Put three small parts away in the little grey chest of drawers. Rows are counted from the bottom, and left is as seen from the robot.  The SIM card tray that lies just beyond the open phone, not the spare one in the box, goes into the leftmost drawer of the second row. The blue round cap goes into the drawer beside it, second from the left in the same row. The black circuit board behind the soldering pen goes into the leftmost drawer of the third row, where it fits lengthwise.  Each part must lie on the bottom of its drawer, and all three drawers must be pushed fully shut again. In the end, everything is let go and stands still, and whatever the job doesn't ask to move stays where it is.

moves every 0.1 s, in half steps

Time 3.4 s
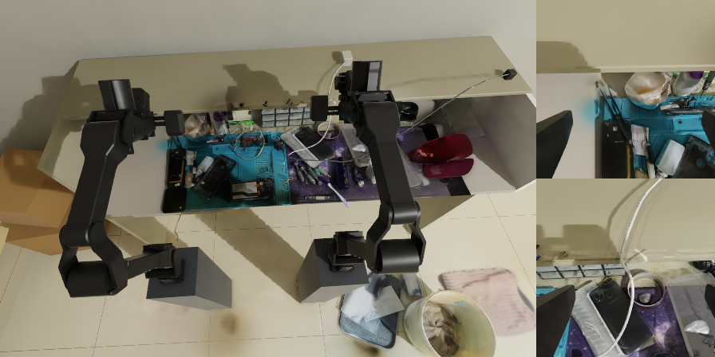C561 R546640379496563577600503503086 L421643370496567574600501504085

L511504503504502500500
L522510505507504500500
L527512507509504499500
L525512506509504499500
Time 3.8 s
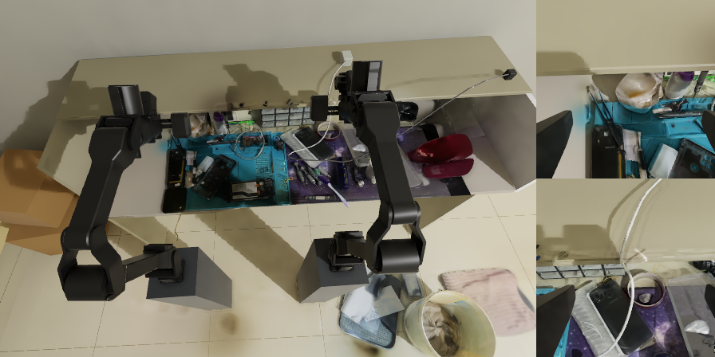C561 R546640379496563577600503503086 L426645370499564577600500501085

L525512506510504501500
L527510507510504501500
L527512507507504500500
L516506504
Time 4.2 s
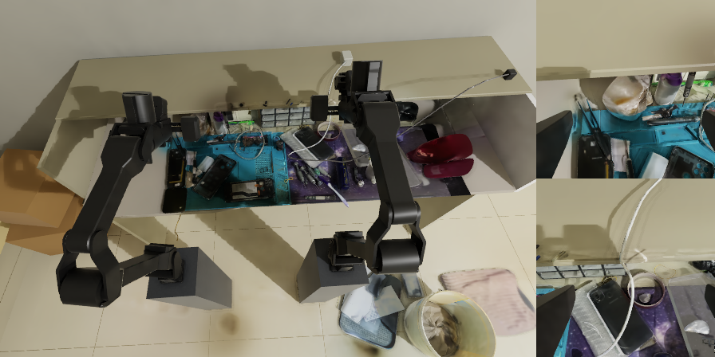C561 R546640379496563577600503503086 L431647372501560580600501498085

L516508504507502500500
L522508505509502499500
L527512507509504499500
L527508507510504501500
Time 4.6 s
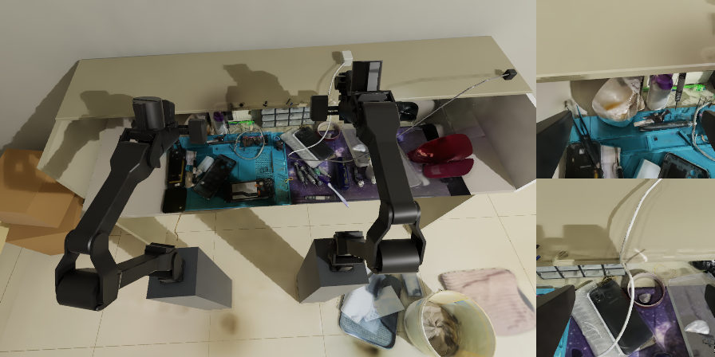C561 R546640379496563577600503503086 L436649373503555583600501496085

L525510506510504501500
L525512506509504499500
L525512506509504499500
L516506504505502501500
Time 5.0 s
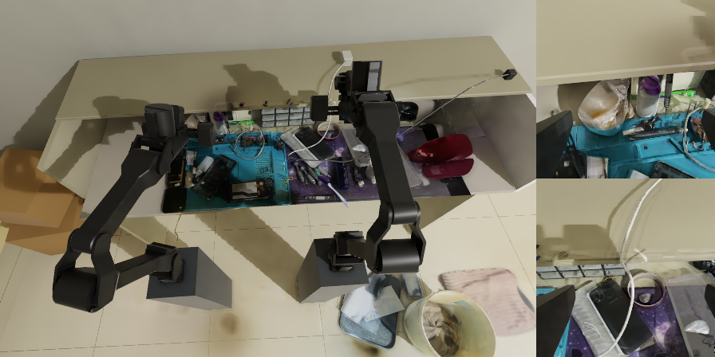C561 R546640379496563577600503503086 L441652374505550586600501493085

L516506504505502501500
L522508505509504499500
L527514507509504499500
L527510507509504499500
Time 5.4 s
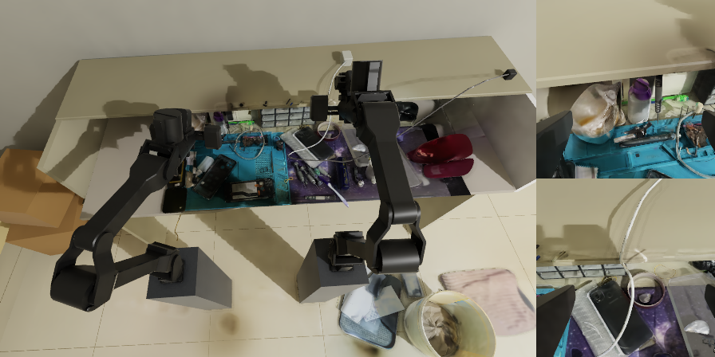C561 R546640379496563577600503503086 L445654375507545589600502491085

L526512505509504499500
L526512505510504501500
L526512505510504501500
L516506504
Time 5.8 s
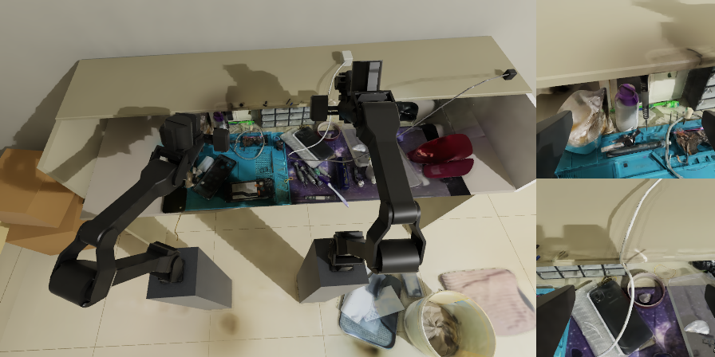C561 R546640379496563577600503503086 L450656376510540591599502488085

L518508506504502500500
L520510506507502500500
L527514507510504501500
L526512508510504501500
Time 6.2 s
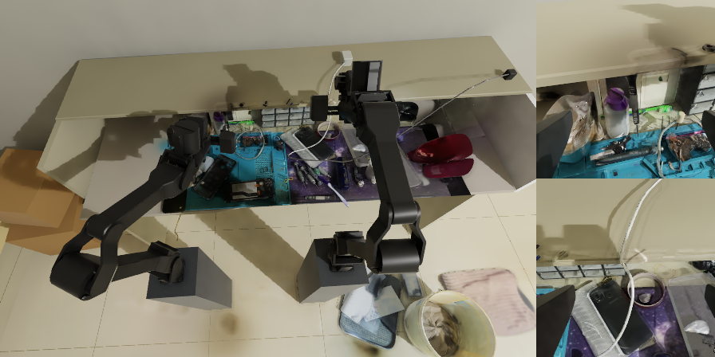C561 R546640379496563577600503503086 L455658377512535593599503486085

L527512507509504499500
L525512506507504500500
L525510506508504502500
L516506504507502500500
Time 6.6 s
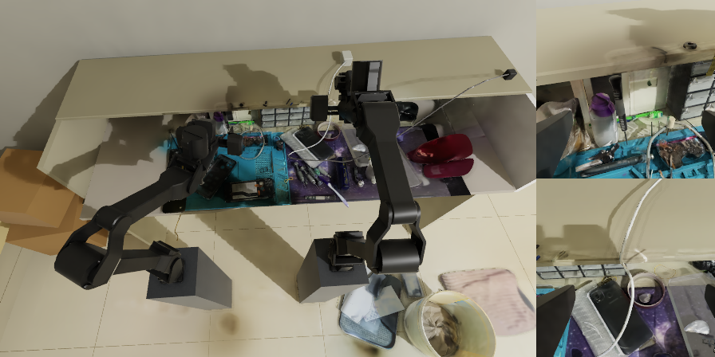C561 R546640379496563577600503503086 L460660378514530594599504484085

L516508507507502500492
L520510509507502500492
L526510512507504500500
L526512512507504500500
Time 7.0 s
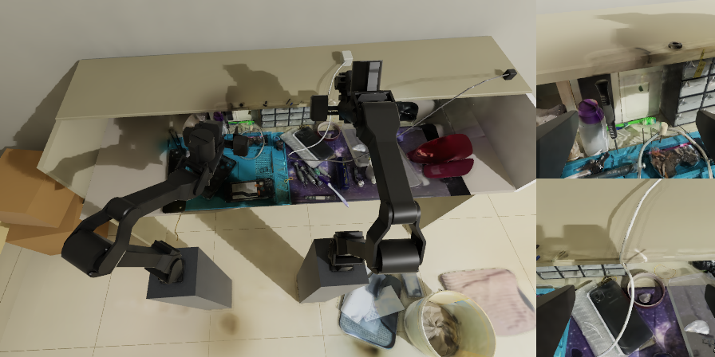C561 R546640379496563577600503503086 L464662380516525595598505482078

L525512510509504499500
L525512510510504501500
L523512512508504502500
L522512513507502500474
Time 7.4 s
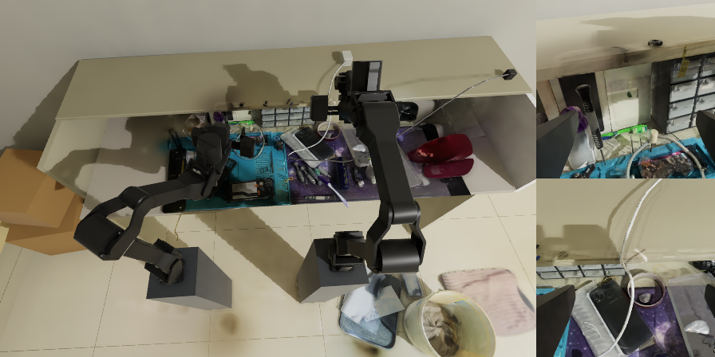C561 R546640379496563577600503503086 L469665382519520596598507479071

L523512514507502500474
L524508516507504500487
L524510516507504500508
L522508517507504500500
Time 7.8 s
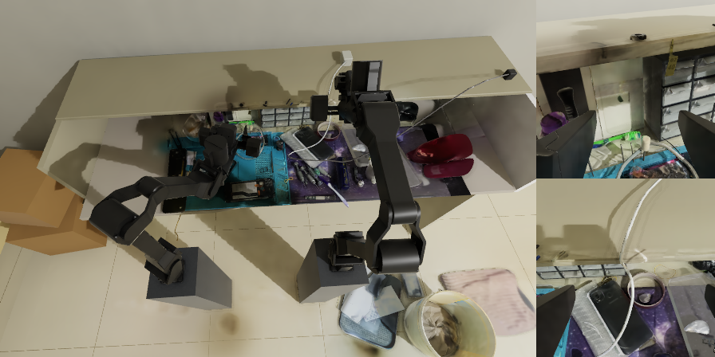C561 R546640379496563577600503503086 L473668385521515597597508478053

L524510516507502500500
L524508516507502500500
L513504511
L512506512504502500474
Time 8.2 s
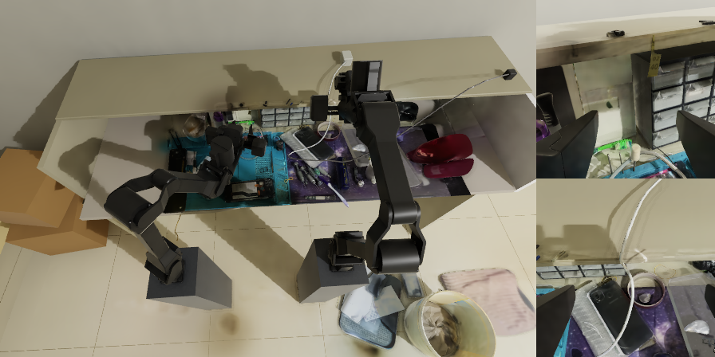C561 R546640379496563577600503503086 L477669388522512597597509476045

L518508515504504500474
L522510517507504500487
L523508519507504500508
L523508519507502500500
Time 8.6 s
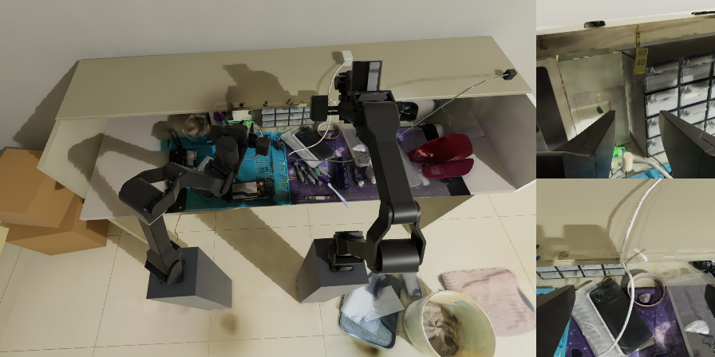C561 R546640379496563577600503503086 L481672391525508597596510475027

L522508517507502500500
L521508515507504500500
L514504512
L513504511504502500474
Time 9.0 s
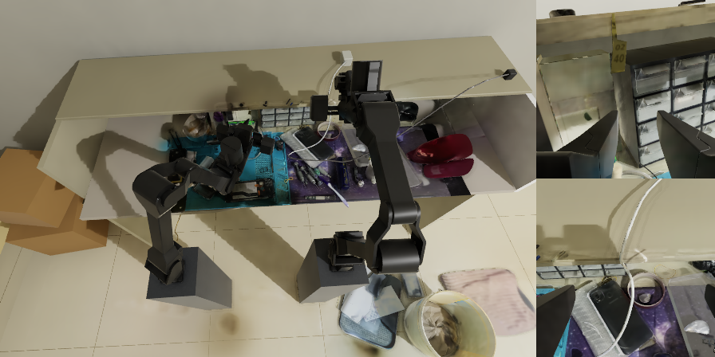C561 R546640379496563577600503503086 L485673394527504596596511473019

L513506511504502500474
L513506511504502500488
L513504511
L512504509503502501500
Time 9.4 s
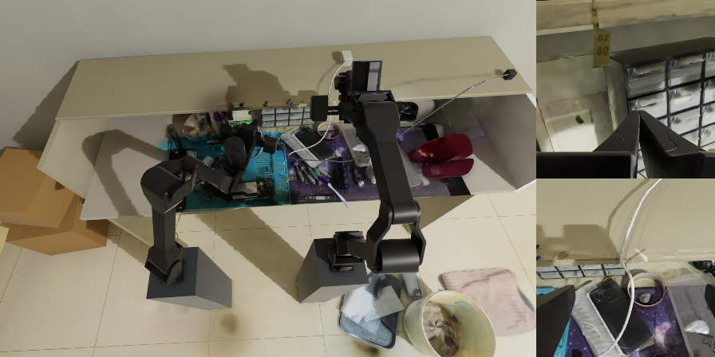C561 R546640379496563577600503503086 L487675396528502596595511472000

L510504508505502501500
L510504508
L510500508
L507502508
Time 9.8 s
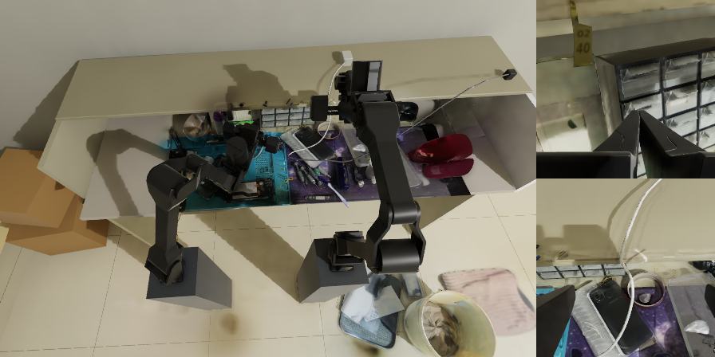C561 R546640379496563577600503503086 L489676397529500596595512471000

L506504506503500501500
L508502505
L506502506503502501500
L507500508
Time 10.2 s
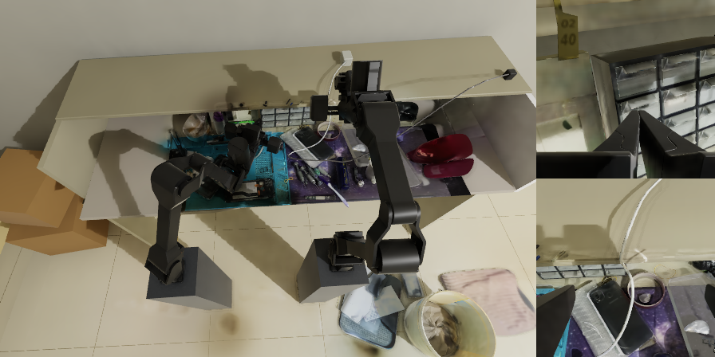C561 R546640379496563577600503503086 L491677398529499596595513471000

L506502506504500500500
L508502505
L508502505
L507500508502502499500
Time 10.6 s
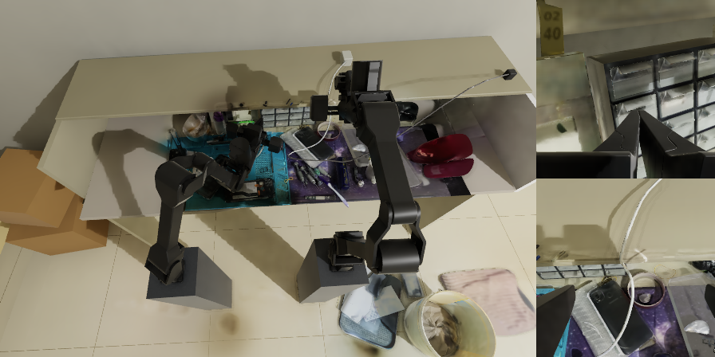C561 R546640379496563577600503503086 L492677399530497595595513471000

L507502508
L505502504
hold
hold
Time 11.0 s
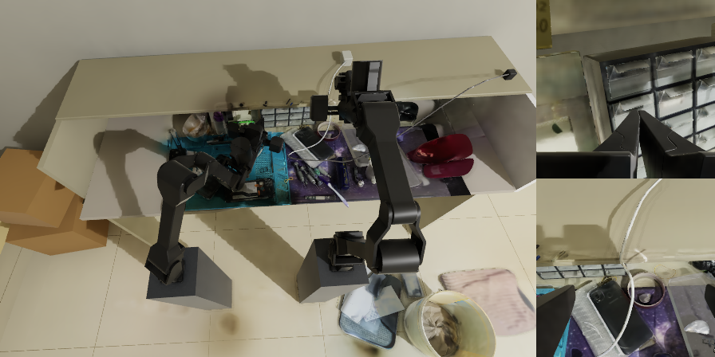C561 R546640379496563577600503503086 L493678400530497595595513470000

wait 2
L503498510503498501500
L508498516
L507498519
L506498517502498499500
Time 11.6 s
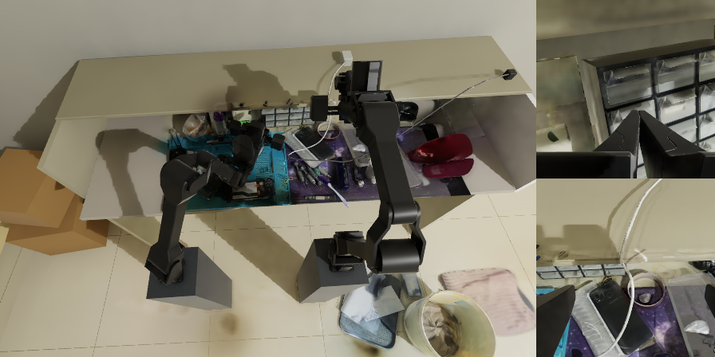C561 R546640379496563577600503503086 L494677403530495595595514471000

L507500515
L507500515
L506500513
L505500511500498500500
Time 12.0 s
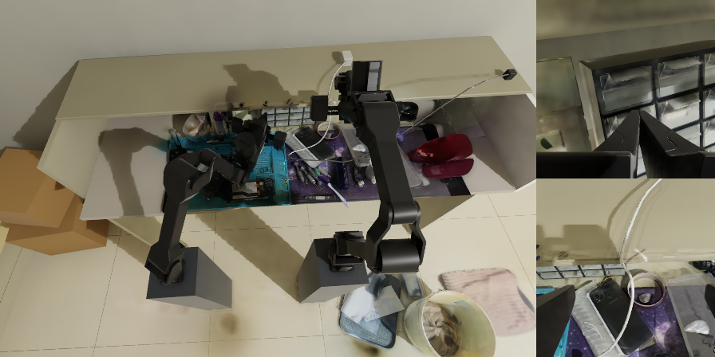C561 R546640379496563577600503503086 L495677405529495596595513472000

L503500510
L503498510
L501500509
L501500509
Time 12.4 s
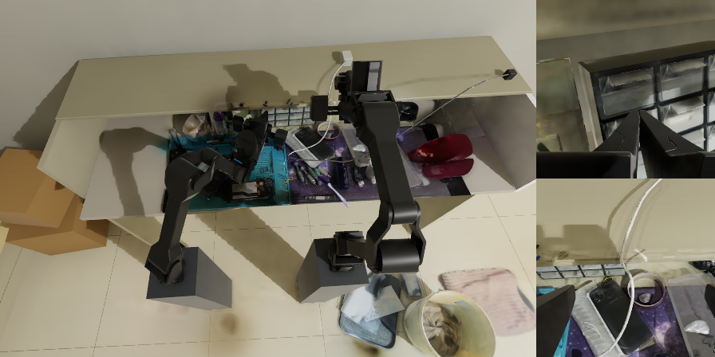C561 R546640379496563577600503503086 L496677407528495596595513472000

L501500509
L501502509
L501502509
L501500509
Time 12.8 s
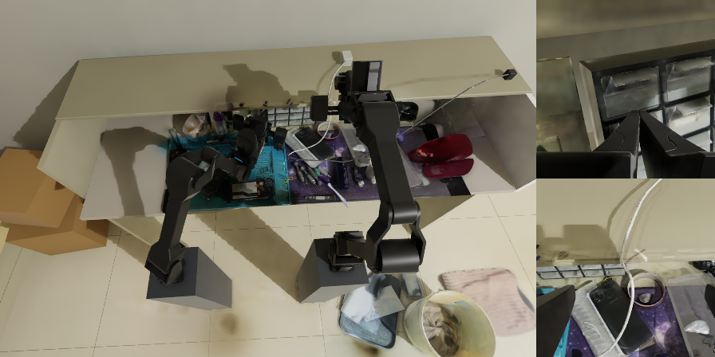C561 R546640379496563577600503503086 L496678409528495596595513473000

L501502509
L501502509
L501500509500498500500
L501500506
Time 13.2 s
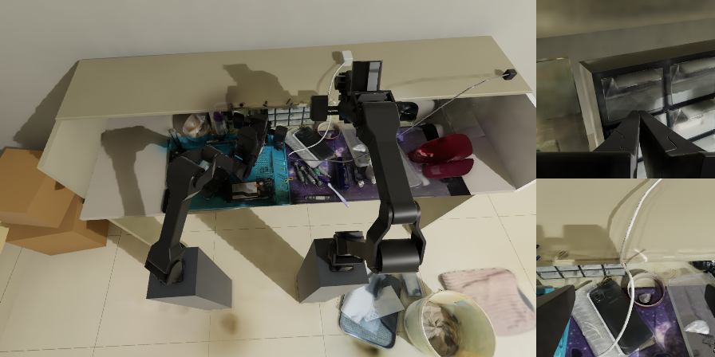C561 R546640379496563577600503503086 L496678411528495596595514473000

hold
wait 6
L498502501
L501504502
L499508503
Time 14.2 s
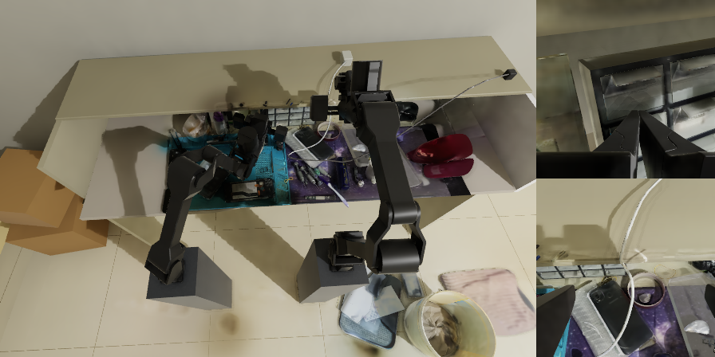C561 R546640379496563577600503503086 L496678411528495596595514473000

L498512501
L500514500
L500516500
L499512498
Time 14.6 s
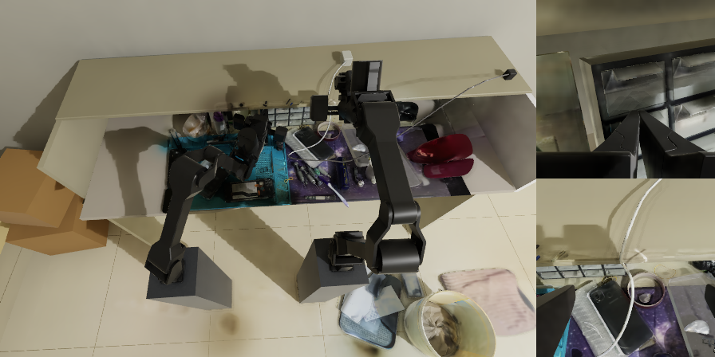C561 R546640379496563577600503503086 L496679411527493596596513474000

L498508501
L500510500
L499508498
L500508493
L500508488498502501500
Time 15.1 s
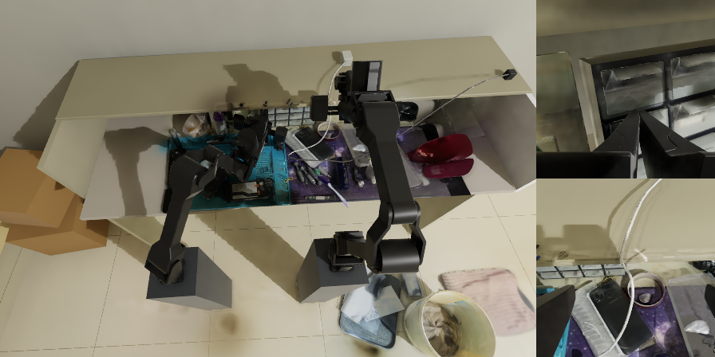C561 R546640379496563577600503503086 L496679411527493596596513474000

L500508481499504503500
L501508474
L502508468497504502500
L502508468497504502500
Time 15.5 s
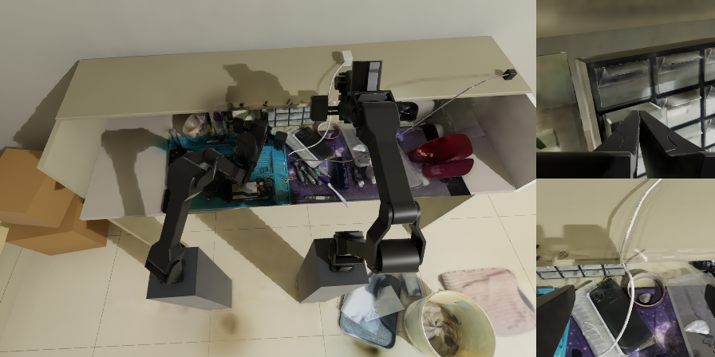C561 R546640379496563577600503503086 L496679406530493595595514471000

L503508470498504501500
L501508471499504503500
L501508471
L501506474497504502500
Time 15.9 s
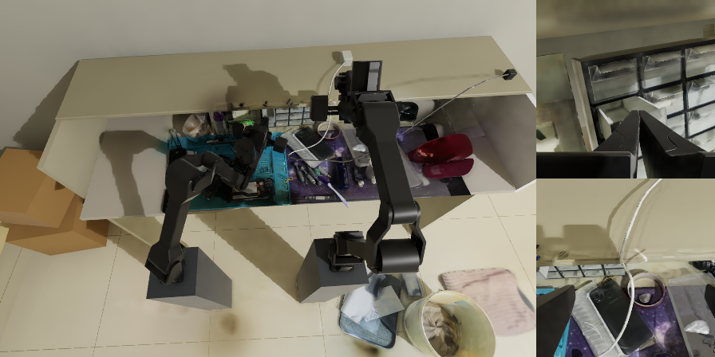C561 R546640379496563577600503503086 L497679400532494594594514469000

L500508481
L500506481
L500506481498504501500
L500506481
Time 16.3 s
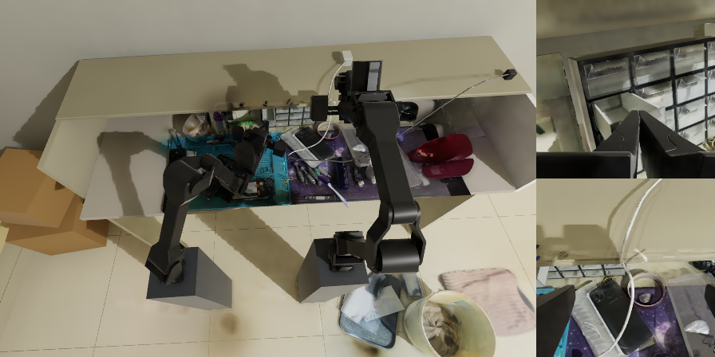C561 R546640379496563577600503503086 L497679397534494594593515467000

L501506483
L501506486499502503500
L500506488
L501504495
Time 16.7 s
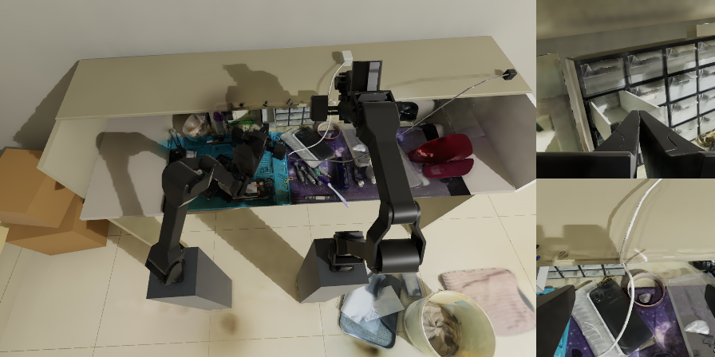C561 R546640379496563577600503503086 L497679394536494593593515466000

L499504498
L499494498500500500518
L496482498500500500518
L496476498498500501533
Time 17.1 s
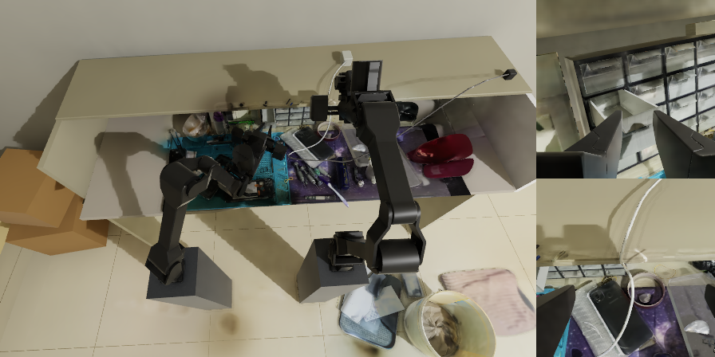C561 R546640379496563577600503503086 L497678394536496593592516465023

L496472500500500500516
L498480501500500500510
L500492500
hold
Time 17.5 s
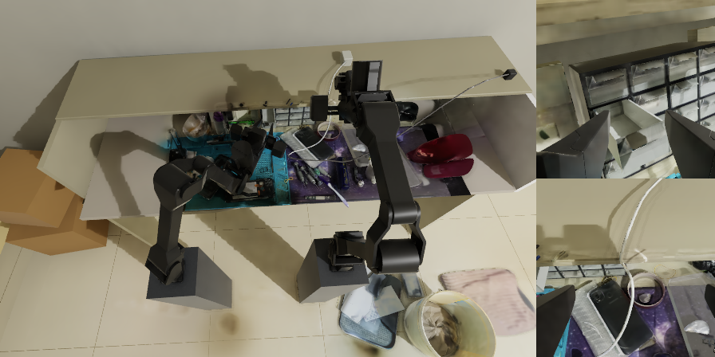C561 R546640379496563577600503503086 L496675394536497593592516465036

L500496500
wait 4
L488502496497500502500
L478502490492500502500
L473506486489498505500
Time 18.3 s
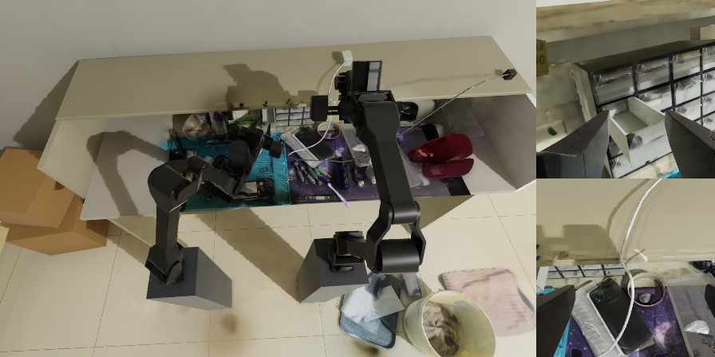C561 R546640379496563577600503503086 L493675393535500594592516465036

L473506486488498507500
L474506488488500507500
L478506490491500505500
L477508493491498505500
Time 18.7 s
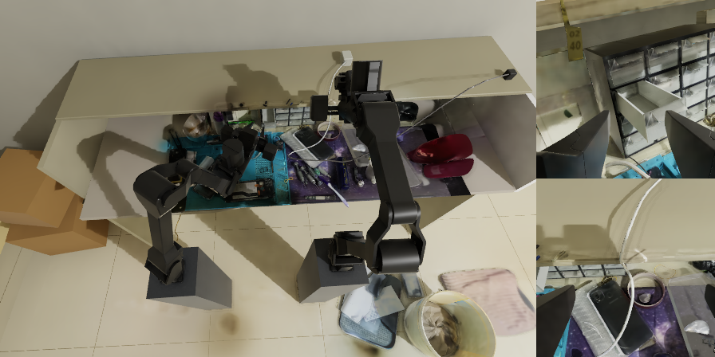C561 R546640379496563577600503503086 L489676391535508594592517465036

L474510495490498506500
L471510499486498508500
L470512497486496508500
L473512498489496509500
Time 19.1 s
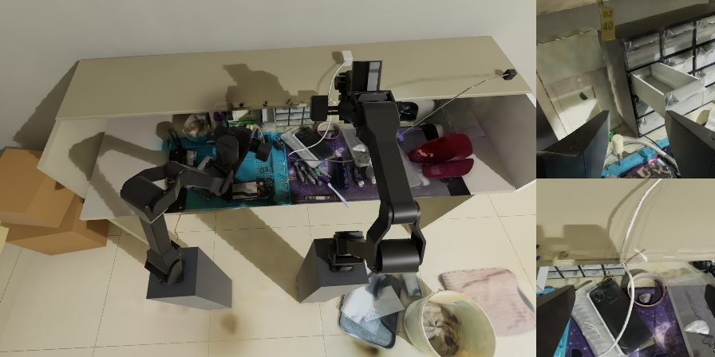C561 R546640379496563577600503503086 L483678390532517593592519465036

L474514499489498509500
L473514502489498509500
L473514502488496507500
L473514502488496507500
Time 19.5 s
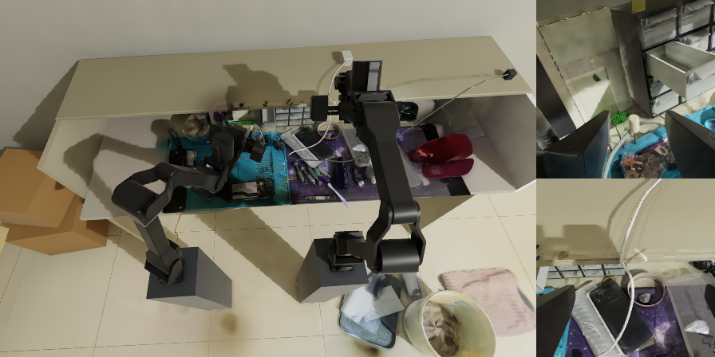C561 R546640379496563577600503503086 L477680390528526592592521466036

L477512505491496508500
L477512505489498509500
L476512503489498509500
L473514505487496510500
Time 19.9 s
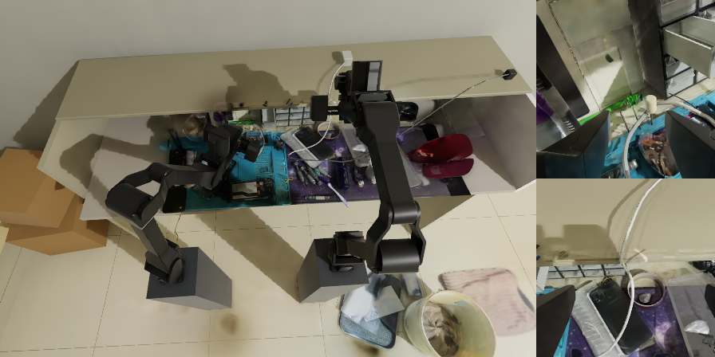C561 R546640379496563577600503503086 L472683391525535590591524466036

L473514505487496510500
L482510504490498506500
L480510503491498505500
L479510504491496508500
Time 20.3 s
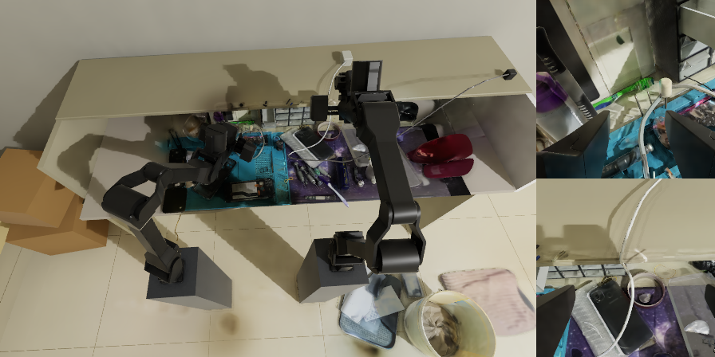C561 R546640379496563577600503503086 L469685391521542588591525466036

L473512505487496510500
L473512505487496510500
L480512503490498506500
L482514504491498505500
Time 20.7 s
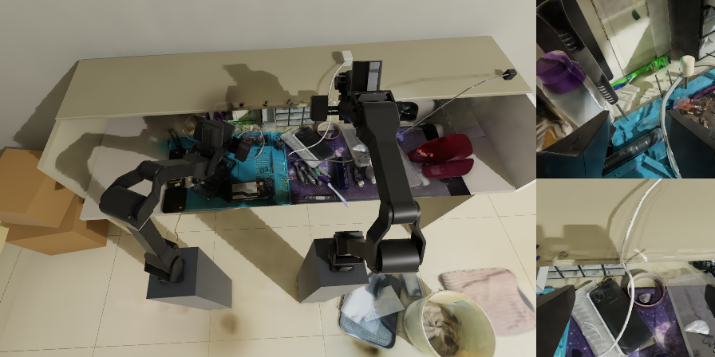C561 R546640379496563577600503503086 L463687392516551585590528466036

L481514507491498508500
L484514508491498508500
L485514507492496507500
L485512507494496506500
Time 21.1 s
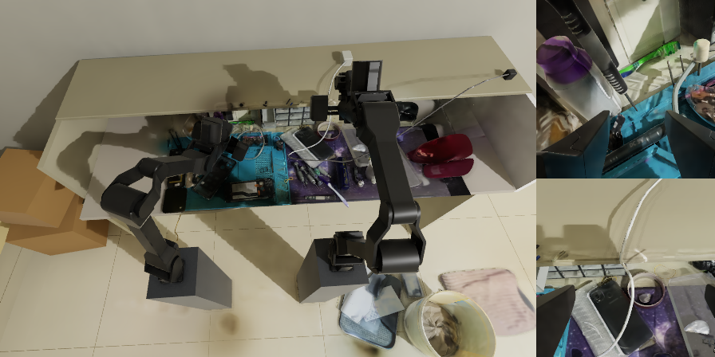C561 R546640379496563577600503503086 L460690393512556582589530466036

L487510506493498504500
L491508505
L495510503497500502500
L496510505498500504500
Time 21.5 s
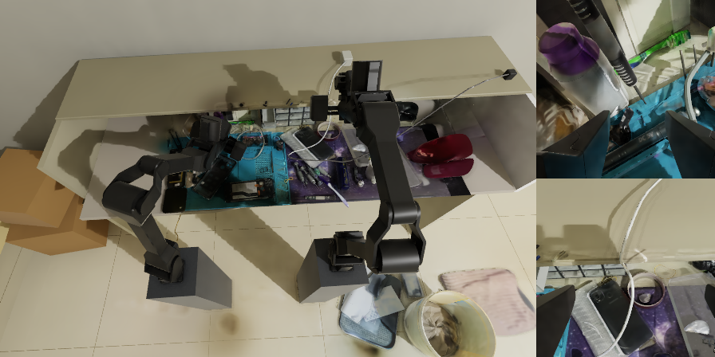C561 R546640379496563577600503503086 L458692394510558581589531466036

L494508506498498504500
L496510505
L496508505497498502500
L496508505
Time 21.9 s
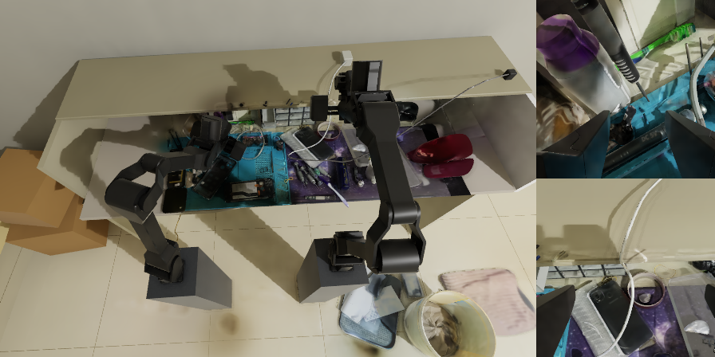C561 R546640379496563577600503503086 L457694395509560579589532466036

L497506507
L496508505498500501500
L496508505498500504500
L496508505
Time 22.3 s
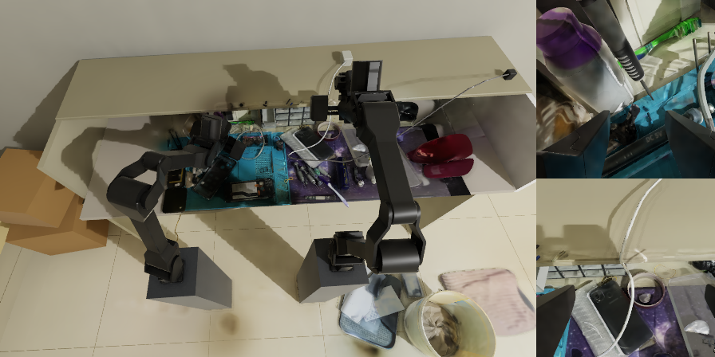C561 R546640379496563577600503503086 L456695396508561579588533466036

L496508505497500502500
L496508505
L496506505498498501500
L496508505498498504500
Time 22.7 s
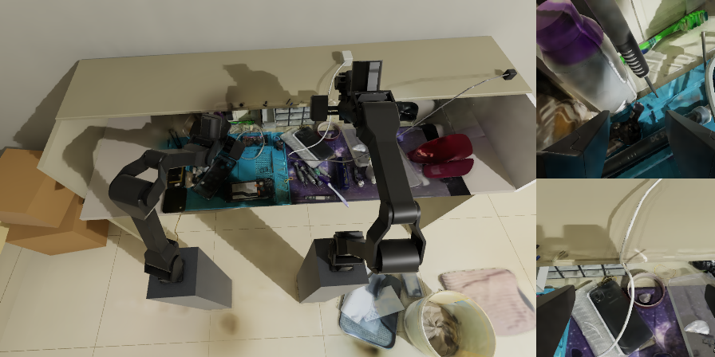C561 R546640379496563577600503503086 L456696397506563578588533466036

L499504503
hold
hold
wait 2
L500506504500500500495
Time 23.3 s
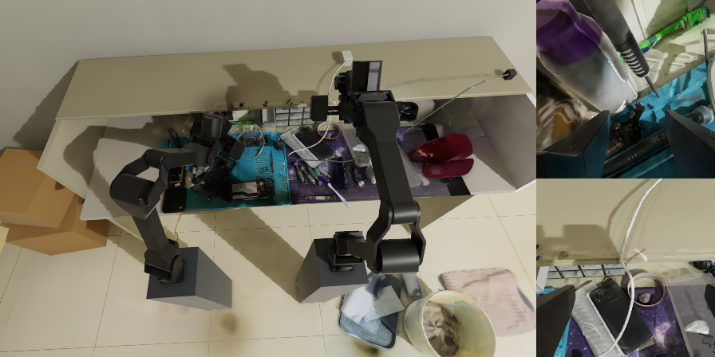C561 R546640379496563577600503503086 L456697397506563577588534466035

L501510509500500500495
L500512512500500500494
L500512512500500500494
L502514511500500500494
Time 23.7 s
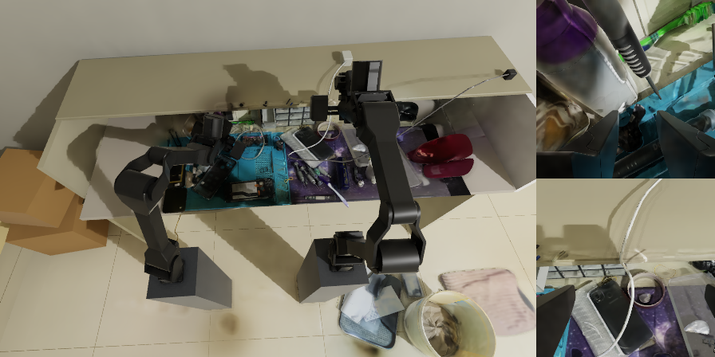C561 R546640379496563577600503503086 L455699399505563577588534466025

L502512511502500499494
L501512513
L501512513
L501506509
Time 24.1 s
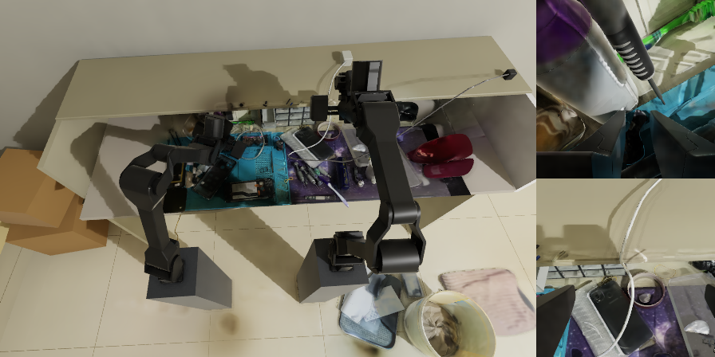C561 R546640379496563577600503503086 L456702402505563578588534467016

hold
L501500502500502500495
L501500502500502500495
L501500502499500498495
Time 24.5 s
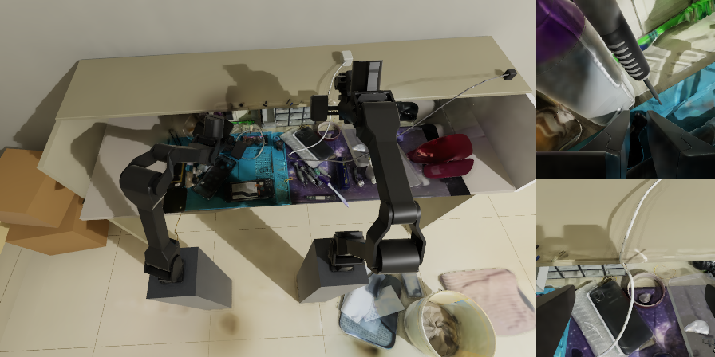C561 R546640379496563577600503503086 L456702401506563577588534465010

L499500503500498500495
L499498503500498500495
L498500501500500500495
L501500502500500500495
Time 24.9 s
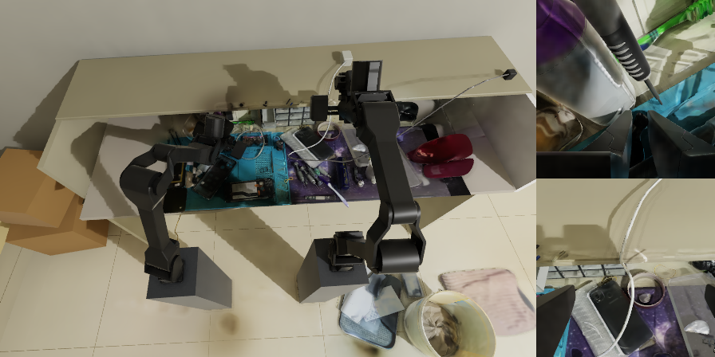C561 R546640379496563577600503503086 L456702401506563577587534466008

L498500501500500500495
L499500503502500499495
L501500502502500499507
hold
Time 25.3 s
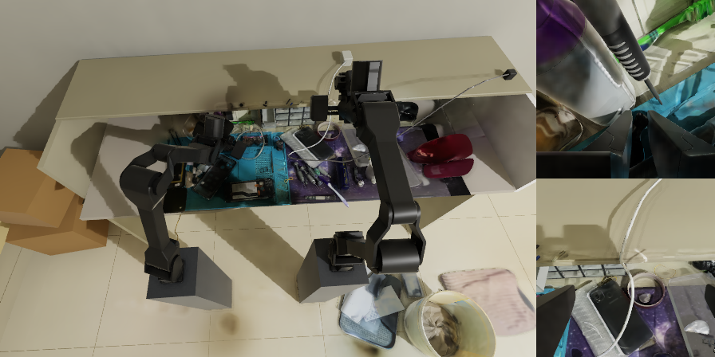C561 R546640379496563577600503503086 L456702401506563577587534466008

L499486503
L498478501
L499480503
L502480496502500499500
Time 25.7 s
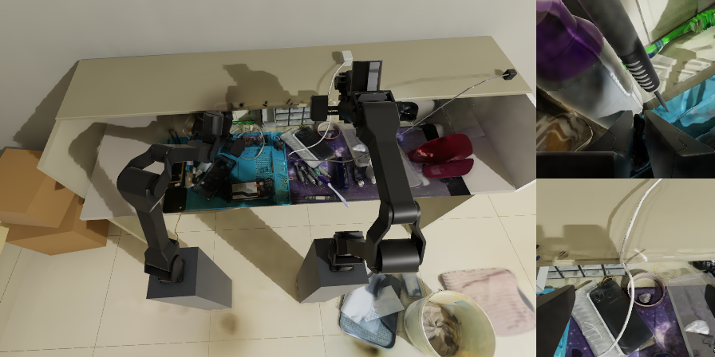C561 R546640379496563577600503503086 L456699402506563578588534466007

L502476492505500497500
L499470491507500496500
L499474491507502496500
L502484496
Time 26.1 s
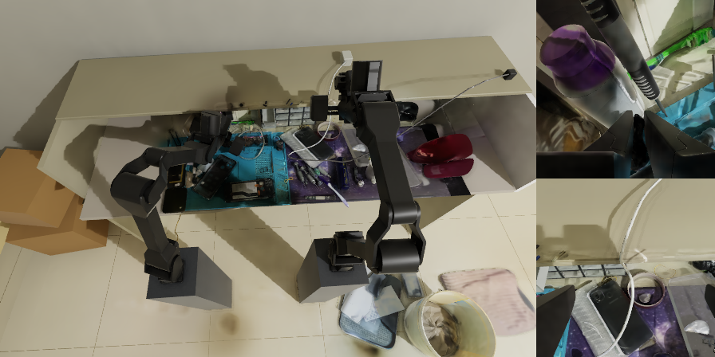C561 R546640379496563577600503503086 L456694401507559580588534467007

L500496500
hold
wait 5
L505492490503502498490
L509486480507502496493
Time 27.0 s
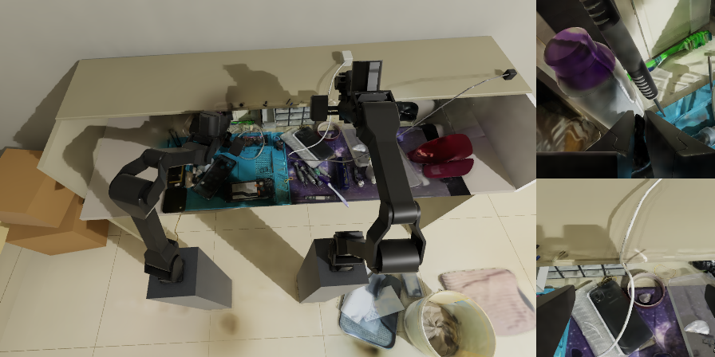C561 R546640379496563577600503503086 L456693399509558581588533467005

L513486476508504493495
L513484478509504492495
L512486477509506492495
L511488479508506493495
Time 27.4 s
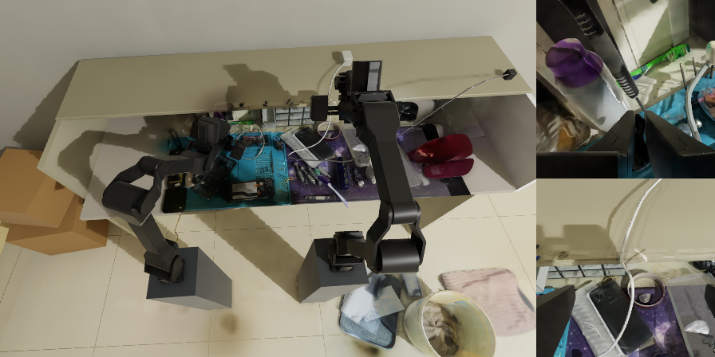C561 R546640379496563577600503503086 L459690395514552584589531466005

L514486484506504491495
L518484487508502490495
L519482486509502488495
L519480486511502487495
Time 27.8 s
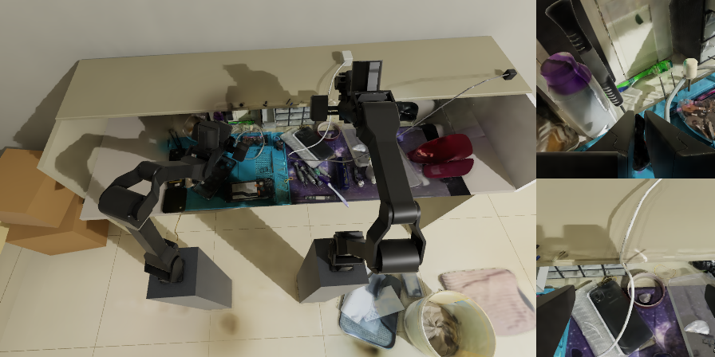C561 R546640379496563577600503503086 L462686392519546587590526466005

L519482486509502488495
L521482488509502488495
L520482490509502488495
L523480491511502487495
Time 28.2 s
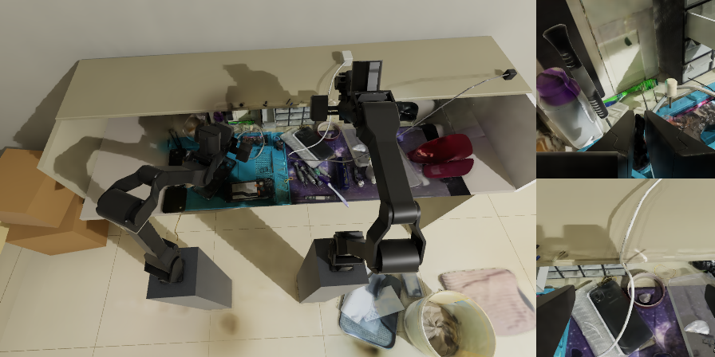C561 R546640379496563577600503503086 L466683390524538589592521466005

L524482493510502485495
L517486494507502489495
L517486494507502489495
L521484492509502488495
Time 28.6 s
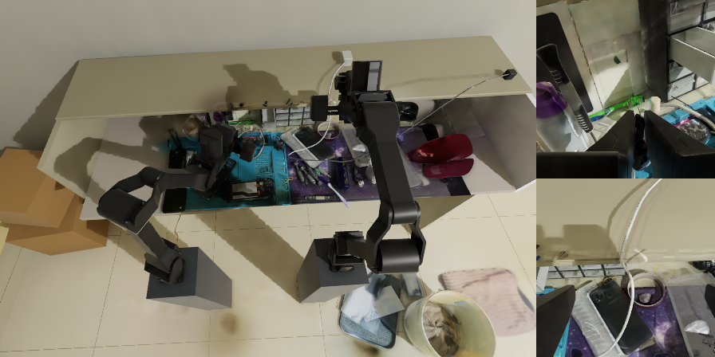C561 R546640379496563577600503503086 L470680389528531591593515466005

L523480491511502487495
L523480491510502485495
L516488492507500489495
L516488495507500489495
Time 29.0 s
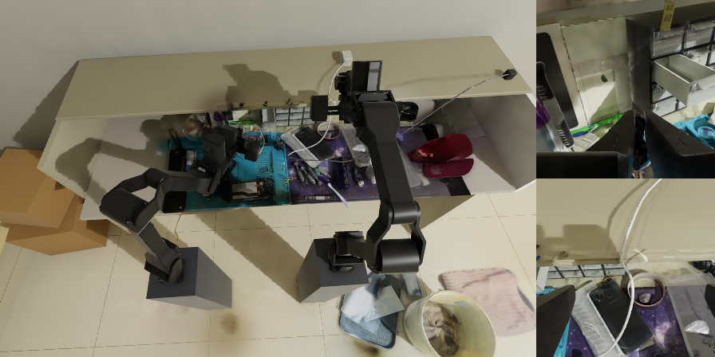C561 R546640379496563577600503503086 L475676387531522592594508466005

L521484496509502488495
L523482495511502487495
L525482494510502485495
L518486496507502489495
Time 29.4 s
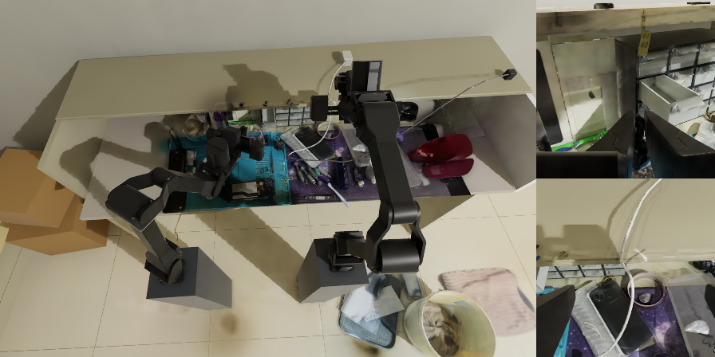C561 R546640379496563577600503503086 L479673386534513593594502465005

L521488499507502489495
L523486503509502488495
L528482504510504485495
L525482503510504485495
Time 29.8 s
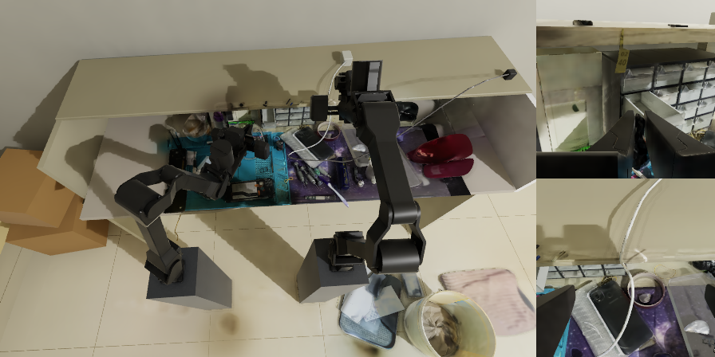C561 R546640379496563577600503503086 L484670387537505593593496464005

L518488503507502489495
L519486505507502489495
L524488509507504489495
L527486509508504486495
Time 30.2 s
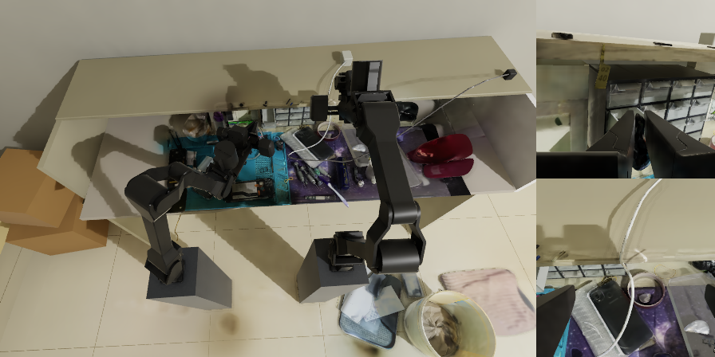C561 R546640379496563577600503503086 L488668388538497592592490462005

L527484509510504485495
L522486510508502486495
L521488511507502489495
L522486513507504489495
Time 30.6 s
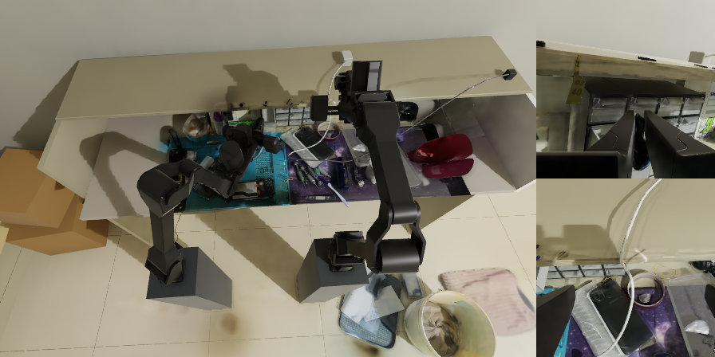C561 R546640379496563577600503503086 L493666390539489591590484459005

L524488513508504486495
L525486515508504486495
L520492509506502491495
L511496514
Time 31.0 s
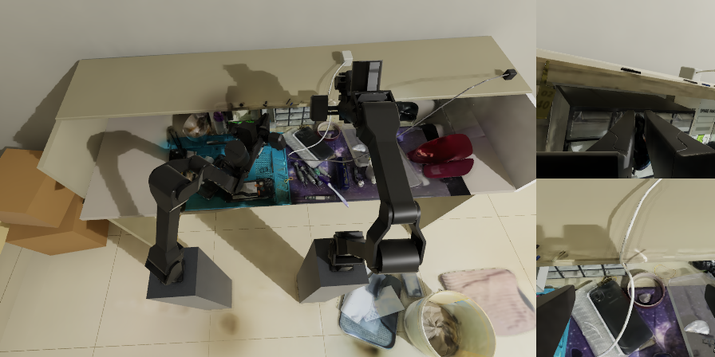C561 R546640379496563577600503503086 L497664393540482590588480456005

L506502525
L505500532
L506500529
L504500518
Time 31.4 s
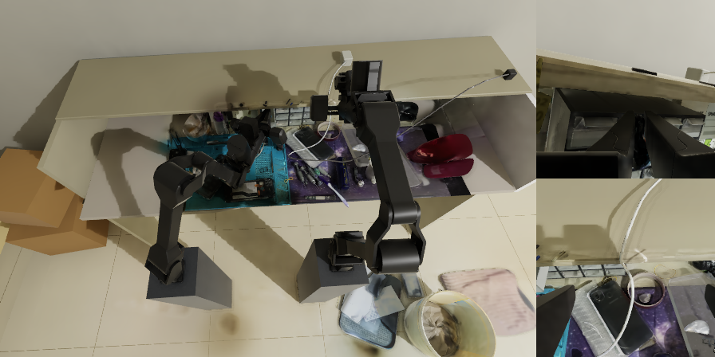C561 R546640379496563577600503503086 L498664398540481590588480457005

L500504516
L499508517501502502495
L498508520
L499506517499502503495
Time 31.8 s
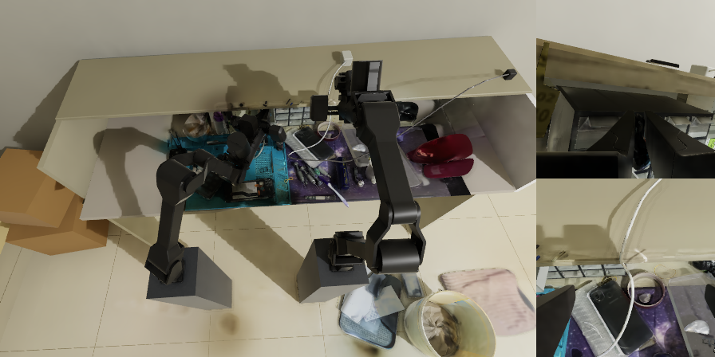C561 R546640379496563577600503503086 L497666401541482590588480456005

L500504516
L500506512
L501506509
L499506510501502502495
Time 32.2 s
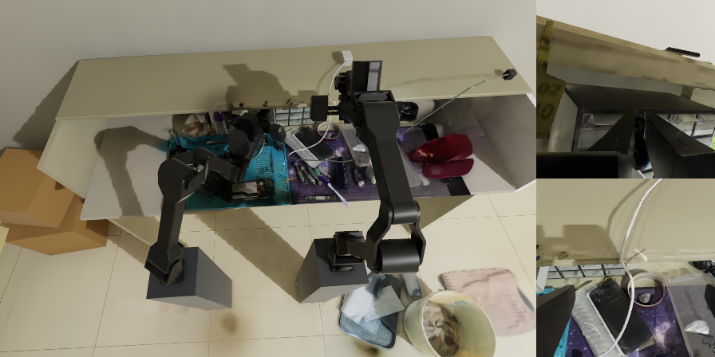C561 R546640379496563577600503503086 L497667403541483589588481456005

L499506510
L501504509
L499504510499500503495
L501504509
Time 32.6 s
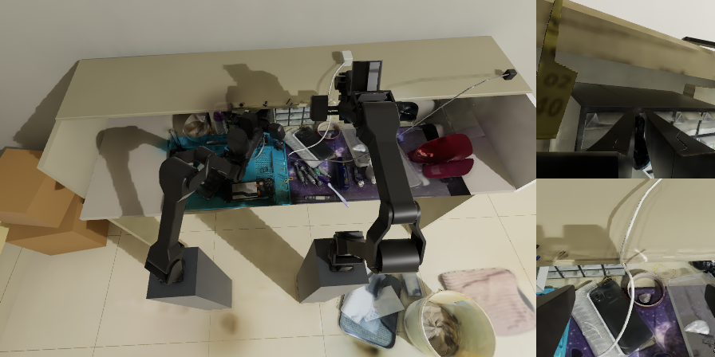C561 R546640379496563577600503503086 L497668405542483589587482455005

L498504508
L500506507
L499506505
L502508503
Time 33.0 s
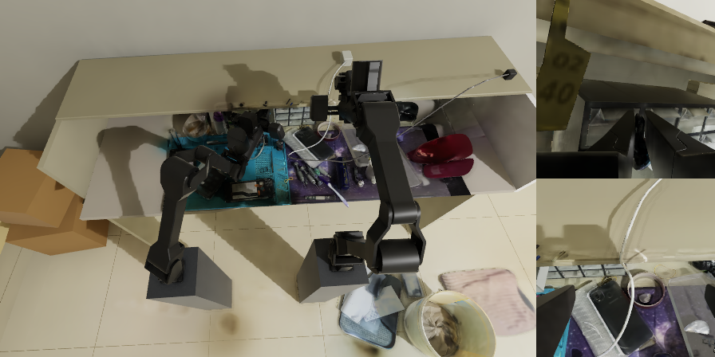C561 R546640379496563577600503503086 L497670406542484589588482455005

L500508504
L500508504
L499510503
L499506503
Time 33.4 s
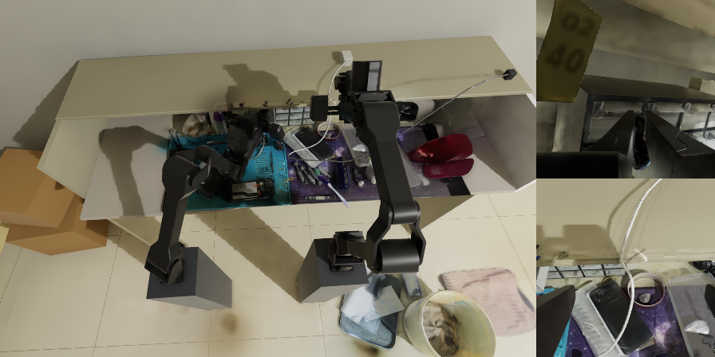C561 R546640379496563577600503503086 L497672407542484589588482455005

L501506502
hold
L501498502500502500515
L500500500500502500515
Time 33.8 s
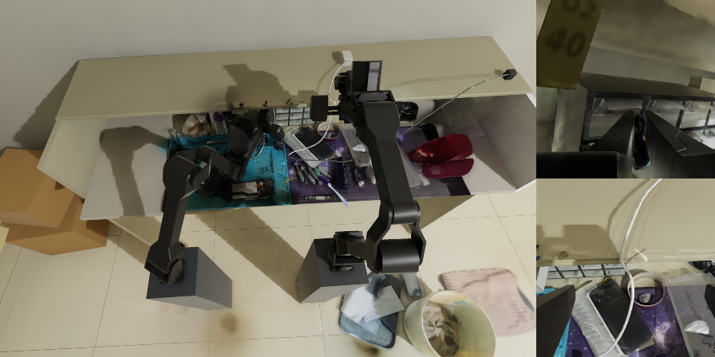C561 R546640379496563577600503503086 L497672407543484589587482455014

L498500501500500500514
hold
hold
hold
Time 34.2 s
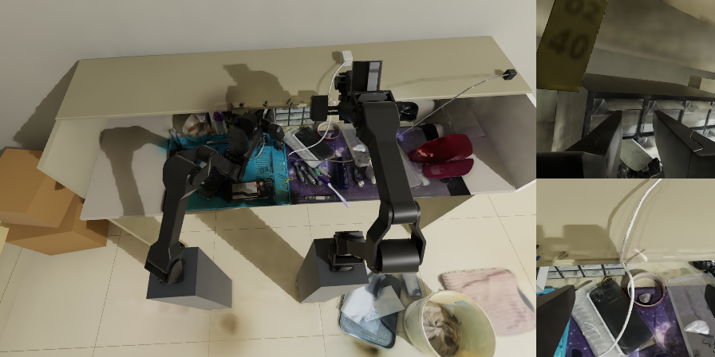C561 R546640379496563577600503503086 L497672407543484589587482454020

hold
hold
hold
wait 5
L501496490496496512500
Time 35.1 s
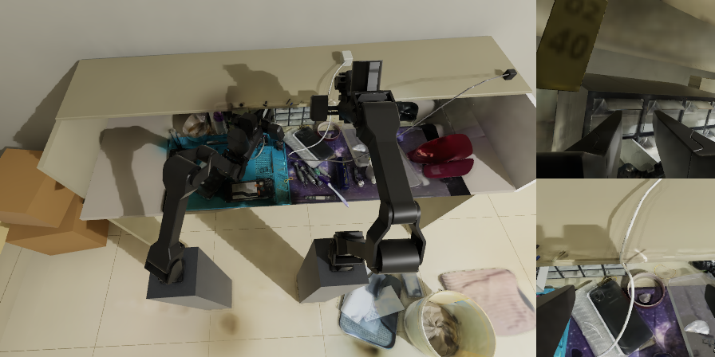C561 R546640379496563577600503503086 L497672407543484589587483455020

L497492480491490524500
L496498474491490527506
L496504474496492524506
L494510475496492521505
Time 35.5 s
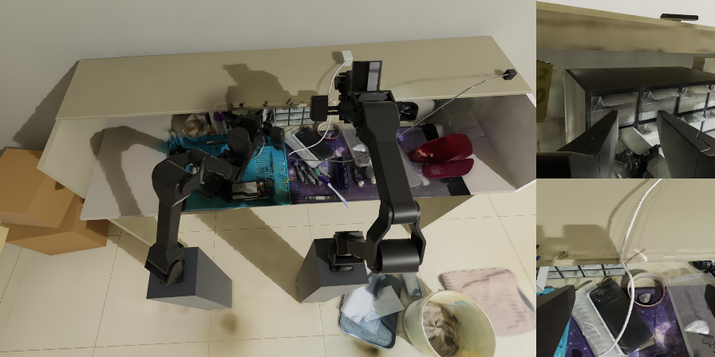C561 R546640379496563577600503503086 L496671402540495592592496460025

L495506484498494513500
L496506486499496510507
L495508484500496512507
L497508483498496513505
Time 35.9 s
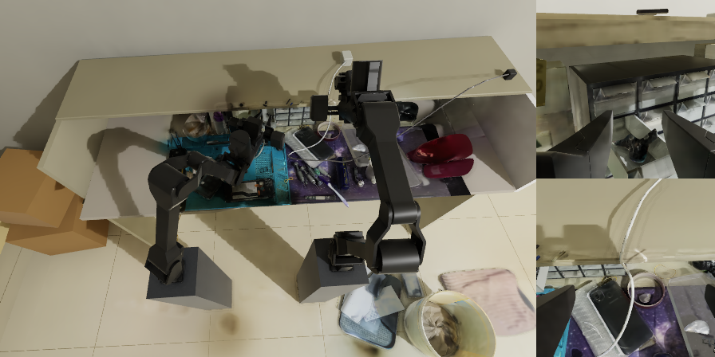C561 R546640379496563577600503503086 L496672399537499593593504463032

L498506485498496513500
L496504486499496510500
L497504488500496507500
L498504492499498505500
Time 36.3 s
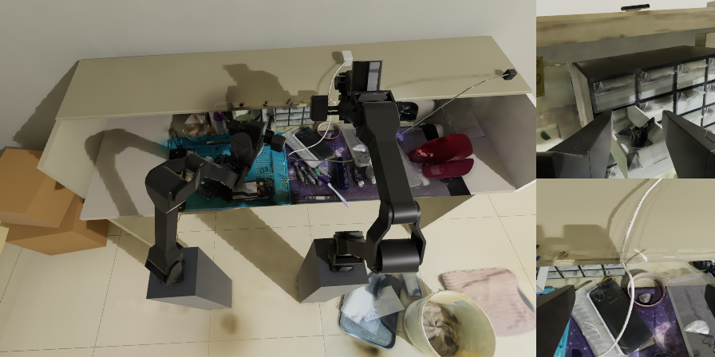C561 R546640379496563577600503503086 L495673396535502594593509465032

L498506492
L499506491500500504500
L499504491
L500506493500500504500
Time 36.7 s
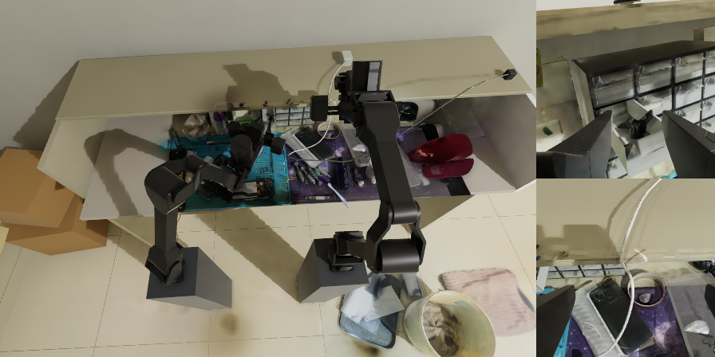C561 R546640379496563577600503503086 L495674395535503594593512465032

L502504492
L499504491
L501506490499500503500
L499506491
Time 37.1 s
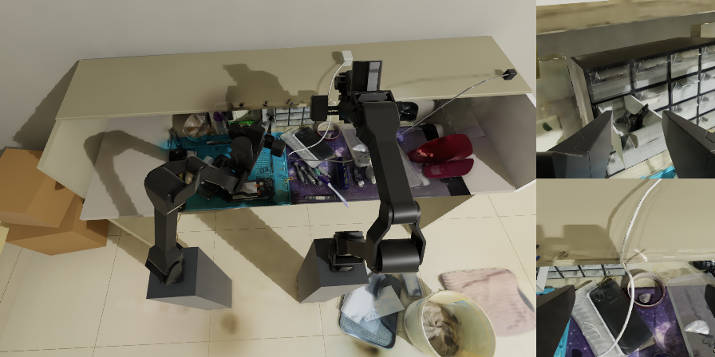C561 R546640379496563577600503503086 L495675393535504594593513465032

L500504493499500503500
L499506491499500505500
L499506491
L500504496
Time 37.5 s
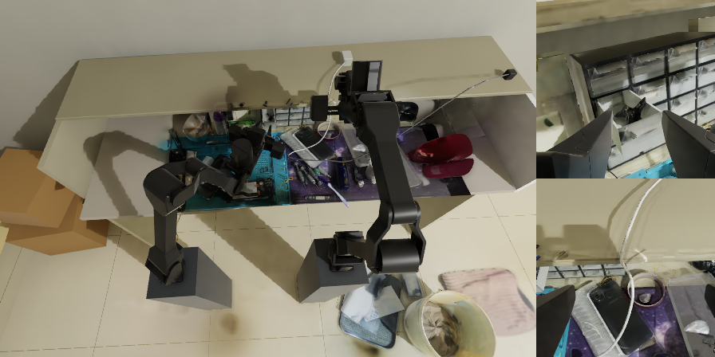C561 R546640379496563577600503503086 L495676392535505594593515465032

hold
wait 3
L508498509492496498500
L513498518484494496500
L514496522481492495500
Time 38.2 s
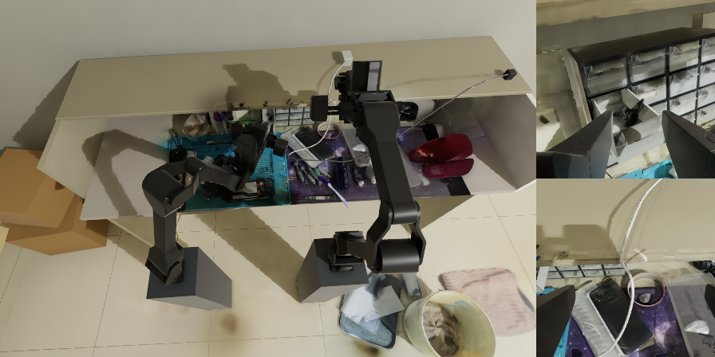C561 R546640379496563577600503503086 L497675394532511594594512467032

L506498513489496497500
L503498512492496498500
L507498515489496497500
L509496518486494497500
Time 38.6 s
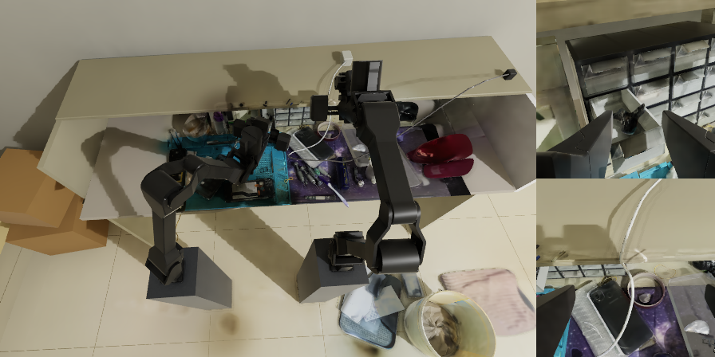C561 R546640379496563577600503503086 L498675397529518594595508469032

L509496515486494497500
L505498509492496498500
L501500509495498499500
L502502511495498499500
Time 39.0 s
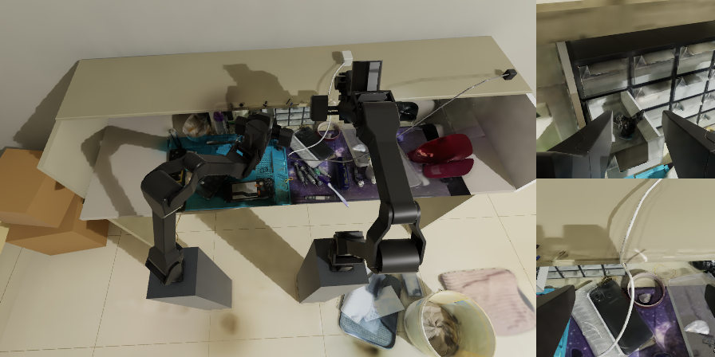C561 R546640379496563577600503503086 L499675399527523594596505471032

L503502512
L503502512497498499500
L503504510496498500500
L502504511
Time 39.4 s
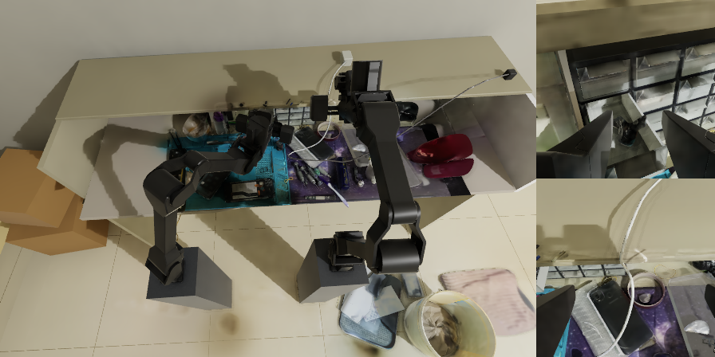C561 R546640379496563577600503503086 L500675401526526593596504473032

L500502507
L501502506497498499500
L502502508
L503500510496498498500
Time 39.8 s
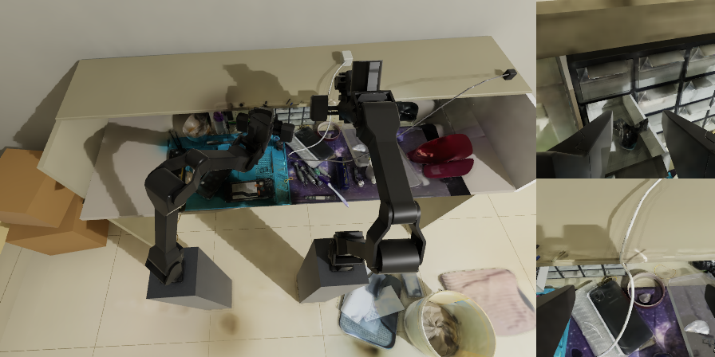C561 R546640379496563577600503503086 L500676403524527593596503474032

L501504509
L501504509496500500500
L501504509496498500500
L502500511
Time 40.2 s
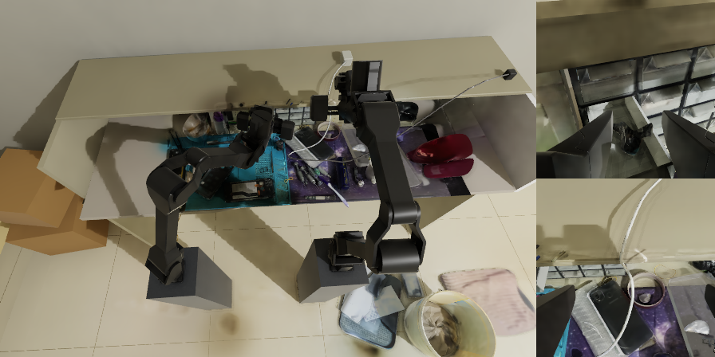C561 R546640379496563577600503503086 L500676404523530593597503475032

L501502509497498499500
L500502504
hold
hold
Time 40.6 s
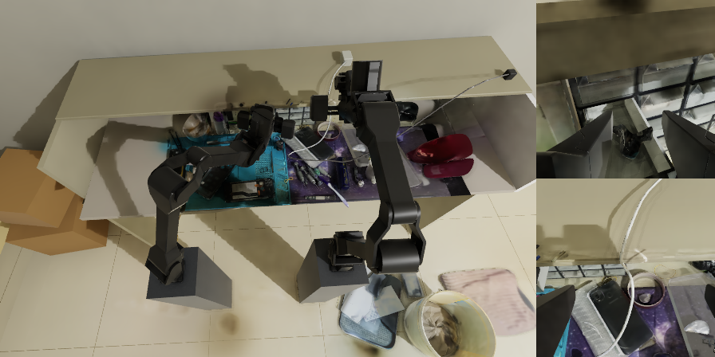C561 R546640379496563577600503503086 L500676405523530592597502475032

hold
L501506502
L500508504
L501510506
L502508508
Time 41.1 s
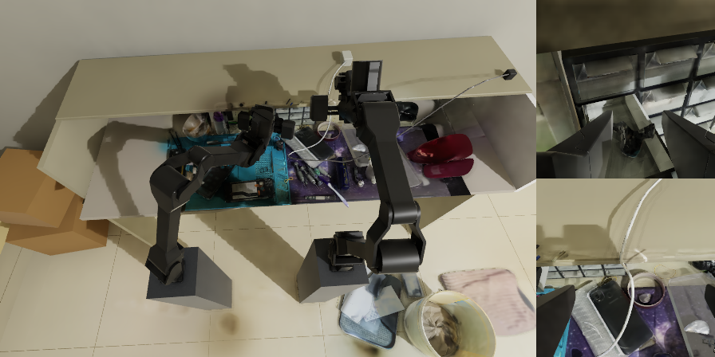C561 R546640379496563577600503503086 L500678406523531592597502476032

L502504503
hold
L492500498
L484500496
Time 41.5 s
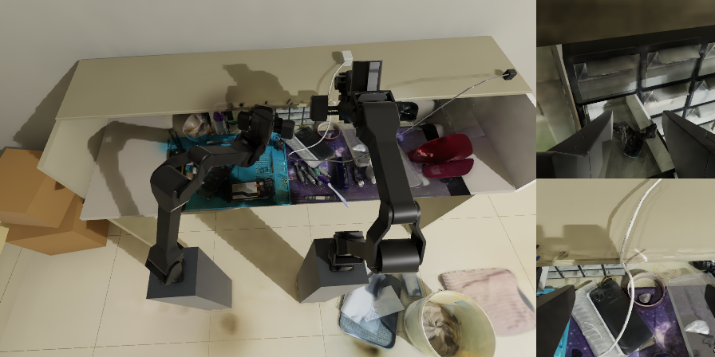C561 R546640379496563577600503503086 L500678406523530593597502476032

L475502494
L471500492
L471500492
L471500492
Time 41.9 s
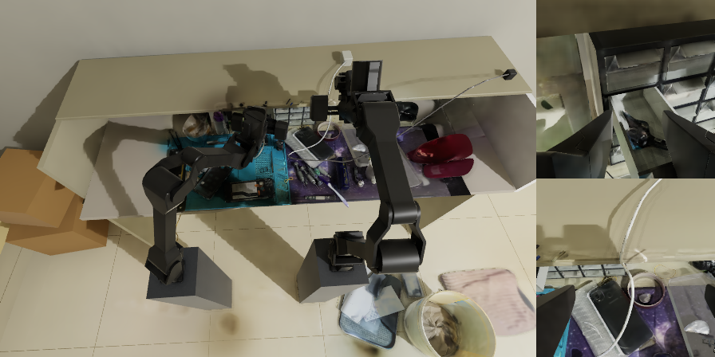C561 R546640379496563577600503503086 L494678405522531592597502476032

L482498494
L492496486503504501500
L501492478505508501500
L502492476507508503500
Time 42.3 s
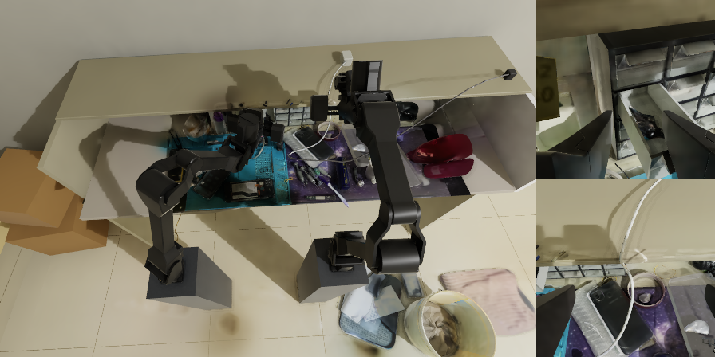C561 R546640379496563577600503503086 L492677402525529592596502473032

L502492480507506503500
L502496485508504502500
L502498485510504501500
L504500484508504502500
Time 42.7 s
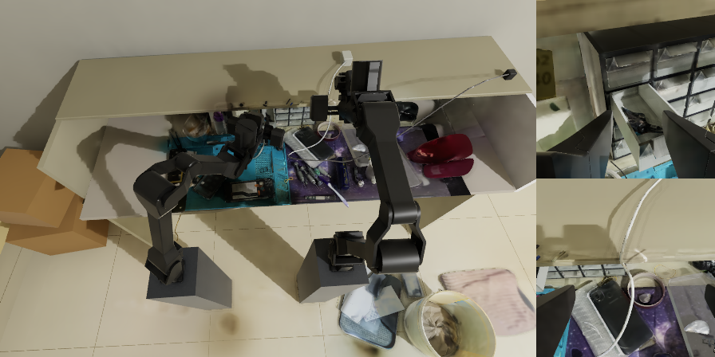C561 R546640379496563577600503503086 L493676399528523593595505470032

L505500485508504502500
L504498488508504502500
L503500489507504500500
L503500489507502500500
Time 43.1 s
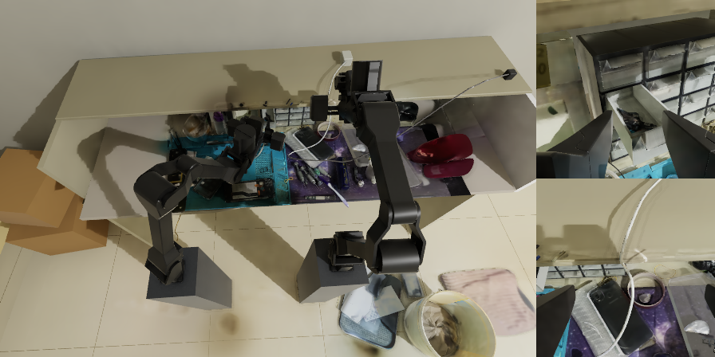C561 R546640379496563577600503503086 L494675396530518594594507468032

L503500489505502501500
L504502491505502501500
L502502492507502500500
L502502492507502500500
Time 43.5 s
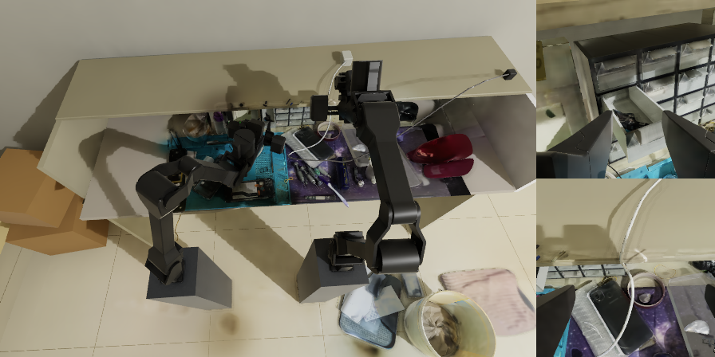C561 R546640379496563577600503503086 L494675395532514594594509467032

L504502491508502502500
L504502491507502503500
L504502491505502501500
L502500492507502500500
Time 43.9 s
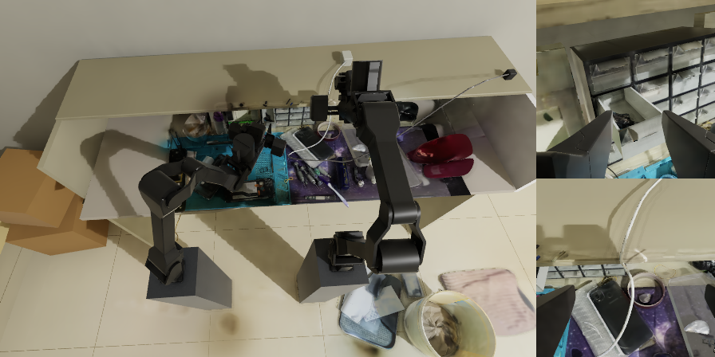C561 R546640379496563577600503503086 L495675393533510594593512466032

L501502490507502500500
L502502492507502500500
L500502496
hold
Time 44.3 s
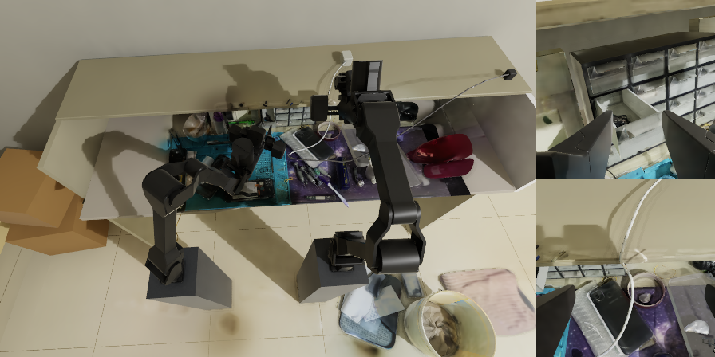C561 R546640379496563577600503503086 L495675392534506594593513466032

hold
hold
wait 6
L504510500504502500484
L506516499511502498484
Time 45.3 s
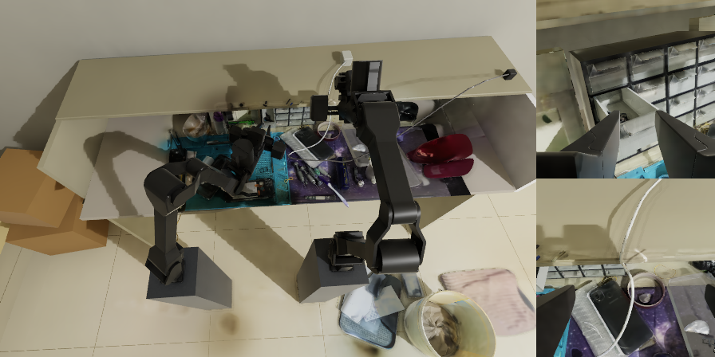C561 R546640379496563577600503503086 L496677392534504594593513465016

L506522499515502498477
L506522499515502498490
L503514512509500499495
L501504525503498498500
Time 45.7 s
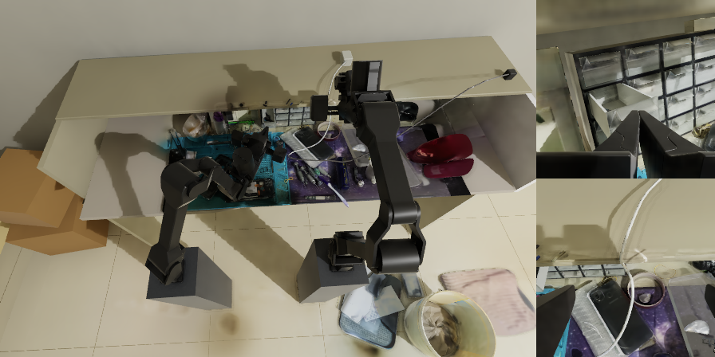C561 R546640379496563577600503503086 L496680393535496594593515466000

L500498531
L501500528501498497500
L501500528500496496500
L499500526
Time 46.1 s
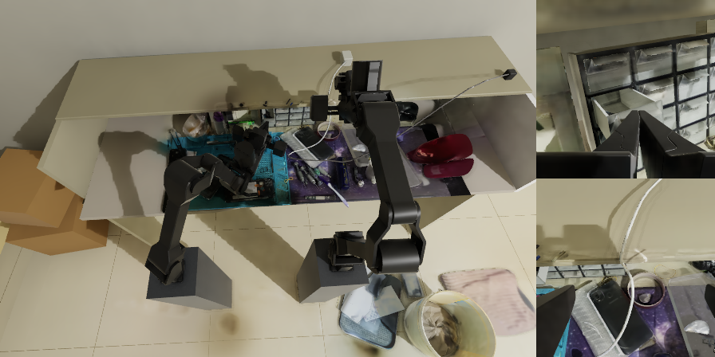C561 R546640379496563577600503503086 L497680398533495594594513468000

L498500520
L500500519499498498500
L500500519
L500500519501498497500
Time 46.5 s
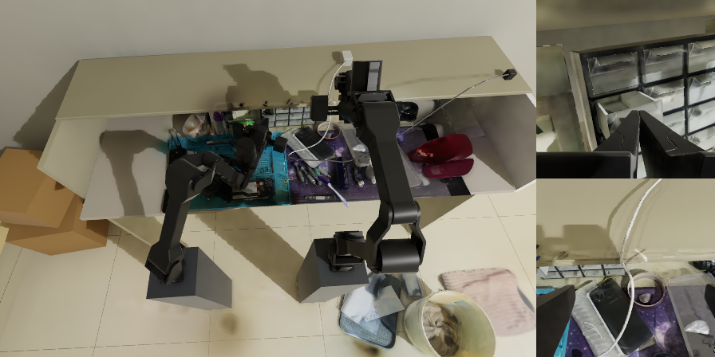C561 R546640379496563577600503503086 L496680402532495595594512469000

L500500516
L501500513500498500500
L500498512
L500498512501498497500
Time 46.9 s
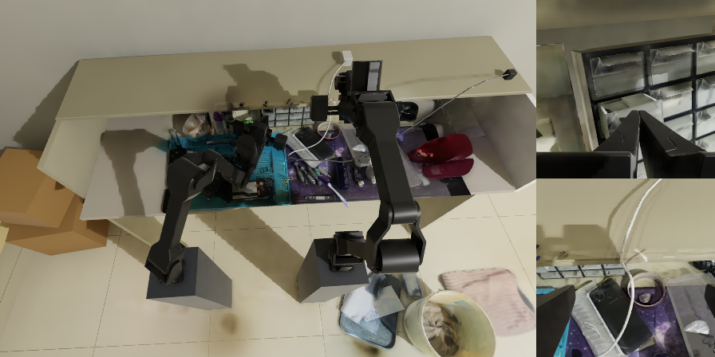C561 R546640379496563577600503503086 L496680405531495595595512470000

L499500510
L499500510
L499498510
L499498510
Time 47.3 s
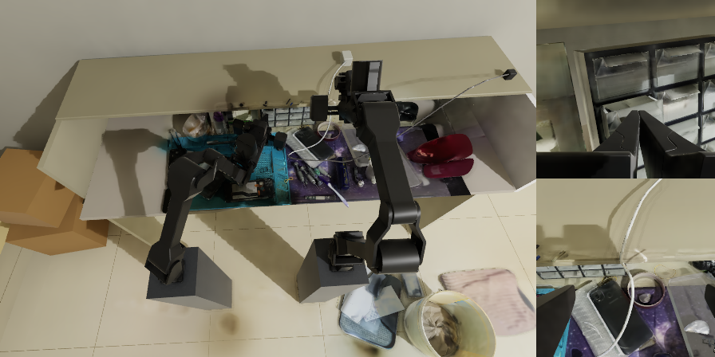C561 R546640379496563577600503503086 L496681407530495595595511471000

L499498510
L500500512499498498500
L500500507
L500498507
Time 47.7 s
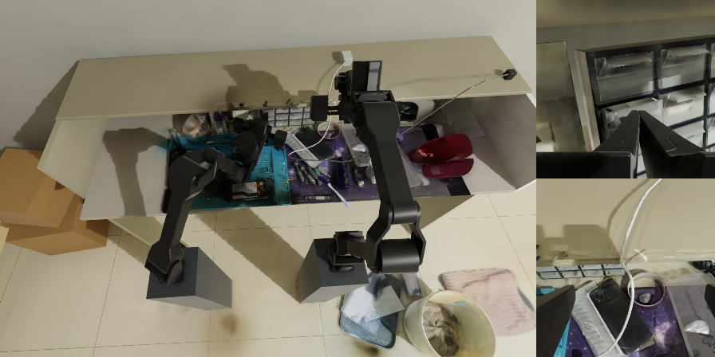C561 R546640379496563577600503503086 L496681408530495595595510471000

L500500507
L499500510
L499500510
L500500507
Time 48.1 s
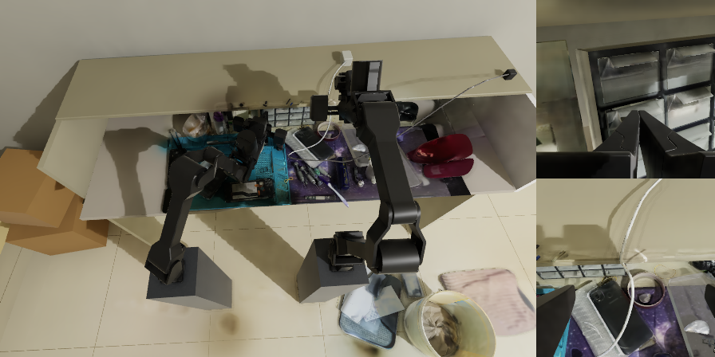C561 R546640379496563577600503503086 L496681410529495596595510471000

L500498504
hold
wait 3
L499500503
L497502507
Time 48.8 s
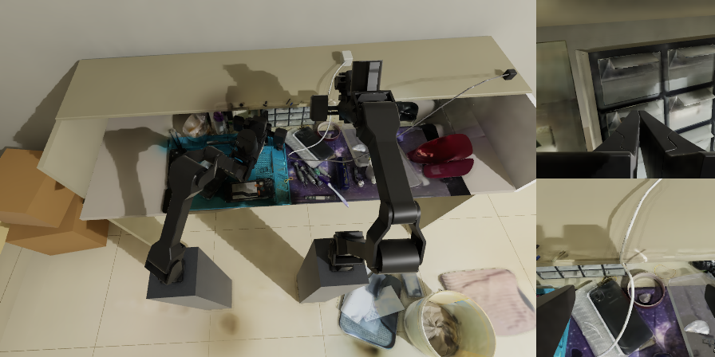C561 R546640379496563577600503503086 L496681411529495595595510471000

L498500504
hold
hold
hold
L501506495494500501500
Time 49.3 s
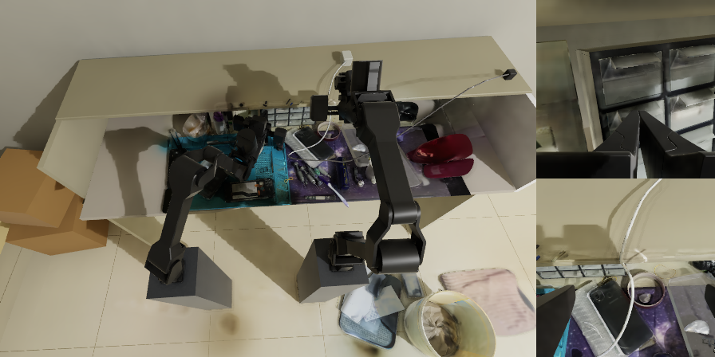C561 R546640379496563577600503503086 L496681411529495595595510471000

L500510488488500503500
L501508486485500502500
L502508487485500502500
L501506490489500502500
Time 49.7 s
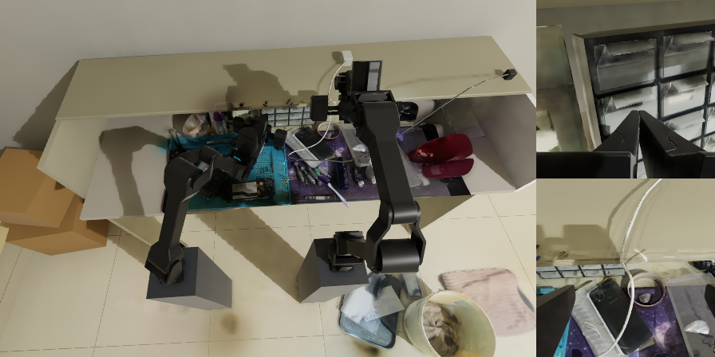C561 R546640379496563577600503503086 L496683408530505595595509470000

L500510496489500502500
L500510500488500503500
L501510502488500503500
L501508502488500503500
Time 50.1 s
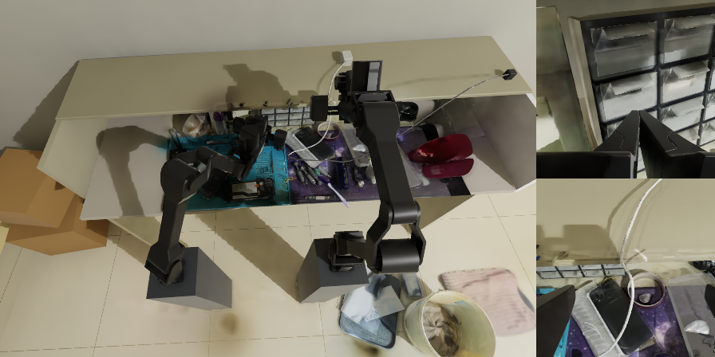C561 R546640379496563577600503503086 L496685408529514595595508470000

L502506503488500500500
L502504503491500501500
L500504504
L500500507
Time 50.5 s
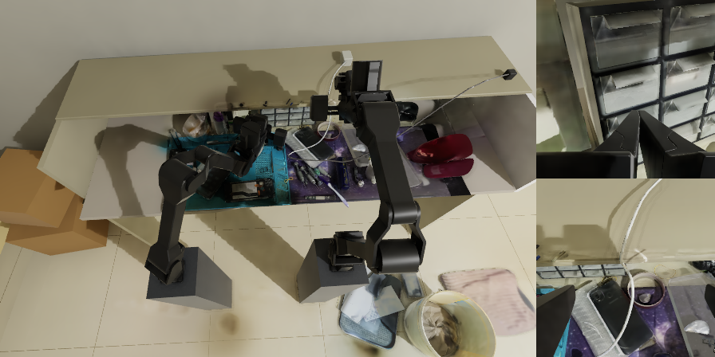C561 R546640379496563577600503503086 L496686409528519594595507470000

L501500509
L501500509
L499500510
L500500507
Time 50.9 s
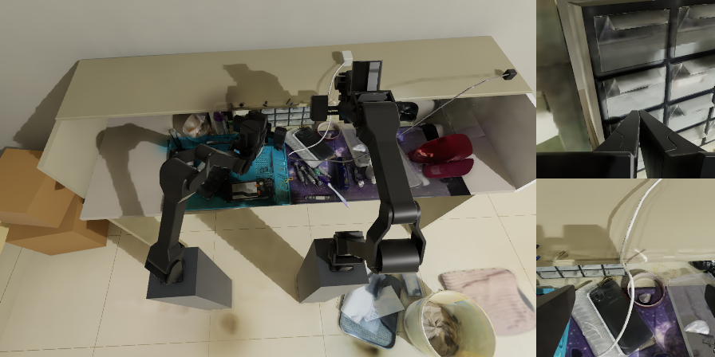C561 R546640379496563577600503503086 L495686411528519594595507470000

L500500507
L502502503
hold
hold
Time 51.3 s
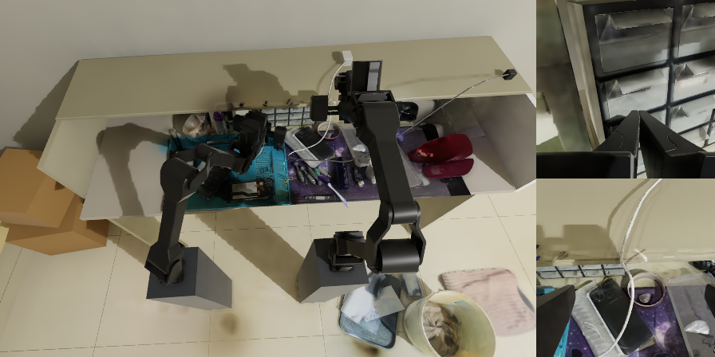C561 R546640379496563577600503503086 L495686411529519594595507470000

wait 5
L502504503
L504510507499502498500
L503514505
L501514502
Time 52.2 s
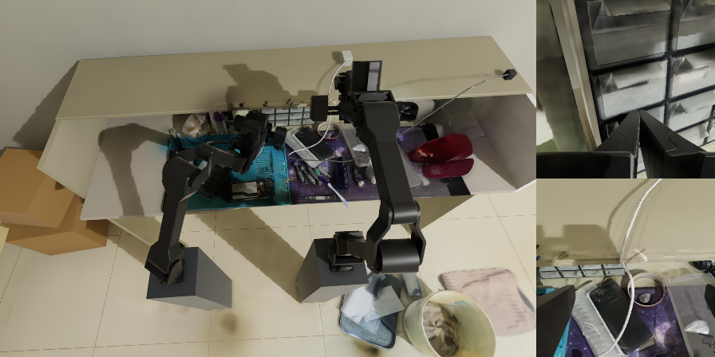C561 R546640379496563577600503503086 L496688412530519594595506469000

L500512500
L500516500
L500514500
L500510500
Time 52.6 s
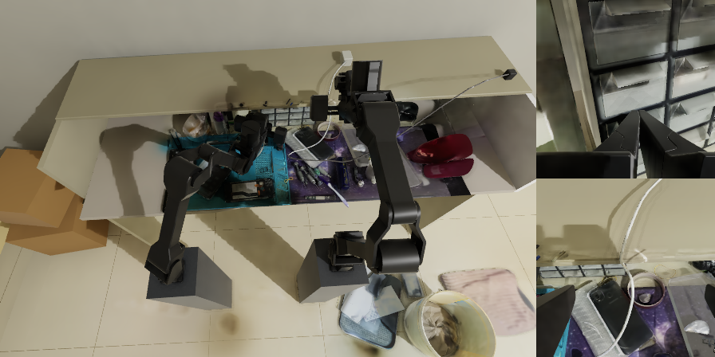C561 R546640379496563577600503503086 L496688412530517594595506469000

L499510498
L499510498
L500510493
L500510488
L501510478498502504500
L501508471500504504500
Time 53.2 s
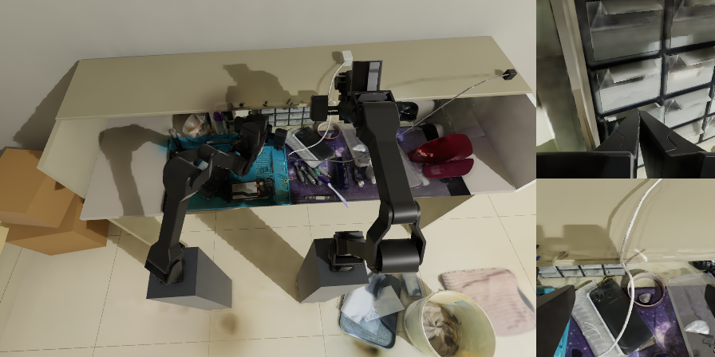C561 R546640379496563577600503503086 L496688410531517594595506468000

L501510478
L499508479
L501506474499504503500
L501508474
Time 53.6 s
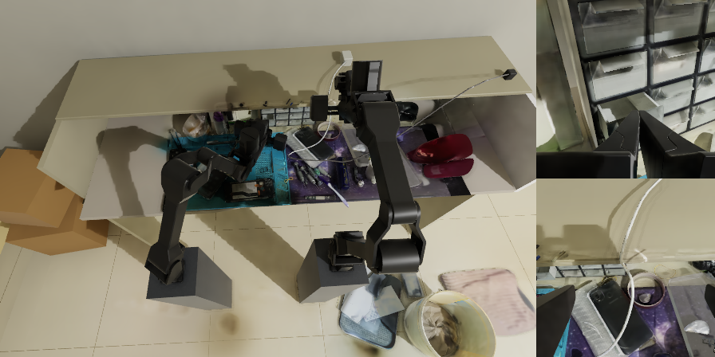C561 R546640379496563577600503503086 L497688406532516593594507467000

L501510474
L501510474499504503500
L501510474
L501508483
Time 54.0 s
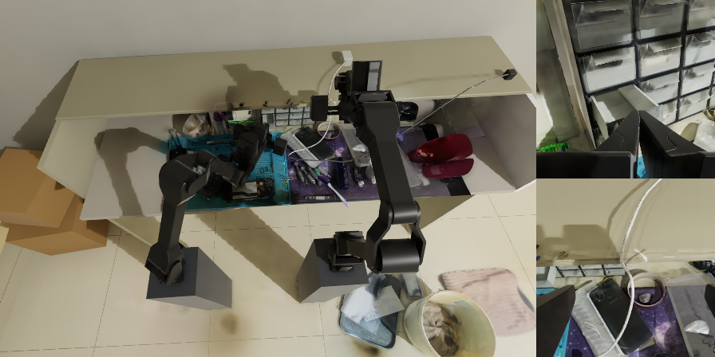C561 R546640379496563577600503503086 L497688401534516593593508464000

L500508484
L499508482499502503500
L500508481
L499510482
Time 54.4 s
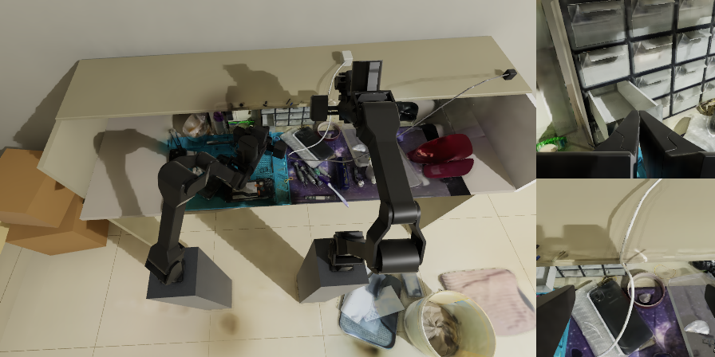C561 R546640379496563577600503503086 L497688398535515592593509464000

L500506484498502501500
L501508490
L500508496
L499506498
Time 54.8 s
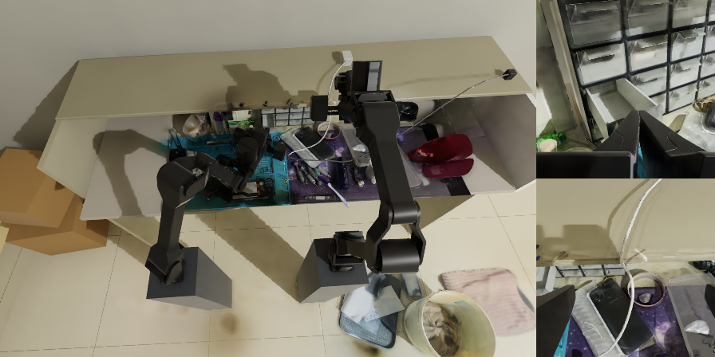C561 R546640379496563577600503503086 L497688397535515592592509463000

L498496497498502501518
L495484499498500501518
L496480498499500503533
L496472500501500502516
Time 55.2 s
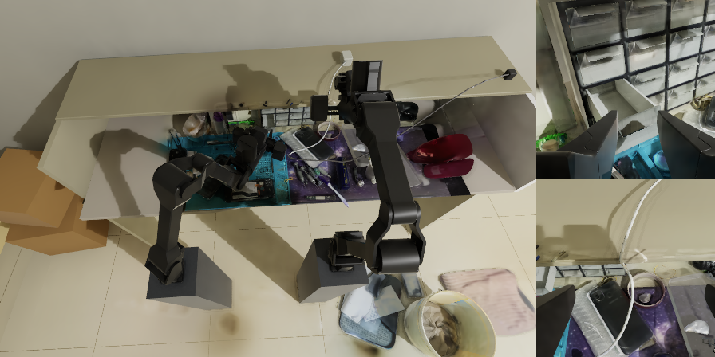C561 R546640379496563577600503503086 L497686396536518592592510462032

L497478499502500499510
L498490501
hold
hold
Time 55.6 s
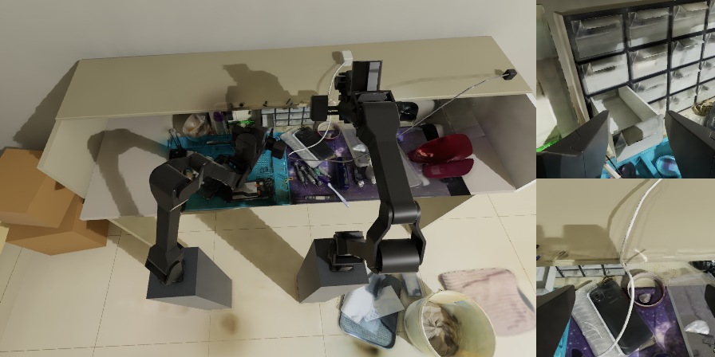C561 R546640379496563577600503503086 L496685396536517592592510462036

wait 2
L495496489492500502500
L491498477486502504500
L488500472482502504500
L488500472482502504500
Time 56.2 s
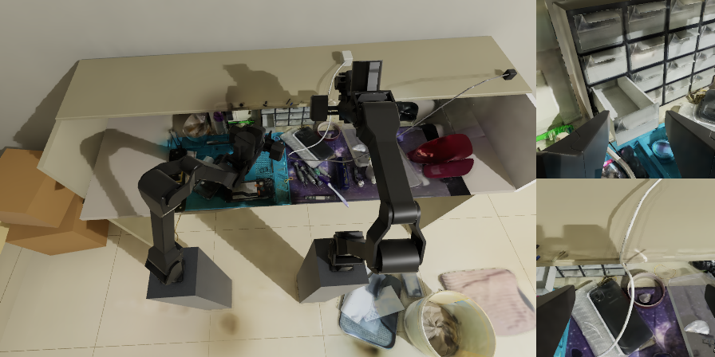C561 R546640379496563577600503503086 L495684392536527589591509461036

L490498480488502503500
L490502480483502506500
L490502476474504507500
L491500482478502506500
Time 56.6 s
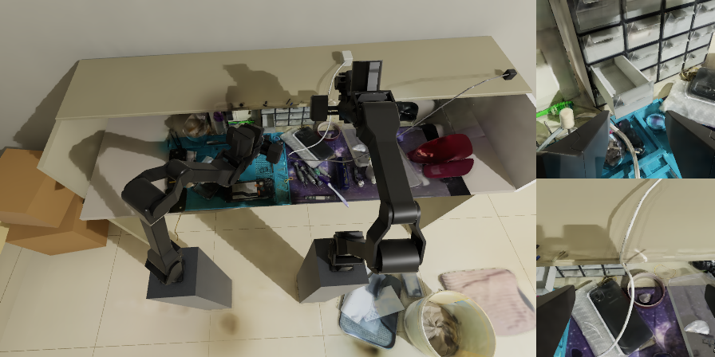C561 R546640379496563577600503503086 L493684387536541584590506458036

L493502481482508509500
L492504475482518513500
L493500481487516510500
L495504480488516512500
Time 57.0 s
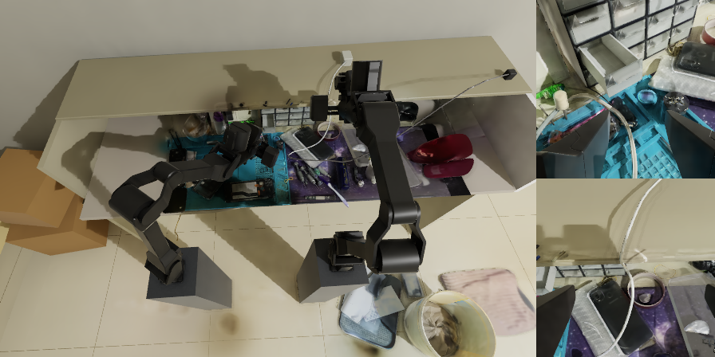C561 R546640379496563577600503503086 L491685383541552575585507449036

L494508475485518514500
L495506480486514511500
L496508479484516512500
L496508474483518515500
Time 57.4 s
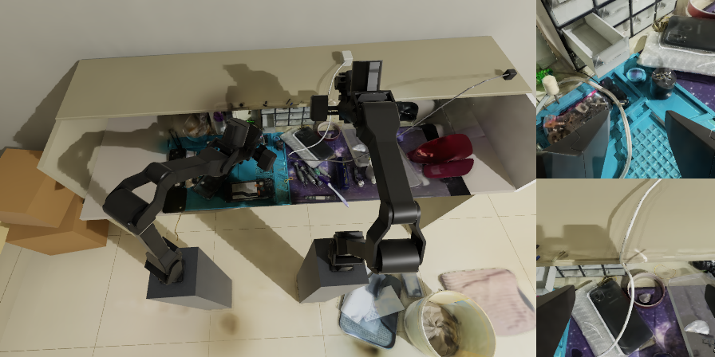C561 R546640379496563577600503503086 L490686379544563564579508439036

L496506479486516511500
L497510480484518512500
L498510478482522516500
L497512472478524518500
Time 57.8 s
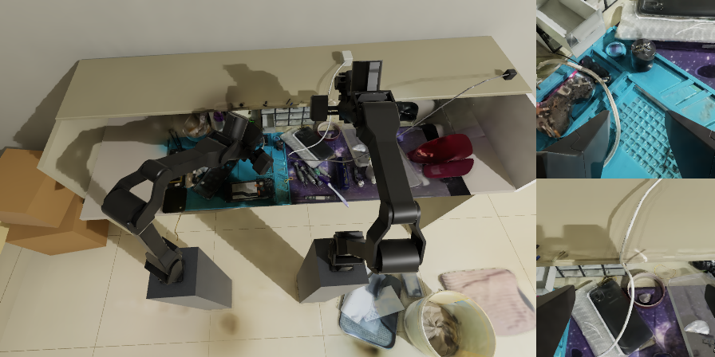C561 R546640379496563577600503503086 L490688374545575549568506427036

L498512473478524518500
L500508484486514511500
L501508486487514510500
L501512483484518512500
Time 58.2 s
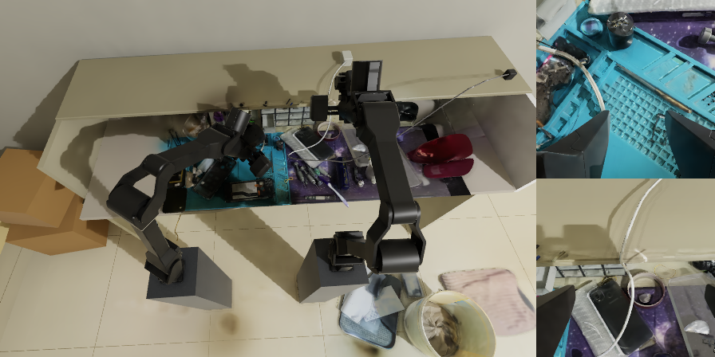C561 R546640379496563577600503503086 L490690370543583534559503419036

L502510487486516511500
L503510489488514512500
L504512491489514513500
L505510490492516514500
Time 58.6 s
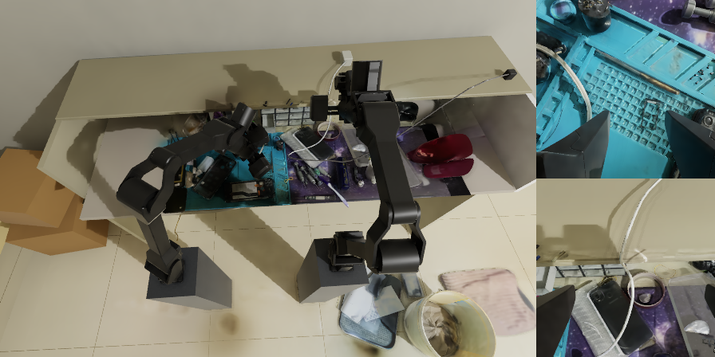C561 R546640379496563577600503503086 L490692367539589522549500413036

L505508492495510510500
L504508495496508509495
L505508497496510509495
L505508497496510509500
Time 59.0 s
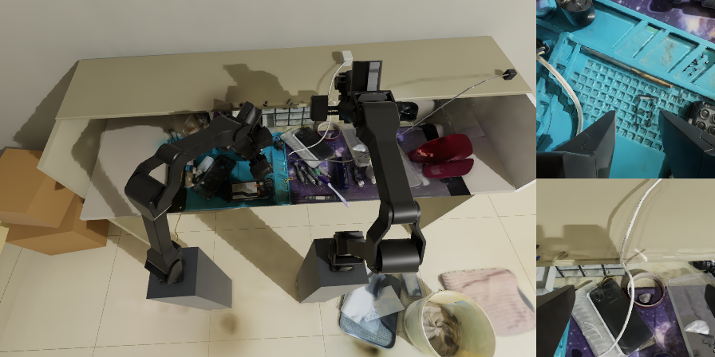C561 R546640379496563577600503503086 L491694366534592517543500410029

L505506497496510509500
L502506496496508509500
L504506495497506507500
L503506498499506505500
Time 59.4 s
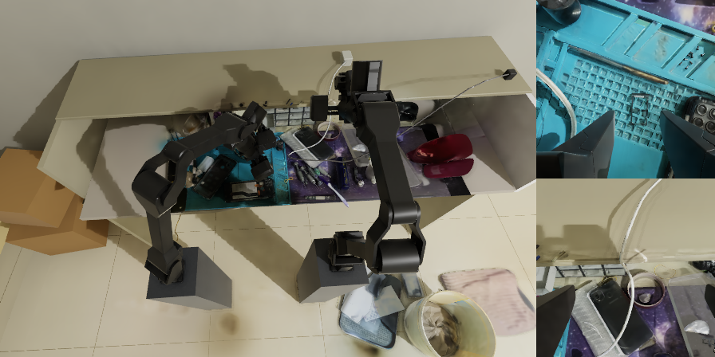C561 R546640379496563577600503503086 L492695365530595513538500408030

L503506498497506507500
L504506500497506507500
L503506498497506507500
L505508497498508508500
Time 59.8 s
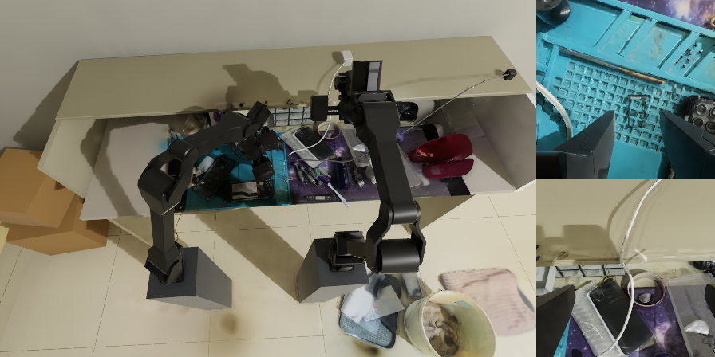C561 R546640379496563577600503503086 L493696365526596509534500406030

L505508497498508508500
L506506499497506507500
L504504500499506505500
hold
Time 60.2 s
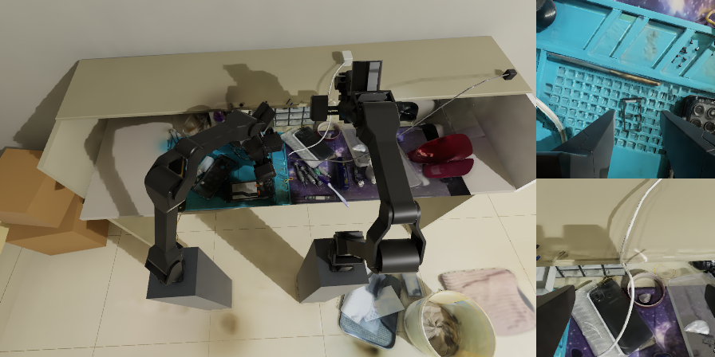C561 R546640379496563577600503503086 L494697364523597506529499404030

hold
hold
hold
hold
L498514501500496500496
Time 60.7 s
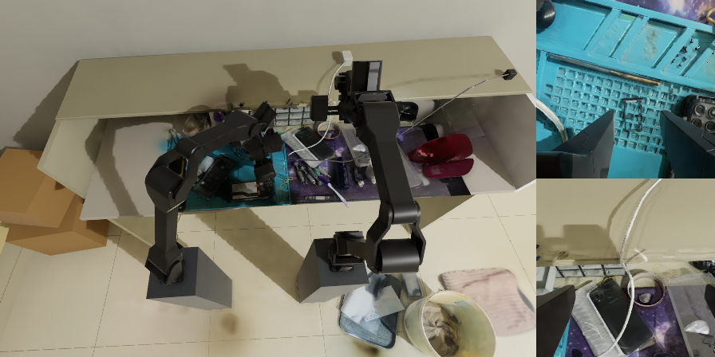C561 R546640379496563577600503503086 L494698364522597507529500404030

L499524503500494500500
L498528501
L498524501498496501500
L500524500
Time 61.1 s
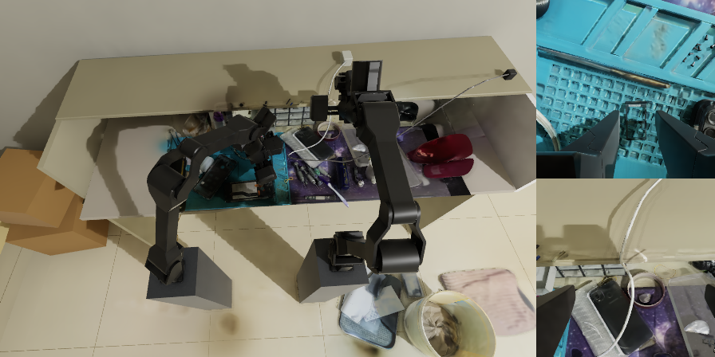C561 R546640379496563577600503503086 L494703365522597507532500405023

L499516498
L499512498
L500512500
L500510500
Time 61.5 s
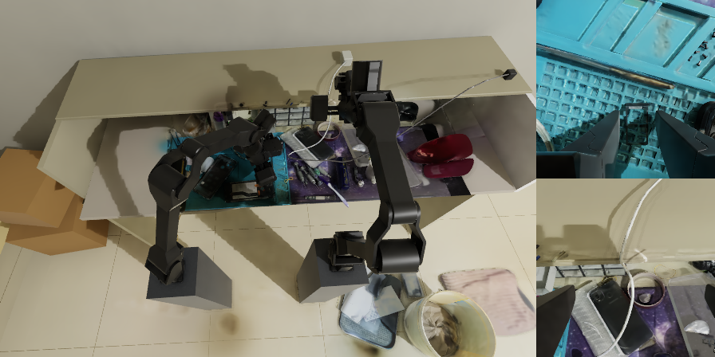C561 R546640379496563577600503503086 L493704365522597507532500405023

L499506498
L499506498500500500495
L499506498500500500495
L500504500500500500492
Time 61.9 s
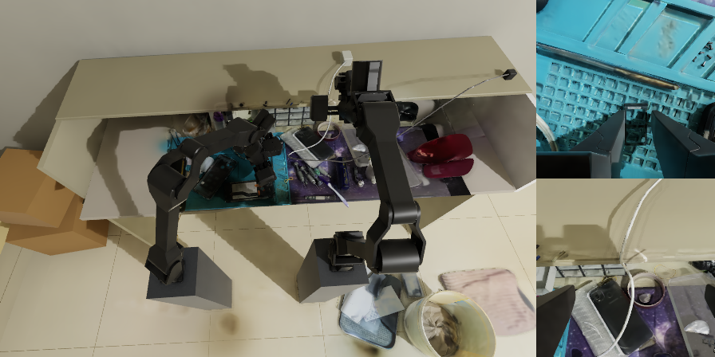C561 R546640379496563577600503503086 L493704365522597509533501405017

L500504496498500501493
L500506496498500501495
L499504498498500501495
L498504497498500501495
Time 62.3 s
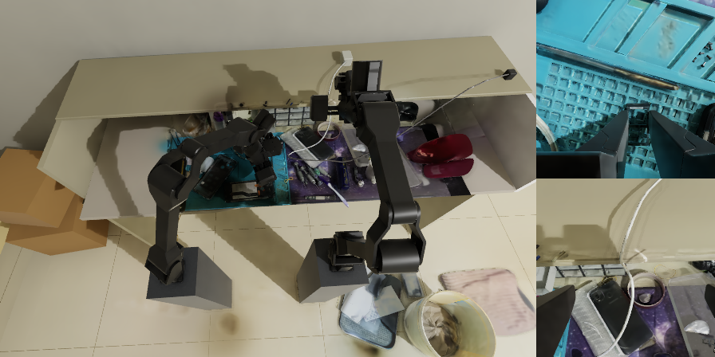C561 R546640379496563577600503503086 L493704365522597508533501406012

L499504498498500501495
L500492496498500501495
L500482496498500501495
L499474498500500500495
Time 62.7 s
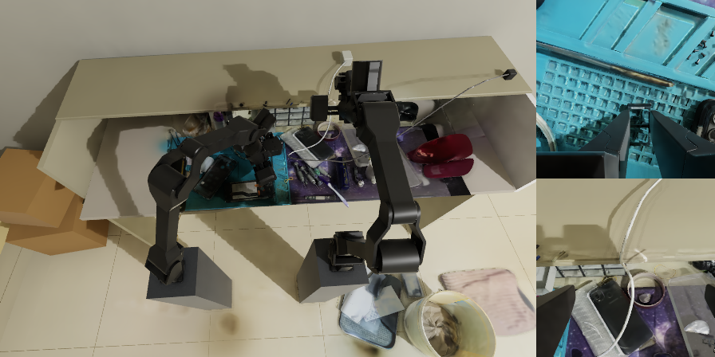C561 R546640379496563577600503503086 L493703365521597507533500405011

L503470501502500499506
L502468499
L500474500
L500486500
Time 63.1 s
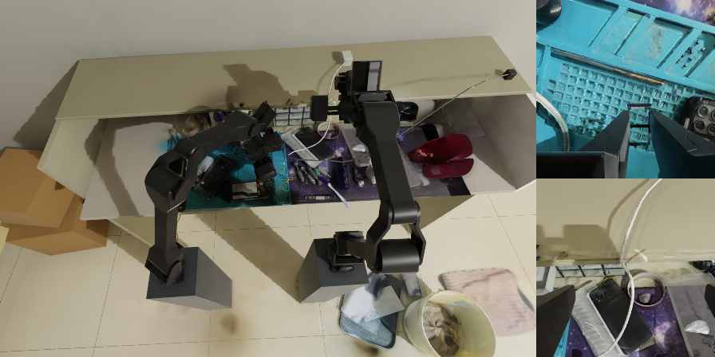C561 R546640379496563577600503503086 L493698365522597508533500405011

hold
hold
hold
L495490508504492491490
L490484515507482481490
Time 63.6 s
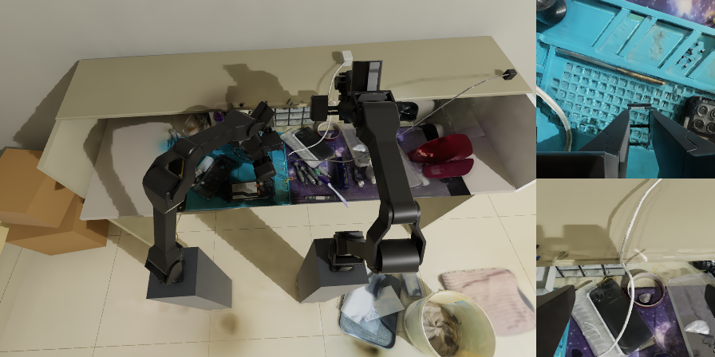C561 R546640379496563577600503503086 L493696366525596510536500407011

L490484515507482481490
L492484514509482480490
L493480516512478477490
L494486513508482483490
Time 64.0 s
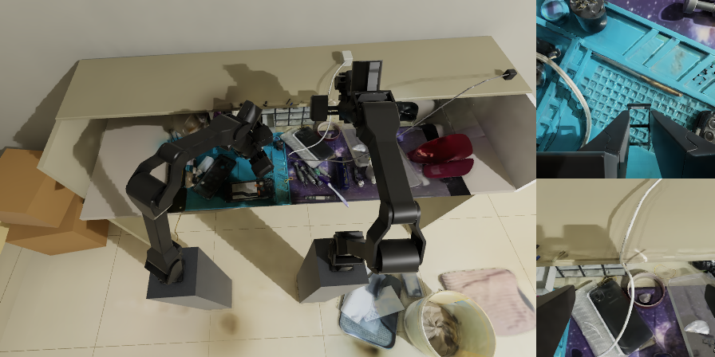C561 R546640379496563577600503503086 L491693369535592520547501412011

L497486514508482483490
L496484516511480479490
L495488515508484483490
L500486516511484487490
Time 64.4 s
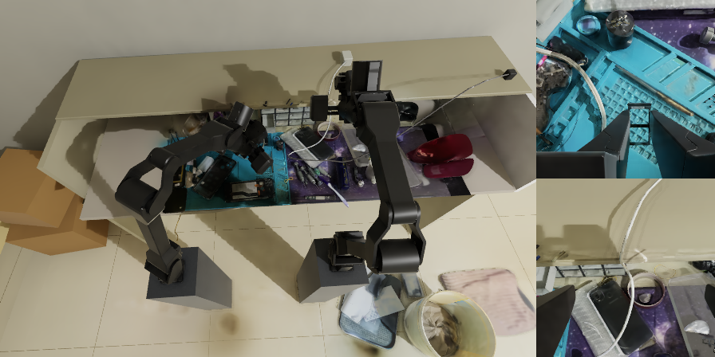C561 R546640379496563577600503503086 L491690372543585532559500420011

L503484520517482485490
L500486519516482488490
L503486520514484489490
L503484524515482486490
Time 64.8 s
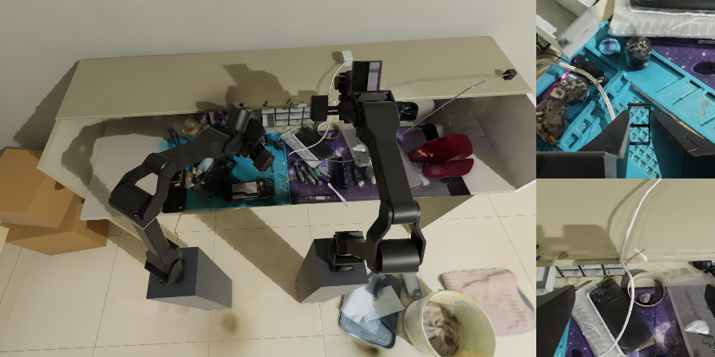C561 R546640379496563577600503503086 L491687376545577546569503427011

L505486520515482486490
L505486523517482485490
L506484525518480484490
L504488518513484487490
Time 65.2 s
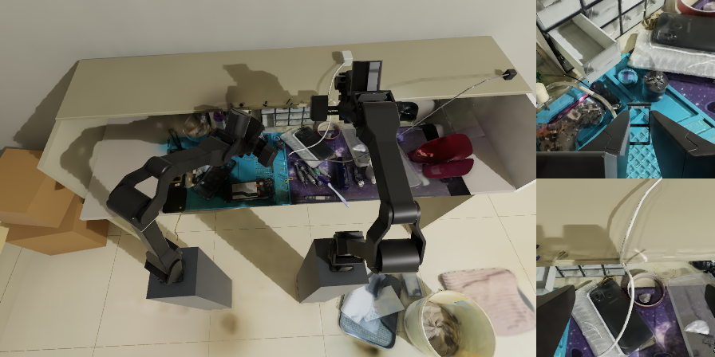C561 R546640379496563577600503503086 L492684381546566560578503437011

L504488518513482487490
L506486522517478485490
L504488518515482486490
L503492520514484489490
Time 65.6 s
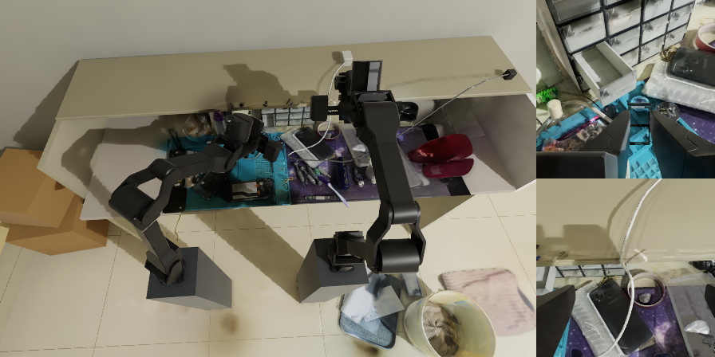C561 R546640379496563577600503503086 L493682385542556571585502448011

L505492523514484489490
L505490527515482486490
L501492518508488490490
L503498517509492495490
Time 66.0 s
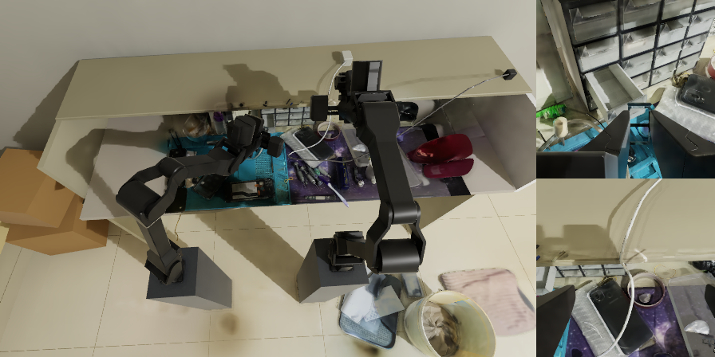C561 R546640379496563577600503503086 L495680390539545580590500456011

L507498524510490494490
L506498529512486493490
L503494520509492495490
L503500517505494497490
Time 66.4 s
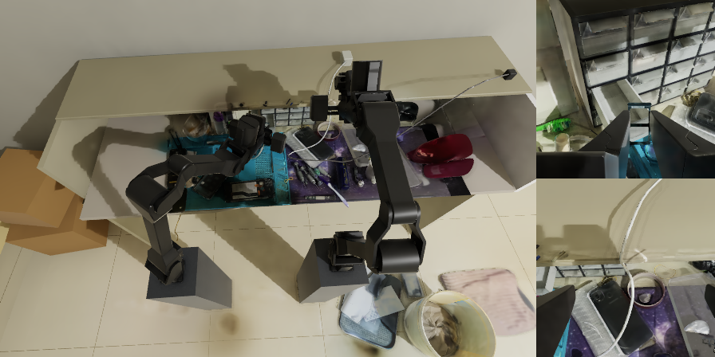C561 R546640379496563577600503503086 L496680394535538586593500462011

L505502520505496497490
L506502522505496497490
L504500521505494497490
L504498518506494499490
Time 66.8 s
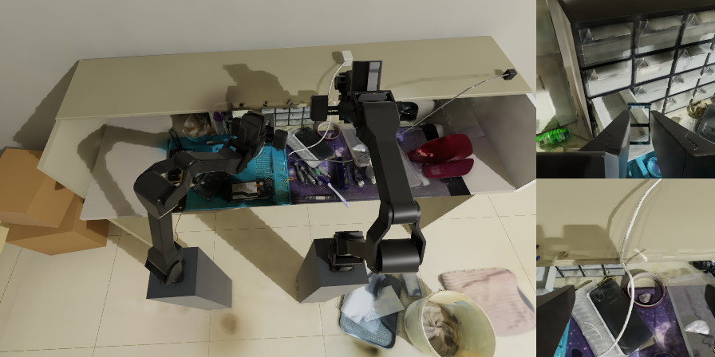C561 R546640379496563577600503503086 L497680398533535588594500465011

L504500518506496499490
L504502514
L502500511
L501504506502498499490
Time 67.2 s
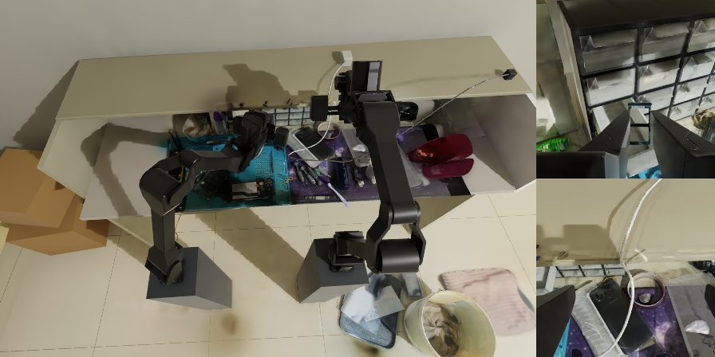C561 R546640379496563577600503503086 L497680401532533589594500467011

L501508506
L503510505
L501506506
L502504508502498499490
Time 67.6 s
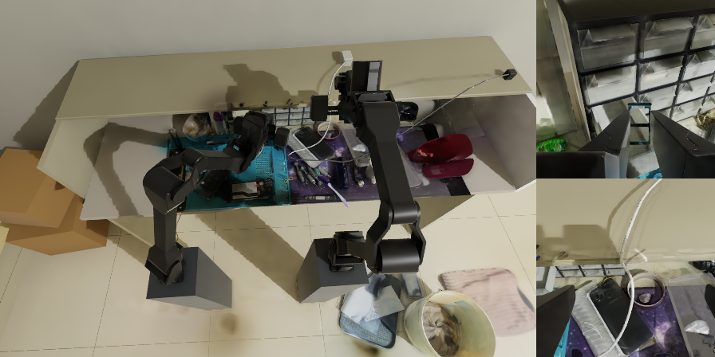C561 R546640379496563577600503503086 L498682402531532590595500467011

L502506508
L501506506
L501506502
L500508500
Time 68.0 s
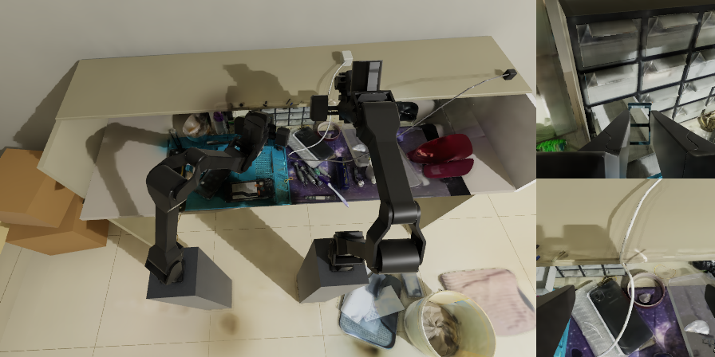C561 R546640379496563577600503503086 L498683403530531590595500468011

L498510501
L501510502
L501512502
L501510502
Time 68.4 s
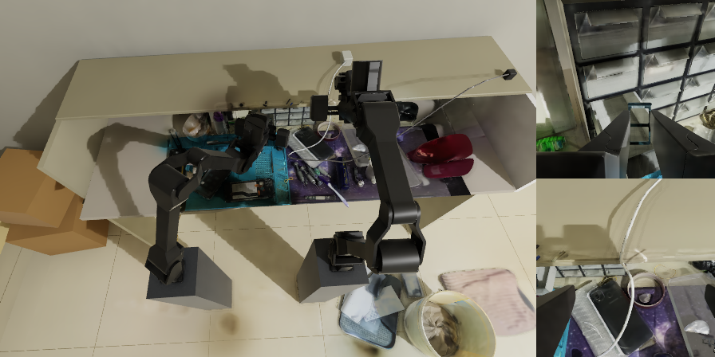C561 R546640379496563577600503503086 L498685403530531590595500468011

L500508500
L498506501
hold
L500502500500500500514
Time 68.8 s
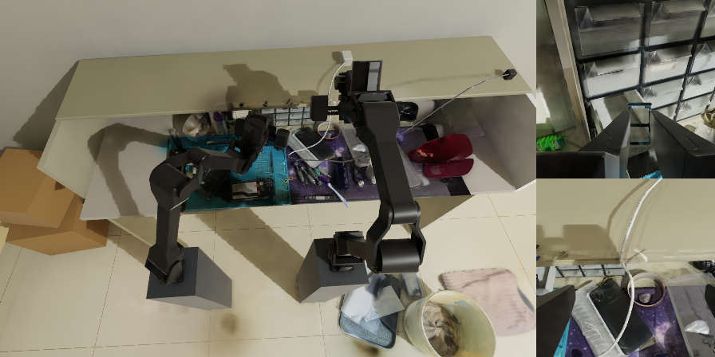C561 R546640379496563577600503503086 L498686404530531590595500468011

L502502499500500500514
L500500500500500500513
hold
hold
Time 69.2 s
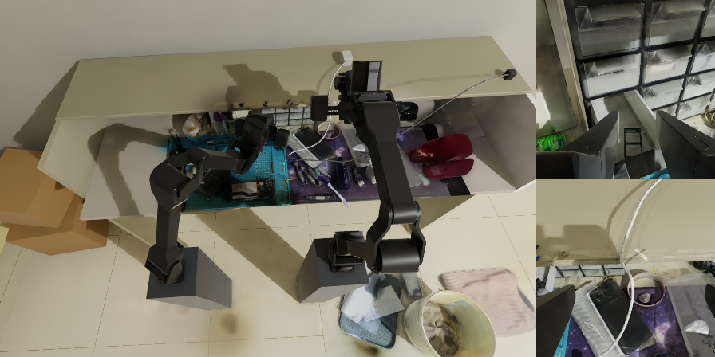C561 R546640379496563577600503503086 L498686404530531590595500468024

hold
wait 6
L499498491503500501500
L498496485
L496496482503502501500
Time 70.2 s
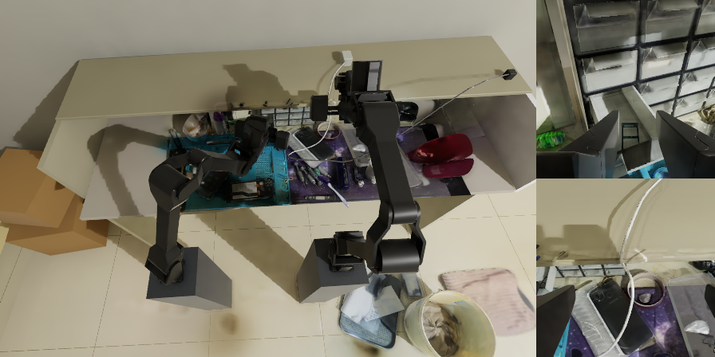C561 R546640379496563577600503503086 L498685402531530590595500468024

L495492484
L498492485
L498494492503500501500
L498498492505502501510
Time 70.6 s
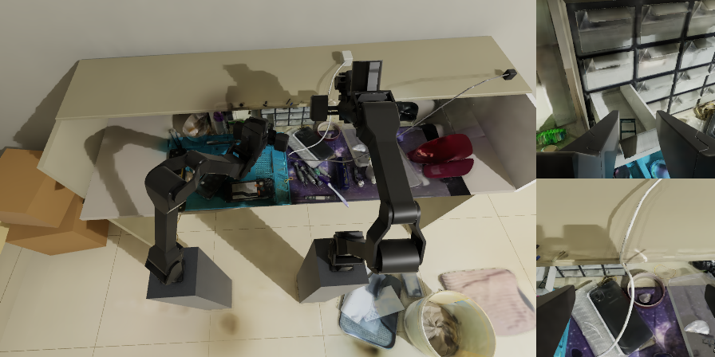C561 R546640379496563577600503503086 L497684399531529590594501467024

L497500490505502501510
L497500488505504501506
L498498489505504501500
L498498492505502501500
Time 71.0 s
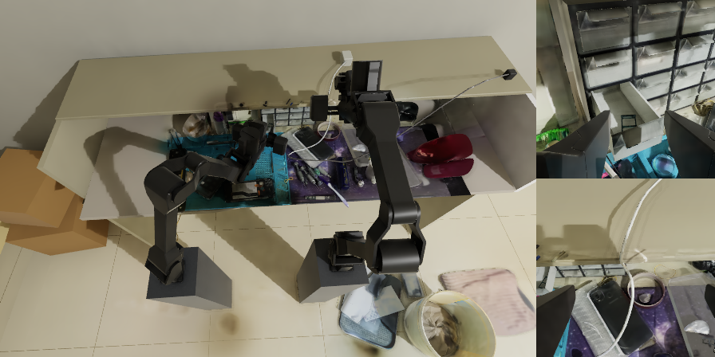C561 R546640379496563577600503503086 L496685397533526591594503465035

L498500492505502501500
L498500492
L498500492504502502500
L499500491505502501500
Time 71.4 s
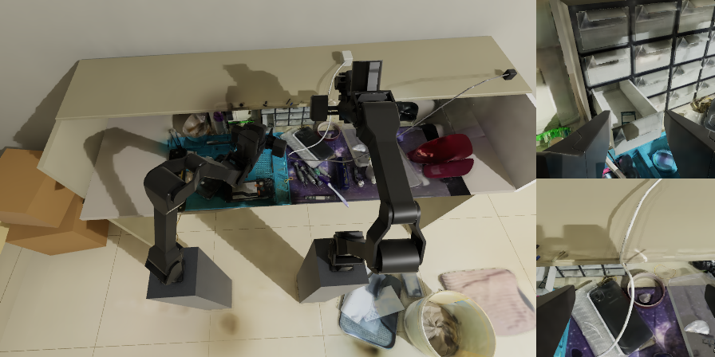C561 R546640379496563577600503503086 L496685396534524591593505464035

L499500491505504501500
L499498491505502501500
L498500492504502502500
L498500492504502502500
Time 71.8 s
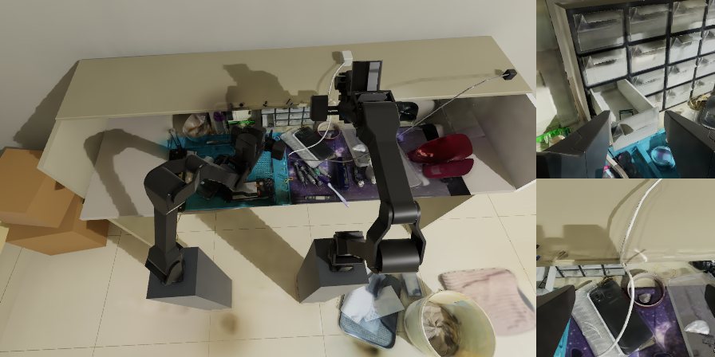C561 R546640379496563577600503503086 L496685394535521591592507462035

L500500496
hold
hold
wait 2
L503506501503500498482
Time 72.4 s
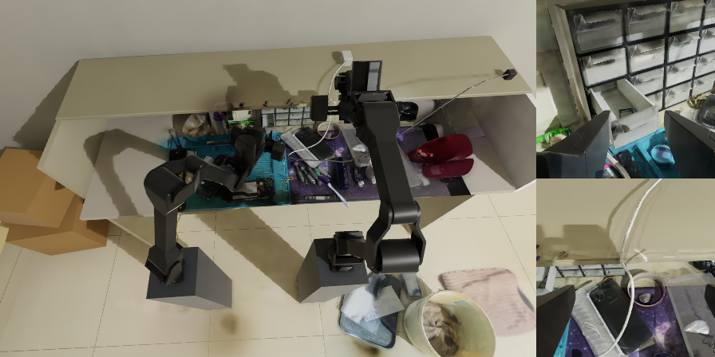C561 R546640379496563577600503503086 L496685393536520591592508462029

L503516501504502500482
L504524500505502501477
L504526500505500501489
L501514513502498499494
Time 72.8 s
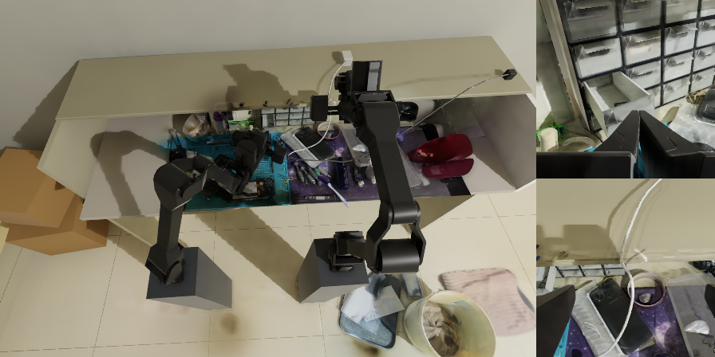C561 R546640379496563577600503503086 L497689394536517592592509462000

L500504523499498498500
L498500532498496497500
L498502524
L499502522498496497500
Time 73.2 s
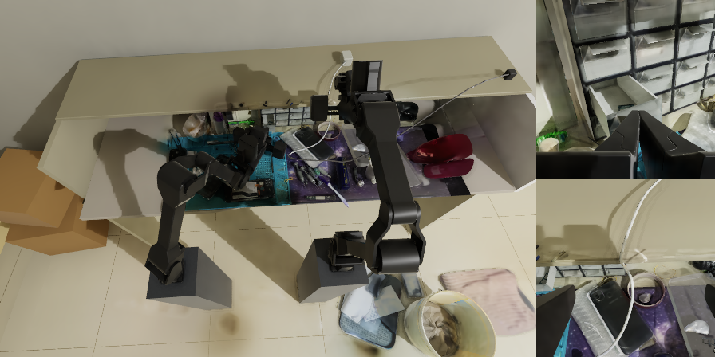C561 R546640379496563577600503503086 L497689399534517592593508464000

L501500521
L499502522499498498500
L498500520498498497500
L499502517
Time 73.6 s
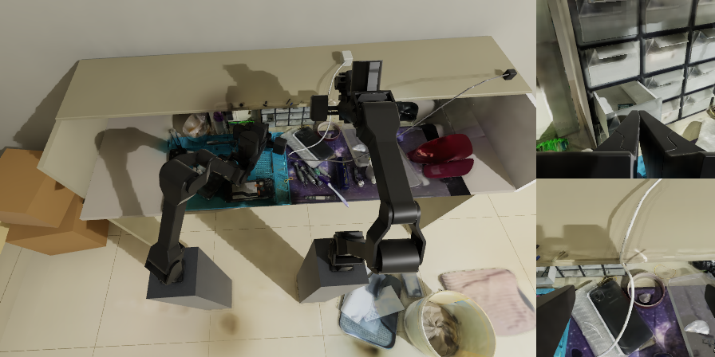C561 R546640379496563577600503503086 L496689402533518593594506465000

L500502512
L500502512499498498500
L500500512
L499500514
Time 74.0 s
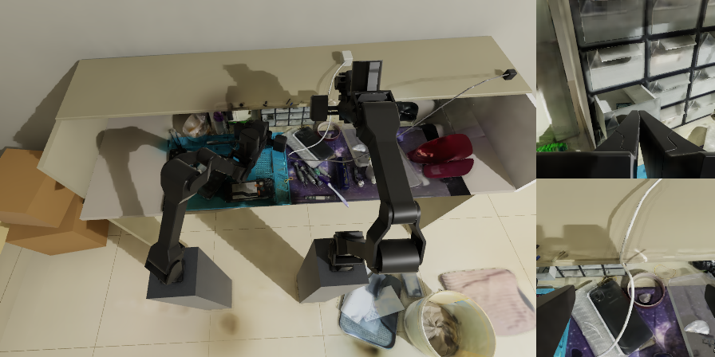C561 R546640379496563577600503503086 L497689405533518593594505466000

L498500513497498499500
L497500511
L499502510
L499502510
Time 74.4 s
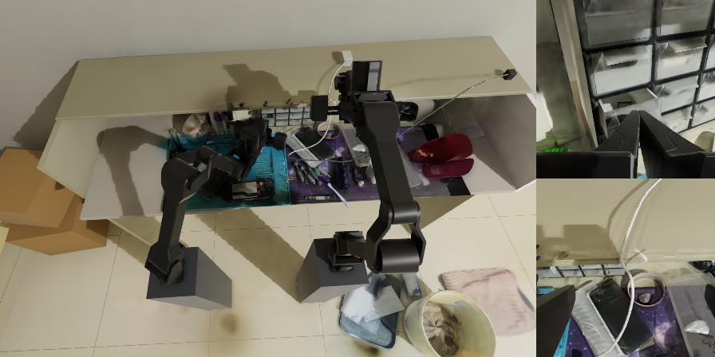C561 R546640379496563577600503503086 L496689407532519593594504467000

L501500509499498498500
L498500508
L500500507
L498500508
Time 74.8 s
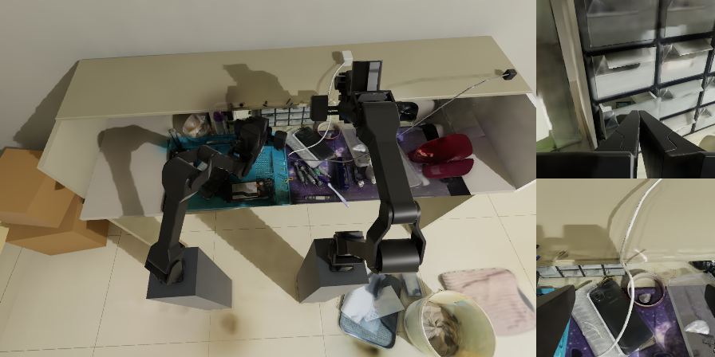C561 R546640379496563577600503503086 L497689409531519593594503467000

L499500510
L499500510
L501502509
L498502508
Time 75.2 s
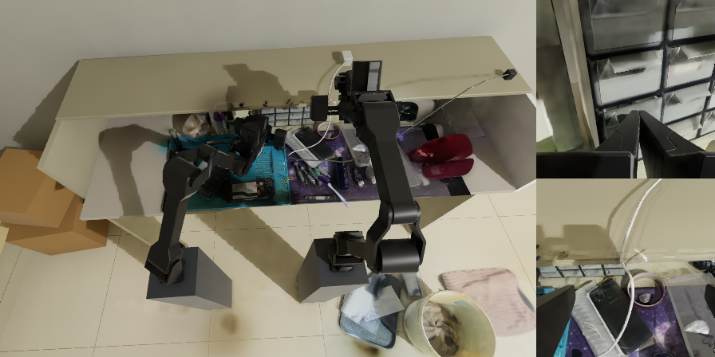C561 R546640379496563577600503503086 L496689411531519593595503468000

L500500504
hold
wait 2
L498500504
L500500504
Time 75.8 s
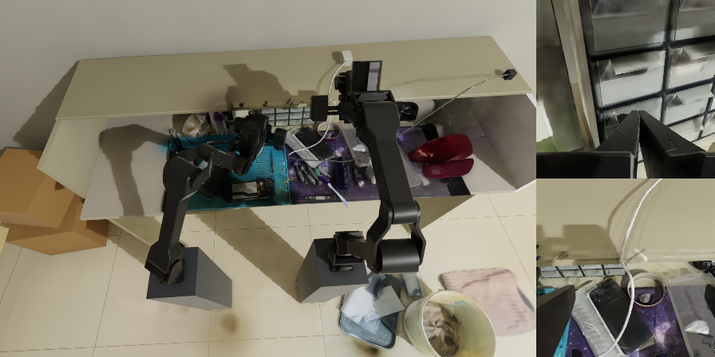C561 R546640379496563577600503503086 L496689411531519593595503468000

L499502503
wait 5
L510496497501504502500
L520496490502506503500
L524492490505506504500
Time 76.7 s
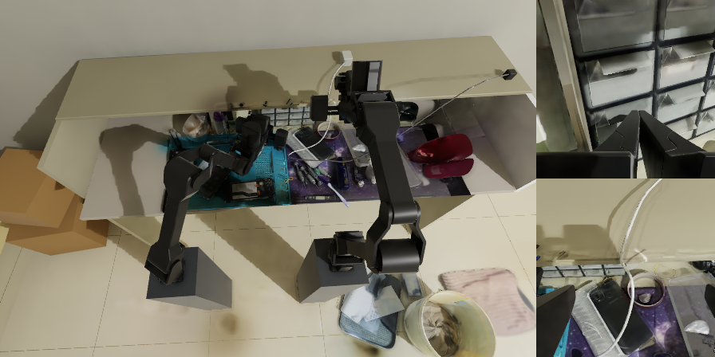C561 R546640379496563577600503503086 L499689410533519592594504465000

L524490490505506504500
L516494492
L515496498
L517494501501502502500
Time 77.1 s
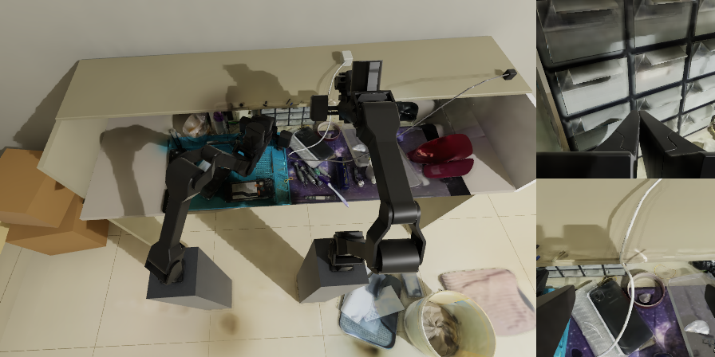C561 R546640379496563577600503503086 L502688409535518592593506463000

L517494501
L514494501501504502500
L514494501
L514494501501502502500
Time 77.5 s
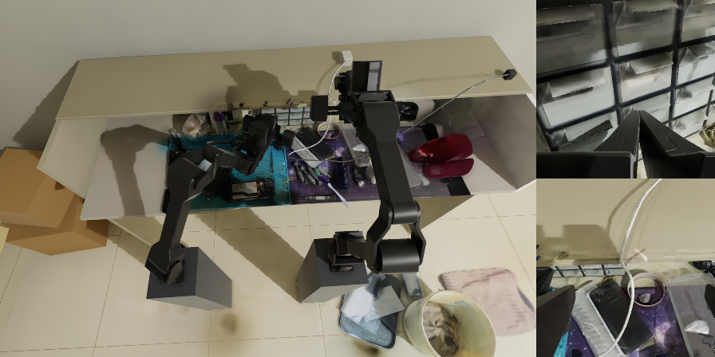C561 R546640379496563577600503503086 L505688409537518591592508461000

L513494502504502502500
L511496503
L508496502
L507496500
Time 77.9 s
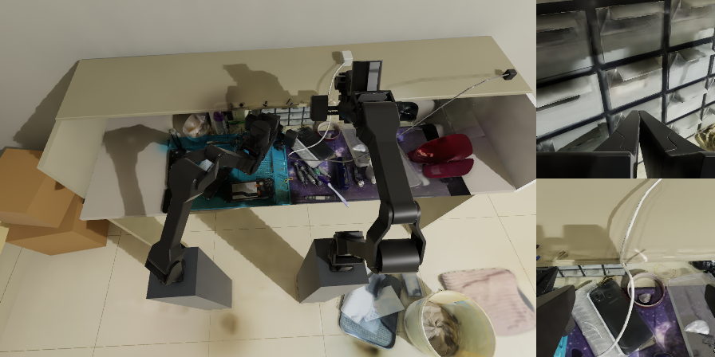C561 R546640379496563577600503503086 L507687410538517591591509460000

L507500503
L504498507
L502496511
L502496511
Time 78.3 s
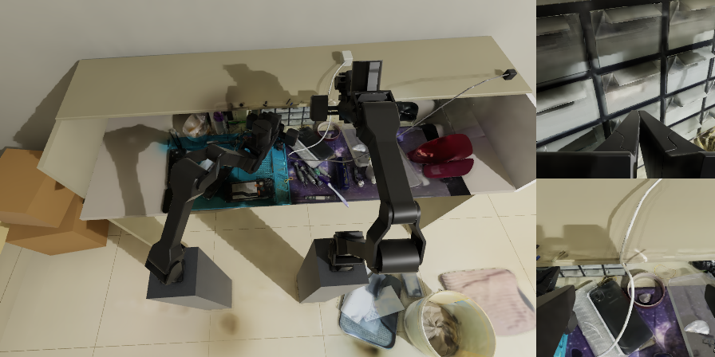C561 R546640379496563577600503503086 L508687411538517591591509460000

L502500508500502500500
L502500508
L503498510
L503498510
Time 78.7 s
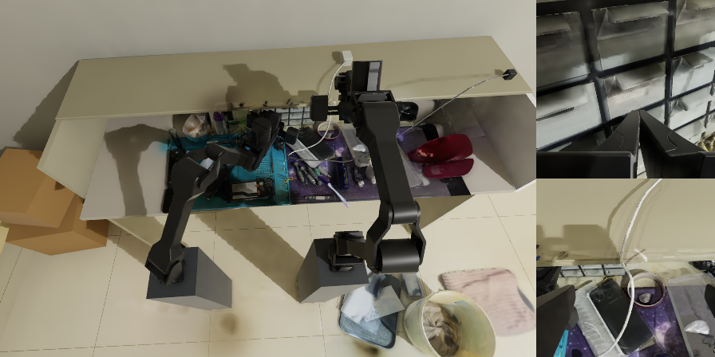C561 R546640379496563577600503503086 L508687413538517591591509460000

L501498506
hold
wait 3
L500502500
L497504499
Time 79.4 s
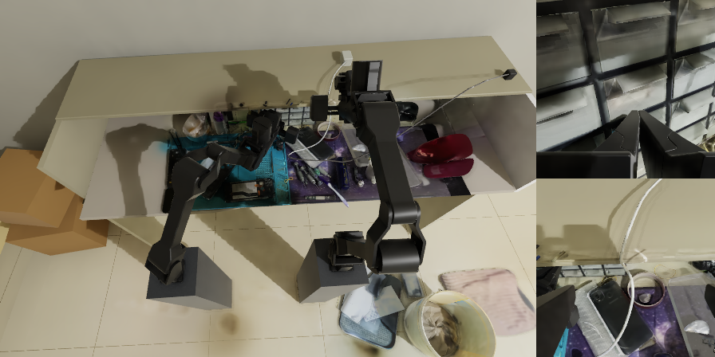C561 R546640379496563577600503503086 L508687413538517591591509460000

L497508499
L497512499
L500514500
L502516499
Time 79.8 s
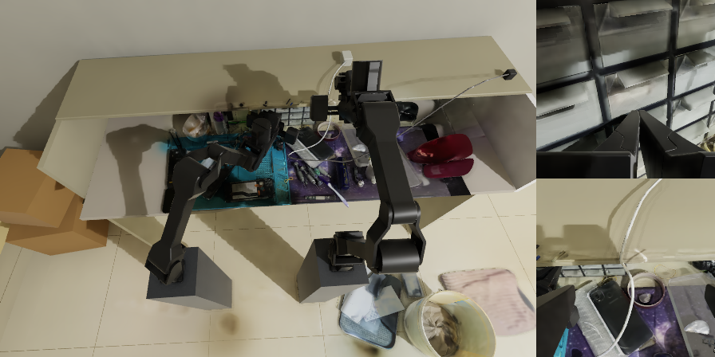C561 R546640379496563577600503503086 L508688413538516591591509460000

L500514500
L500510500
L497510499
L497508499
L499510494
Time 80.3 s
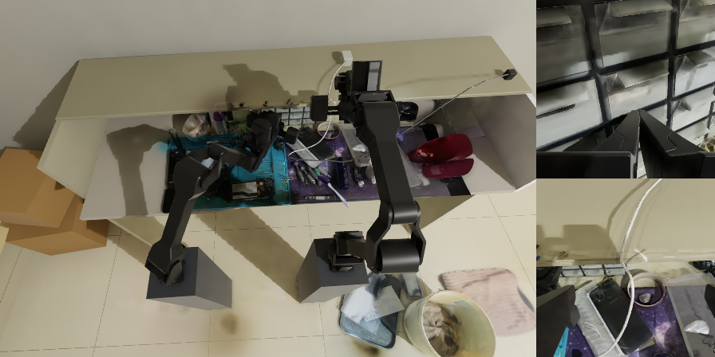C561 R546640379496563577600503503086 L508688413538515591591509460000

L500510488499502503500
L499510479
L499510472499502503500
L499508479
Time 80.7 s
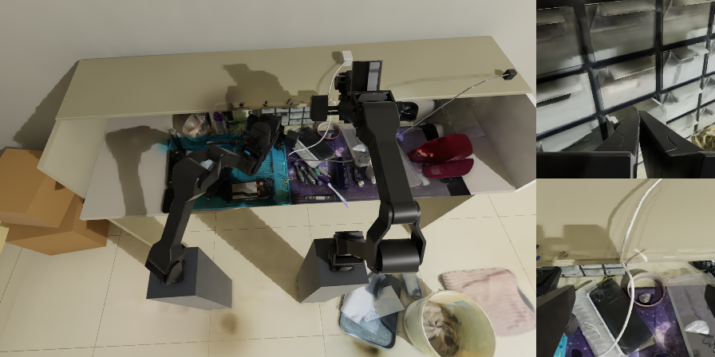C561 R546640379496563577600503503086 L508688410539515591591510459000

L502508480498504501500
L501508478
L501508474500502500500
L500508481
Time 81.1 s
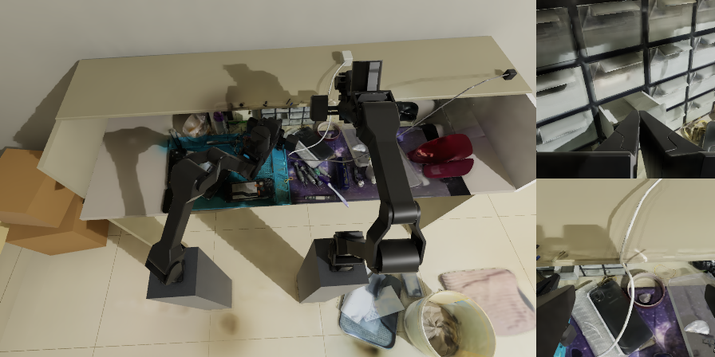C561 R546640379496563577600503503086 L509688406541514590590510458000

L501510483498502501500
L500508481
L499506482498502501500
L500508484
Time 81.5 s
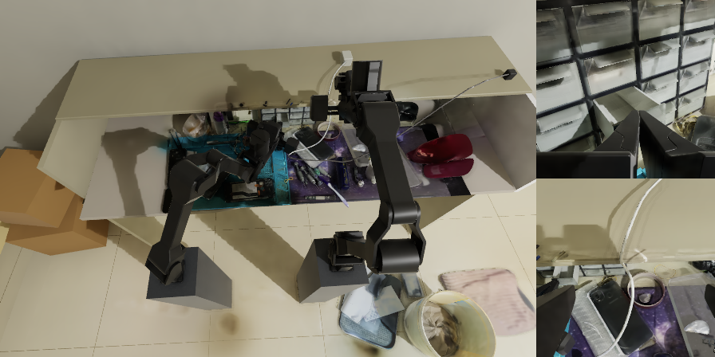C561 R546640379496563577600503503086 L509688403542514590590510457000

L500508484500502500500
L498508489
L499508494
L499506498
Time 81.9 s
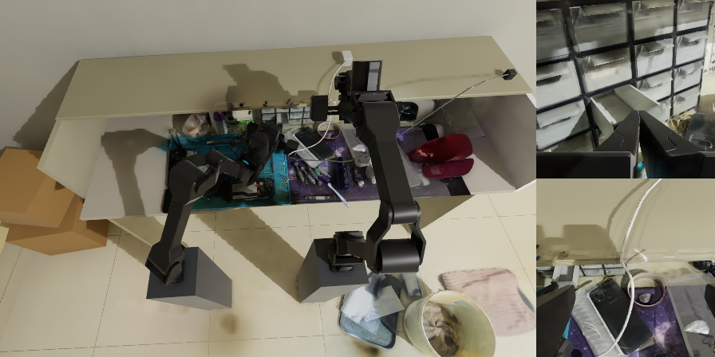C561 R546640379496563577600503503086 L509688401543513590589510456000

L497496499498500501518
L496484498498500501518
L496478498498500501533
L496472500500500500516
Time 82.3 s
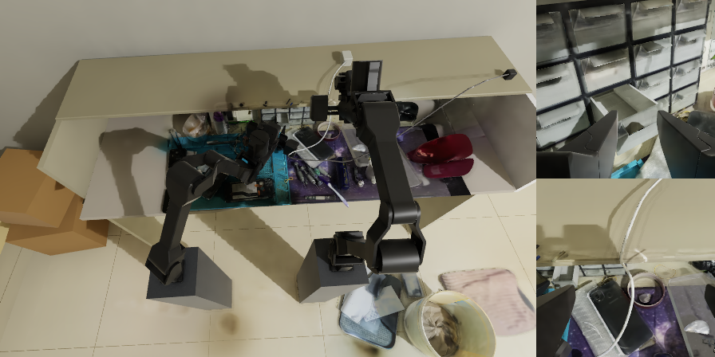C561 R546640379496563577600503503086 L509686401543516589589510455032

L496478500500500500510
L498490501
L500496500
L500496500
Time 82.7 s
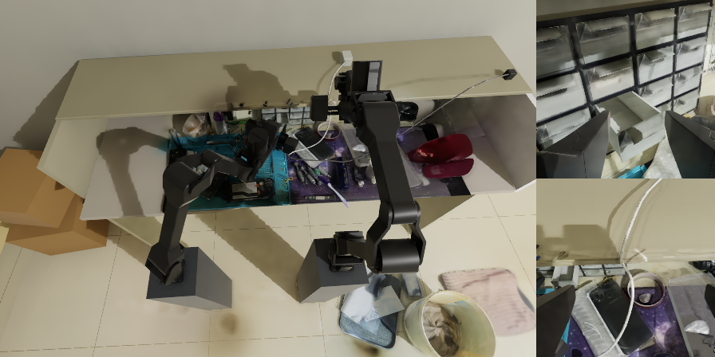C561 R546640379496563577600503503086 L508685401543516589589510455036

L500496500
L500496500
L500496500
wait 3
L496504498487494501500
L491508494472490503500
L490508492463488504500
L489508493463486504500
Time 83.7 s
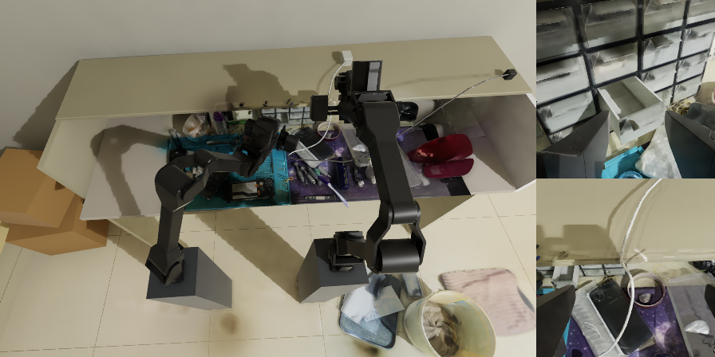C561 R546640379496563577600503503086 L507686399536534587591505460036

L489512490464486506500
L491512489467488504500
L493510492478492502500
L497510495484492500500
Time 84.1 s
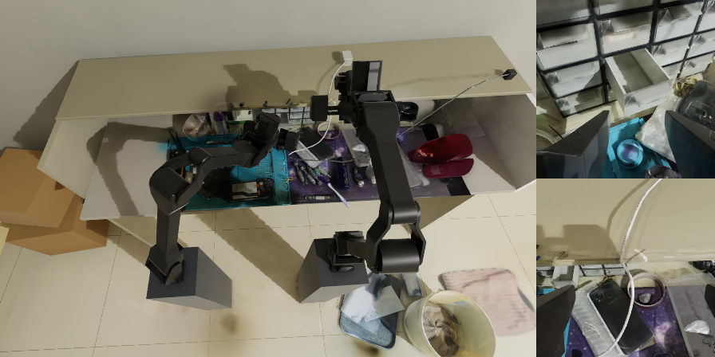C561 R546640379496563577600503503086 L505688397529551581594500467036

L499510498488492500500
L501510497488492500500
L501512495488492500500
L501510495488492500500
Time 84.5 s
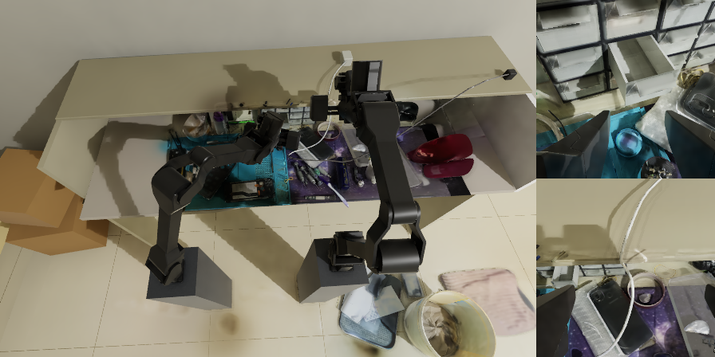C561 R546640379496563577600503503086 L505690396524558578596497472036

L501508497493494500500
L499508498493494500500
L499506498493494500500
L501508497493494500500
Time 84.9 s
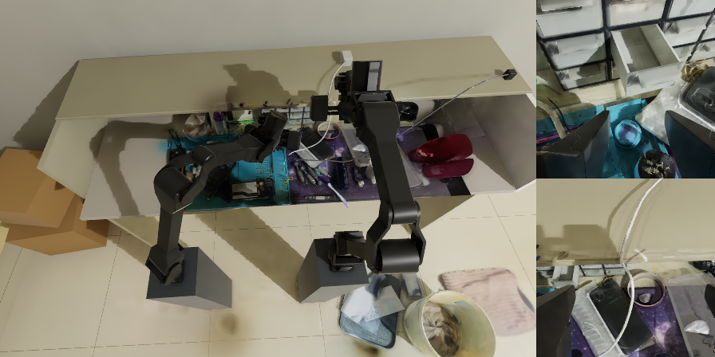C561 R546640379496563577600503503086 L505691396521561576597496476036

L501508497494494501500
L498510497493494500500
L498510497493496500500
L501508497493496500500
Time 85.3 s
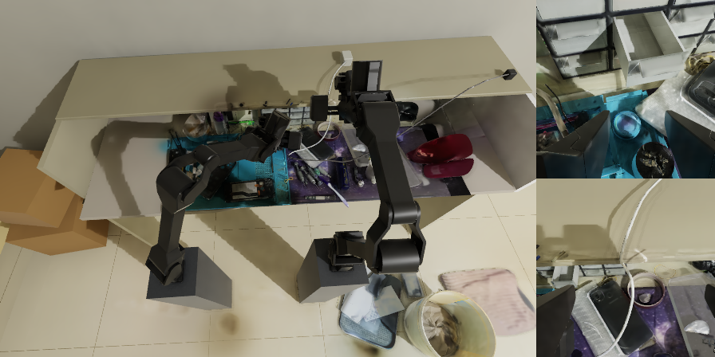C561 R546640379496563577600503503086 L505693395518565574598495480036

L501508497493494500500
L502510496493494500500
L501506497
hold
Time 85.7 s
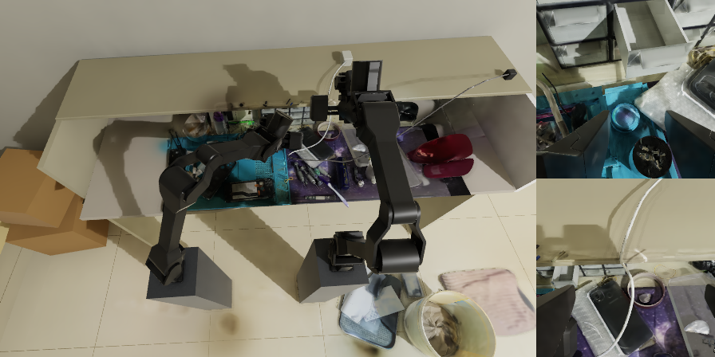C561 R546640379496563577600503503086 L505695394516568572598495483036

hold
hold
hold
L497506507504516502464
L497512514509530506464
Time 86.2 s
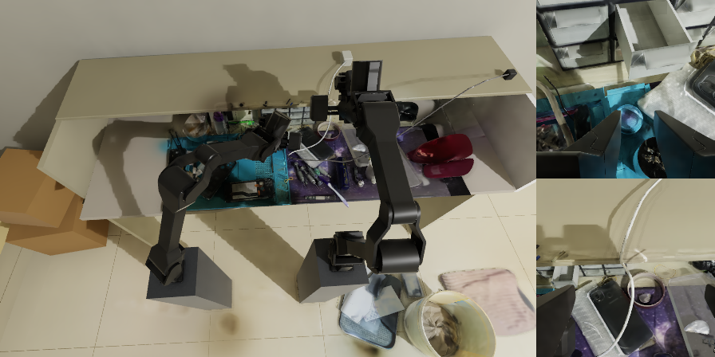C561 R546640379496563577600503503086 L505695395520567572597496477011

L493514519511538507478
L494514518511540507500
L497516514510540505500
L496516516510538505500
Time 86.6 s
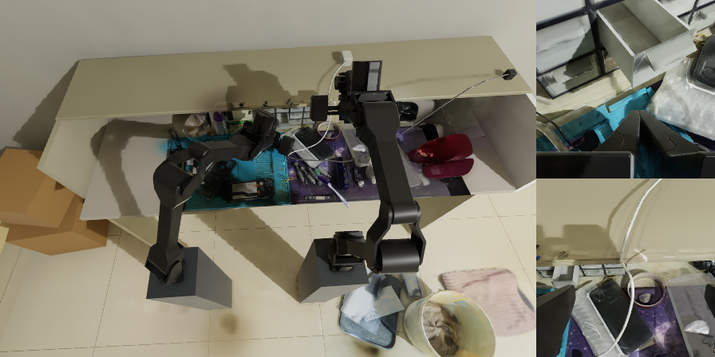C561 R546640379496563577600503503086 L503698399537563568587502452000

L496520509501526506500
L499526503492514507500
L502520499493506504500
L502512499
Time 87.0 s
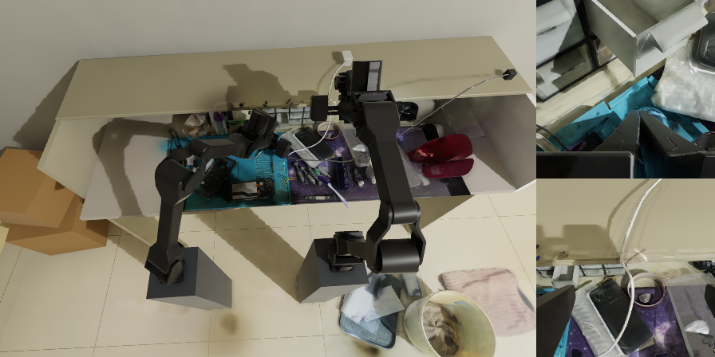C561 R546640379496563577600503503086 L503702399541566563582503443000

L500510500
L500512500
L499510498
L499508498
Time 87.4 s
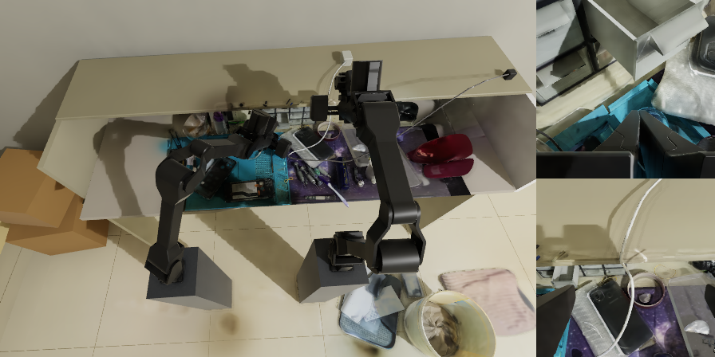C561 R546640379496563577600503503086 L503702400542565564582503443000

L501510490493508497500
L502508485491516494500
L504508484492514495500
L507508484495510499500
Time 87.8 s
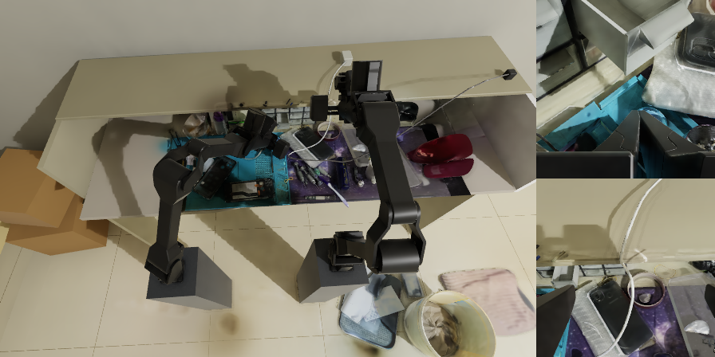C561 R546640379496563577600503503086 L504702398549565558578498437000

L505510490496504500500
L501508495
L501494497502500499500
L499484498505500497500
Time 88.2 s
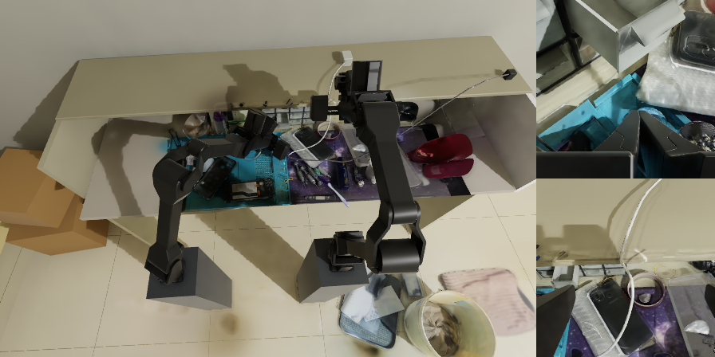C561 R546640379496563577600503503086 L504702397550565557577497436000

L497478499509494495500
L499470503510490494500
L500472504510488494500
L501478502505482497540
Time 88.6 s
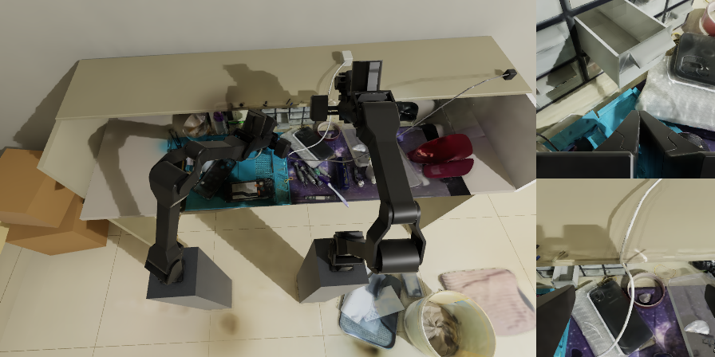C561 R546640379496563577600503503086 L504697397548560564581499441004

L498484501503474501540
L503486501495468503531
L504492500489466505510
L505496497486466504500
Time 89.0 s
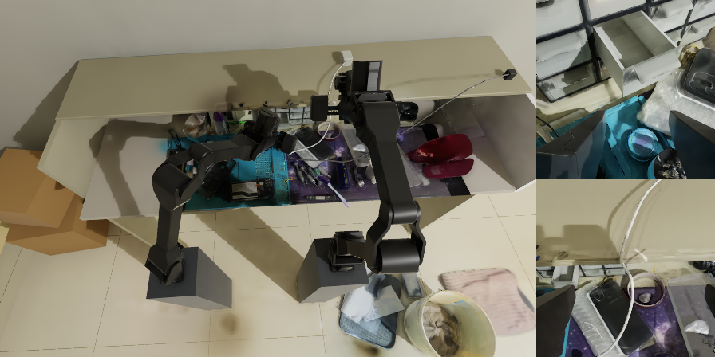C561 R546640379496563577600503503086 L505695397531563571592499460041

L505500497489466505500
L503502498485468502500
L501504497484468500500
L501508495481468500500
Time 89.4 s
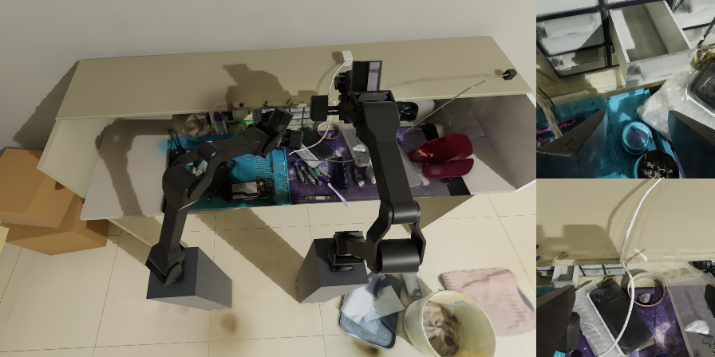C561 R546640379496563577600503503086 L506695397514571569598499482040

L501510495481468500500
L502508496483472499500
L499508498486476499500
L501508497487480498500
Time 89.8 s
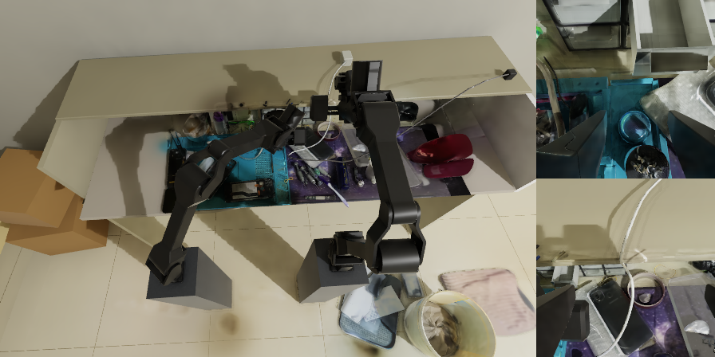C561 R546640379496563577600503503086 L506698396501578562600498501040

L501508497492488498500
L500508500495492499500
L500510500496494500500
L500510500496494500500
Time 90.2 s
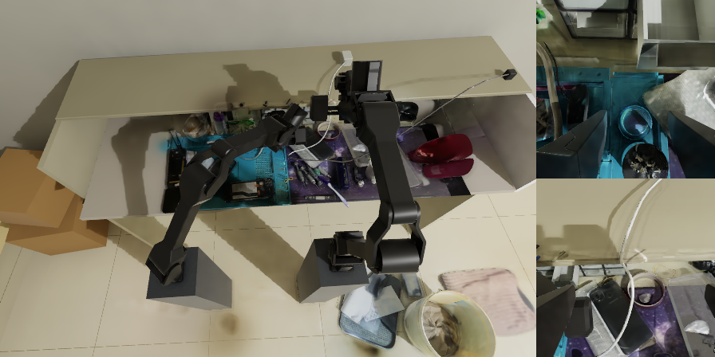C561 R546640379496563577600503503086 L506699396498581559600498507040

L500510500496494500500
L500508500495494499500
L502508499495494499500
L500508500496494498500
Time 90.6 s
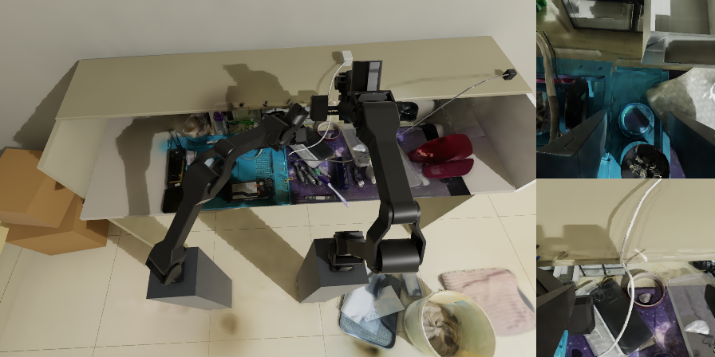C561 R546640379496563577600503503086 L506701396496583556599498511040

L500508500
L500506500498498501488
L500504500498500501488
L500502500
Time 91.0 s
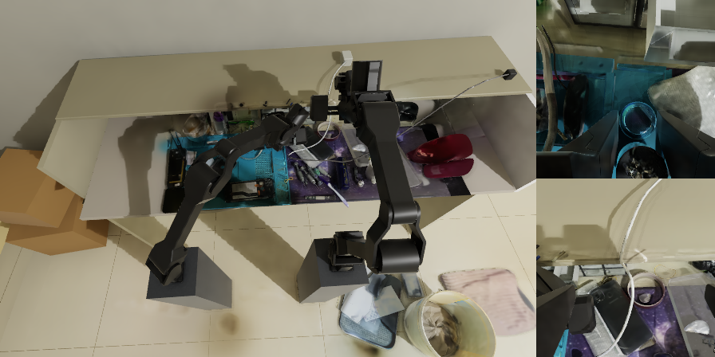C561 R546640379496563577600503503086 L506702396495583555599498513026

L500504500
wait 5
L502500499
L503504498
L502506499
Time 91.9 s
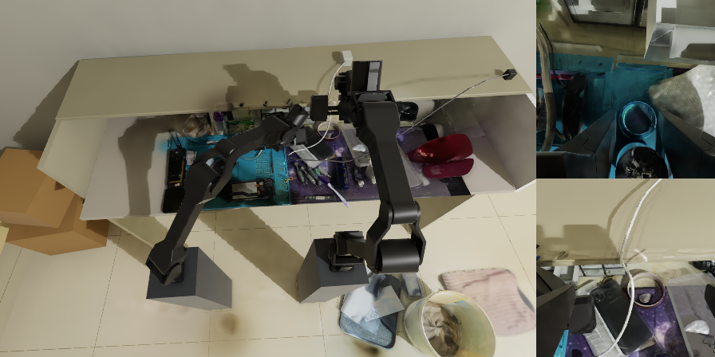C561 R546640379496563577600503503086 L506703396495583555599498513028

L500508500
L500508500
L500508500
L502508499
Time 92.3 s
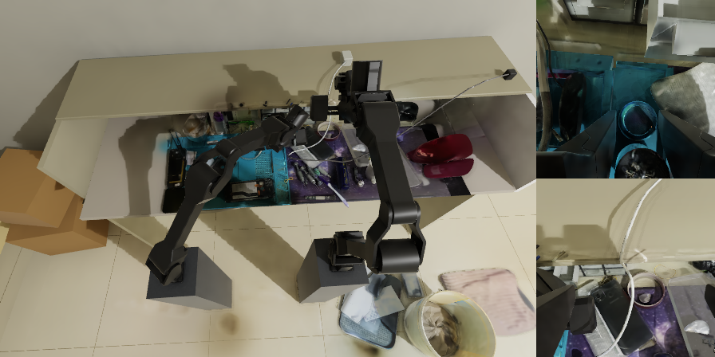C561 R546640379496563577600503503086 L506704396495583555599498513028

L500508500
L500508500
L500510500
L499510498
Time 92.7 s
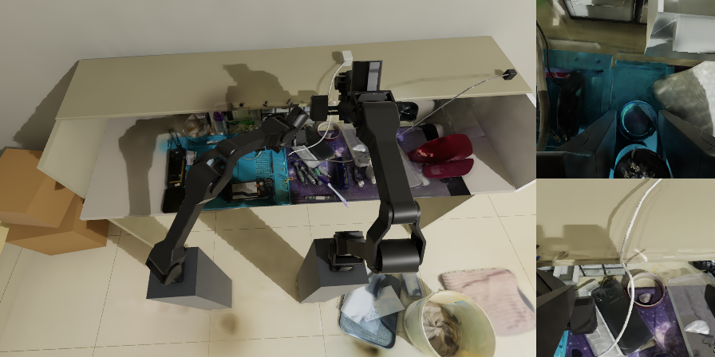C561 R546640379496563577600503503086 L506704396495583556599498513028

L499506498
L497506499
L497506499
L500506500
L499508498
hold
L499504498
L499504498
L500506500
L497504499
hold
L500504500
L500506500
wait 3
L500504500500500500495
L498504501498500501495
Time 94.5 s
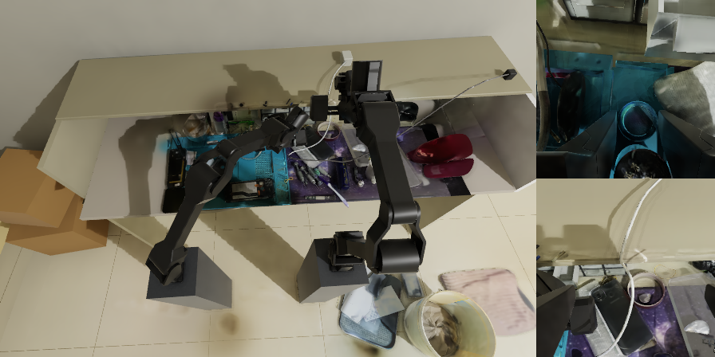C561 R546640379496563577600503503086 L506704396495583556599498513027

L499502498498500501495
L500502500500500500495
L499504498500500500495
L499504498498500501495
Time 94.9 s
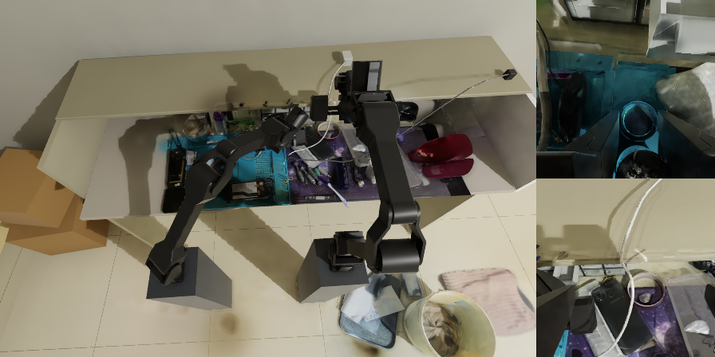C561 R546640379496563577600503503086 L506704396495583556599498513024

L499504498498500501508
L502502499
L500494500
L500482500
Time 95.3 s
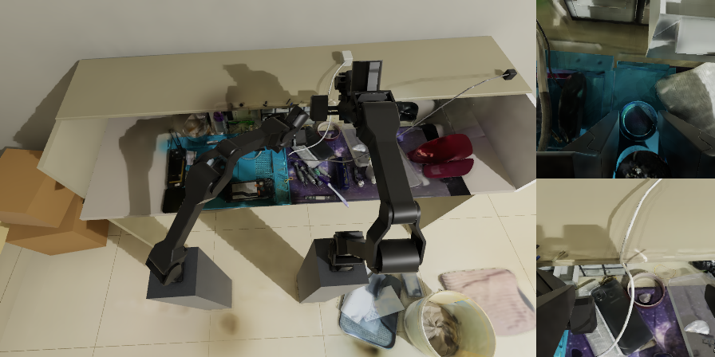C561 R546640379496563577600503503086 L506704396494583555599498513024

L501476502507508500500
L499468503515516502500
L500476500513514502500
L503474501514516503500
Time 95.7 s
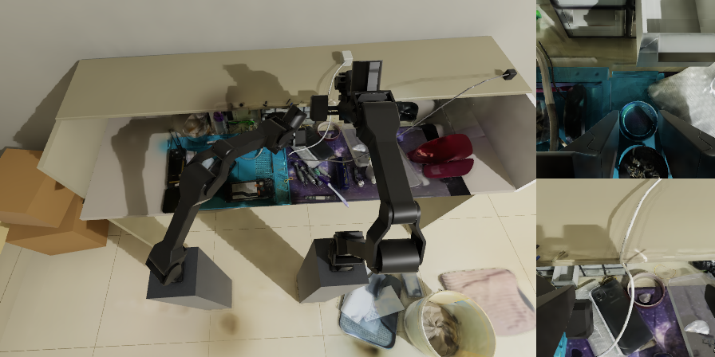C561 R546640379496563577600503503086 L506700396499579561600498504024

L501466502518520503500
L501470502516518504500
L501482502508508502500
L500494500
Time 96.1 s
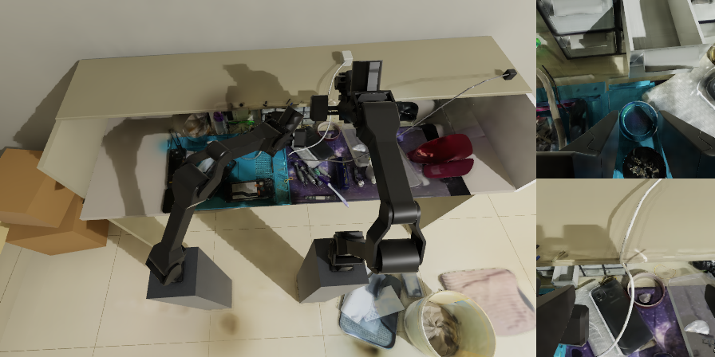C561 R546640379496563577600503503086 L506697396504575566600500494024

L500496500
L501494502
L501494502
L501492502
L501496502
hold
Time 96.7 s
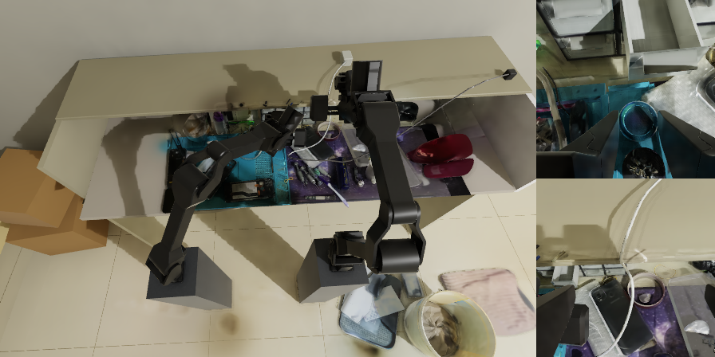C561 R546640379496563577600503503086 L506696396504574567600500494024

hold
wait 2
L492492498507506500490
L485482498513514499490
L479478496518518499490
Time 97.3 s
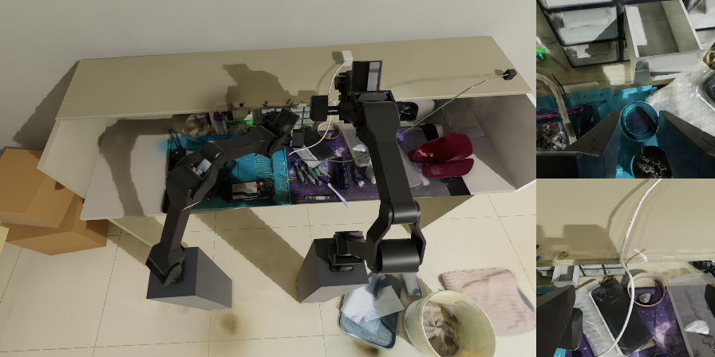C561 R546640379496563577600503503086 L504694396508570571599500488022

L484484500513512499478
L486484499513512499478
L484482496514514501479
L479478496519518500490
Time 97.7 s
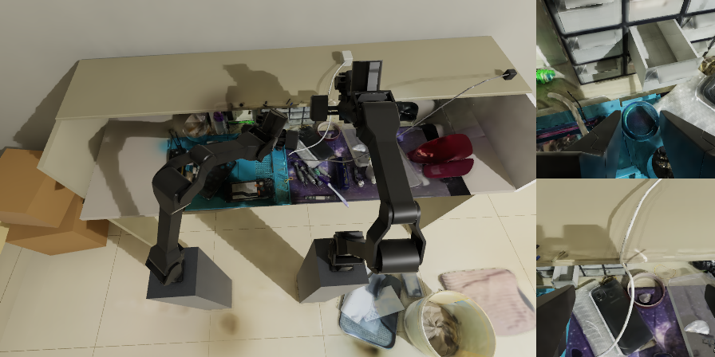C561 R546640379496563577600503503086 L501690395516563576598501479021

L486484497512512500490
L494482501518512499490
L495476508527514495490
L503476512532512495490
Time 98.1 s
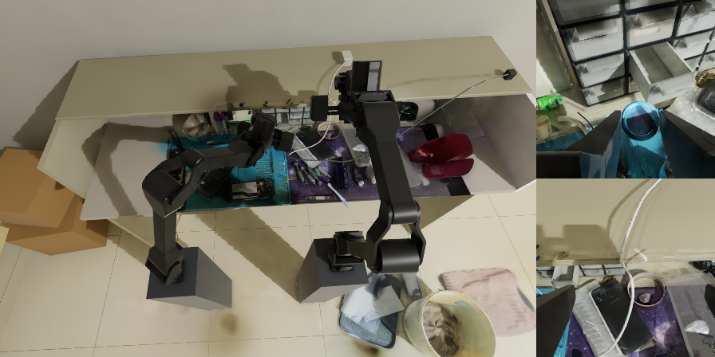C561 R546640379496563577600503503086 L500686396525550583595503470021

L511478519532508495490
L514484515525506494490
L511486514525506494490
L515484517526506493490
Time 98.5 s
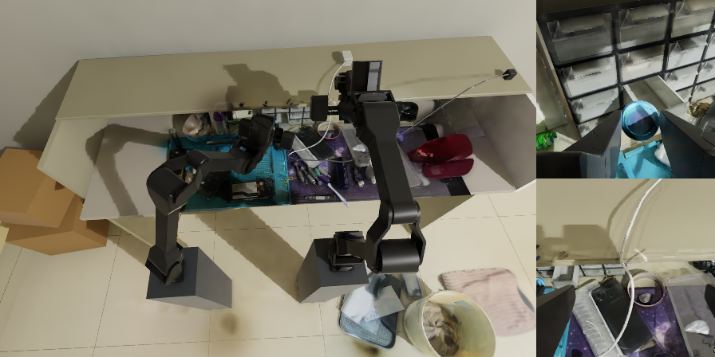C561 R546640379496563577600503503086 L502683400530533590594505467021

L512486516525504494490
L512492516517502497490
L514498515511502498490
L514498515508502498490
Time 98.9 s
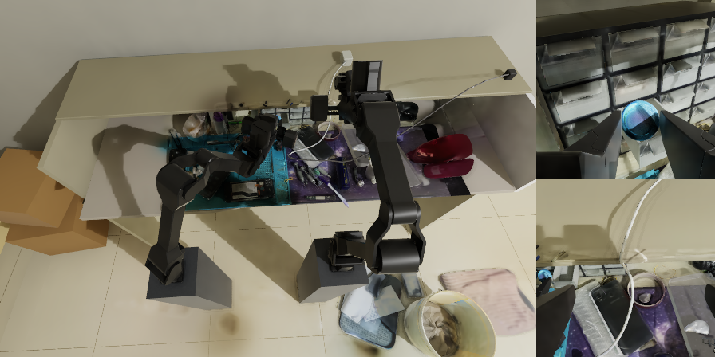C561 R546640379496563577600503503086 L505682403533522592594506465021

L511496514508502498490
L508496509506502499490
L507500508
L508504509
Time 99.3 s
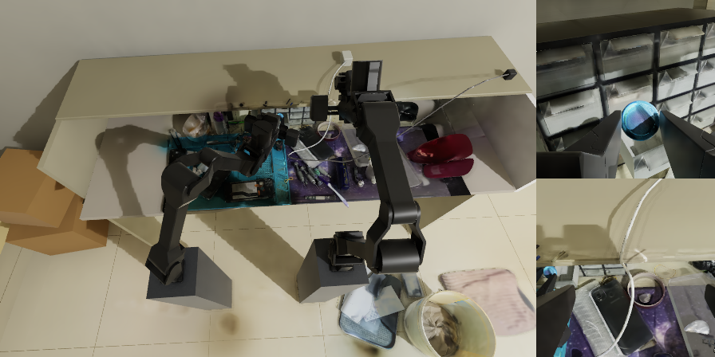C561 R546640379496563577600503503086 L507681405534518592593506464021

L508504509
L507506508
L506504506
L507504508
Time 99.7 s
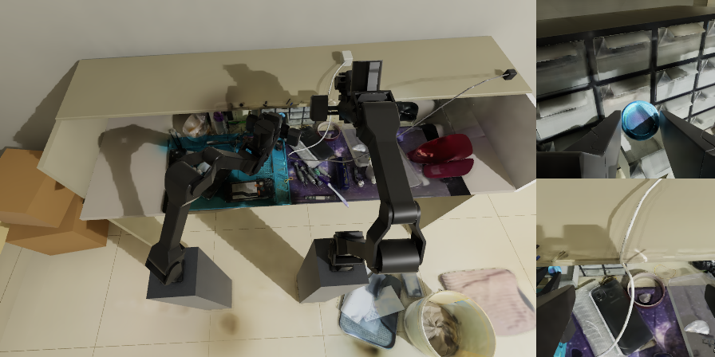C561 R546640379496563577600503503086 L508682406534518592593506464021

L506502506
L506504506
L505504504
L504506502
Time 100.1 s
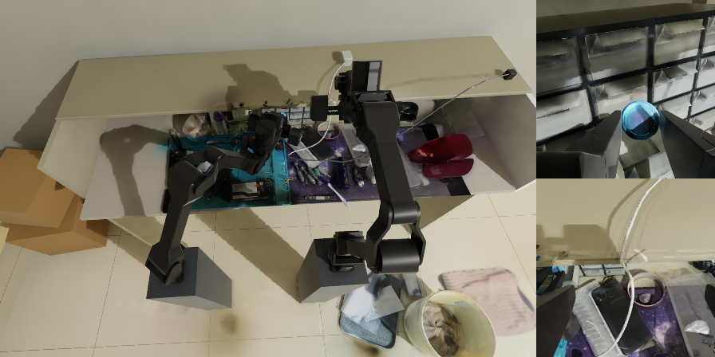C561 R546640379496563577600503503086 L510683407535518592593506464021

L501506502
L500510500
L500510500
L500510500
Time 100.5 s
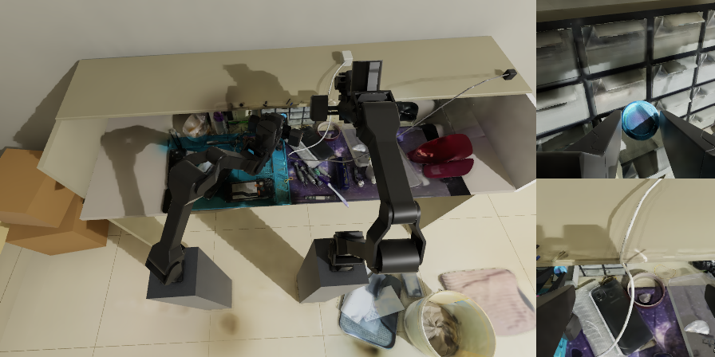C561 R546640379496563577600503503086 L510685407535518592593506464021

L498508501
L498506501
hold
L498500501500500500514
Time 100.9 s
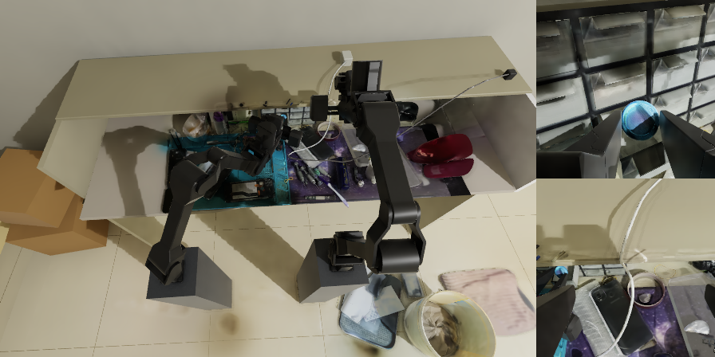C561 R546640379496563577600503503086 L510686407535518592593506464021

L500498500502500499512
L498502501500500500512
hold
hold
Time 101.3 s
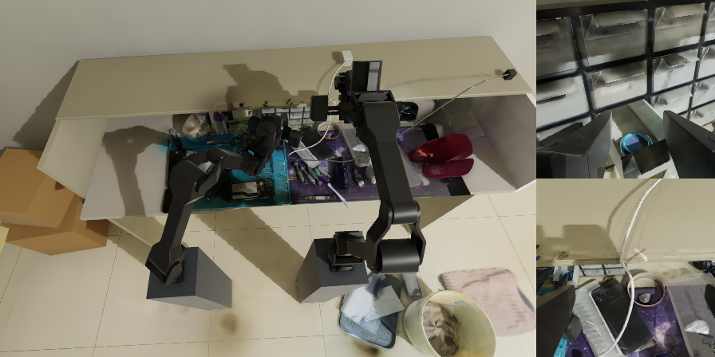C561 R546640379496563577600503503086 L510686407535519592593506464033

hold
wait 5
L498496492
L496492486
L495494484
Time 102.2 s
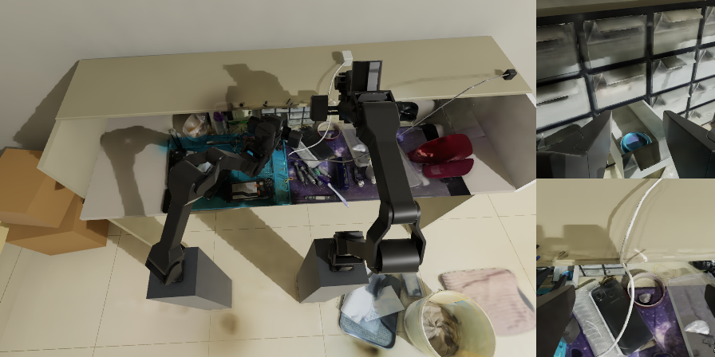C561 R546640379496563577600503503086 L509685406535518592593506464033

L496496486
L496498486
L497498490501502502500
L498500492
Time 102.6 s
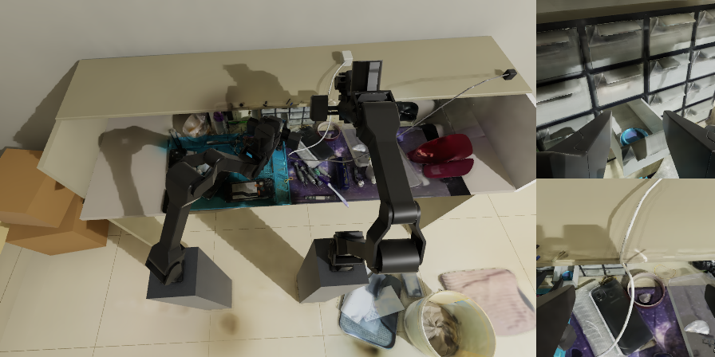C561 R546640379496563577600503503086 L508684404535518592593507463033

L499502491500504500500
L497502490
L497502490500504500500
L497504490
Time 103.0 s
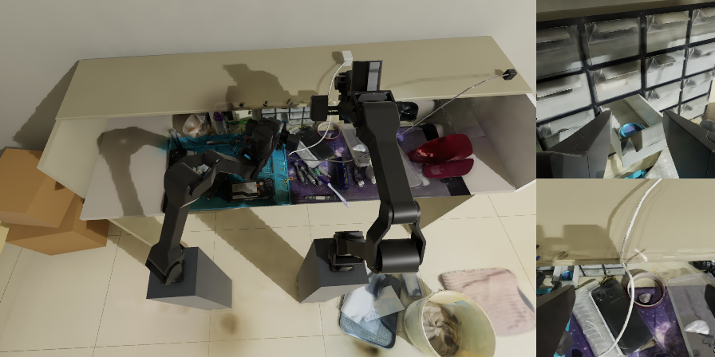C561 R546640379496563577600503503086 L508684402537518591592507461033

L498502492501504502500
L498502492
L498502489501504502500
L497502490
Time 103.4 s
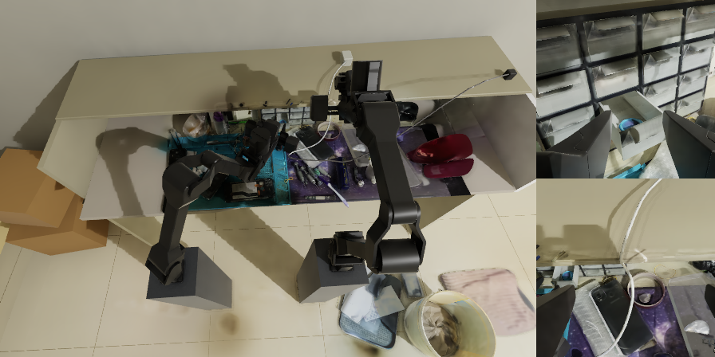C561 R546640379496563577600503503086 L507685400539518590591508459033

L497502490
L498504489500504500500
L498504489
L501502495
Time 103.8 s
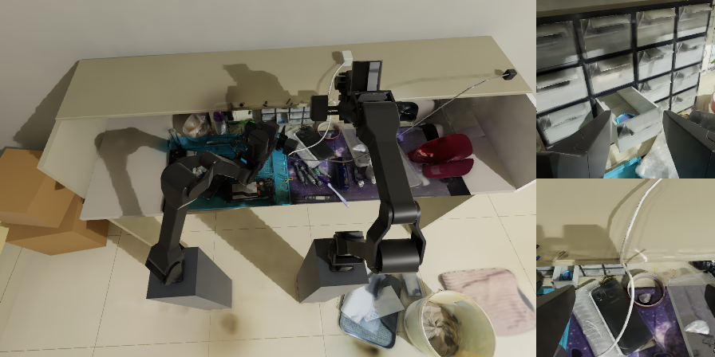C561 R546640379496563577600503503086 L507685399541517589590508457033

L501504497
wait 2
L502510499502502499483
L502518499502502499483
L505524497501502497478
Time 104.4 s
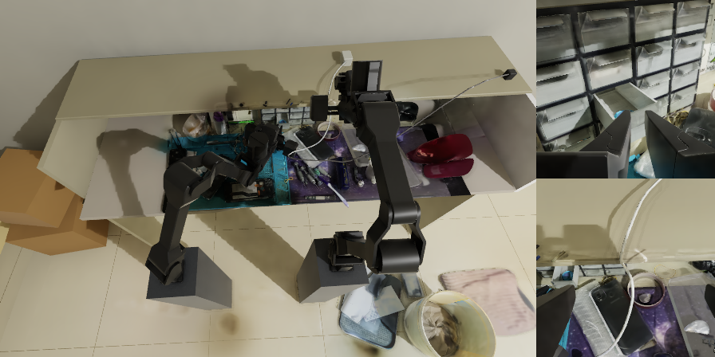C561 R546640379496563577600503503086 L508687398542516589590507457007

L506526499501502497490
L503514512499500498494
L501504521
L499498526
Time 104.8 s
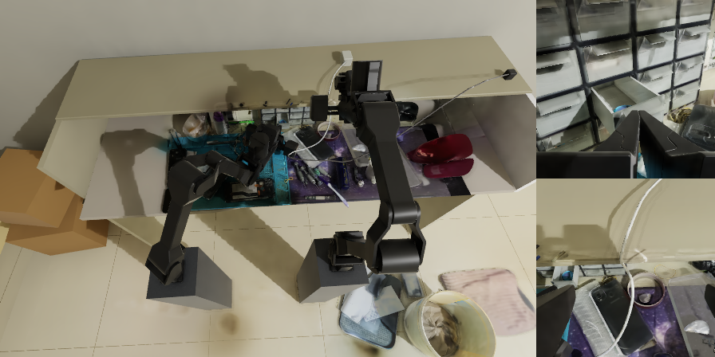C561 R546640379496563577600503503086 L508689401542516589590507457000

L500502519
L500502519500498500500
L500500516
L500502516498498501500
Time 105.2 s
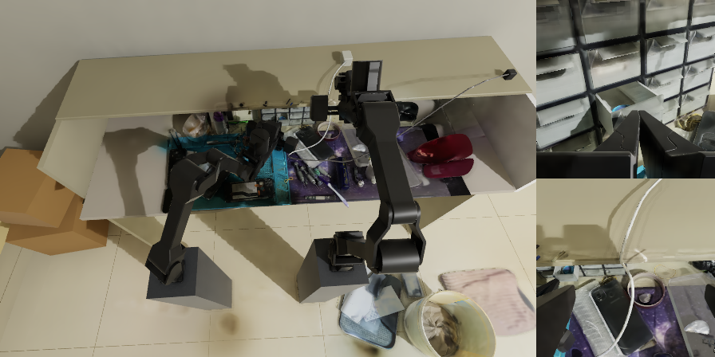C561 R546640379496563577600503503086 L508689404542516590590507457000

L500502516
L502500515
L500504512498498501500
L499502510
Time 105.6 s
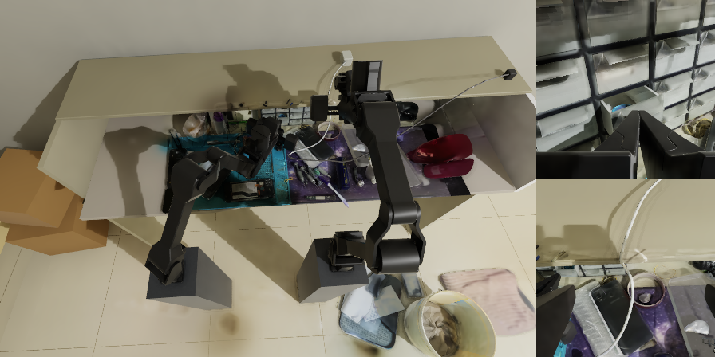C561 R546640379496563577600503503086 L508689407540516590591507458000

L499502510
L499502510
L501504509
L501502509
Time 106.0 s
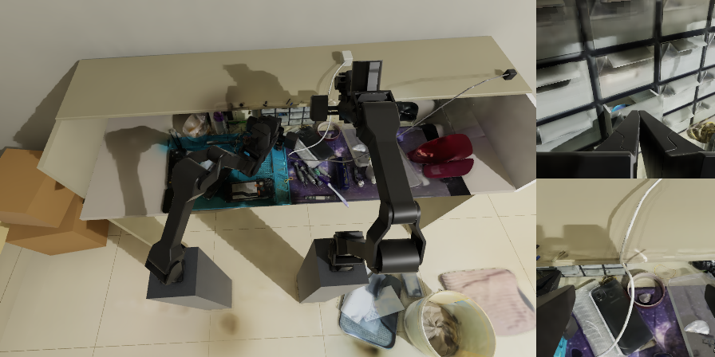C561 R546640379496563577600503503086 L508689409540517590591507459000

L501502509
L500504507
L501498509
L501498509
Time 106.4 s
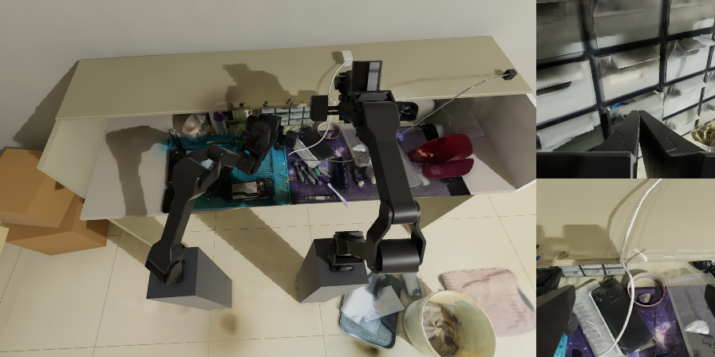C561 R546640379496563577600503503086 L508690411540517590591507459000

L499502510
L499502510
L501502506
hold
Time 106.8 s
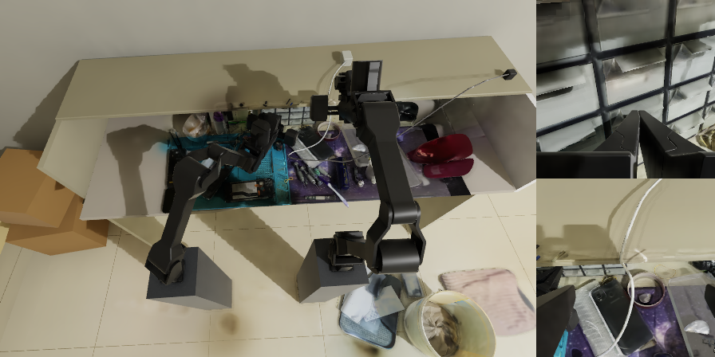C561 R546640379496563577600503503086 L508690412540517590591507459000

hold
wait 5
L495496489500496500500
L492492479
L489492474500494500500
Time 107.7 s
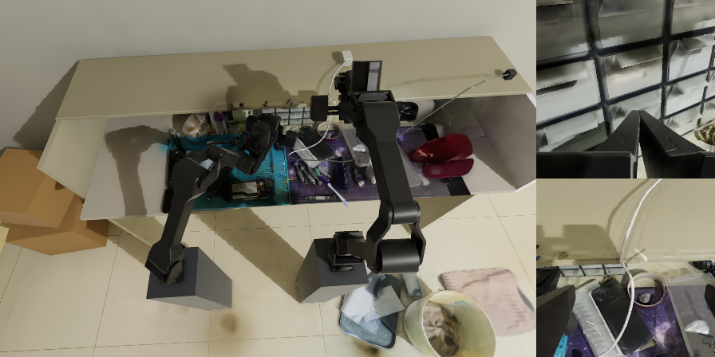C561 R546640379496563577600503503086 L507689410538518591591507460000

L488488477
L488490477499496498528
L486490478499496498528
L485488479499496498522
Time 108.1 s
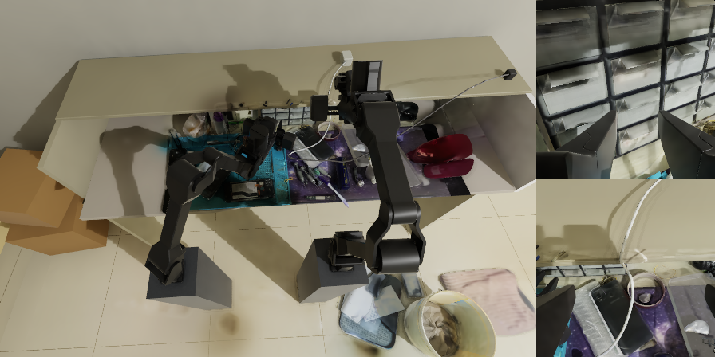C561 R546640379496563577600503503086 L505687406536517592593507463028

L486488481
L487490482500498500500
L488492484
L493494488
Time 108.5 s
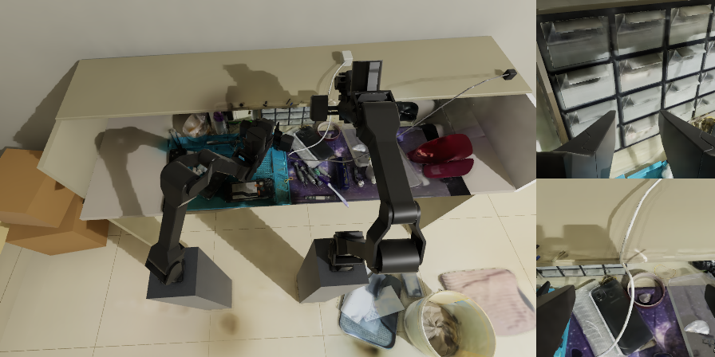C561 R546640379496563577600503503086 L502685402535518592593507464028

L494494490501498497532
L492494491501498497532
L491494489500498500520
L491492489
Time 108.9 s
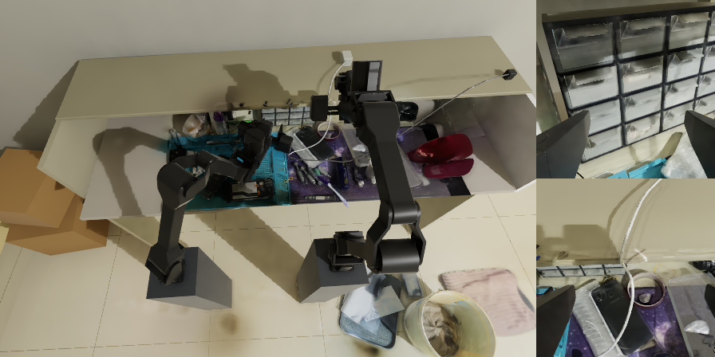C561 R546640379496563577600503503086 L501684401534517592593506464062

L492494491
L493498492500498500500
L495496491
L495496491
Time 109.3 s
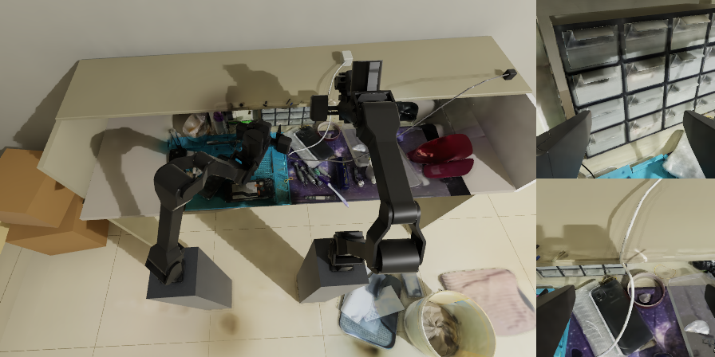C561 R546640379496563577600503503086 L500683399533517593594506465060

L495496491
L494496494499498498500
L493496492
L493496492
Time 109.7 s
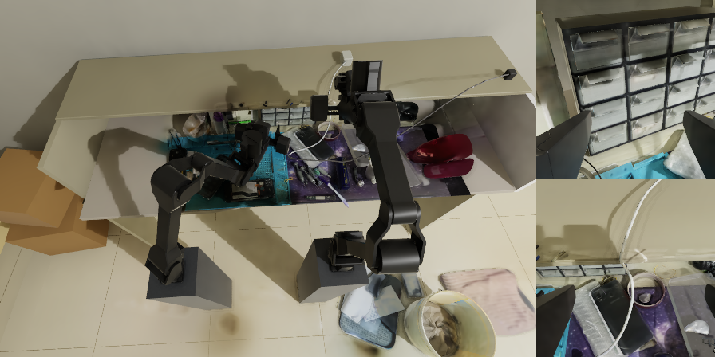C561 R546640379496563577600503503086 L499682398533517593594505466060

L495496491
L496496493
L494494494
L494496494
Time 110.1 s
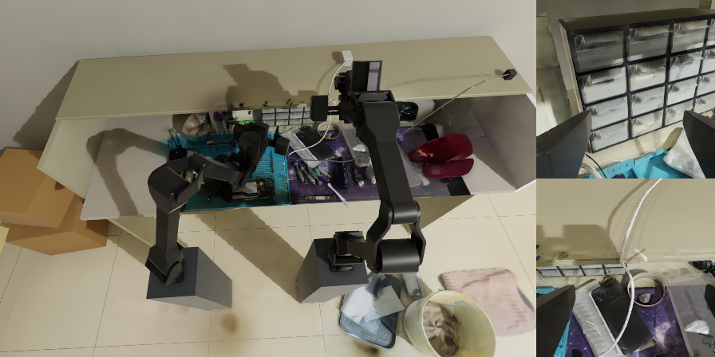C561 R546640379496563577600503503086 L498681396533517593594505466060

L495496496
hold
hold
hold
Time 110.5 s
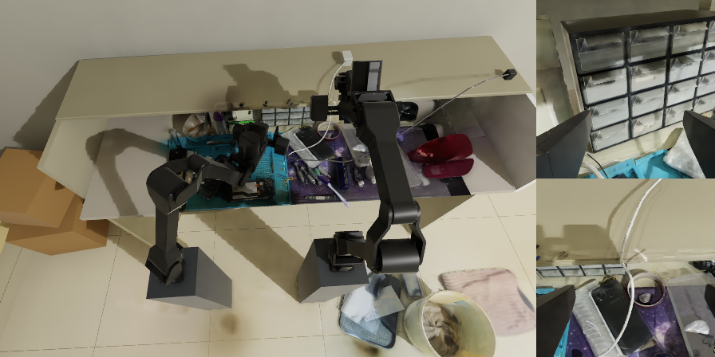C561 R546640379496563577600503503086 L498681396533517593594505466060

hold
hold
hold
hold
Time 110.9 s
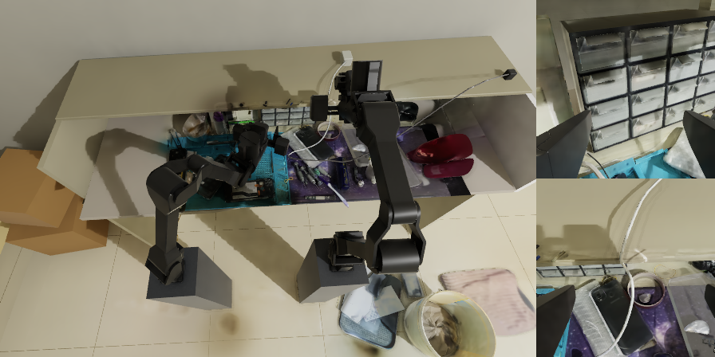C561 R546640379496563577600503503086 L498681396533517593594505466060

hold
hold
hold
hold
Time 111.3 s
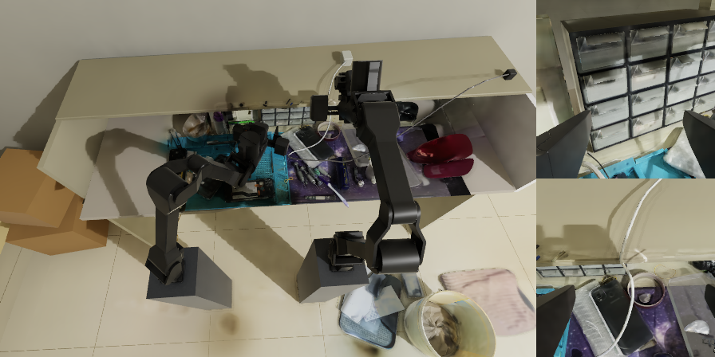C561 R546640379496563577600503503086 L498681396533517593594505466060

hold
hold
hold
hold
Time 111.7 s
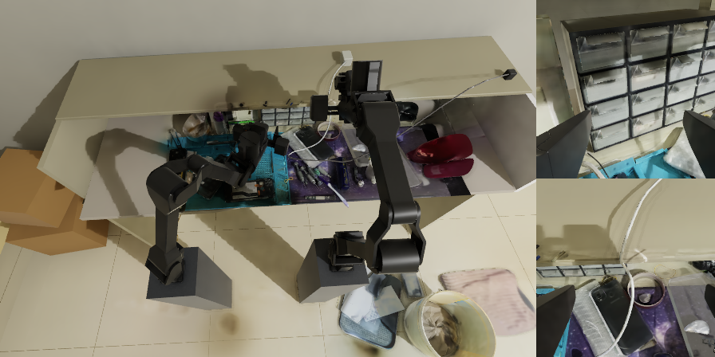C561 R546640379496563577600503503086 L498681396533517593594505466060

done
